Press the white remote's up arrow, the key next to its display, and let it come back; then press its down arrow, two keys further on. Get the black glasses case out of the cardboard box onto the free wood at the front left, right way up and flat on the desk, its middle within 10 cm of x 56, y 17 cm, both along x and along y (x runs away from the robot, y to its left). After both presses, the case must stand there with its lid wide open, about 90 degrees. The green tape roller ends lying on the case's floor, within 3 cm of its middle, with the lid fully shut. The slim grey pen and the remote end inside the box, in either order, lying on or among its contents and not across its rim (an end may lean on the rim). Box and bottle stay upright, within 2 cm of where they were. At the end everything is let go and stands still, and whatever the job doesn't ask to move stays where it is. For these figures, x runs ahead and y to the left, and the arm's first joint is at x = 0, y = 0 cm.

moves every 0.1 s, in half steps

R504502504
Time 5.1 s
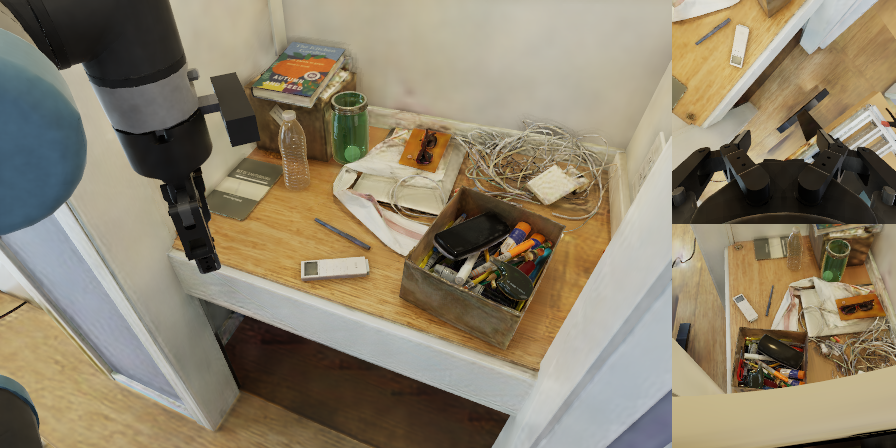C543 R460586331500600500535500406085

R518512516500502497500
R536524532497504494500
R552542553497508491500
R563558567498510489500
R569572583499512487500
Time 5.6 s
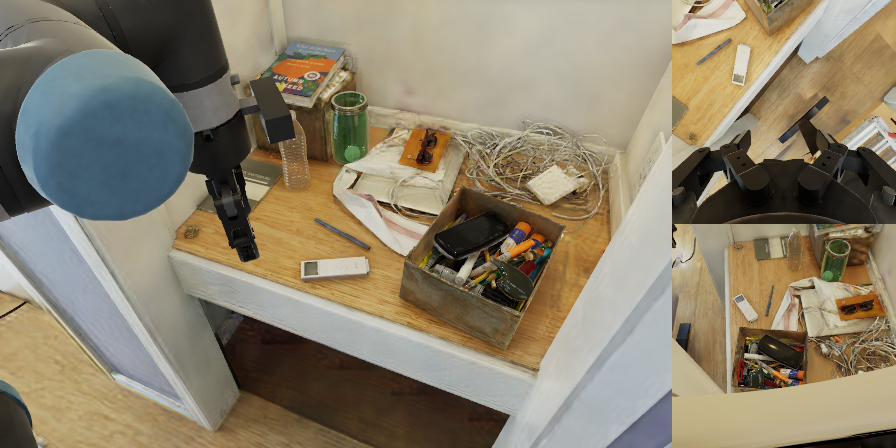C543 R469592340505600500531498405085

R572588592498512486500
R567604601499512484500
R562614604501514483500
R550622604503514483500
R539630598503516483500
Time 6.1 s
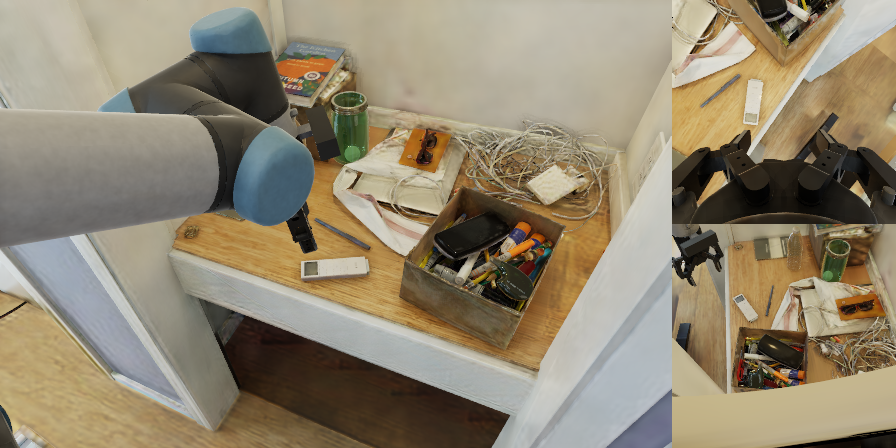C543 R485616365520598500519496402085

R525632591503514483500
R513630581505514485500
R503622568505512487500
R497610555506512489500
R492594541505510490500
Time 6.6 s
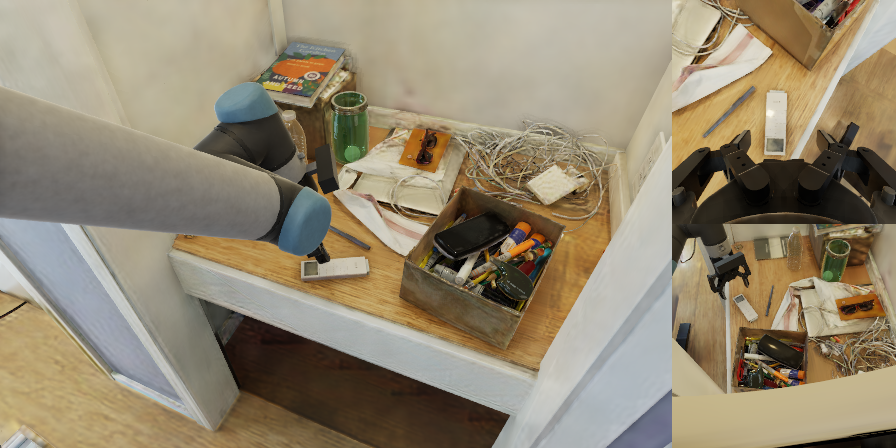C543 R489642382531595502509499400085

R491572528503508492500
R491546514
R493524504
R496510498
R497506497
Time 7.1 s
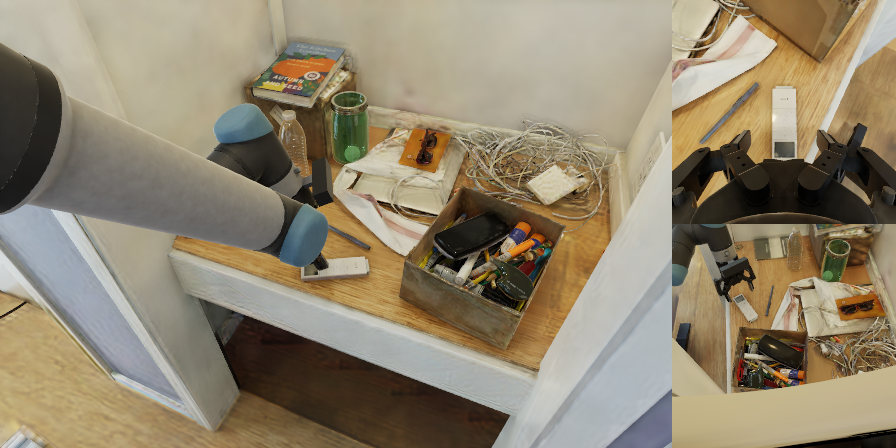C543 R488649385534594502506500400085

R497506497
R497506497
R497506497
R497504497
R497504497
R497502497
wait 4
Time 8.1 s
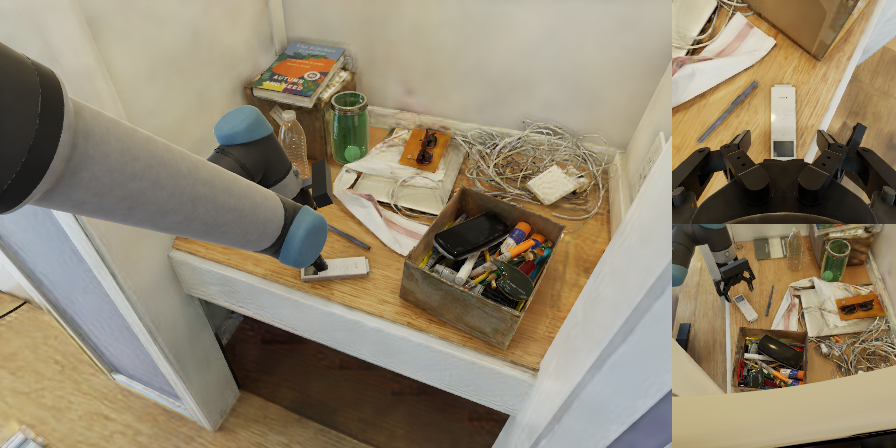C543 R487650385534594502506500400085

R500506500500500500460
R501514501500500500460
R501512501500500500460
R500512500500500500460
R500512500500500500460
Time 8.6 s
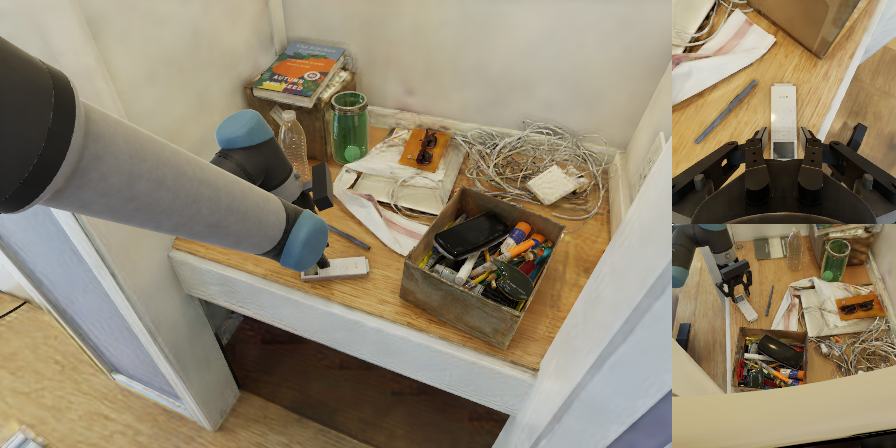C543 R488652385534594502506500400037

R500514500501500499460
R501514501500500500470
R500512500500500500484
R500512500
R501510501
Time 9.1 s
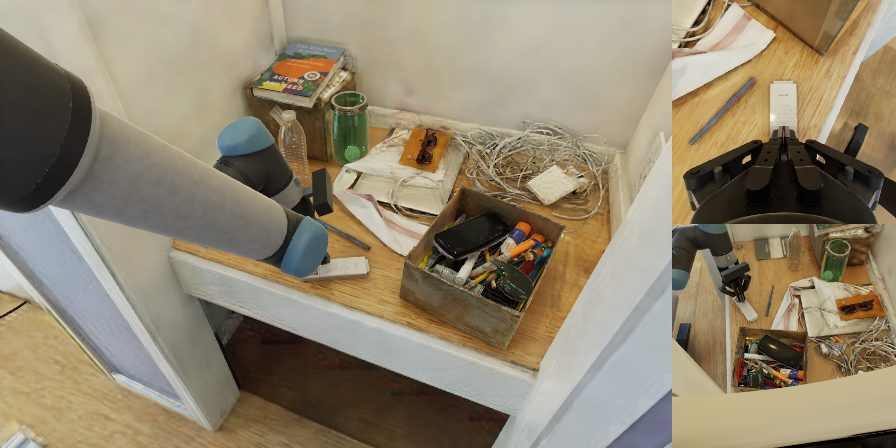C543 R487655385534594502506500400001

R501508501
R501508501
R500508500
R500508500
R500508500
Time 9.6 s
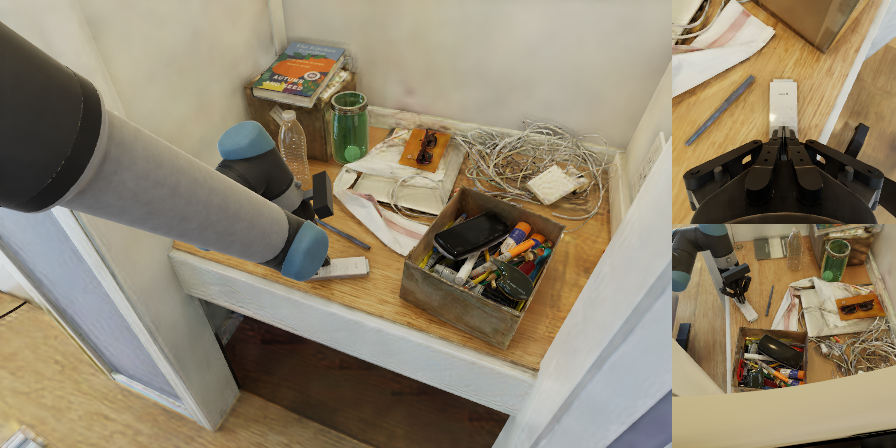C543 R487656385534594502506500400001

R501506501
R501508501
R501508501
R501508501
R500506500
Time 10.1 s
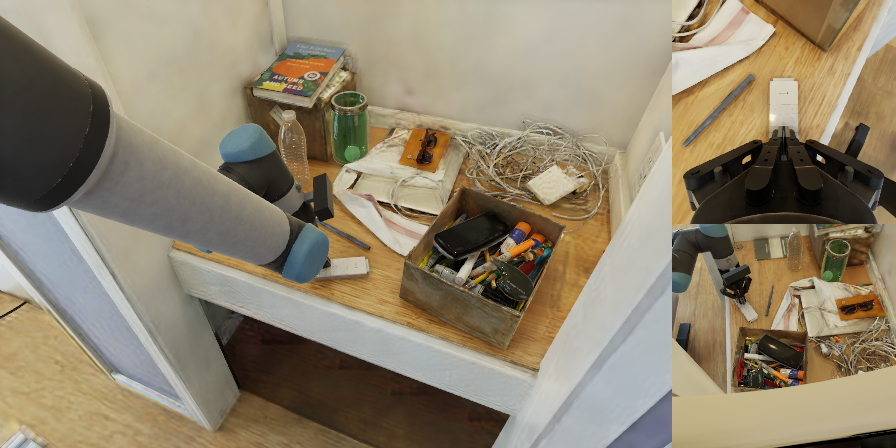C543 R488657385534594502506500400001

R500506500
R500506500
R500506500
R500506500
R500508500
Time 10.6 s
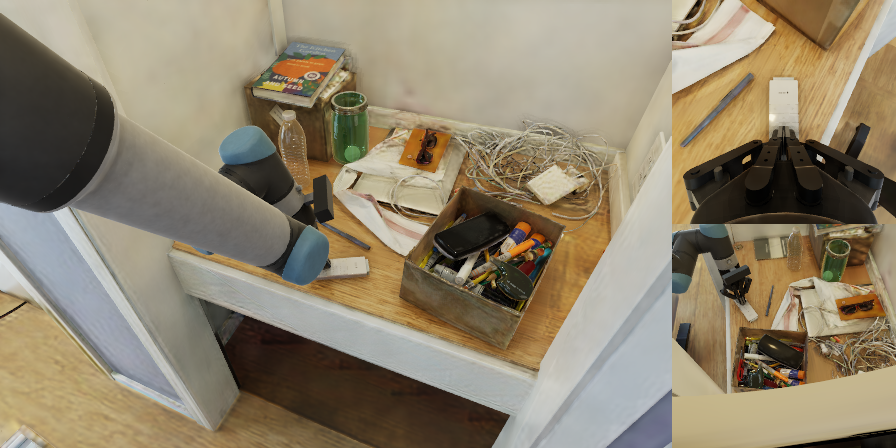C543 R488658385534594502506500400001

R500508500
R500506500
R500500500
hold
hold
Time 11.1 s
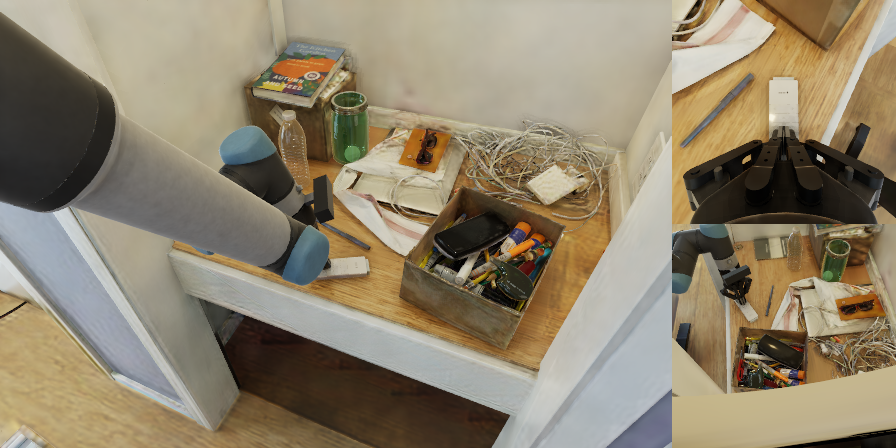C543 R488658385534594502506500400001

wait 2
R501494501
R501488501
R507484502
R515484502
R523482504
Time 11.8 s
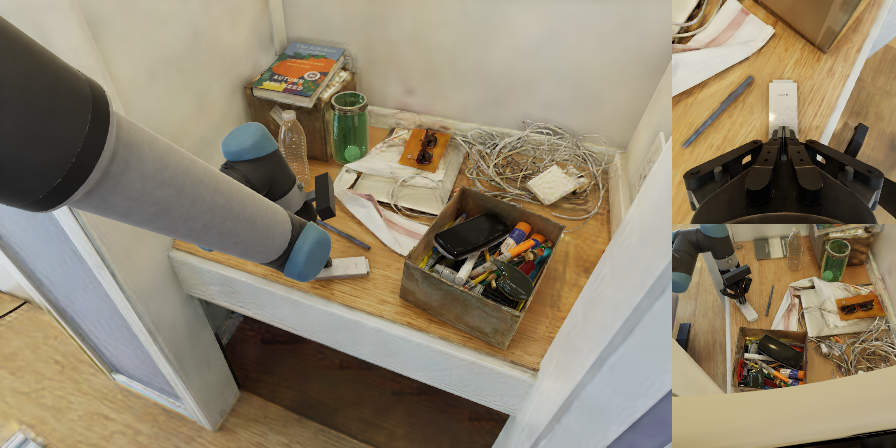C543 R489657385534594501506499400001

R520484503
R518486505
R520492503
R523492504
R520494503
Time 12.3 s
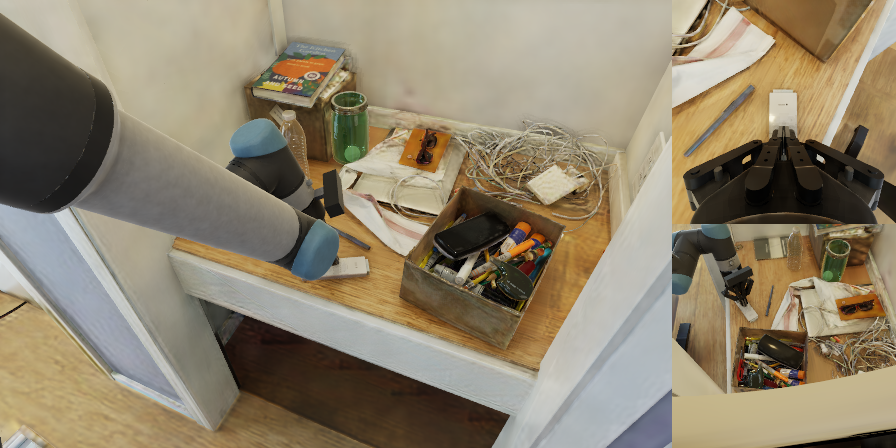C543 R492656385534594502506499400001

R517496503
R517498503
R517500503
R515498505
R511500503
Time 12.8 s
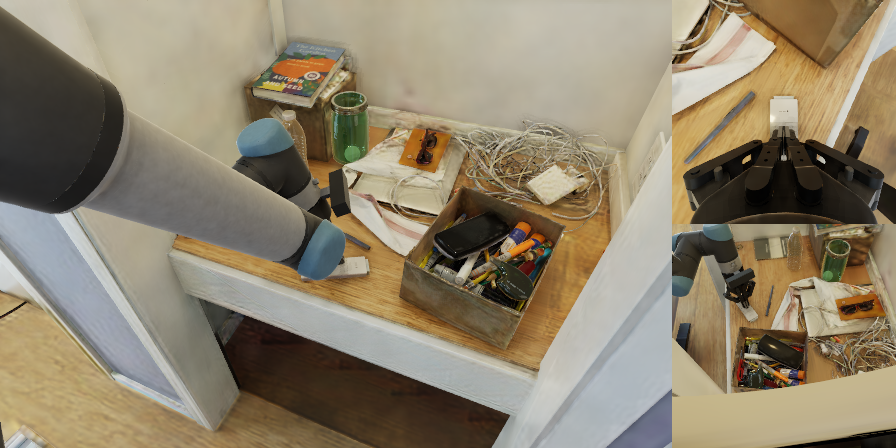C543 R494656385534594502506499400001

R508502500
R506504500
R504504502
R503504500
R503504500
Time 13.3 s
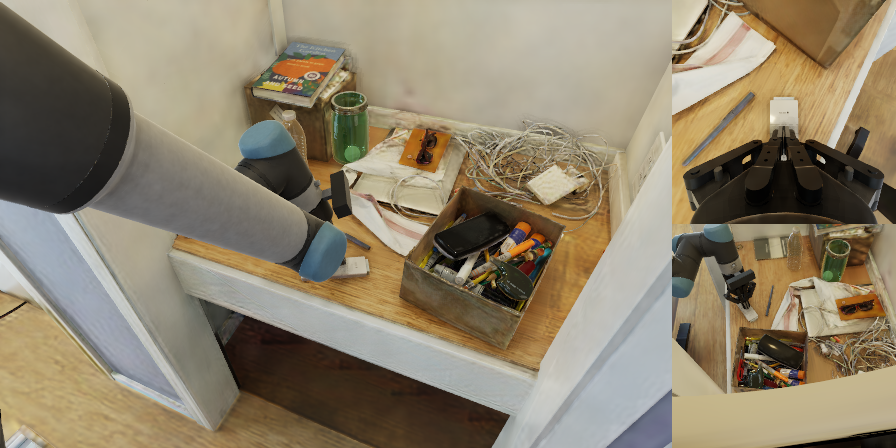C543 R495657385534594502506500400001

R501504501
R501504501
R503504500
R503504500
R503504500
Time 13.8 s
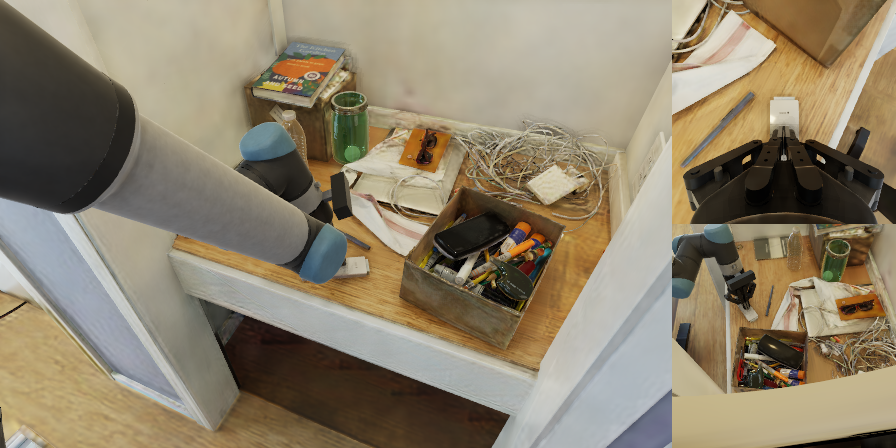C543 R495658386534594502506500400001

R500506500
R500506500
R501506499
R501506499
R501506499
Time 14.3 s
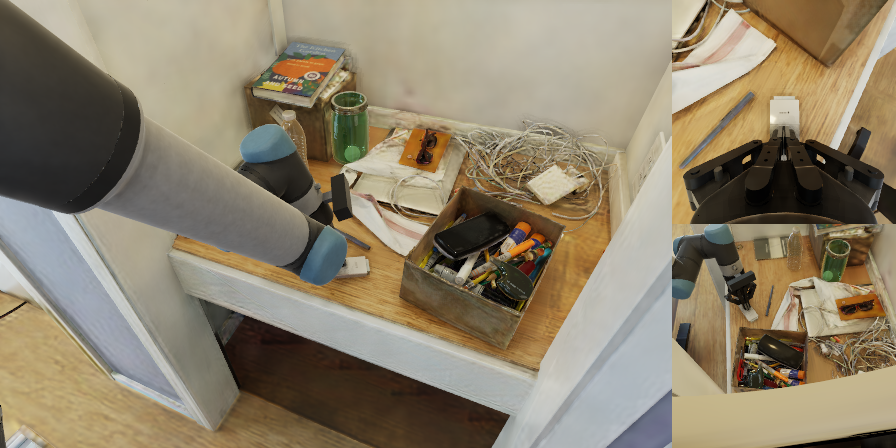C543 R495658386534594502506500400001

R501508499
R500508497
R500500500
hold
hold
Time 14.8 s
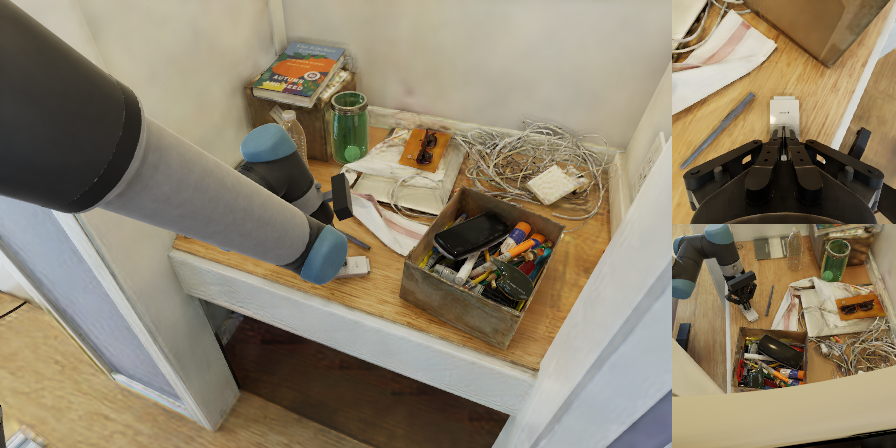C543 R495658386534594502506500400001

hold
hold
R500476500
R500450500
R501414501501500499518
R503396503501500499518
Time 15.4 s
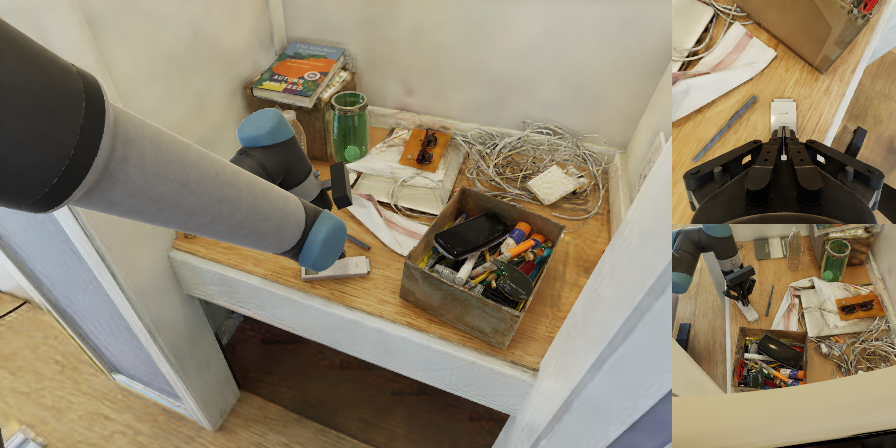C543 R495650386534594501506499400007

R515394502501490507536
R527404502498482515525
R534434504497478520540
R530454505497480517540
R520478503498488510540
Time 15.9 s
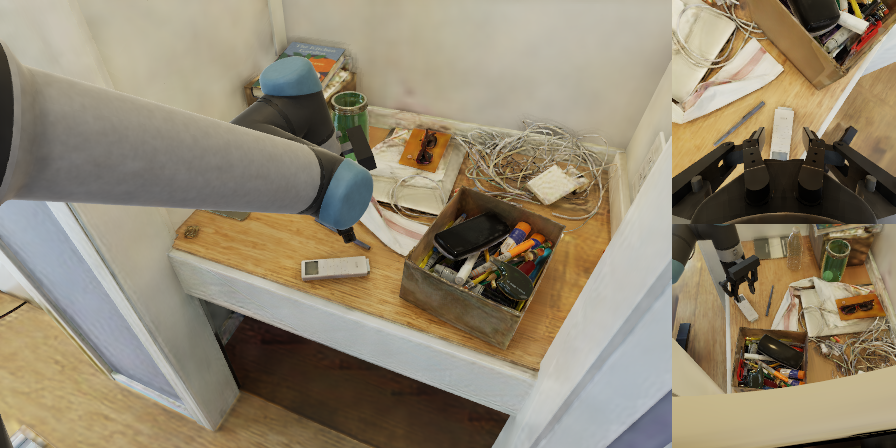C543 R499635386522597502519498402055

R511486503500496503530
R504492502501500499518
R504492502501500499507
R504494502
R504494502
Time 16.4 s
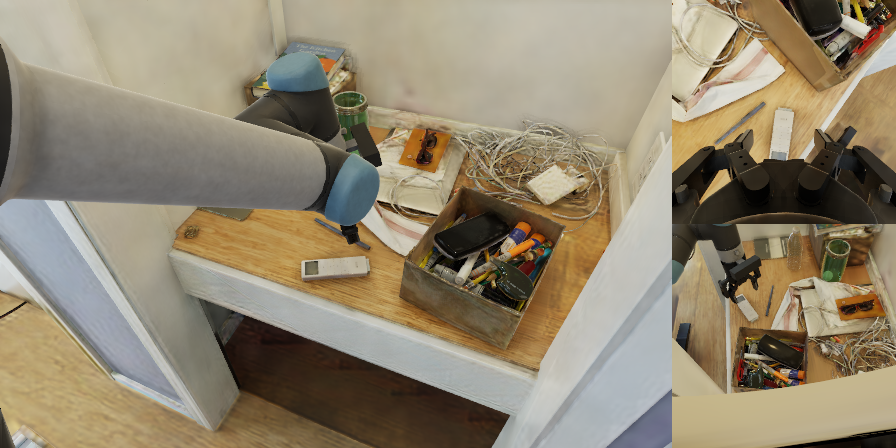C543 R500634386521598503520498402079

R503494500
R503496500
hold
hold
R508498503
R532496511497496503500
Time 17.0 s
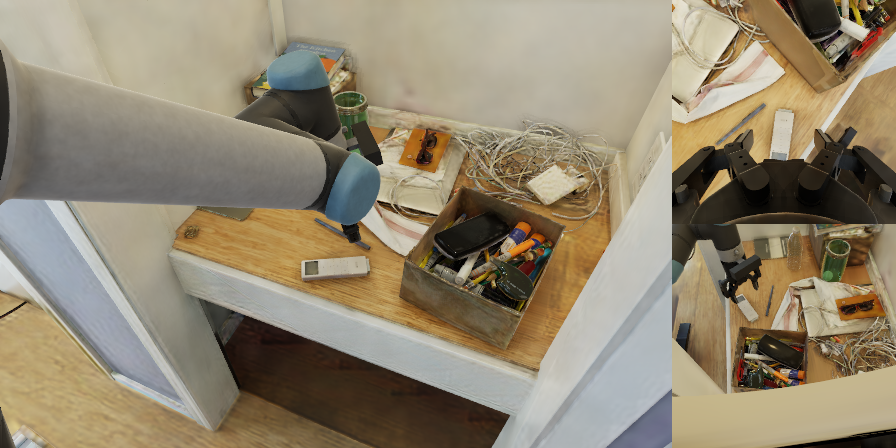C543 R501633386522598503520499402079

R567494522493490510500
R601494529490482515500
R625494528488478519500
R642494523488476522500
R651494515489474527500
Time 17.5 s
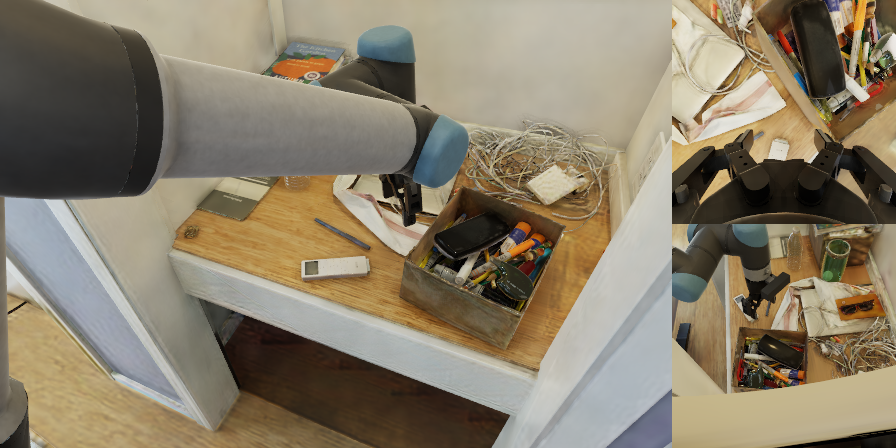C543 R523631392511599498533495406079

R650494502492474527500
R642496491495476527500
R627498483498478524500
R605502478499482523500
R579504479501484518500
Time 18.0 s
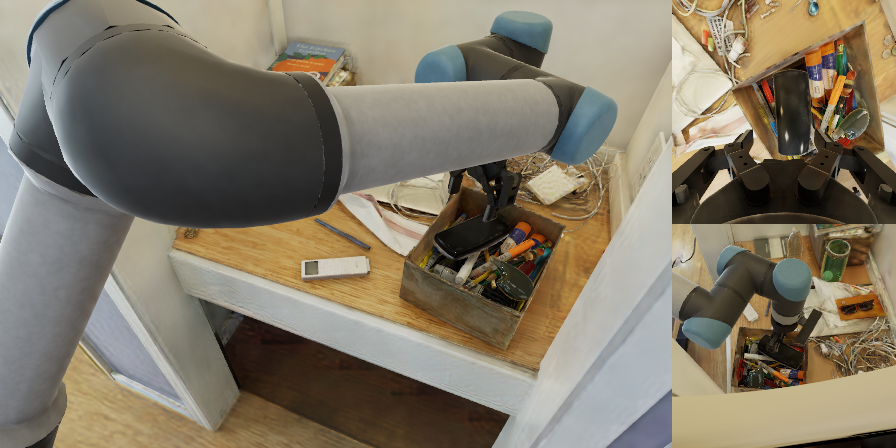C543 R555628389491599495551500414079

R549506485500492511500
R520506492500496506500
R503506497
R500506500
R500506500
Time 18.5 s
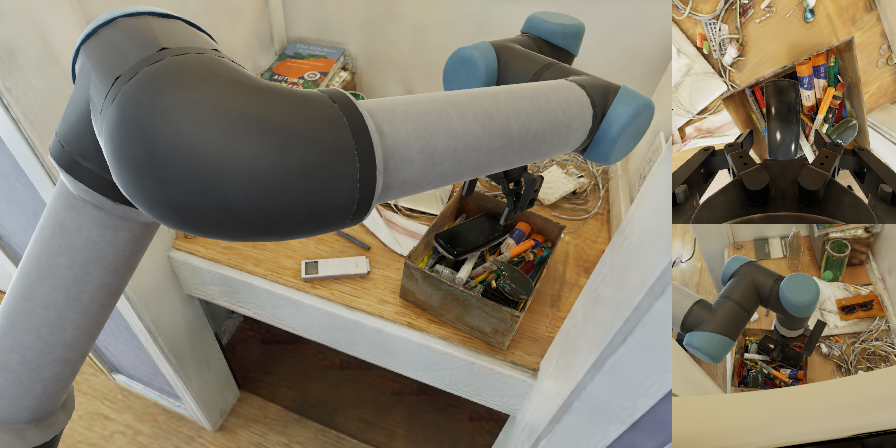C543 R560628388488599495553502415079

R500506500
R497504500
R497504500
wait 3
R497514500
R496526498500498500500
R496534498
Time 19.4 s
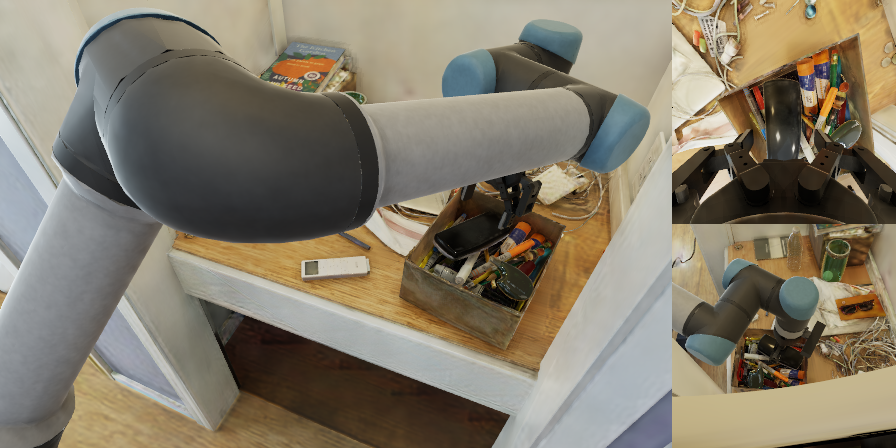C543 R559631388488599495553502415079

R496524498
R497524500
R494528500500498500500
R494534500
R494528500
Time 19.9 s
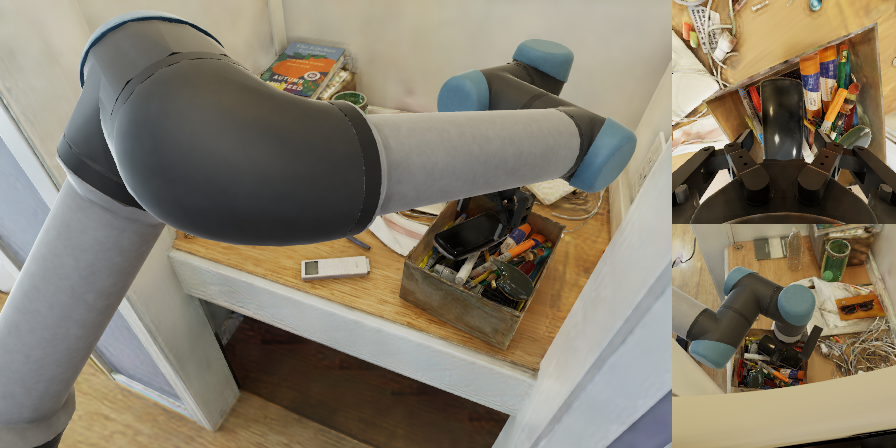C543 R559638387488599495554502416079

R494528500
R494530500
R494530500
R496524501
R496520501
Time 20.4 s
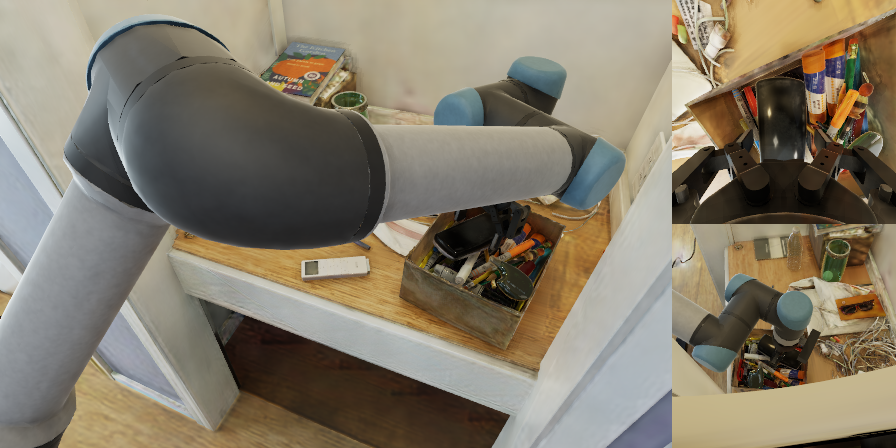C543 R558643387488599495554502416079

R496518501500498500494
R496514501500498500494
R496510501500500500487
R496506501500500500492
R496504501500500500460
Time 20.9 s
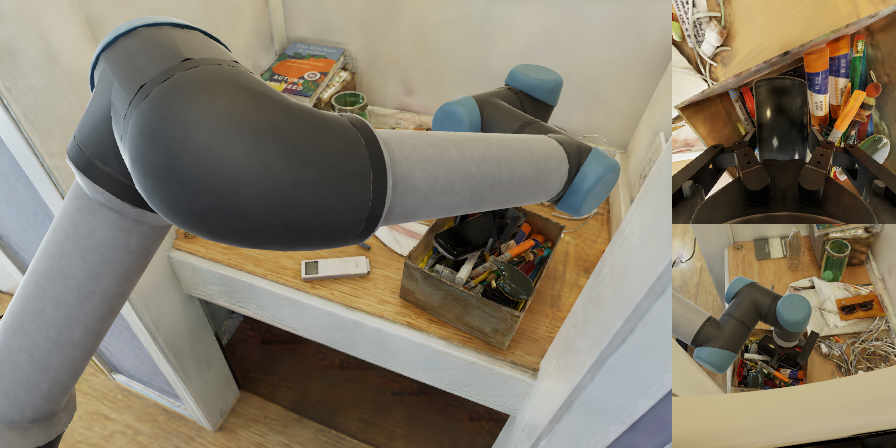C543 R558645387488599495554502416066

R499502501500498500460
R499500501500500500460
R499502501500500500460
R499502501500500500460
R499500501500500500460
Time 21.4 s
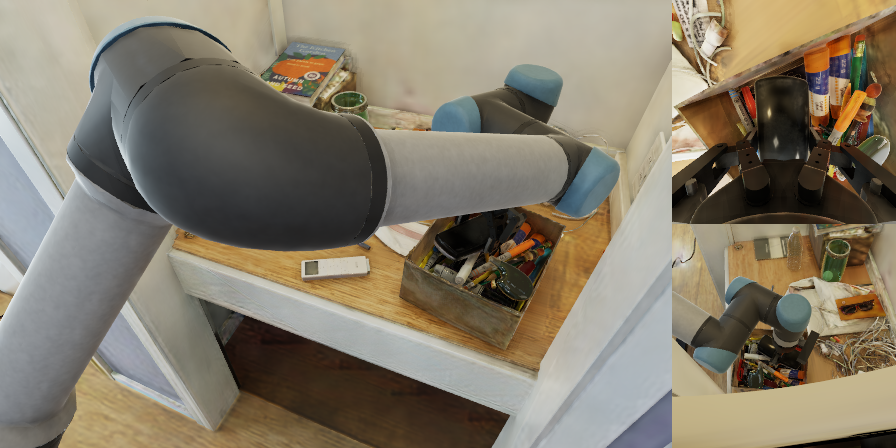C543 R558645387488599495554502416061

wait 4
R497474500
R499448499
R479418501501486499490
R462406506503474497490
R440412509504460499490
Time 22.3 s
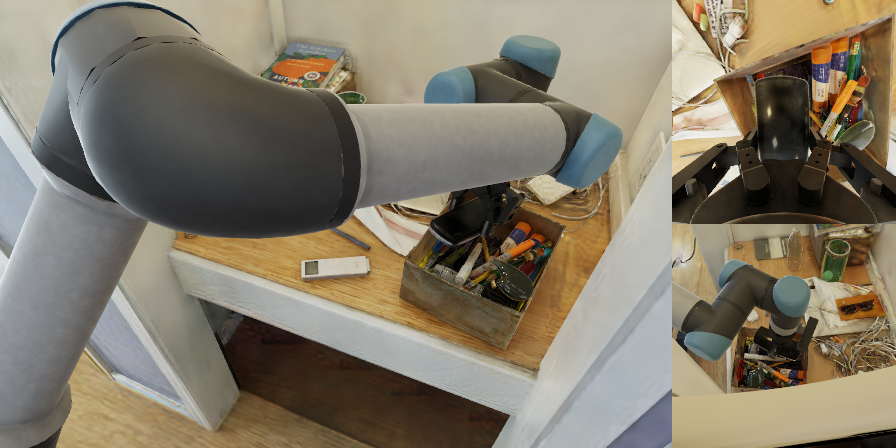C543 R553633387488599494563503422061

R436428511504458499490
R437446509504460499490
R445450508503464497490
R469466505501480499490
R487480501501490499490
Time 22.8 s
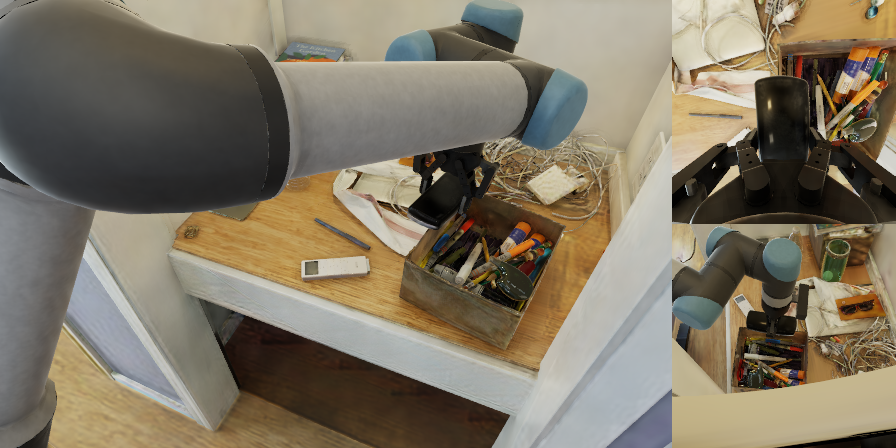C543 R541624389490599493580504440061

R501490499
R503492500
R503490500
R504490499
R503492500
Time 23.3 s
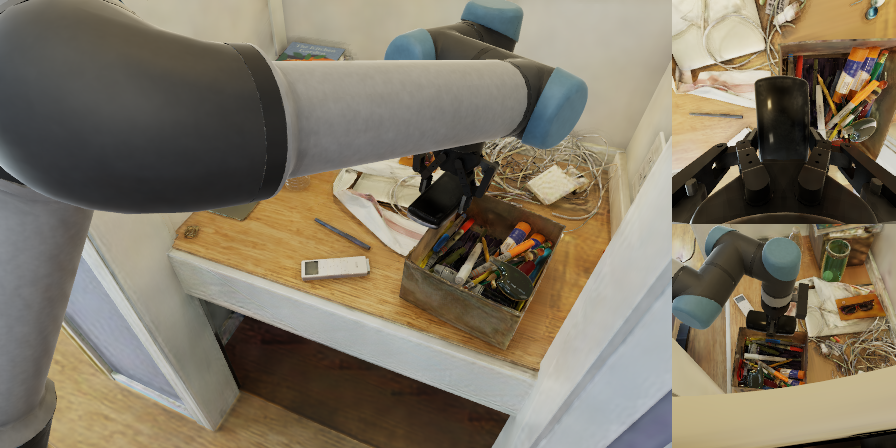C543 R541624389490599494580504441061

R503494500
R503496500
hold
R497500503500498500490
R481508512501488499490
R458518525501474499490
R432530536504460499490
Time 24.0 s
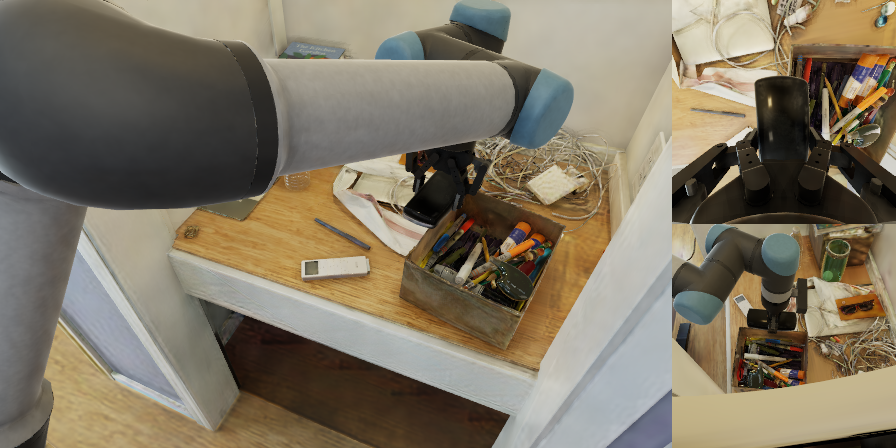C543 R537625392491599494586504449061

R409540544506448500490
R388548547506438500490
R371554549506428500490
R357558546506422500490
R346560540506416500490
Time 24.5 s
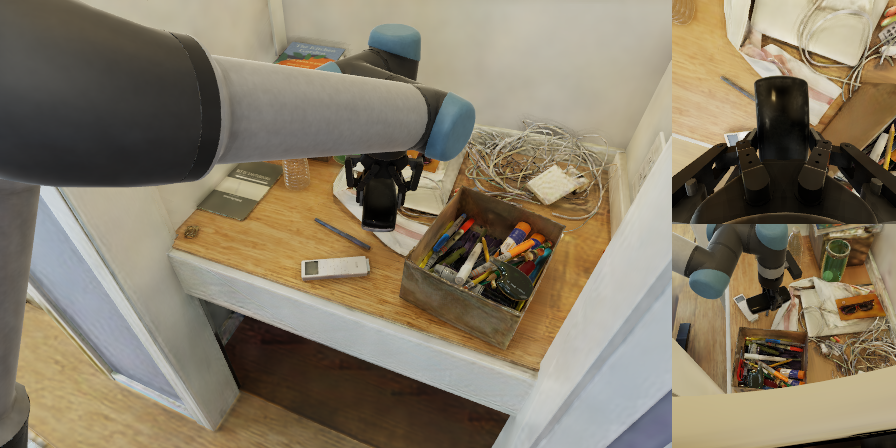C543 R511636402495600495600505498061

R339560533507414499490
R337560521507414499490
R338558512506416500490
R343554502504418499490
R352550494504422499490
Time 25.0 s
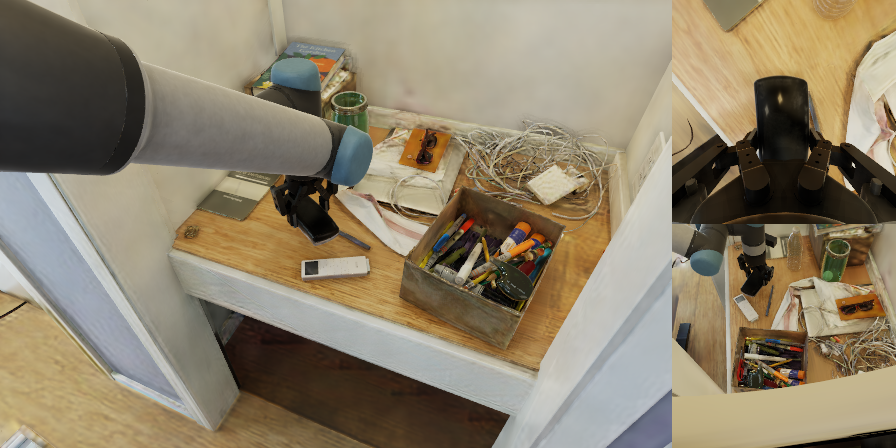C543 R476648406498600498580503560061

R366544486504428499490
R383538483501438499490
R403530481501450499490
R427524483501462499490
R454514486503476500490
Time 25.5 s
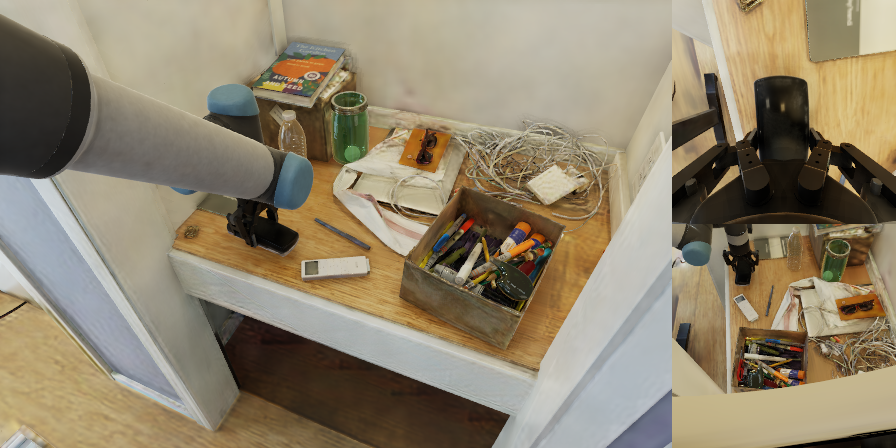C543 R455655403500600500549500587061

R478508494500488500490
R490504495
R496504498
R496504496
R496504498
R496504498
R497504500
R499504499
R499504499
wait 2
R499510499
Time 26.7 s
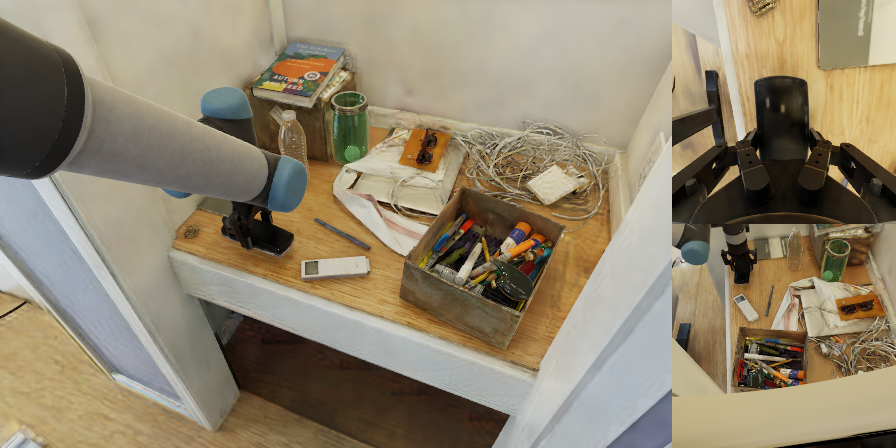C543 R453655402500600500546500589061

R499518499
R499520499
R500518500
R500516500
R500516500
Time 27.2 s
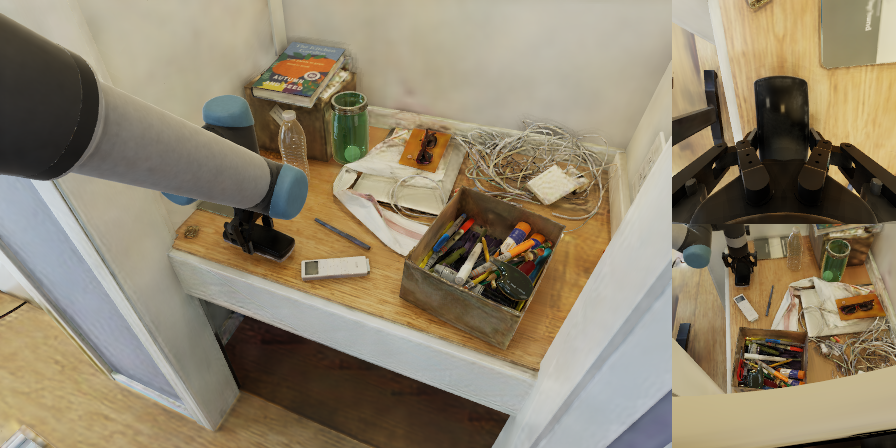C543 R453659402500600500546500589061

R499516499
R499514499
R499514499
R499510499
R499510499
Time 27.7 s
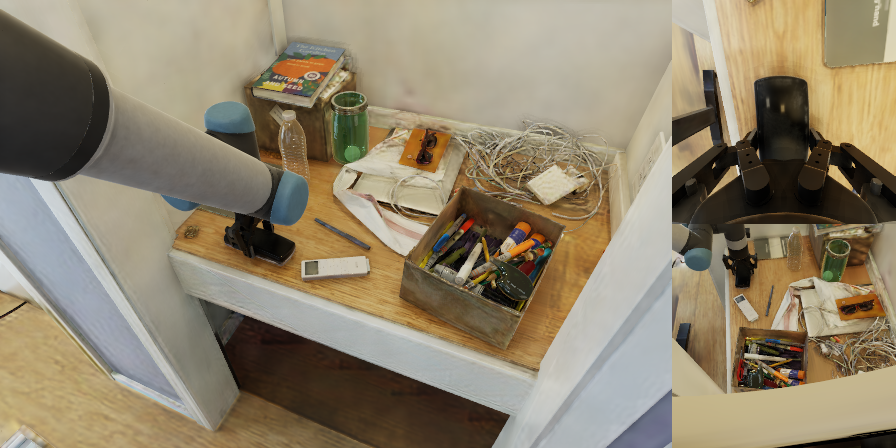C543 R453662402500600500546500589061

R499508499
R500508500
R500506500
R500504500
R500502500500500500514
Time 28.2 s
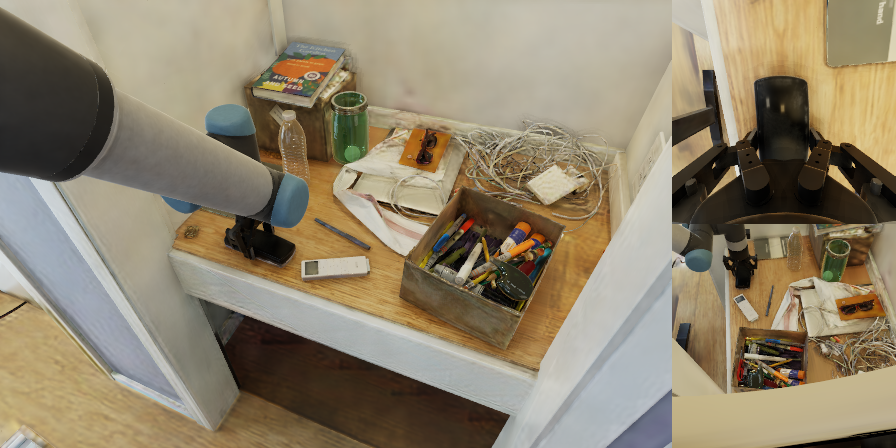C543 R453663402500600500546500589061

R500502500500500500512
R500502500500500500512
R501502499500500500508
R501500499
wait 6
R501488499
R504476496
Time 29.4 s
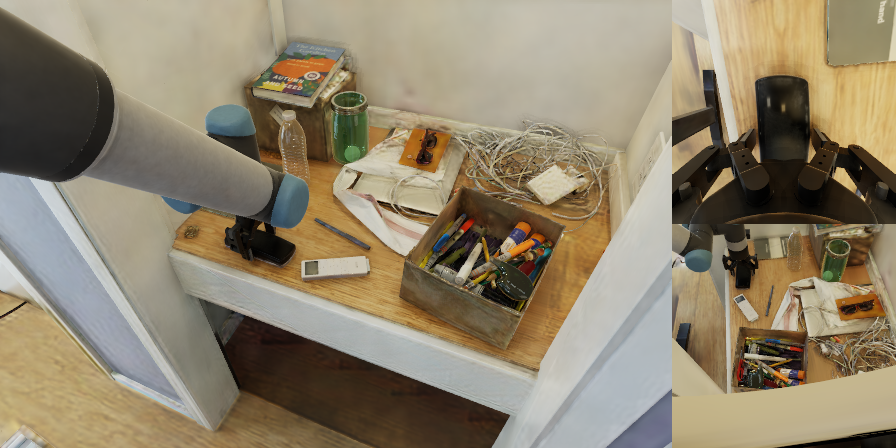C543 R453662402500600500546500589073

R506478497
R504488502
R503496503
R500496503
R500496503
R500496503
R501496501
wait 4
R500500503500500500493
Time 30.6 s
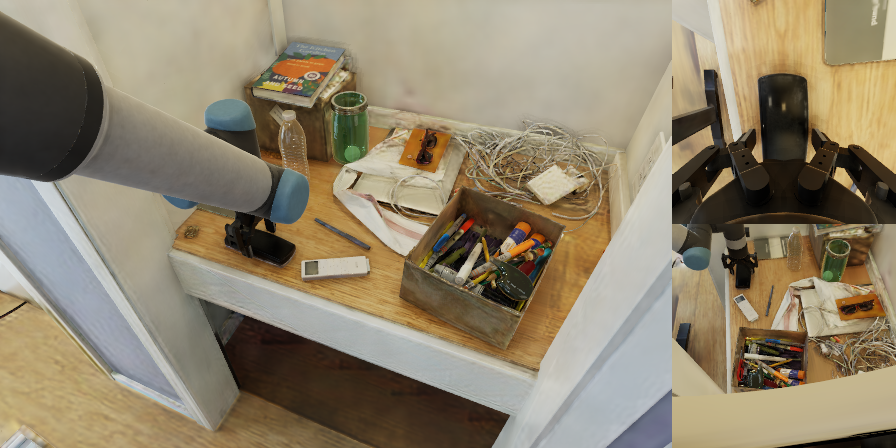C543 R453660402500600500546500589073

R498500504500500500493
R498500504500500500460
R499502501500500500460
R497502500500500500460
R497500497500500500460
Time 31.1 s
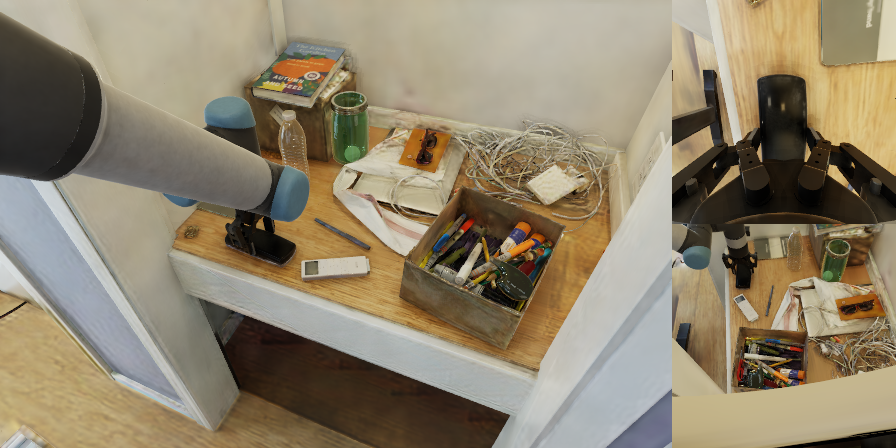C543 R453659402500600500546500589060

R496502498500500500460
R497502497499500501460
R497504497
R499504499
R500506497
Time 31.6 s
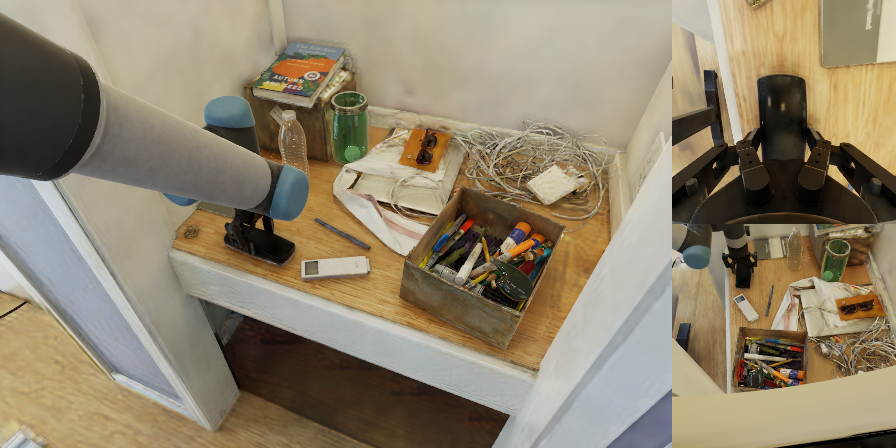C543 R453659402500600500546500589060

R500506497
R500502497506500497490
R499500499511500495490
R499494496524500488490
R499490496533500483490
R496486493539500480490
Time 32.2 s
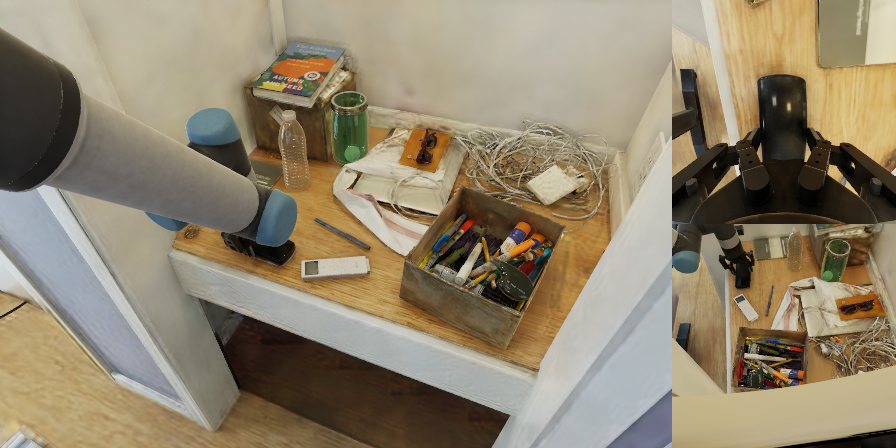C543 R453658402508598516546482587060

R497484494540500479490
R496486493539500480490
R495486491540500479490
R493488490539500480490
R493490490540500479490
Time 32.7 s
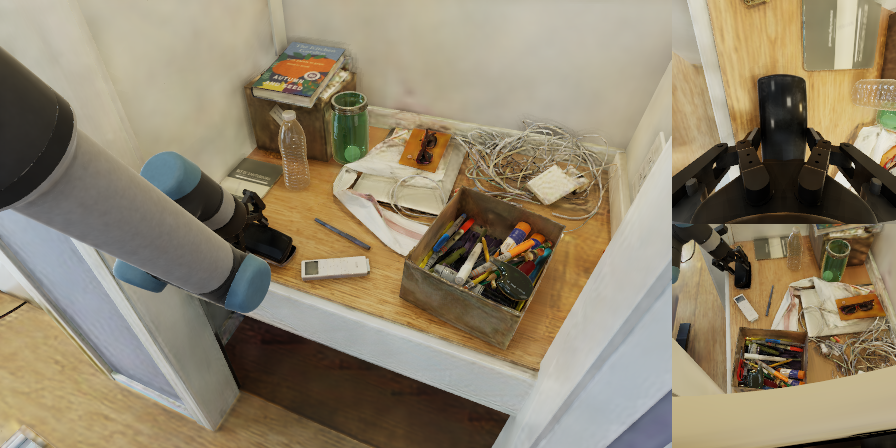C543 R452655401523586545540449576060

R493494490538500479490
R492496488538500479490
R491498487539500480490
R492498486539500480490
R492500486539500480490
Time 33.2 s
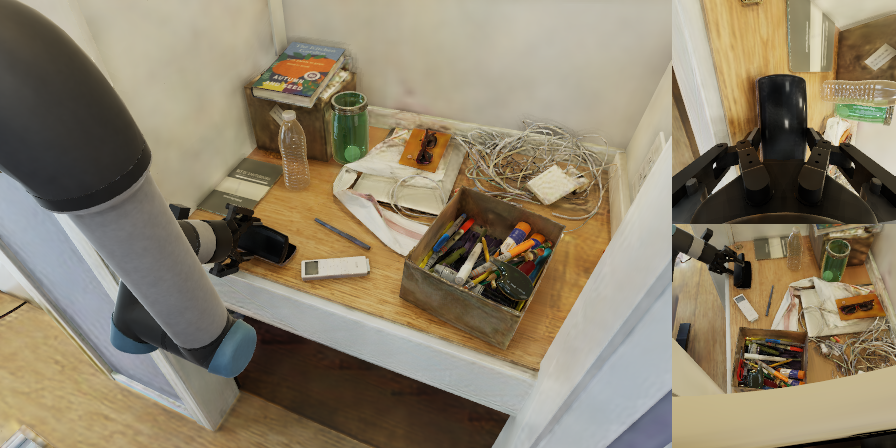C543 R451653399535566567531424558060

R492500486538500479490
R491500487539500480490
R491500487539500480490
R495500494524500488514
R499502499510500493511
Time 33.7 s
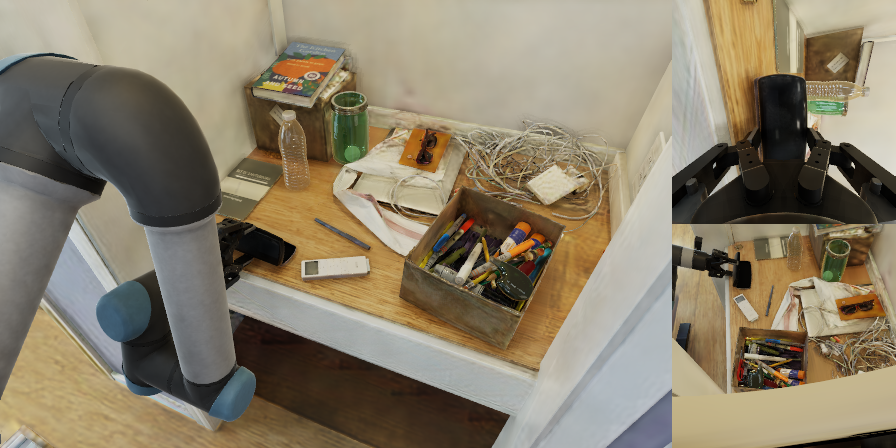C543 R450653396543538582518407533062

R500498500489500505520
R497496497477500511516
R496494496465500519512
R497498497463500519500
R499502499461500520505
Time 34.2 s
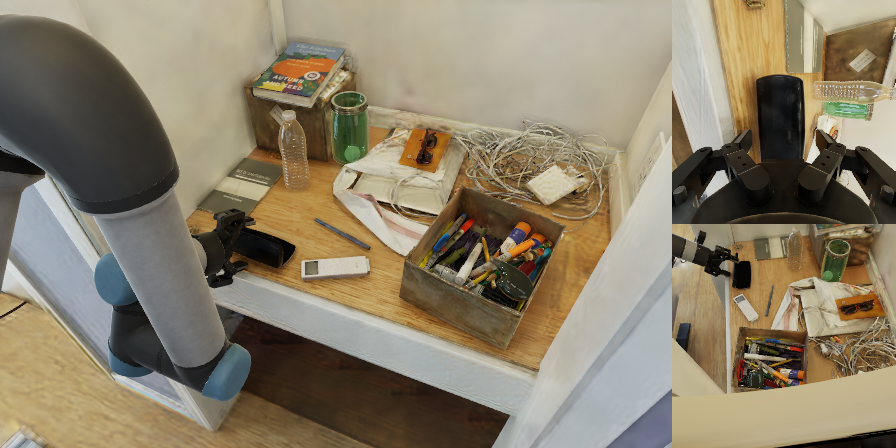C543 R450653396538558572527419552083

R499504499461500520500
R499508496460500521500
R500508497462500521500
R500510497462500521500
R499508499462500521500
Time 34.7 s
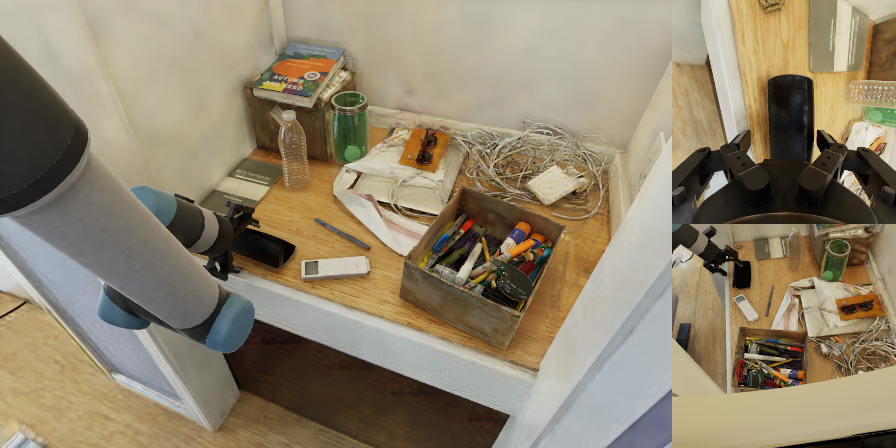C543 R449656395525583549538444574085

R495498489465500519500
R491488481470500515500
R491484478480500511500
R492484480483500508500
R489484477486500508500
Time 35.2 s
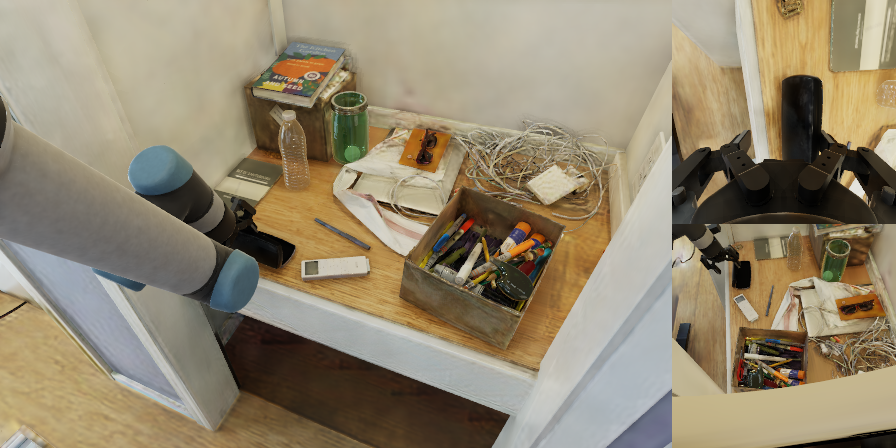C543 R447655390516594531543465583085

R488484478487500507500
R487484477487500507500
R488486476487500507500
R492488483489500505500
R495492491494500503500
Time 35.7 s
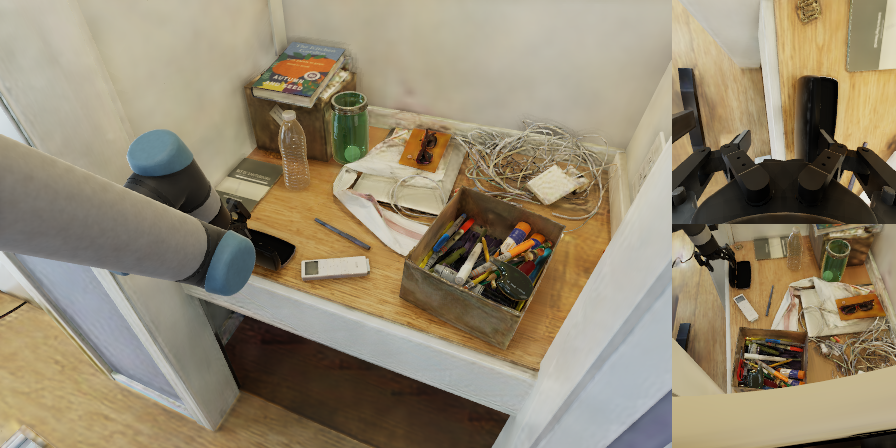C543 R444653385511597521545476586085

R499494499
R504474502499500499500
R508454506
R532432503485498495482
R551428496476496492482
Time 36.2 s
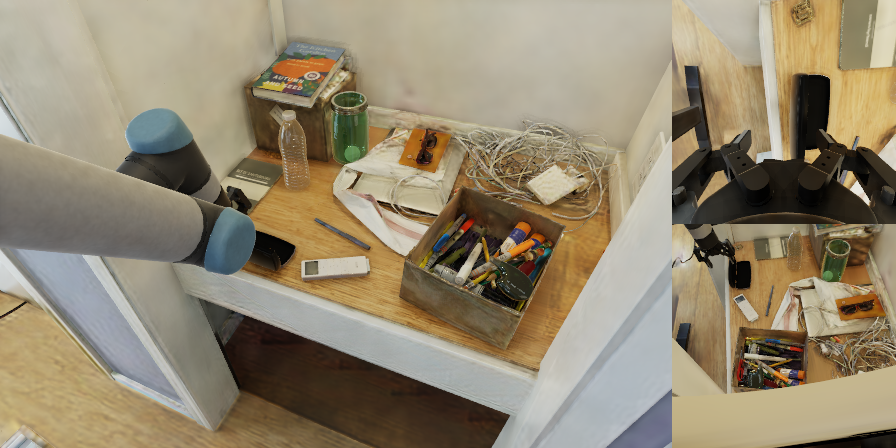C543 R447645385512598516544481588077

R570432490468494489483
R570442484468492489500
R561454487471494489500
R550462489476494489500
R528480495489498494500
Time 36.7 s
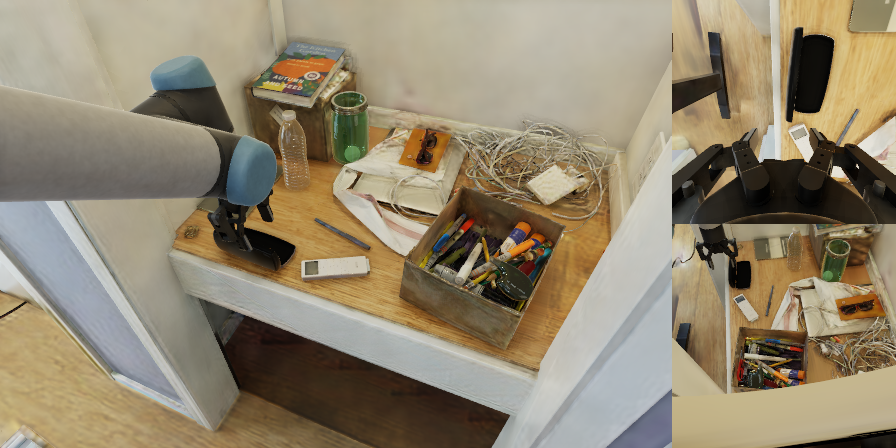C543 R459634382519598495539497592067

R513492499
hold
hold
hold
R523498504
R583494513
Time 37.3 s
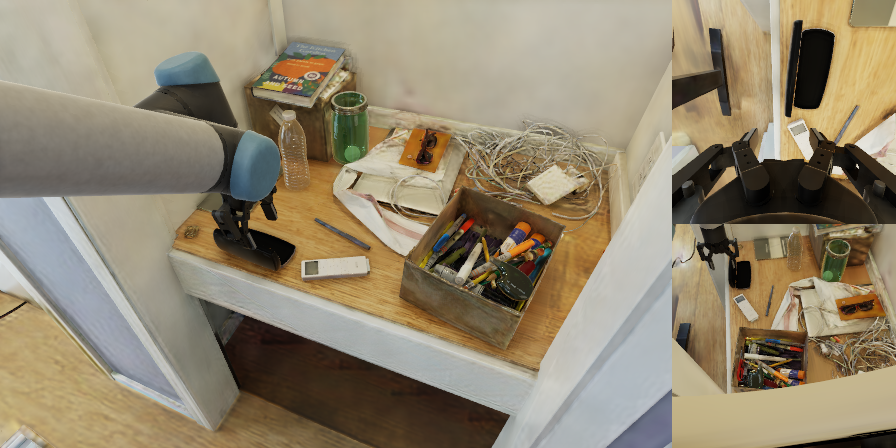C543 R463633383520598494539498592067

R669488520
R753486510500500503500
R812484482
R716492476
R725494451
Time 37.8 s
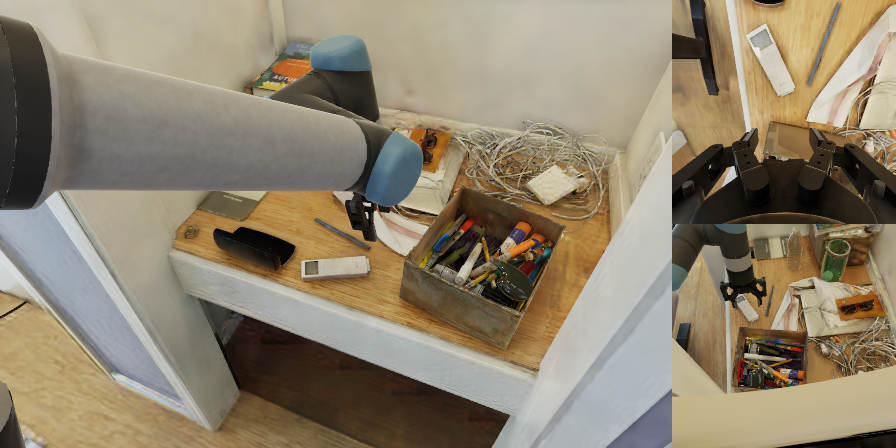C543 R514630381519598494539498592067

R740496420
R716494427
R683498414499500499500
R653500415
R657500408
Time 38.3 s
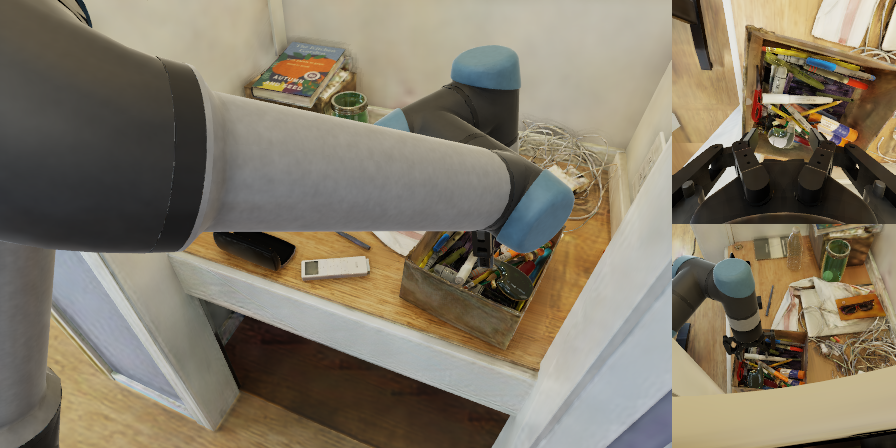C543 R560629363520598493539498592067

R569502454
R517502489
hold
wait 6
R503512500
R504524499500502500500
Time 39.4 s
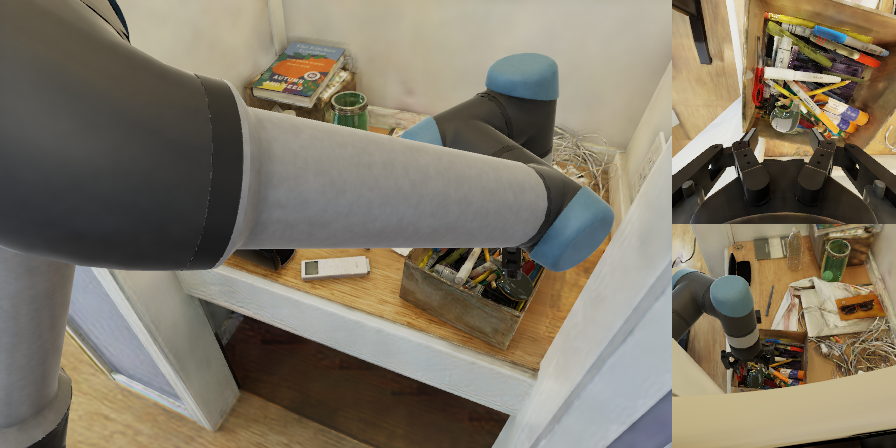C543 R565630360520598493539498592067

R504530499
R503532497500504500500
R504532496
R506536495500504500500
R504528496
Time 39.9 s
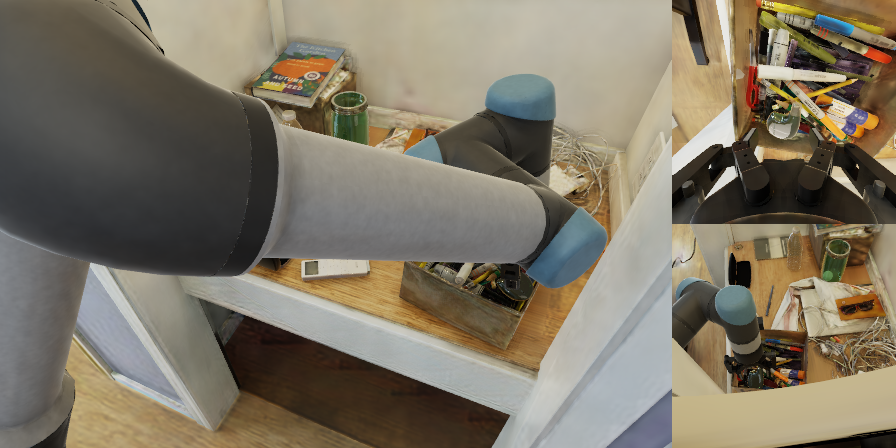C543 R567636360520598493540498591067

R503530494
R503530494
R503526494
R503522494
R502520493
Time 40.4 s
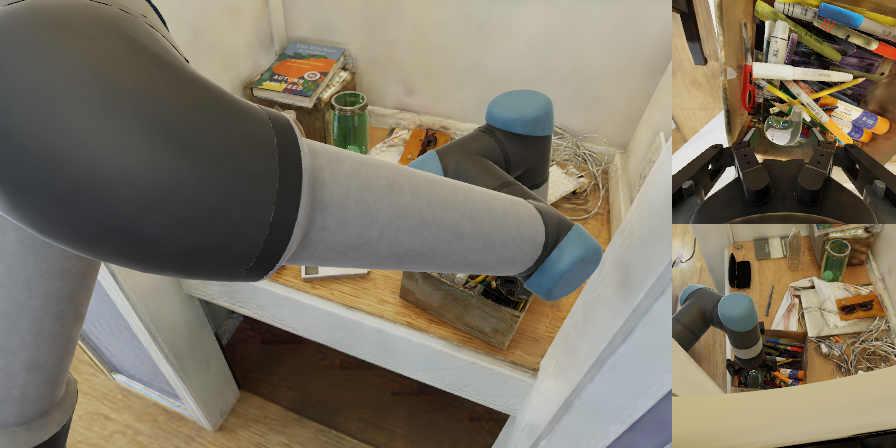C543 R568641359520598493541498591067

R502520493500502500494
R500516494500502500494
R499512496500502500492
R499510496
R499506496499500501494
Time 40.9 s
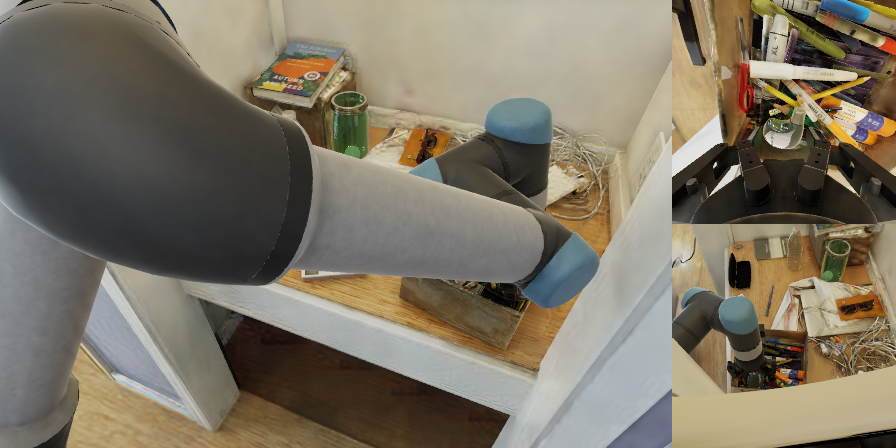C543 R568643359520598493541498591059

R499506496
R499504496
R499504496
hold
hold
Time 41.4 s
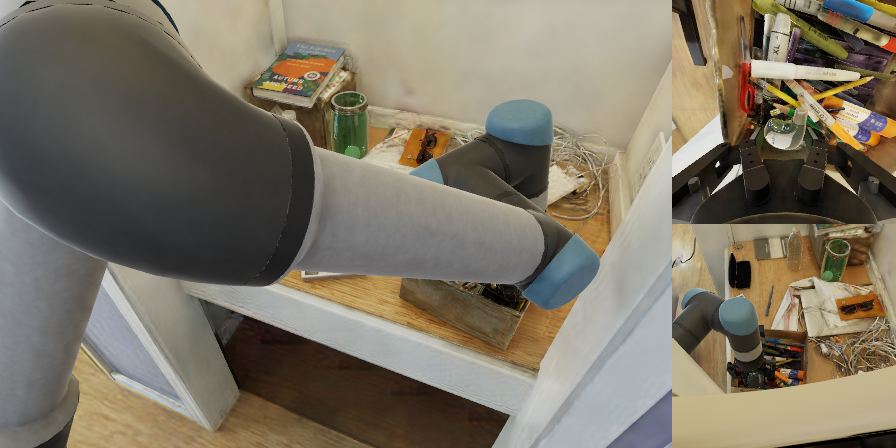C543 R568644359520598493541498591055

hold
hold
hold
hold
R500500500500500500460
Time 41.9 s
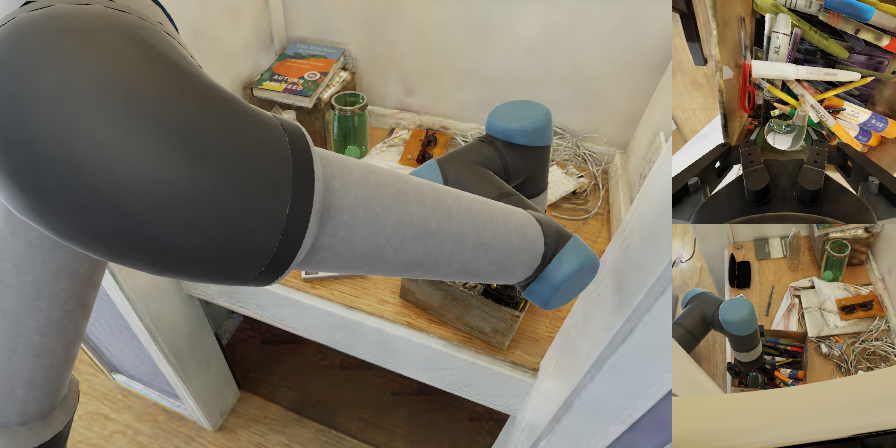C543 R568644359520598493541498591055

R500500500500500500460
R500500500500500500460
R500500500500500500460
R500500500500500500460
R500500500500500500460
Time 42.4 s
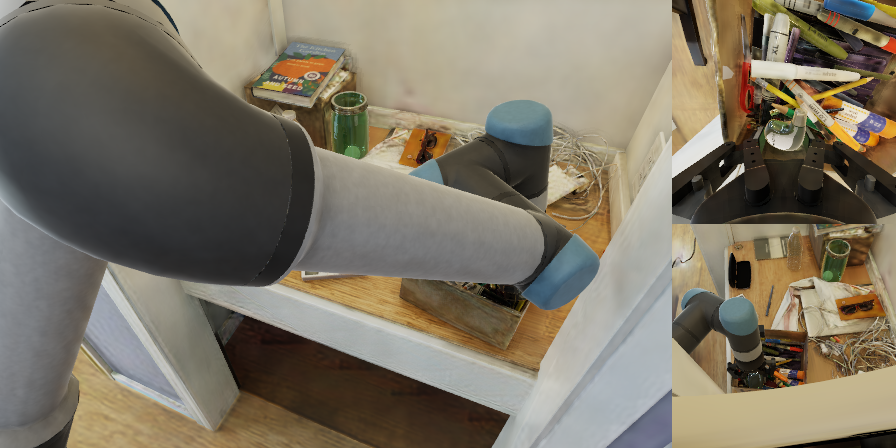C543 R568644359520598493541498591048

hold
hold
hold
hold
R496478501
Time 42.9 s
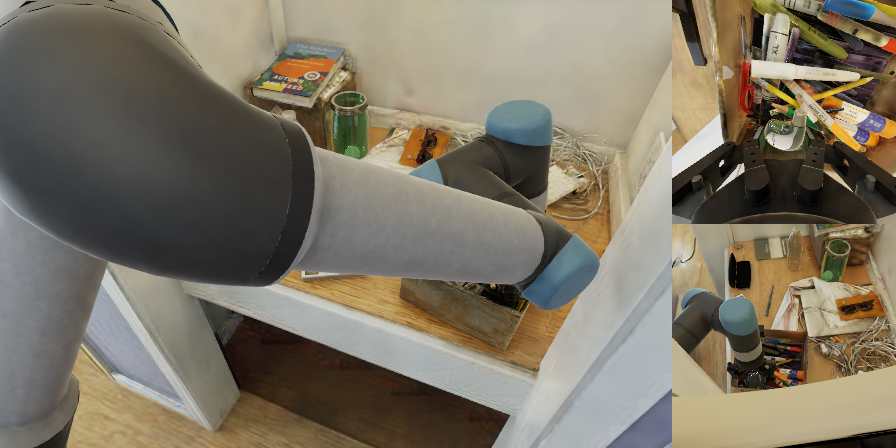C543 R568644359519598493541498591048

R491456503
R474426510494496503490
R460410518490492504490
R438408530481484506490
R428418534477478508490
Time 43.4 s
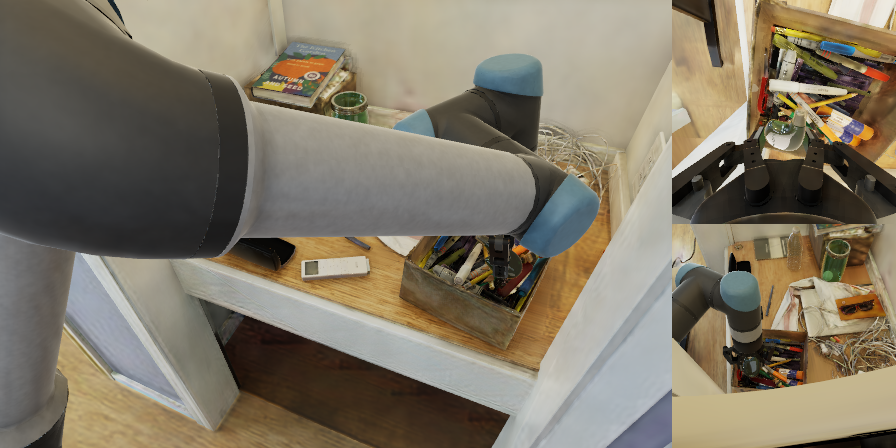C543 R559630361515598485536508593048

R424426538471474510490
R424426538471474510490
R438436533477480508490
R451446527484484507490
R477466516494492503490
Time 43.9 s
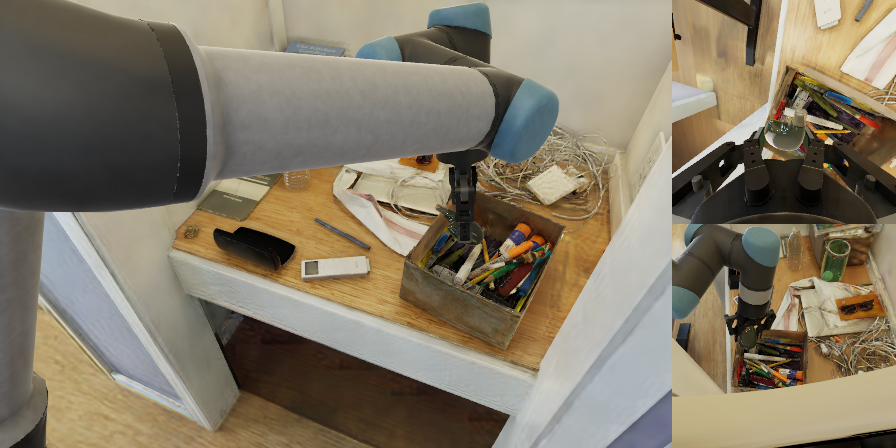C543 R544619367511595469519528594048

R490478510
R500488506
R501488504
R501488504
R501488504
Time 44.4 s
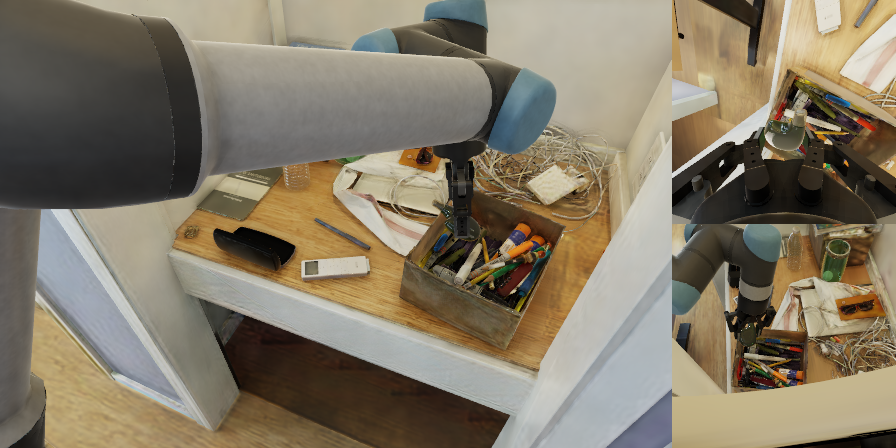C543 R544617368511595469518529594048

R501490504
R501494504
R500496503
hold
hold
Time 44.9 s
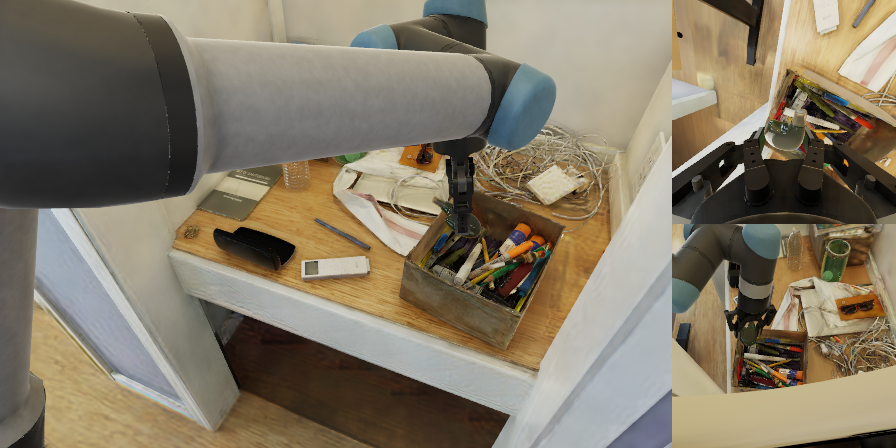C543 R544616368511595470518528594048

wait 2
R480510519
R423536567
R337570625
R254604661501500501490
R317578608
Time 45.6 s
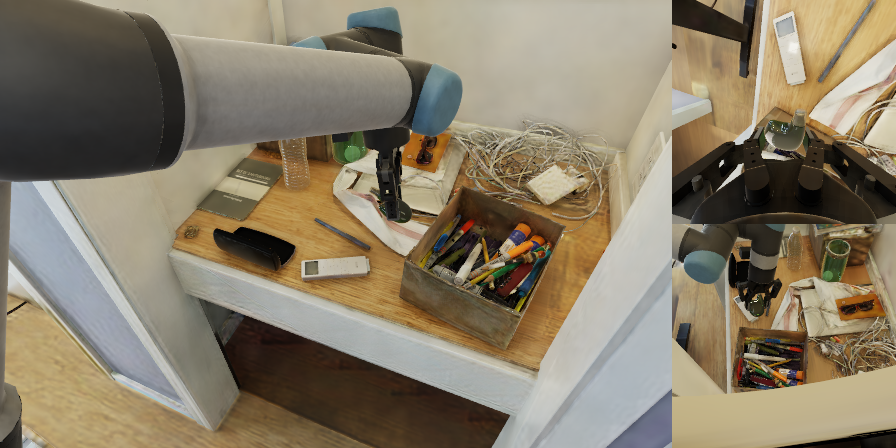C543 R515627389512595471518527595048

R289584596
R257592582
R281582570
R300574541
R327564522496500501490
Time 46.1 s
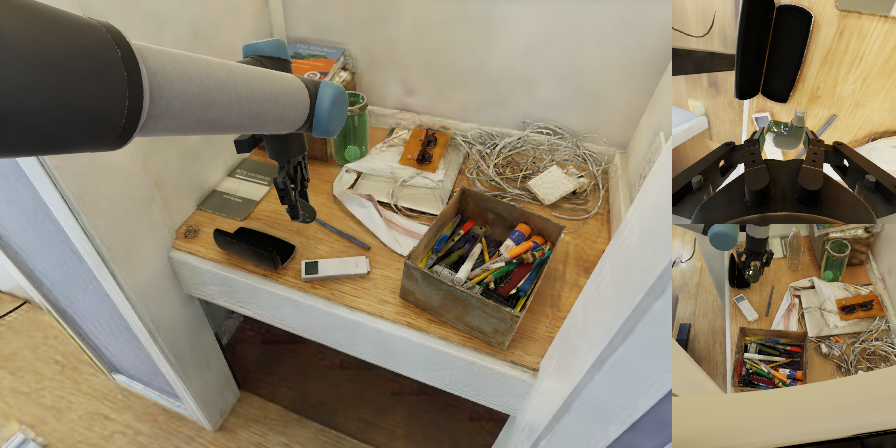C543 R470642405512595471518526595048

R318566519
R418534503
R477516496
R500510494
R499510496
R500510494
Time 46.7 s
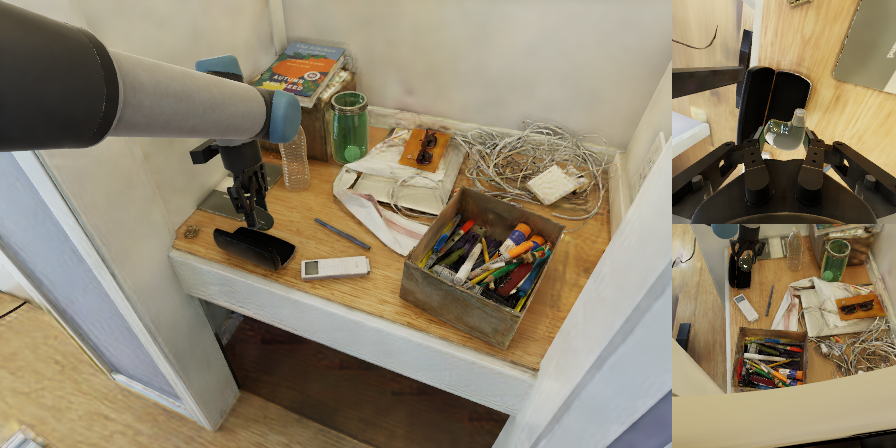C543 R454648407511595470518527594048

R499508496
R500506497
R501504499
hold
hold
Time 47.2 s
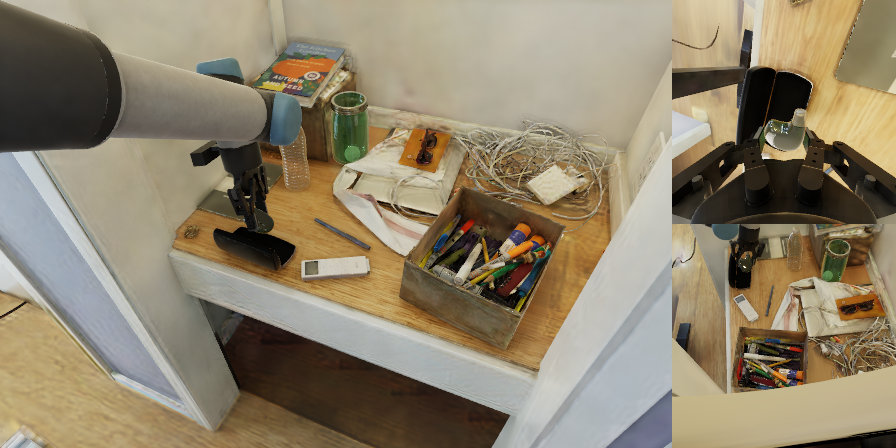C543 R454649406511595470518528594048

hold
R500510492500504497490
R499518484500506497490
R499524479500508497490
R499522482
R501524483
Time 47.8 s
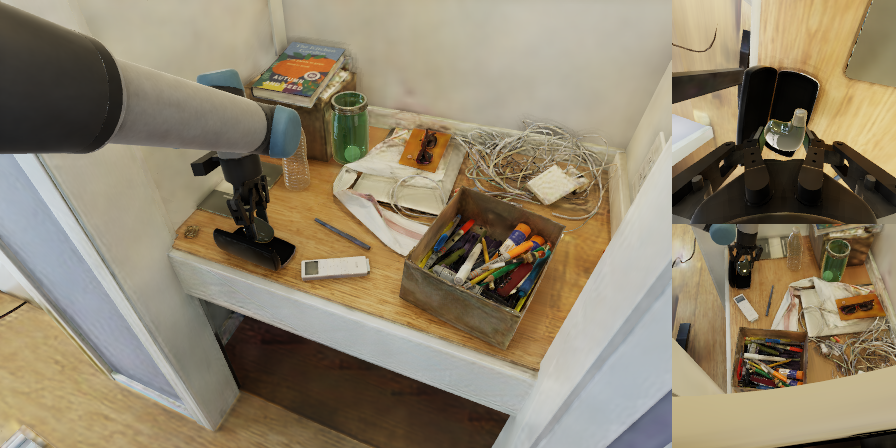C543 R453653403511594469522528593048

R500520489500502500490
R502518490
R502516493
R502516493
R503512494
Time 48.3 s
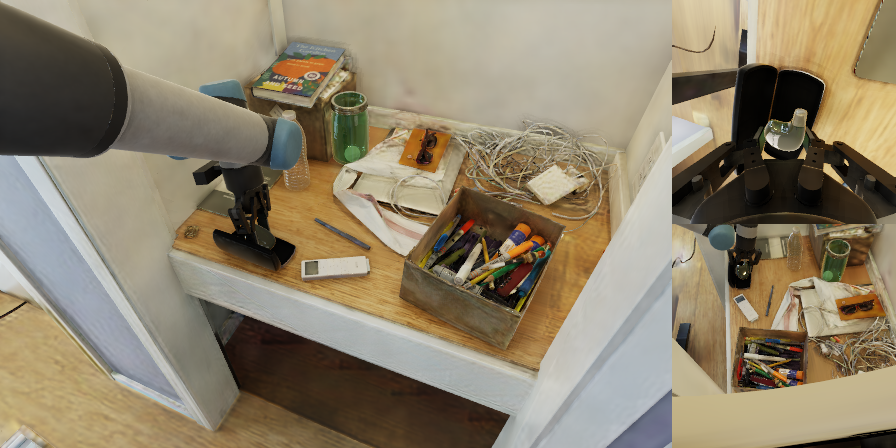C543 R454657402511594469523528593048

R502508496
R502506496
R500504497500500500514
R500502497500500500511
R500502497500500500511
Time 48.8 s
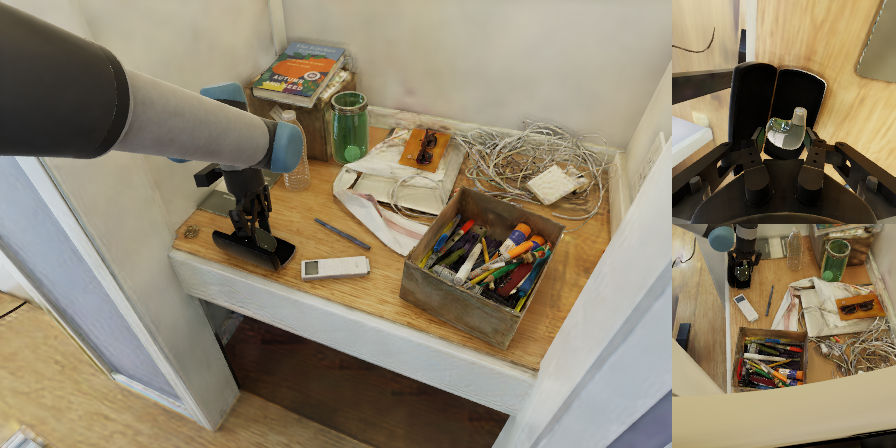C543 R454658401511595469523528593056

R500502497500500500507
hold
hold
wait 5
R498484504
R497470508
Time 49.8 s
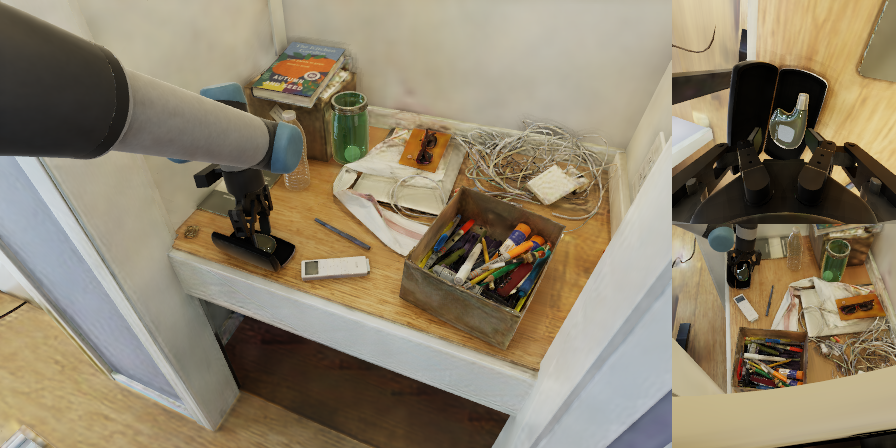C543 R454657401511594469523528593059

R495456515
R494450520
R494452520
R494456517
R494474511
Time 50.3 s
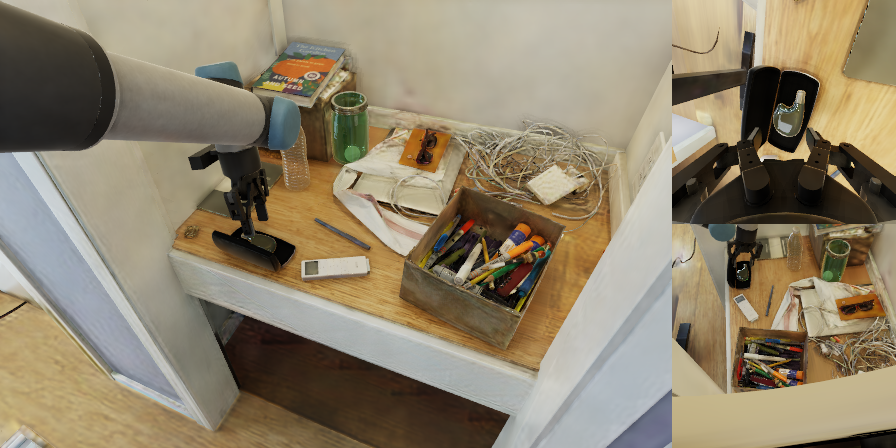C543 R453649403511594468523529593059

R495484510
R496492507
R497492506
R497494506
R497494506
R498496504
R500496503
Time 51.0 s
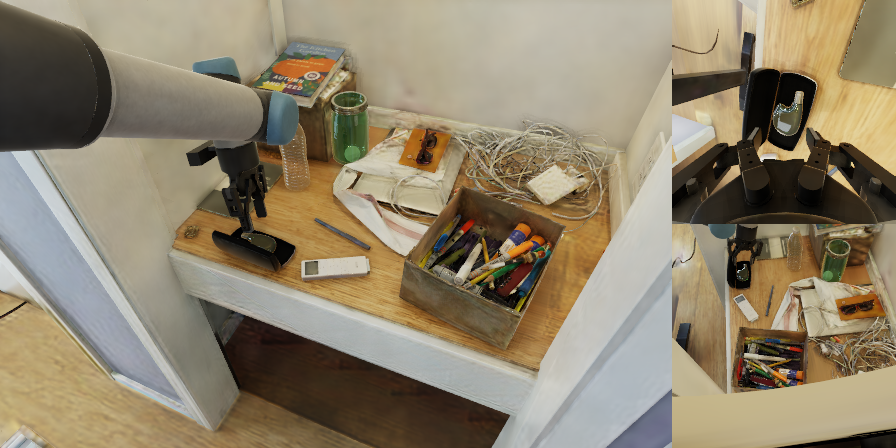C543 R453647404511594469523528593059

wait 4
R500496500510508502500
R501492499520516503500
R504486496530524505509
R507486496531526507509
R505486490531528507516
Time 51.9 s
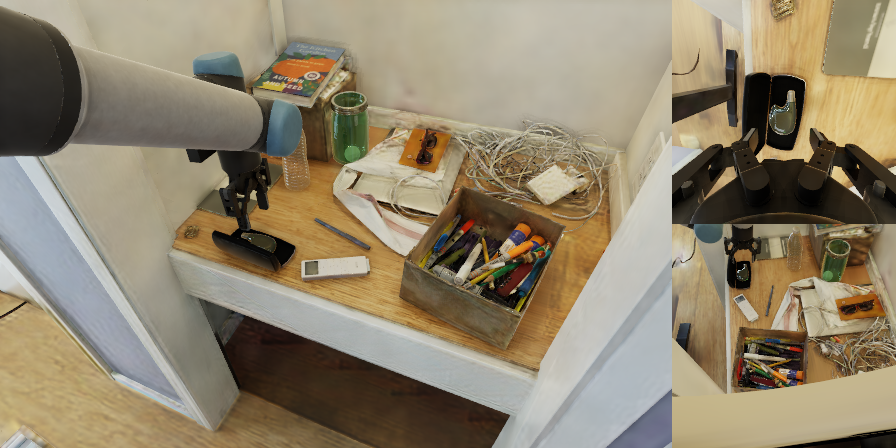C543 R453644404505599485535512593068

R503488486531528507507
R497498476521518505517
R491506470511510503510
R487514466504504502510
R487512466504506502500
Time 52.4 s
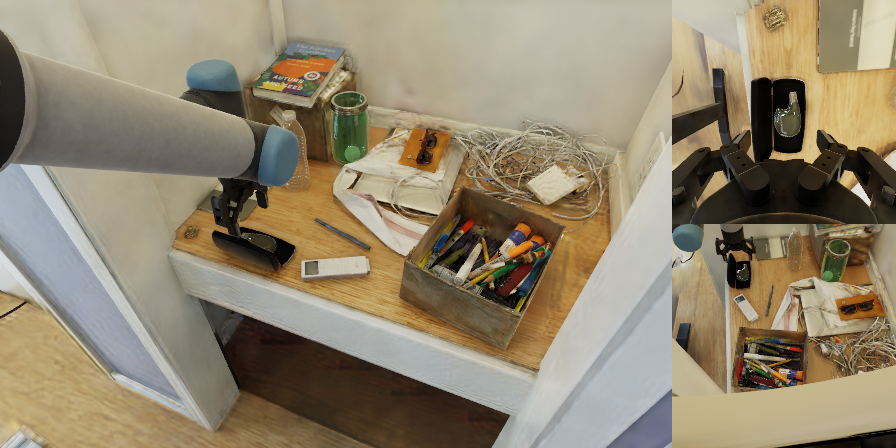C543 R451644400501600498545501589085

R490512469504504502500
R495520480
R500530492
R503538497
R502542496
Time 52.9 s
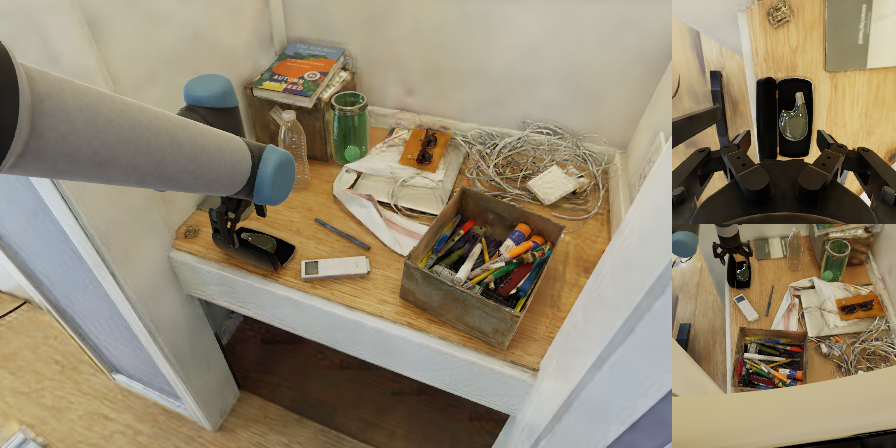C543 R450648398501600501546499589085

R502536496
R505524506
R512512516
R516506523
R512506516
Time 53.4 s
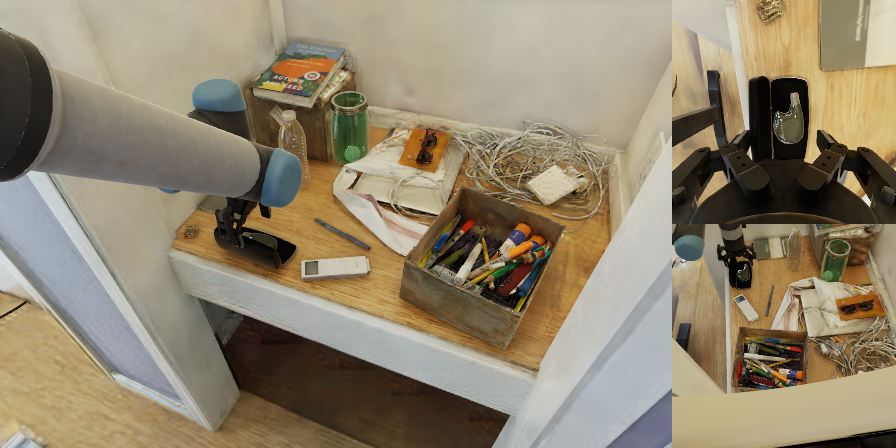C543 R452651401501600500546499589085

R512506516
R515506519
R517504527
R514506517
R512510516
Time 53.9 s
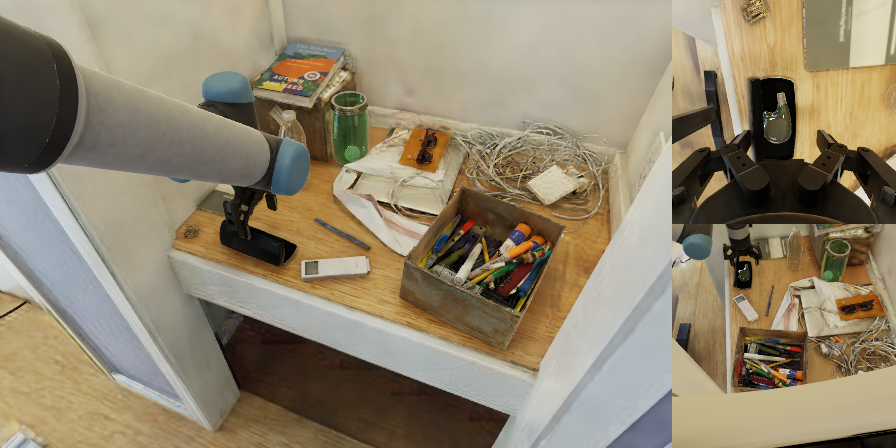C543 R455650406501600500546499589085

R514514517
R516516526
R514514517
R511518515
R511520512
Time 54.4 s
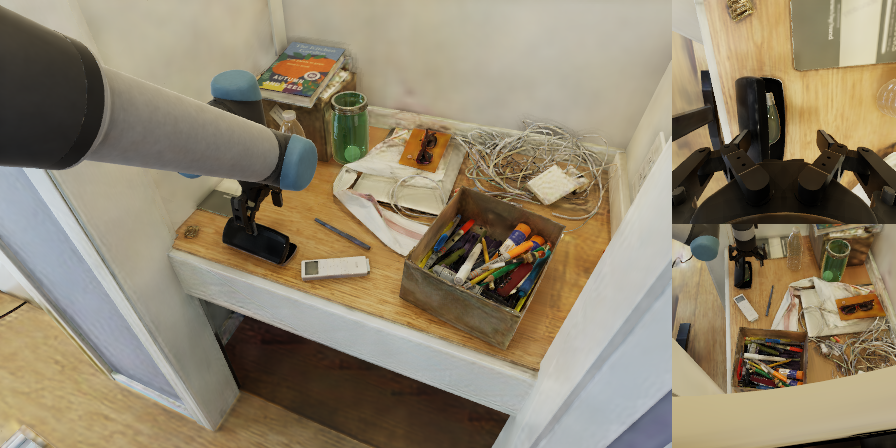C543 R457652410501600500546499589085

R512522516
R511518512
R520498509504508507500
R529480508507516513500
R537472504509522519460
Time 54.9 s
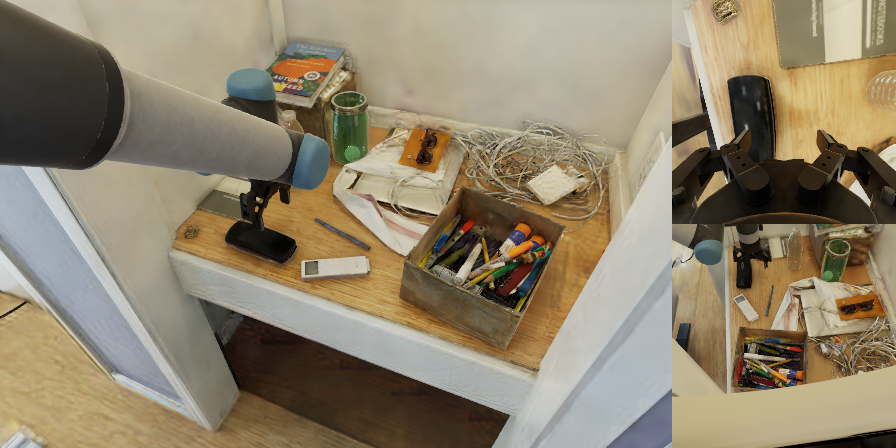C543 R460652413497600503550499587085

R534476501511522517460
R521488496507516510460
R510496496503508506460
R503504497499502501472
R503504497500500500485
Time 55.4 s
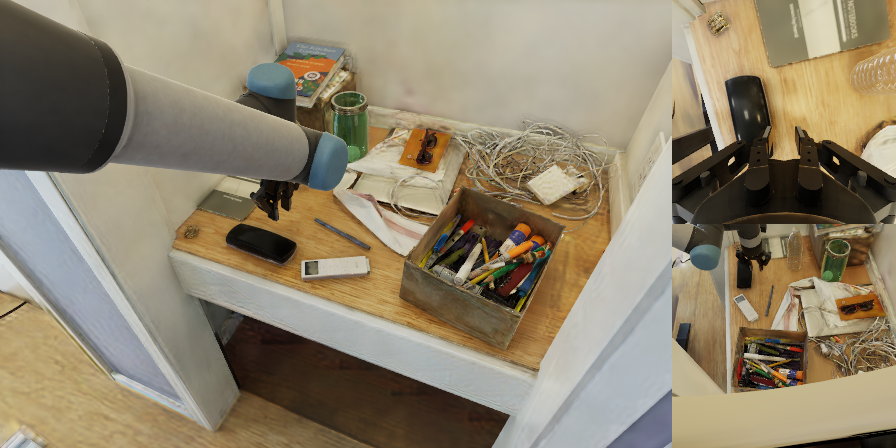C543 R464648413490599508558500581029

R503504497
R502506496
R500504497
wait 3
R541502497500502503500
R632500492503506506500
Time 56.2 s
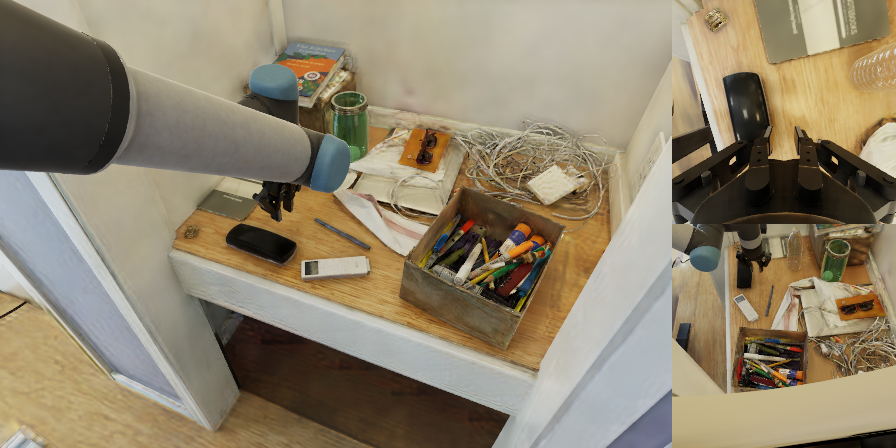C543 R468649413489599508559500581028

R714496478504508507500
R703496472504508507500
R612498480501504504500
R531500495
hold
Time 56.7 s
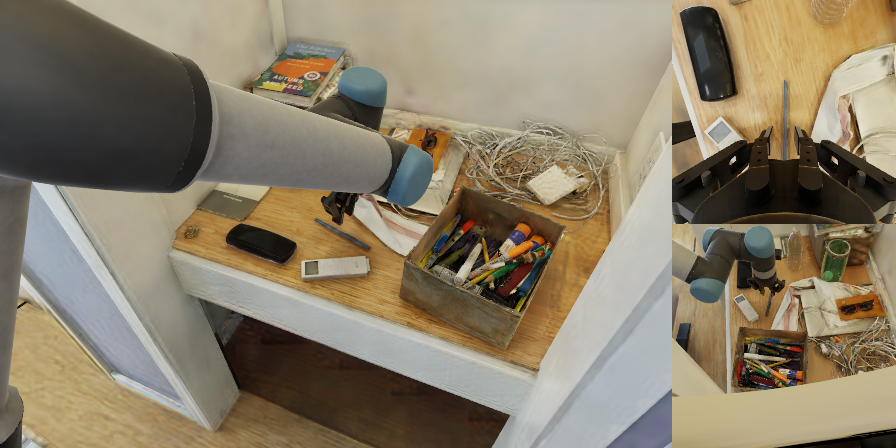C543 R497648409486599510562501578028

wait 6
R498512504
R496522507
R496526507
R494526505501502499500
R494528505
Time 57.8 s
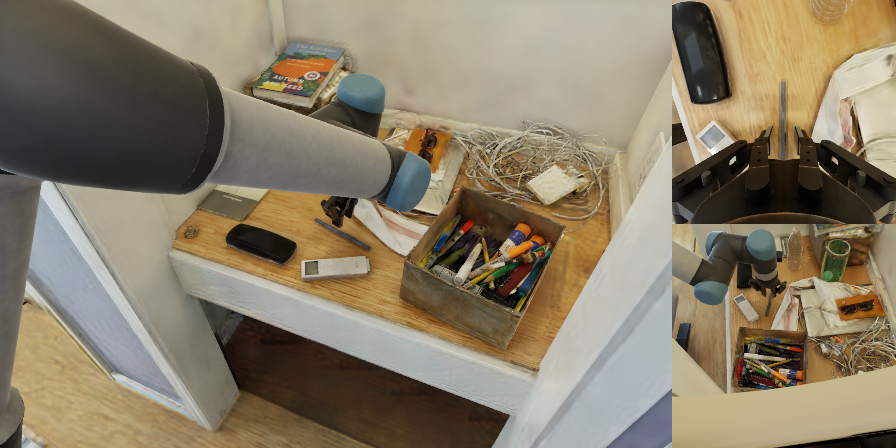C543 R497652410487599511562500578028

R491534505
R493524504
R493524501
R493526501
R494530500
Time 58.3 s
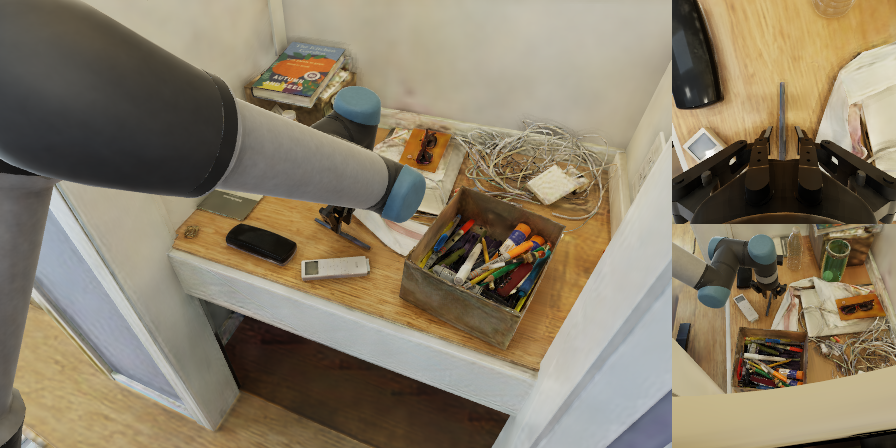C543 R495658412487599511563499578028

R496526501
R496520498501500501493
R494516500501500501493
R496510498500500500491
R499508499
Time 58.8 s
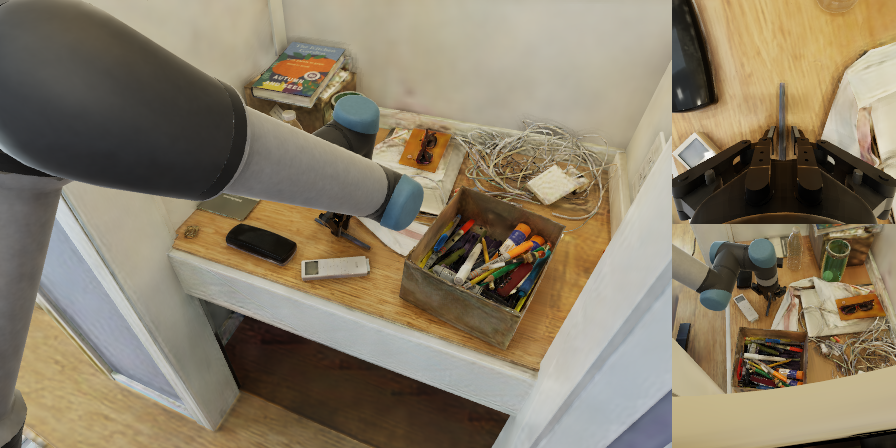C543 R495661412487598512563499578021

R499504499499500501494
R499502499500500500495
R499500499500500500495
hold
hold
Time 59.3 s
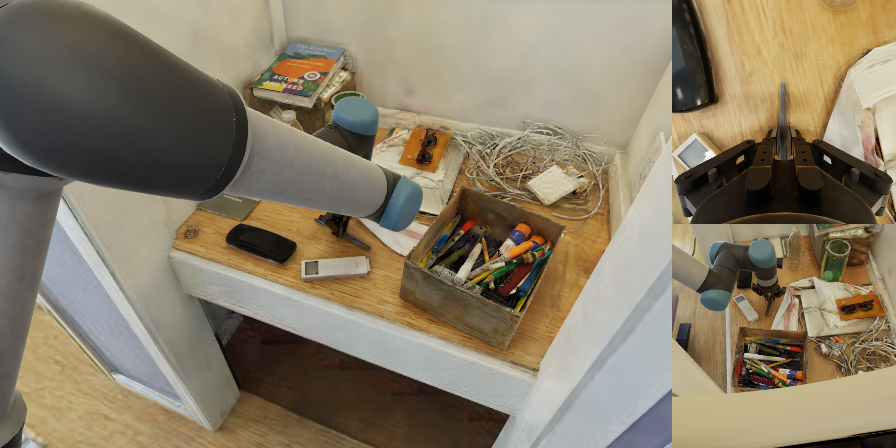C543 R495662412487598511563500578014

hold
hold
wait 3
R500500500500500500486
R500500500500500500486
R500500500500500500487
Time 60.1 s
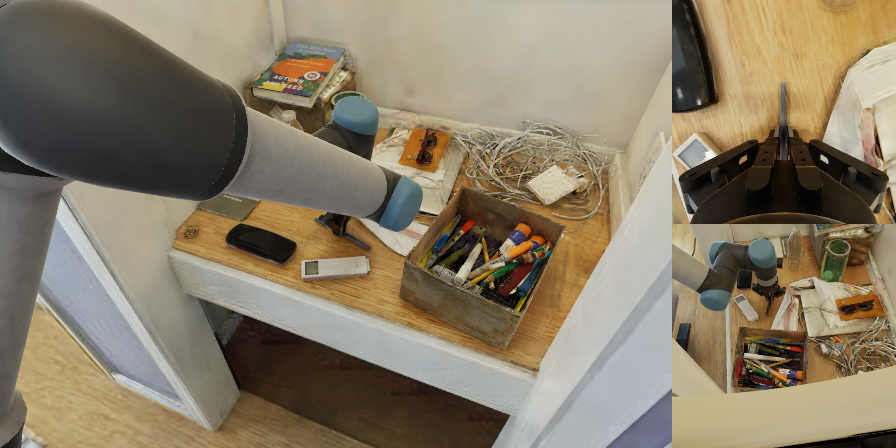C543 R495662412487598511563500578008

R500500500500500500492
R500500500500500500492
R500500500500500500492
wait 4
R500476500
R500454500
R522426491500512500492
R542418483497522500492
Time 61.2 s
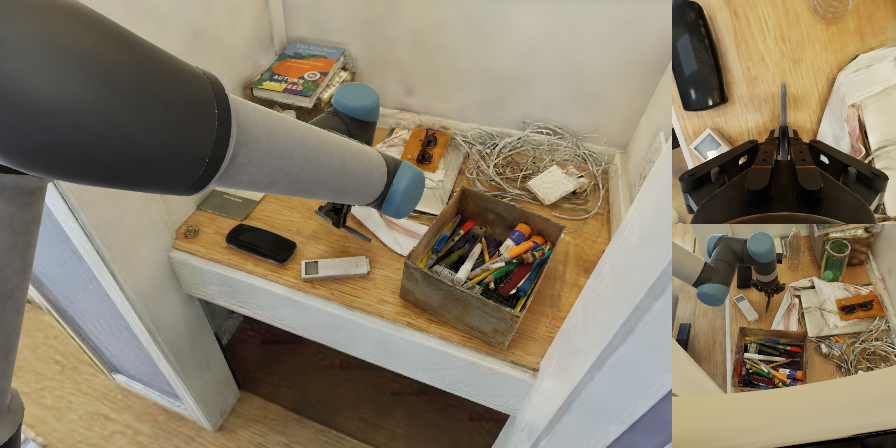C543 R496653411487598511565500576008

R563422474496534498492
R570434473494538500492
R575442469496542498492
R577442469494542500492
R576442467494540497492
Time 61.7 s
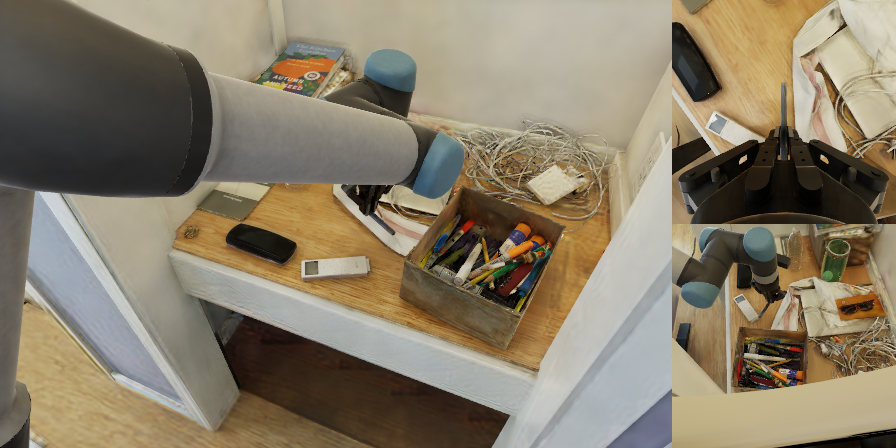C543 R511639404490599510585503553008

R579442467493540498492
R576440467494540497492
R577440469494542500492
R565450472496536498492
R555460476496530498492
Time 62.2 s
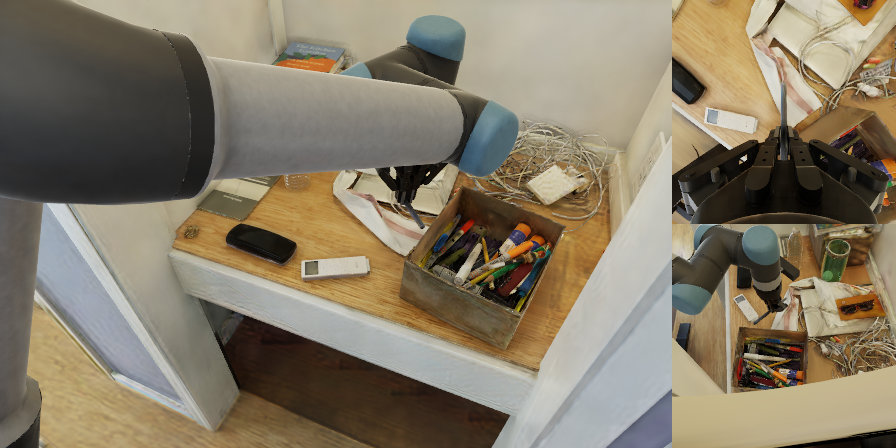C543 R527628397494599508597504526008

R532478487499516499492
R517488495500506500492
R503496500
R503496500
R503498500
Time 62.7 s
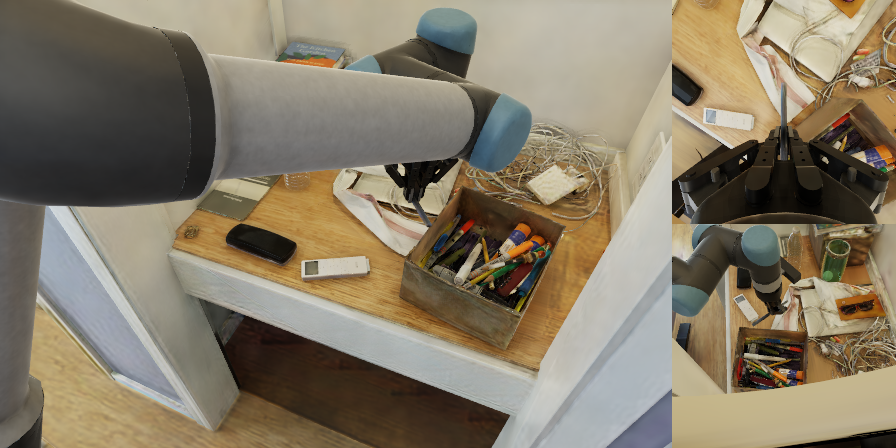C543 R529626396494599508598504521008

hold
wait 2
R504500499499504499492
R514498495497514500492
R530498488494528500492
R544498483493542501492
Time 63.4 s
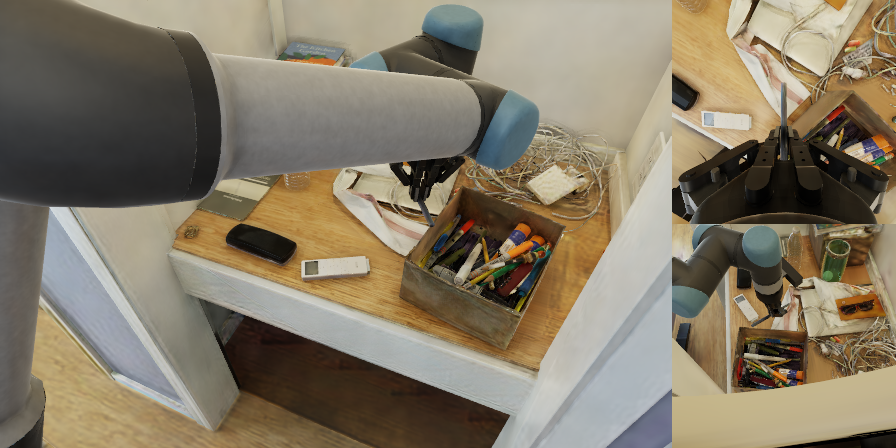C543 R533625395495600507599504510008

R554500479492552500492
R562500475492558500492
R563500471490562498492
R562500470490562498492
R558500471492558500492
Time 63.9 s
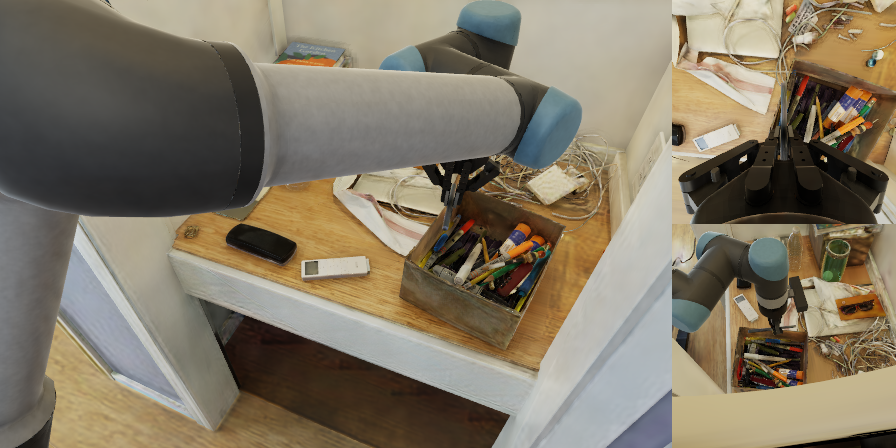C543 R546623389498600502594502465008

R550502475492550500492
R540502479494540500492
R525504485496526498492
R510504493499512499492
R501506499
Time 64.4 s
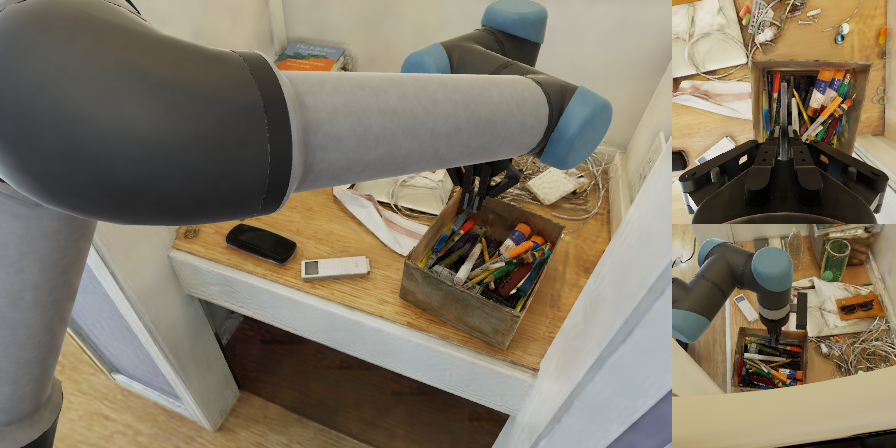C543 R553623385500600499583500444008

R500506500
R500506500
R499506501
R499506501
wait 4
R499512499
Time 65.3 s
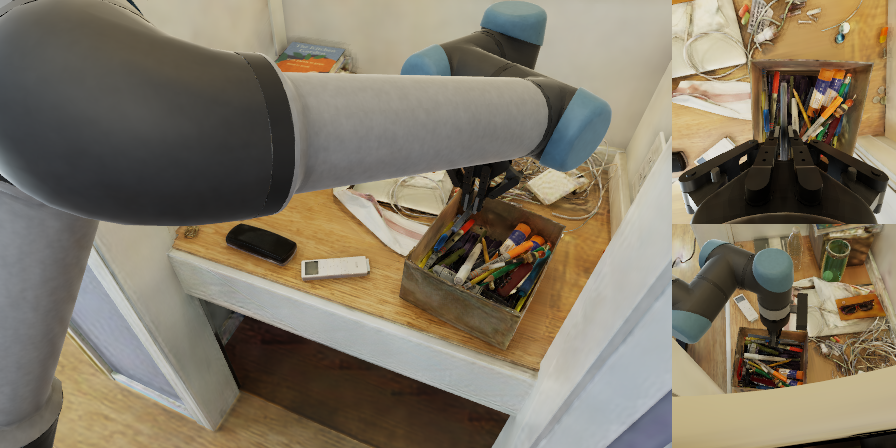C543 R553624385500600499583500444008

R499524499
R499534499
R500524500
R499524499
R497528500
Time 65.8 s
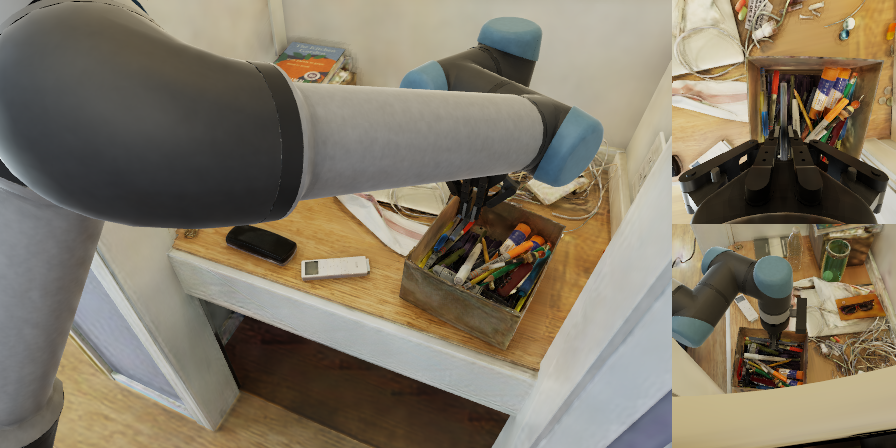C543 R553629385500600499583500444008

R497536500500500503492
R499532501
R499530499
R501530499
R500534497
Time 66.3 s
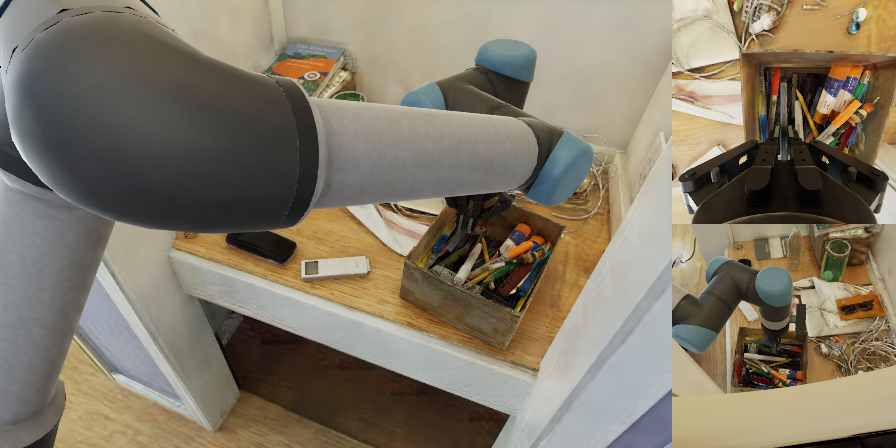C543 R552636385498600498583500444008

R501528499
R499528499
R499530499
R499528499
R499524499
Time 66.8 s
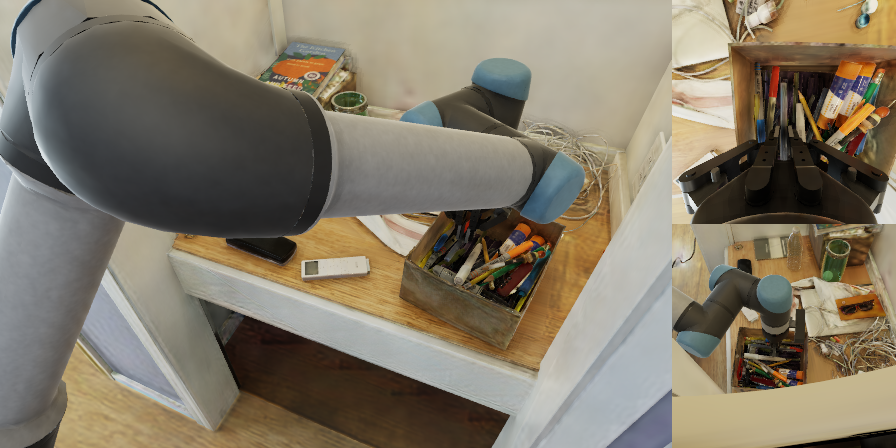C543 R552642385499600499583500444008

R500520497
R499518499
R500514500
R500510500
R499508499
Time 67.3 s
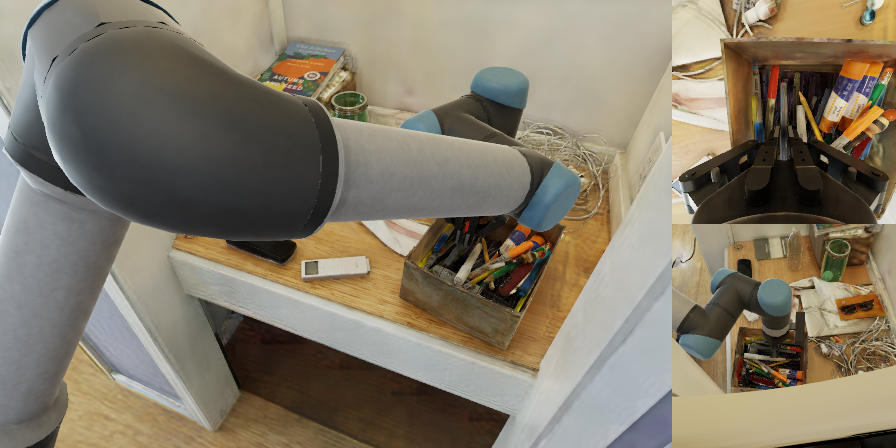C543 R552645386498600498583500444008

R499504499500500500514
R499502499500500500513
R500502497500500500513
R499502499500500500505
hold
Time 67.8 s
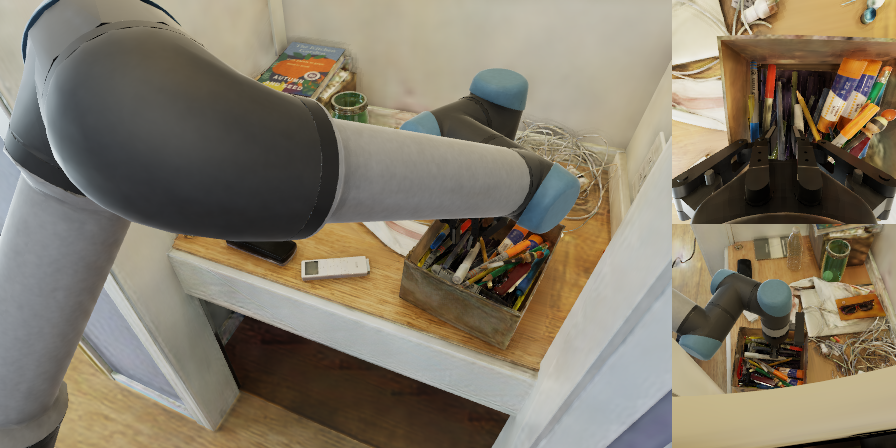C543 R552645385499600498583500444022

hold
hold
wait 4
R499476499
R497454500
R480428499500512500500
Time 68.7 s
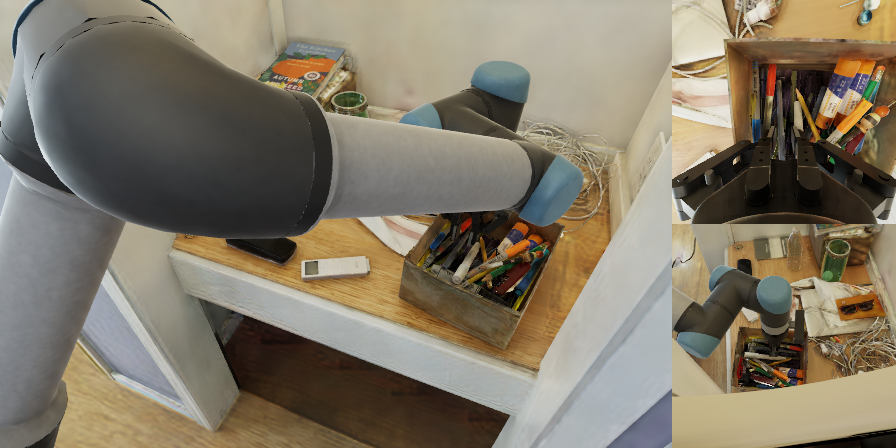C543 R552641385498600498583500444022

R463416502501522499500
R446420501501534499518
R439434502501536499518
R436446502501538499536
R436448502501536499525
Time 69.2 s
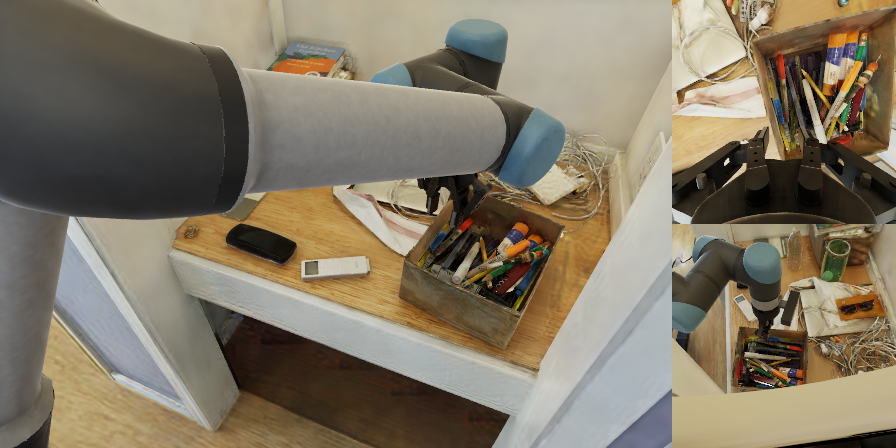C543 R540627385498600499566500425044

R443454501501532499521
R452462501500528500511
R473476501500516500500
R487486501
R497494500
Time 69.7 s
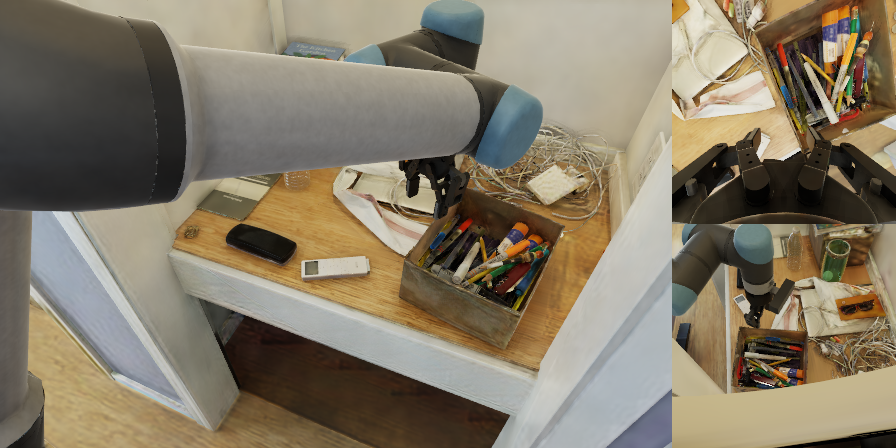C543 R533622385498600499554500416060

R497494500
R499494499
R500494500
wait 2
R491504503500502497500
R469524507500512497500
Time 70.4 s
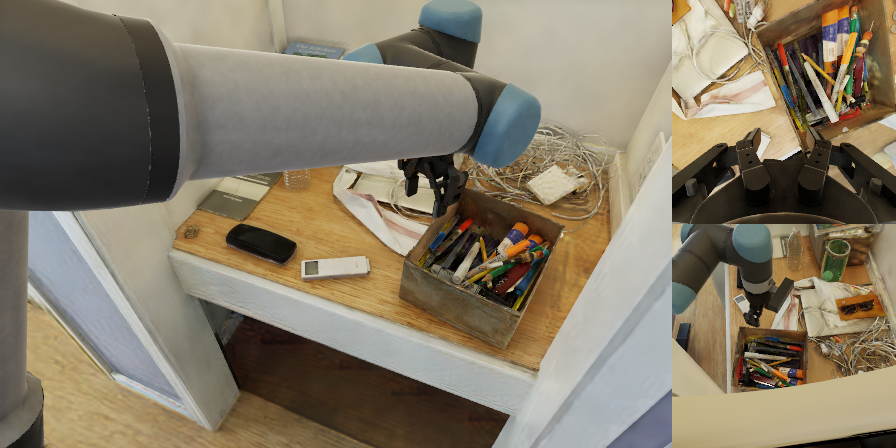C543 R532622385499600499553500415060

R437548512500524497500
R406570514500536500500
R384584510500542500500
R370588504500546500500
R370586496501546499500
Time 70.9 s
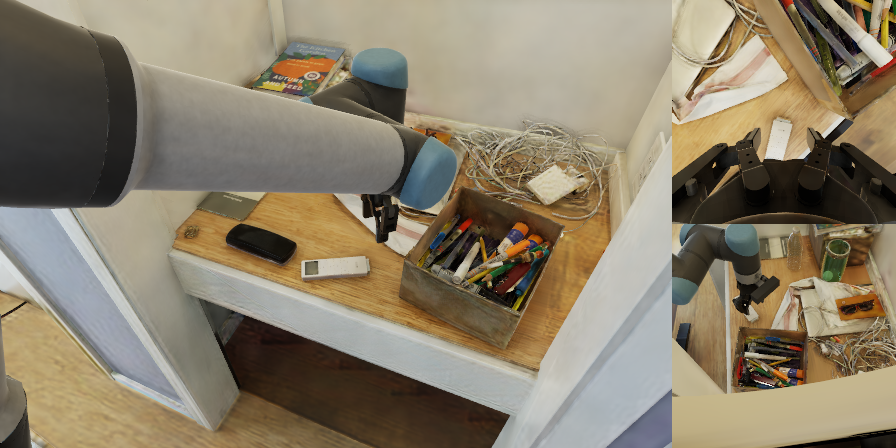C543 R509639387499600499526500404060

R379574490501542499500
R401558485501534499500
R435536489500522500500
R470516495500510500500
R492504500
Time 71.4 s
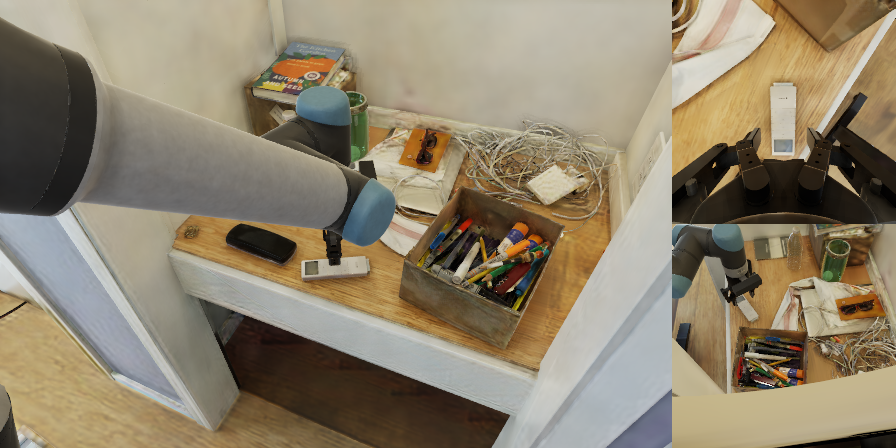C543 R492648385500600500507500400060

hold
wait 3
R500512500
R501524501
R501534501
R501536501
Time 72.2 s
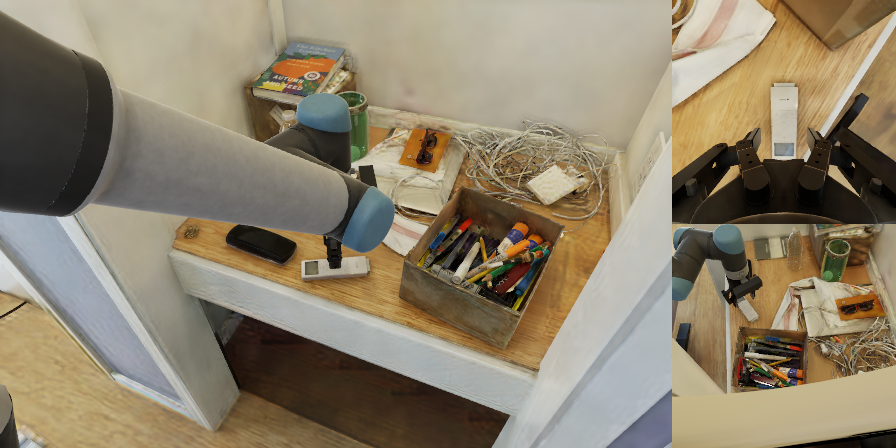C543 R492652386500600501507501400060

R500536500
R499538499
R499538499
R499530499
R499526499
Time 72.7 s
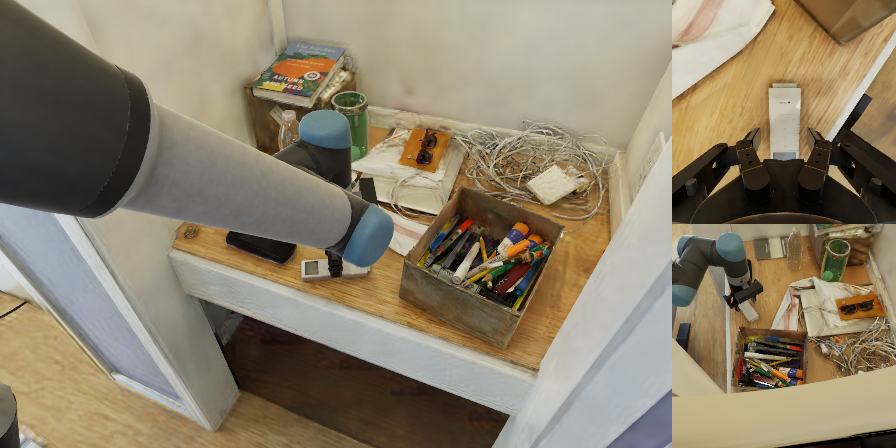C543 R493658386500600501507501400060

R499524499
R499522499497502500493
R499518499499502499493
R499512499499500499486
R500510500500500500492
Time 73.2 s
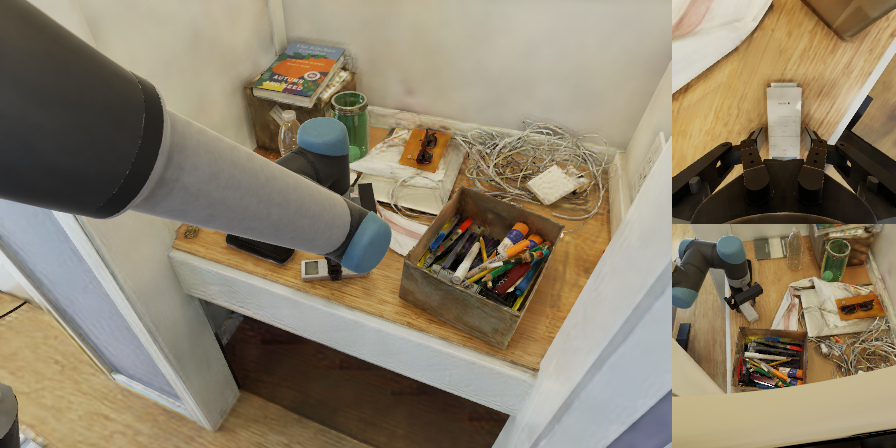C543 R492661386501600500506500400050

R500508500499500501460
R501506499499500501460
R501504499499500501460
R501502499500500500460
R503502500500500500460
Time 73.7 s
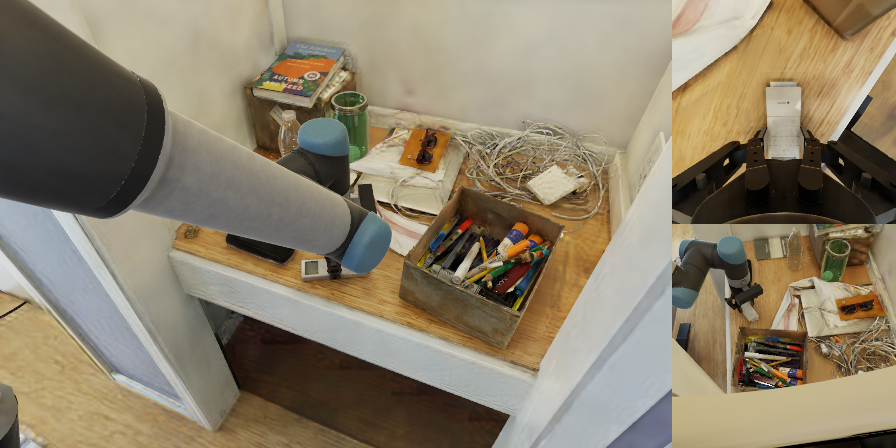C543 R492661386501600500506500400040

R501504499500500500460
hold
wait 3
R501482499
R501460499
R503426500
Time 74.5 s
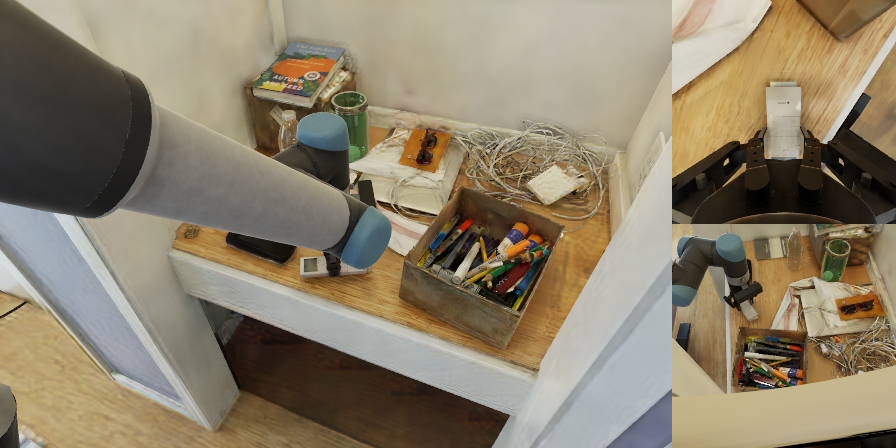C543 R492657385500600500506500400040

R504406502
R521396502499490499490
R538400500496480498490
R559418499493468498490
R567434498492466497490
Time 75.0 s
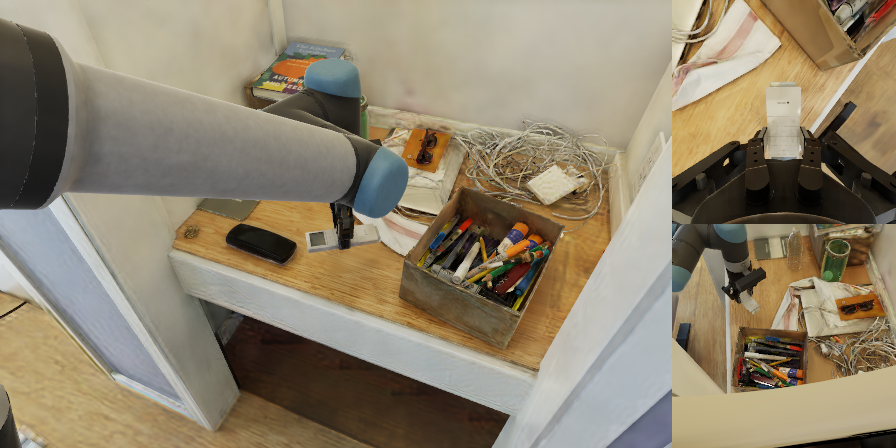C543 R498638385501600496519496402040

R571446497492462497490
R569450495492464497490
R562458496493468498490
R552464498494474497490
R531480498497484497490
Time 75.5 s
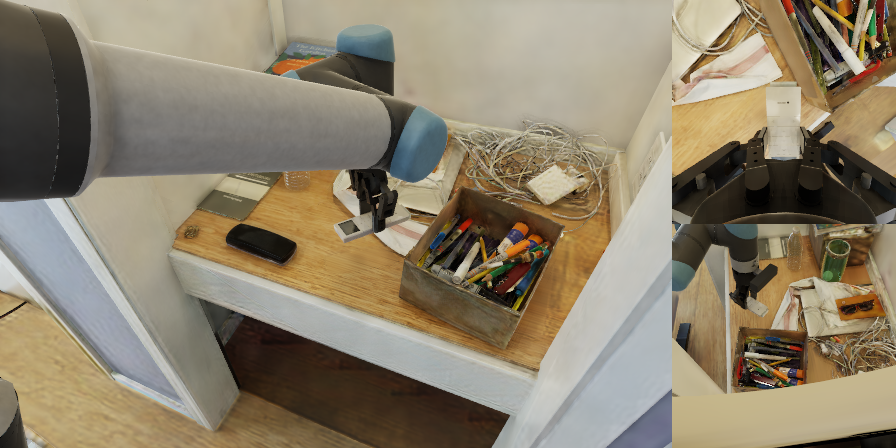C543 R511629384504600491543490410040

R516490499499492499490
R506500500
hold
hold
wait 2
R524498502499498499490
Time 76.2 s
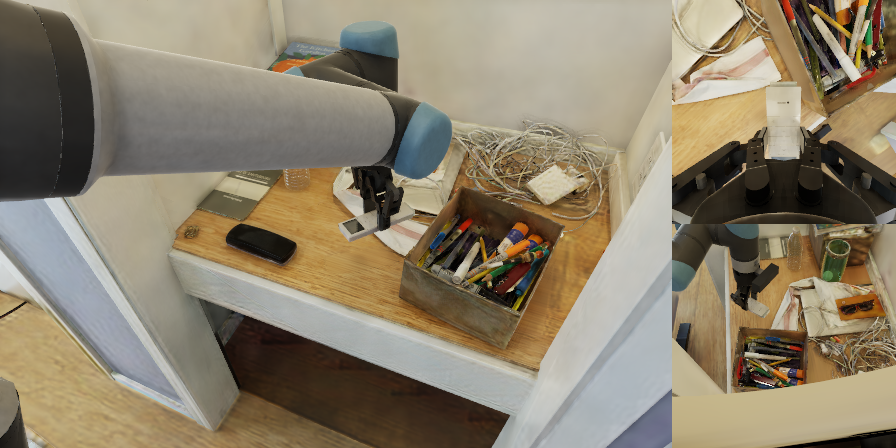C543 R512628384505599491545490411040

R579492506499490499490
R651490507496480498490
R704490498493472498490
R718494485490470498490
R695498474493472498490
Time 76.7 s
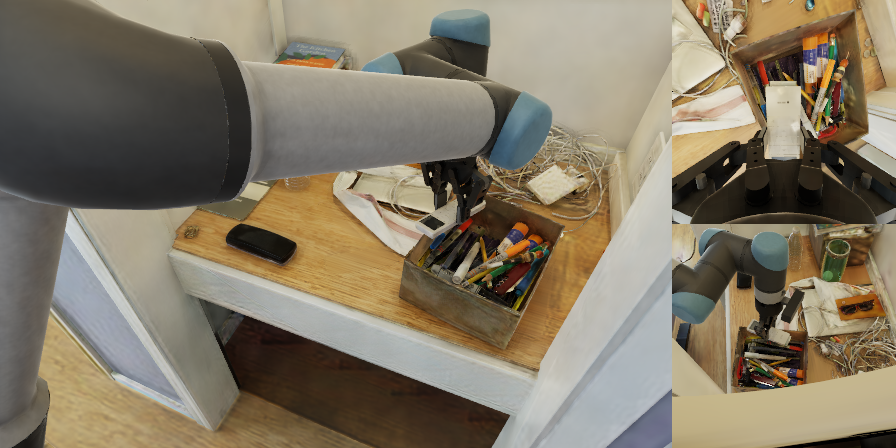C543 R549626383508599488559486420040

R634500476494480500490
R561502487497490500490
R514502495
hold
hold
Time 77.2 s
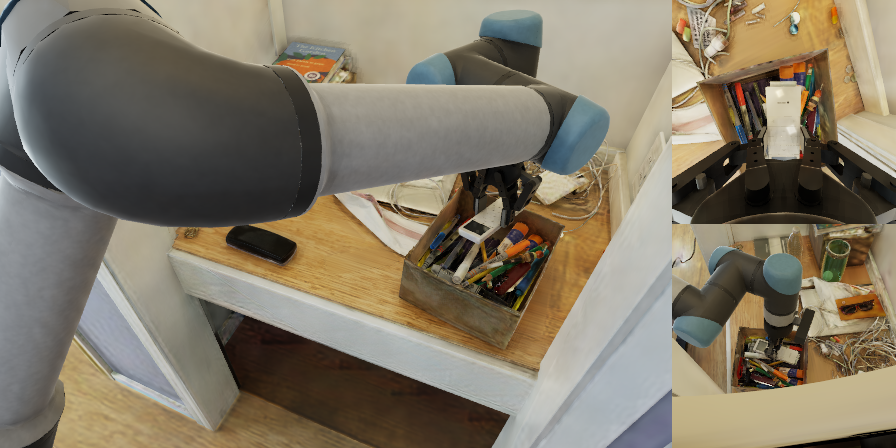C543 R561626381509599487564484425040

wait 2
R494512497
R492522494
R490530490
R492528491
R493528493
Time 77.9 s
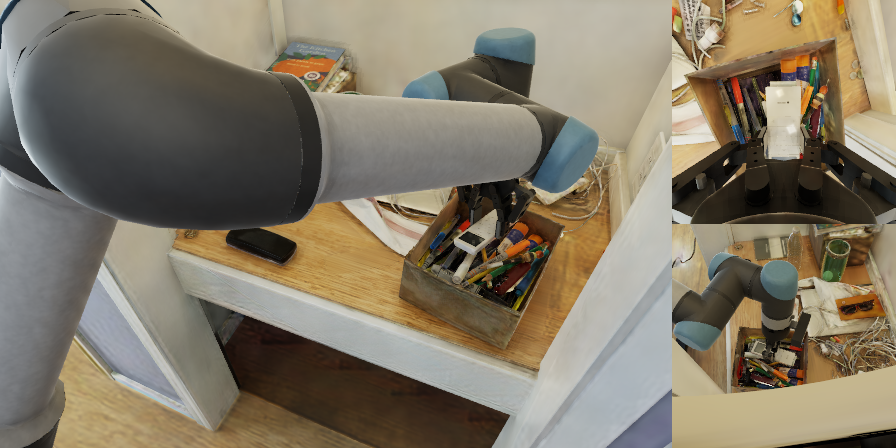C543 R560632380509599487564484425040

R495528494
R496524496
R497526497
R499530499
R499530499
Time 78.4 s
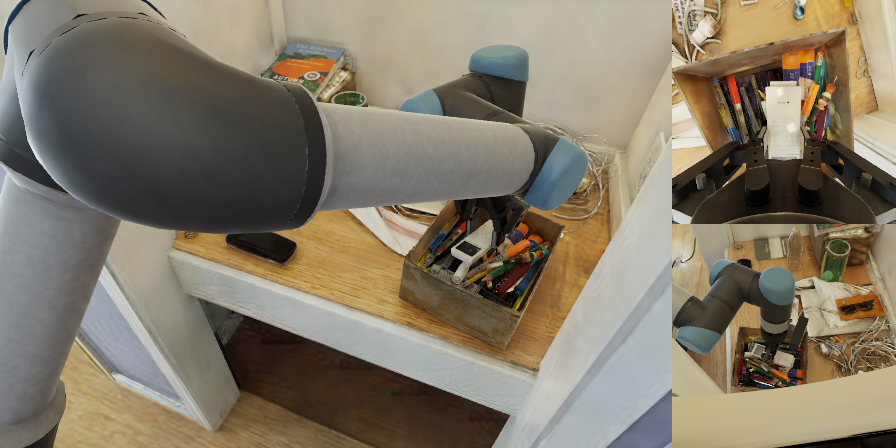C543 R559637379509599487564484425040

R499526499
R499522499
R499520499
R499516499
R499512499
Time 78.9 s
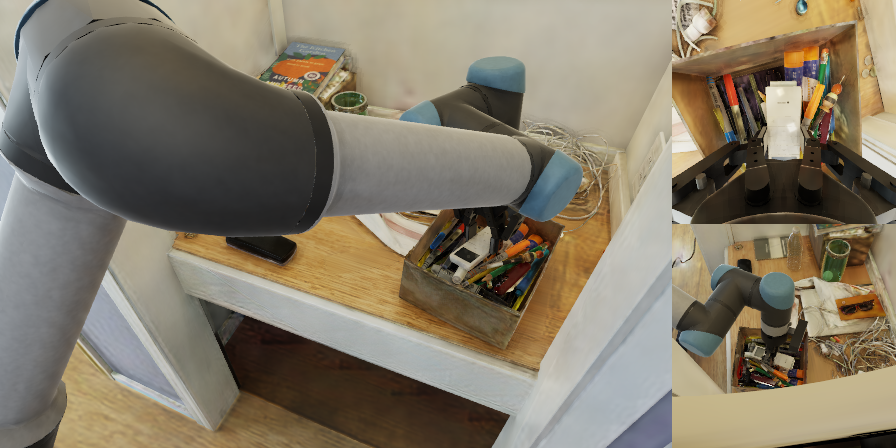C543 R559641379509599487564484425040

R499510499
R499508499501500501514
R499506499500500503514
R499506499500500503514
R499504499499500501510
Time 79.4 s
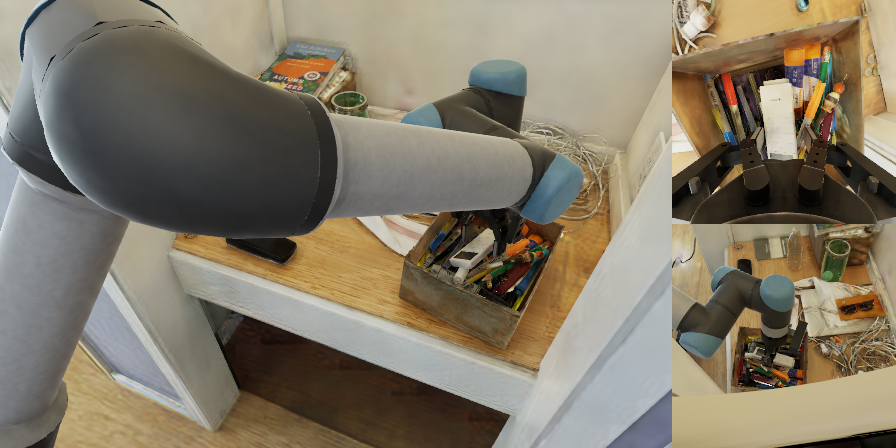C543 R559642379508599487564485425054

hold
hold
hold
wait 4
R498478504
R497460506
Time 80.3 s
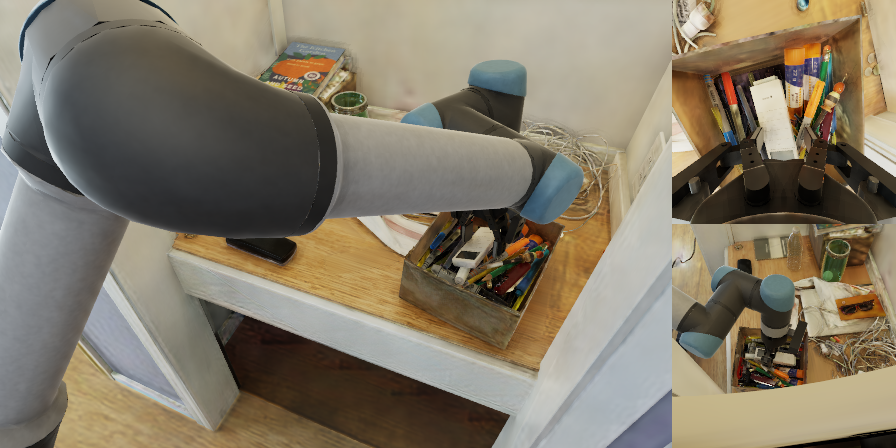C543 R559640379508599487564485425054

R500428506
R503410503
R507394499501500499509
R509394497501500499509
R509412495501500499511
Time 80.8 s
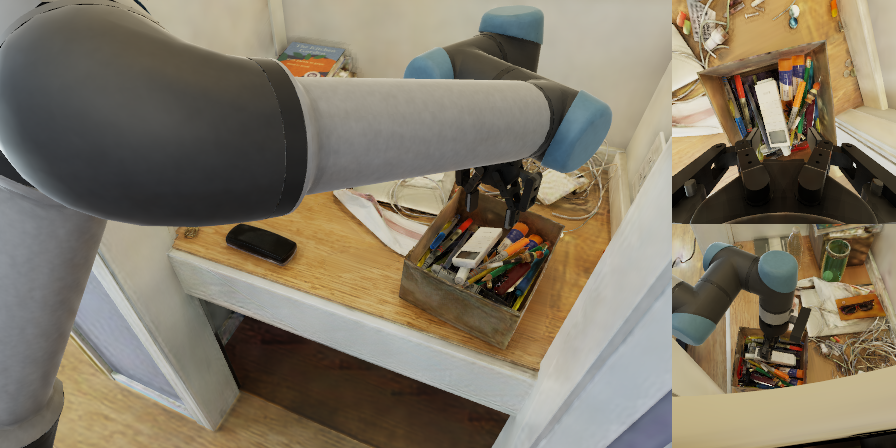C543 R559622379507599486564485425063

R507430496
R506460497
R504476499
R503490500
R503490500
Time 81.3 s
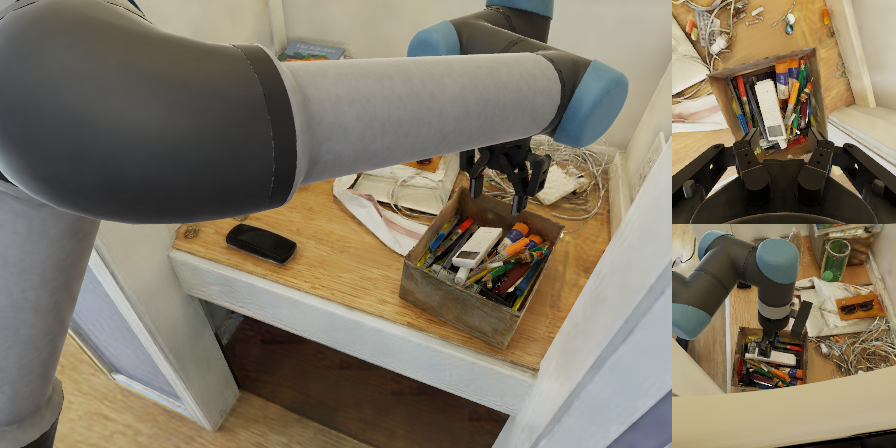C543 R560617378507599487564485425065

R503492500
R503492500
R501494499
R501496499
hold
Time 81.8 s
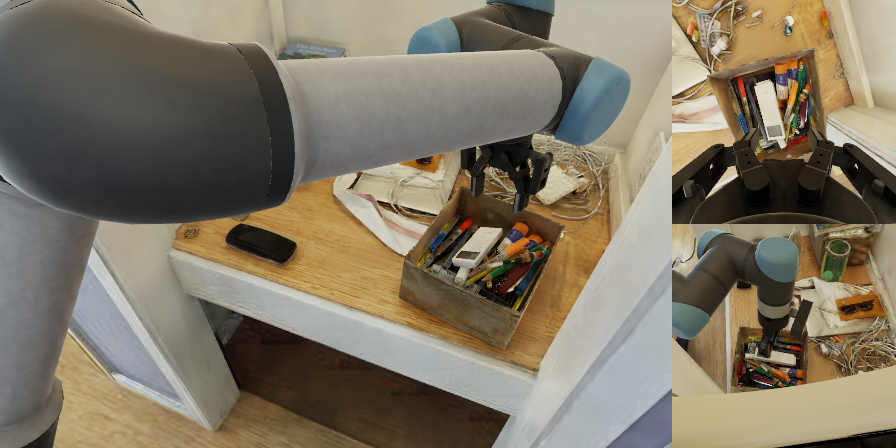C543 R560616378508599487564485425065

hold
hold
hold
hold
hold
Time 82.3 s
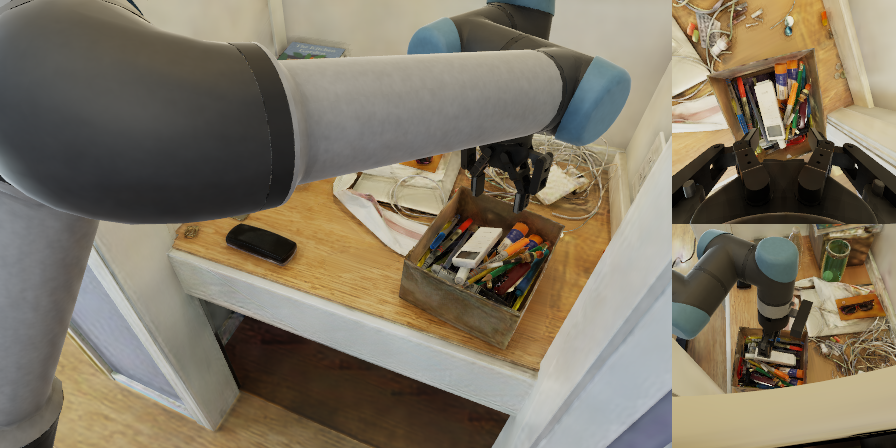C543 R560616378508599487564485425065

hold
hold
hold
hold
hold
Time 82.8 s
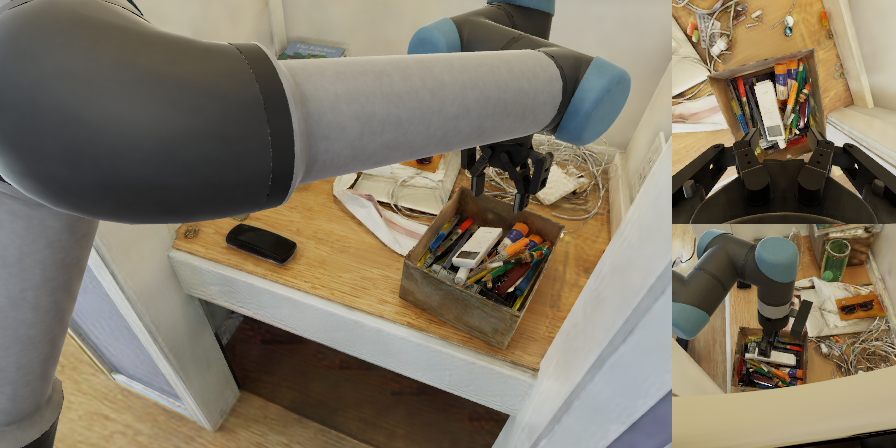C543 R560615378508599487564485425065

hold
hold
hold
hold
hold
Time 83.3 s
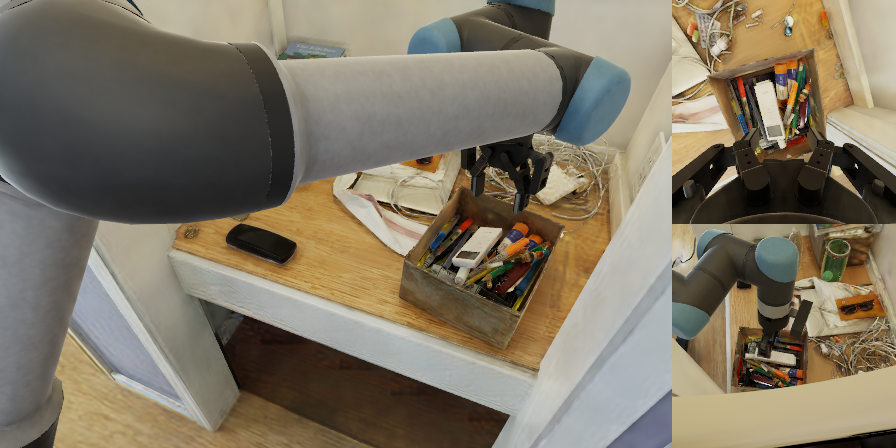C543 R560615378508599487564485425065

done
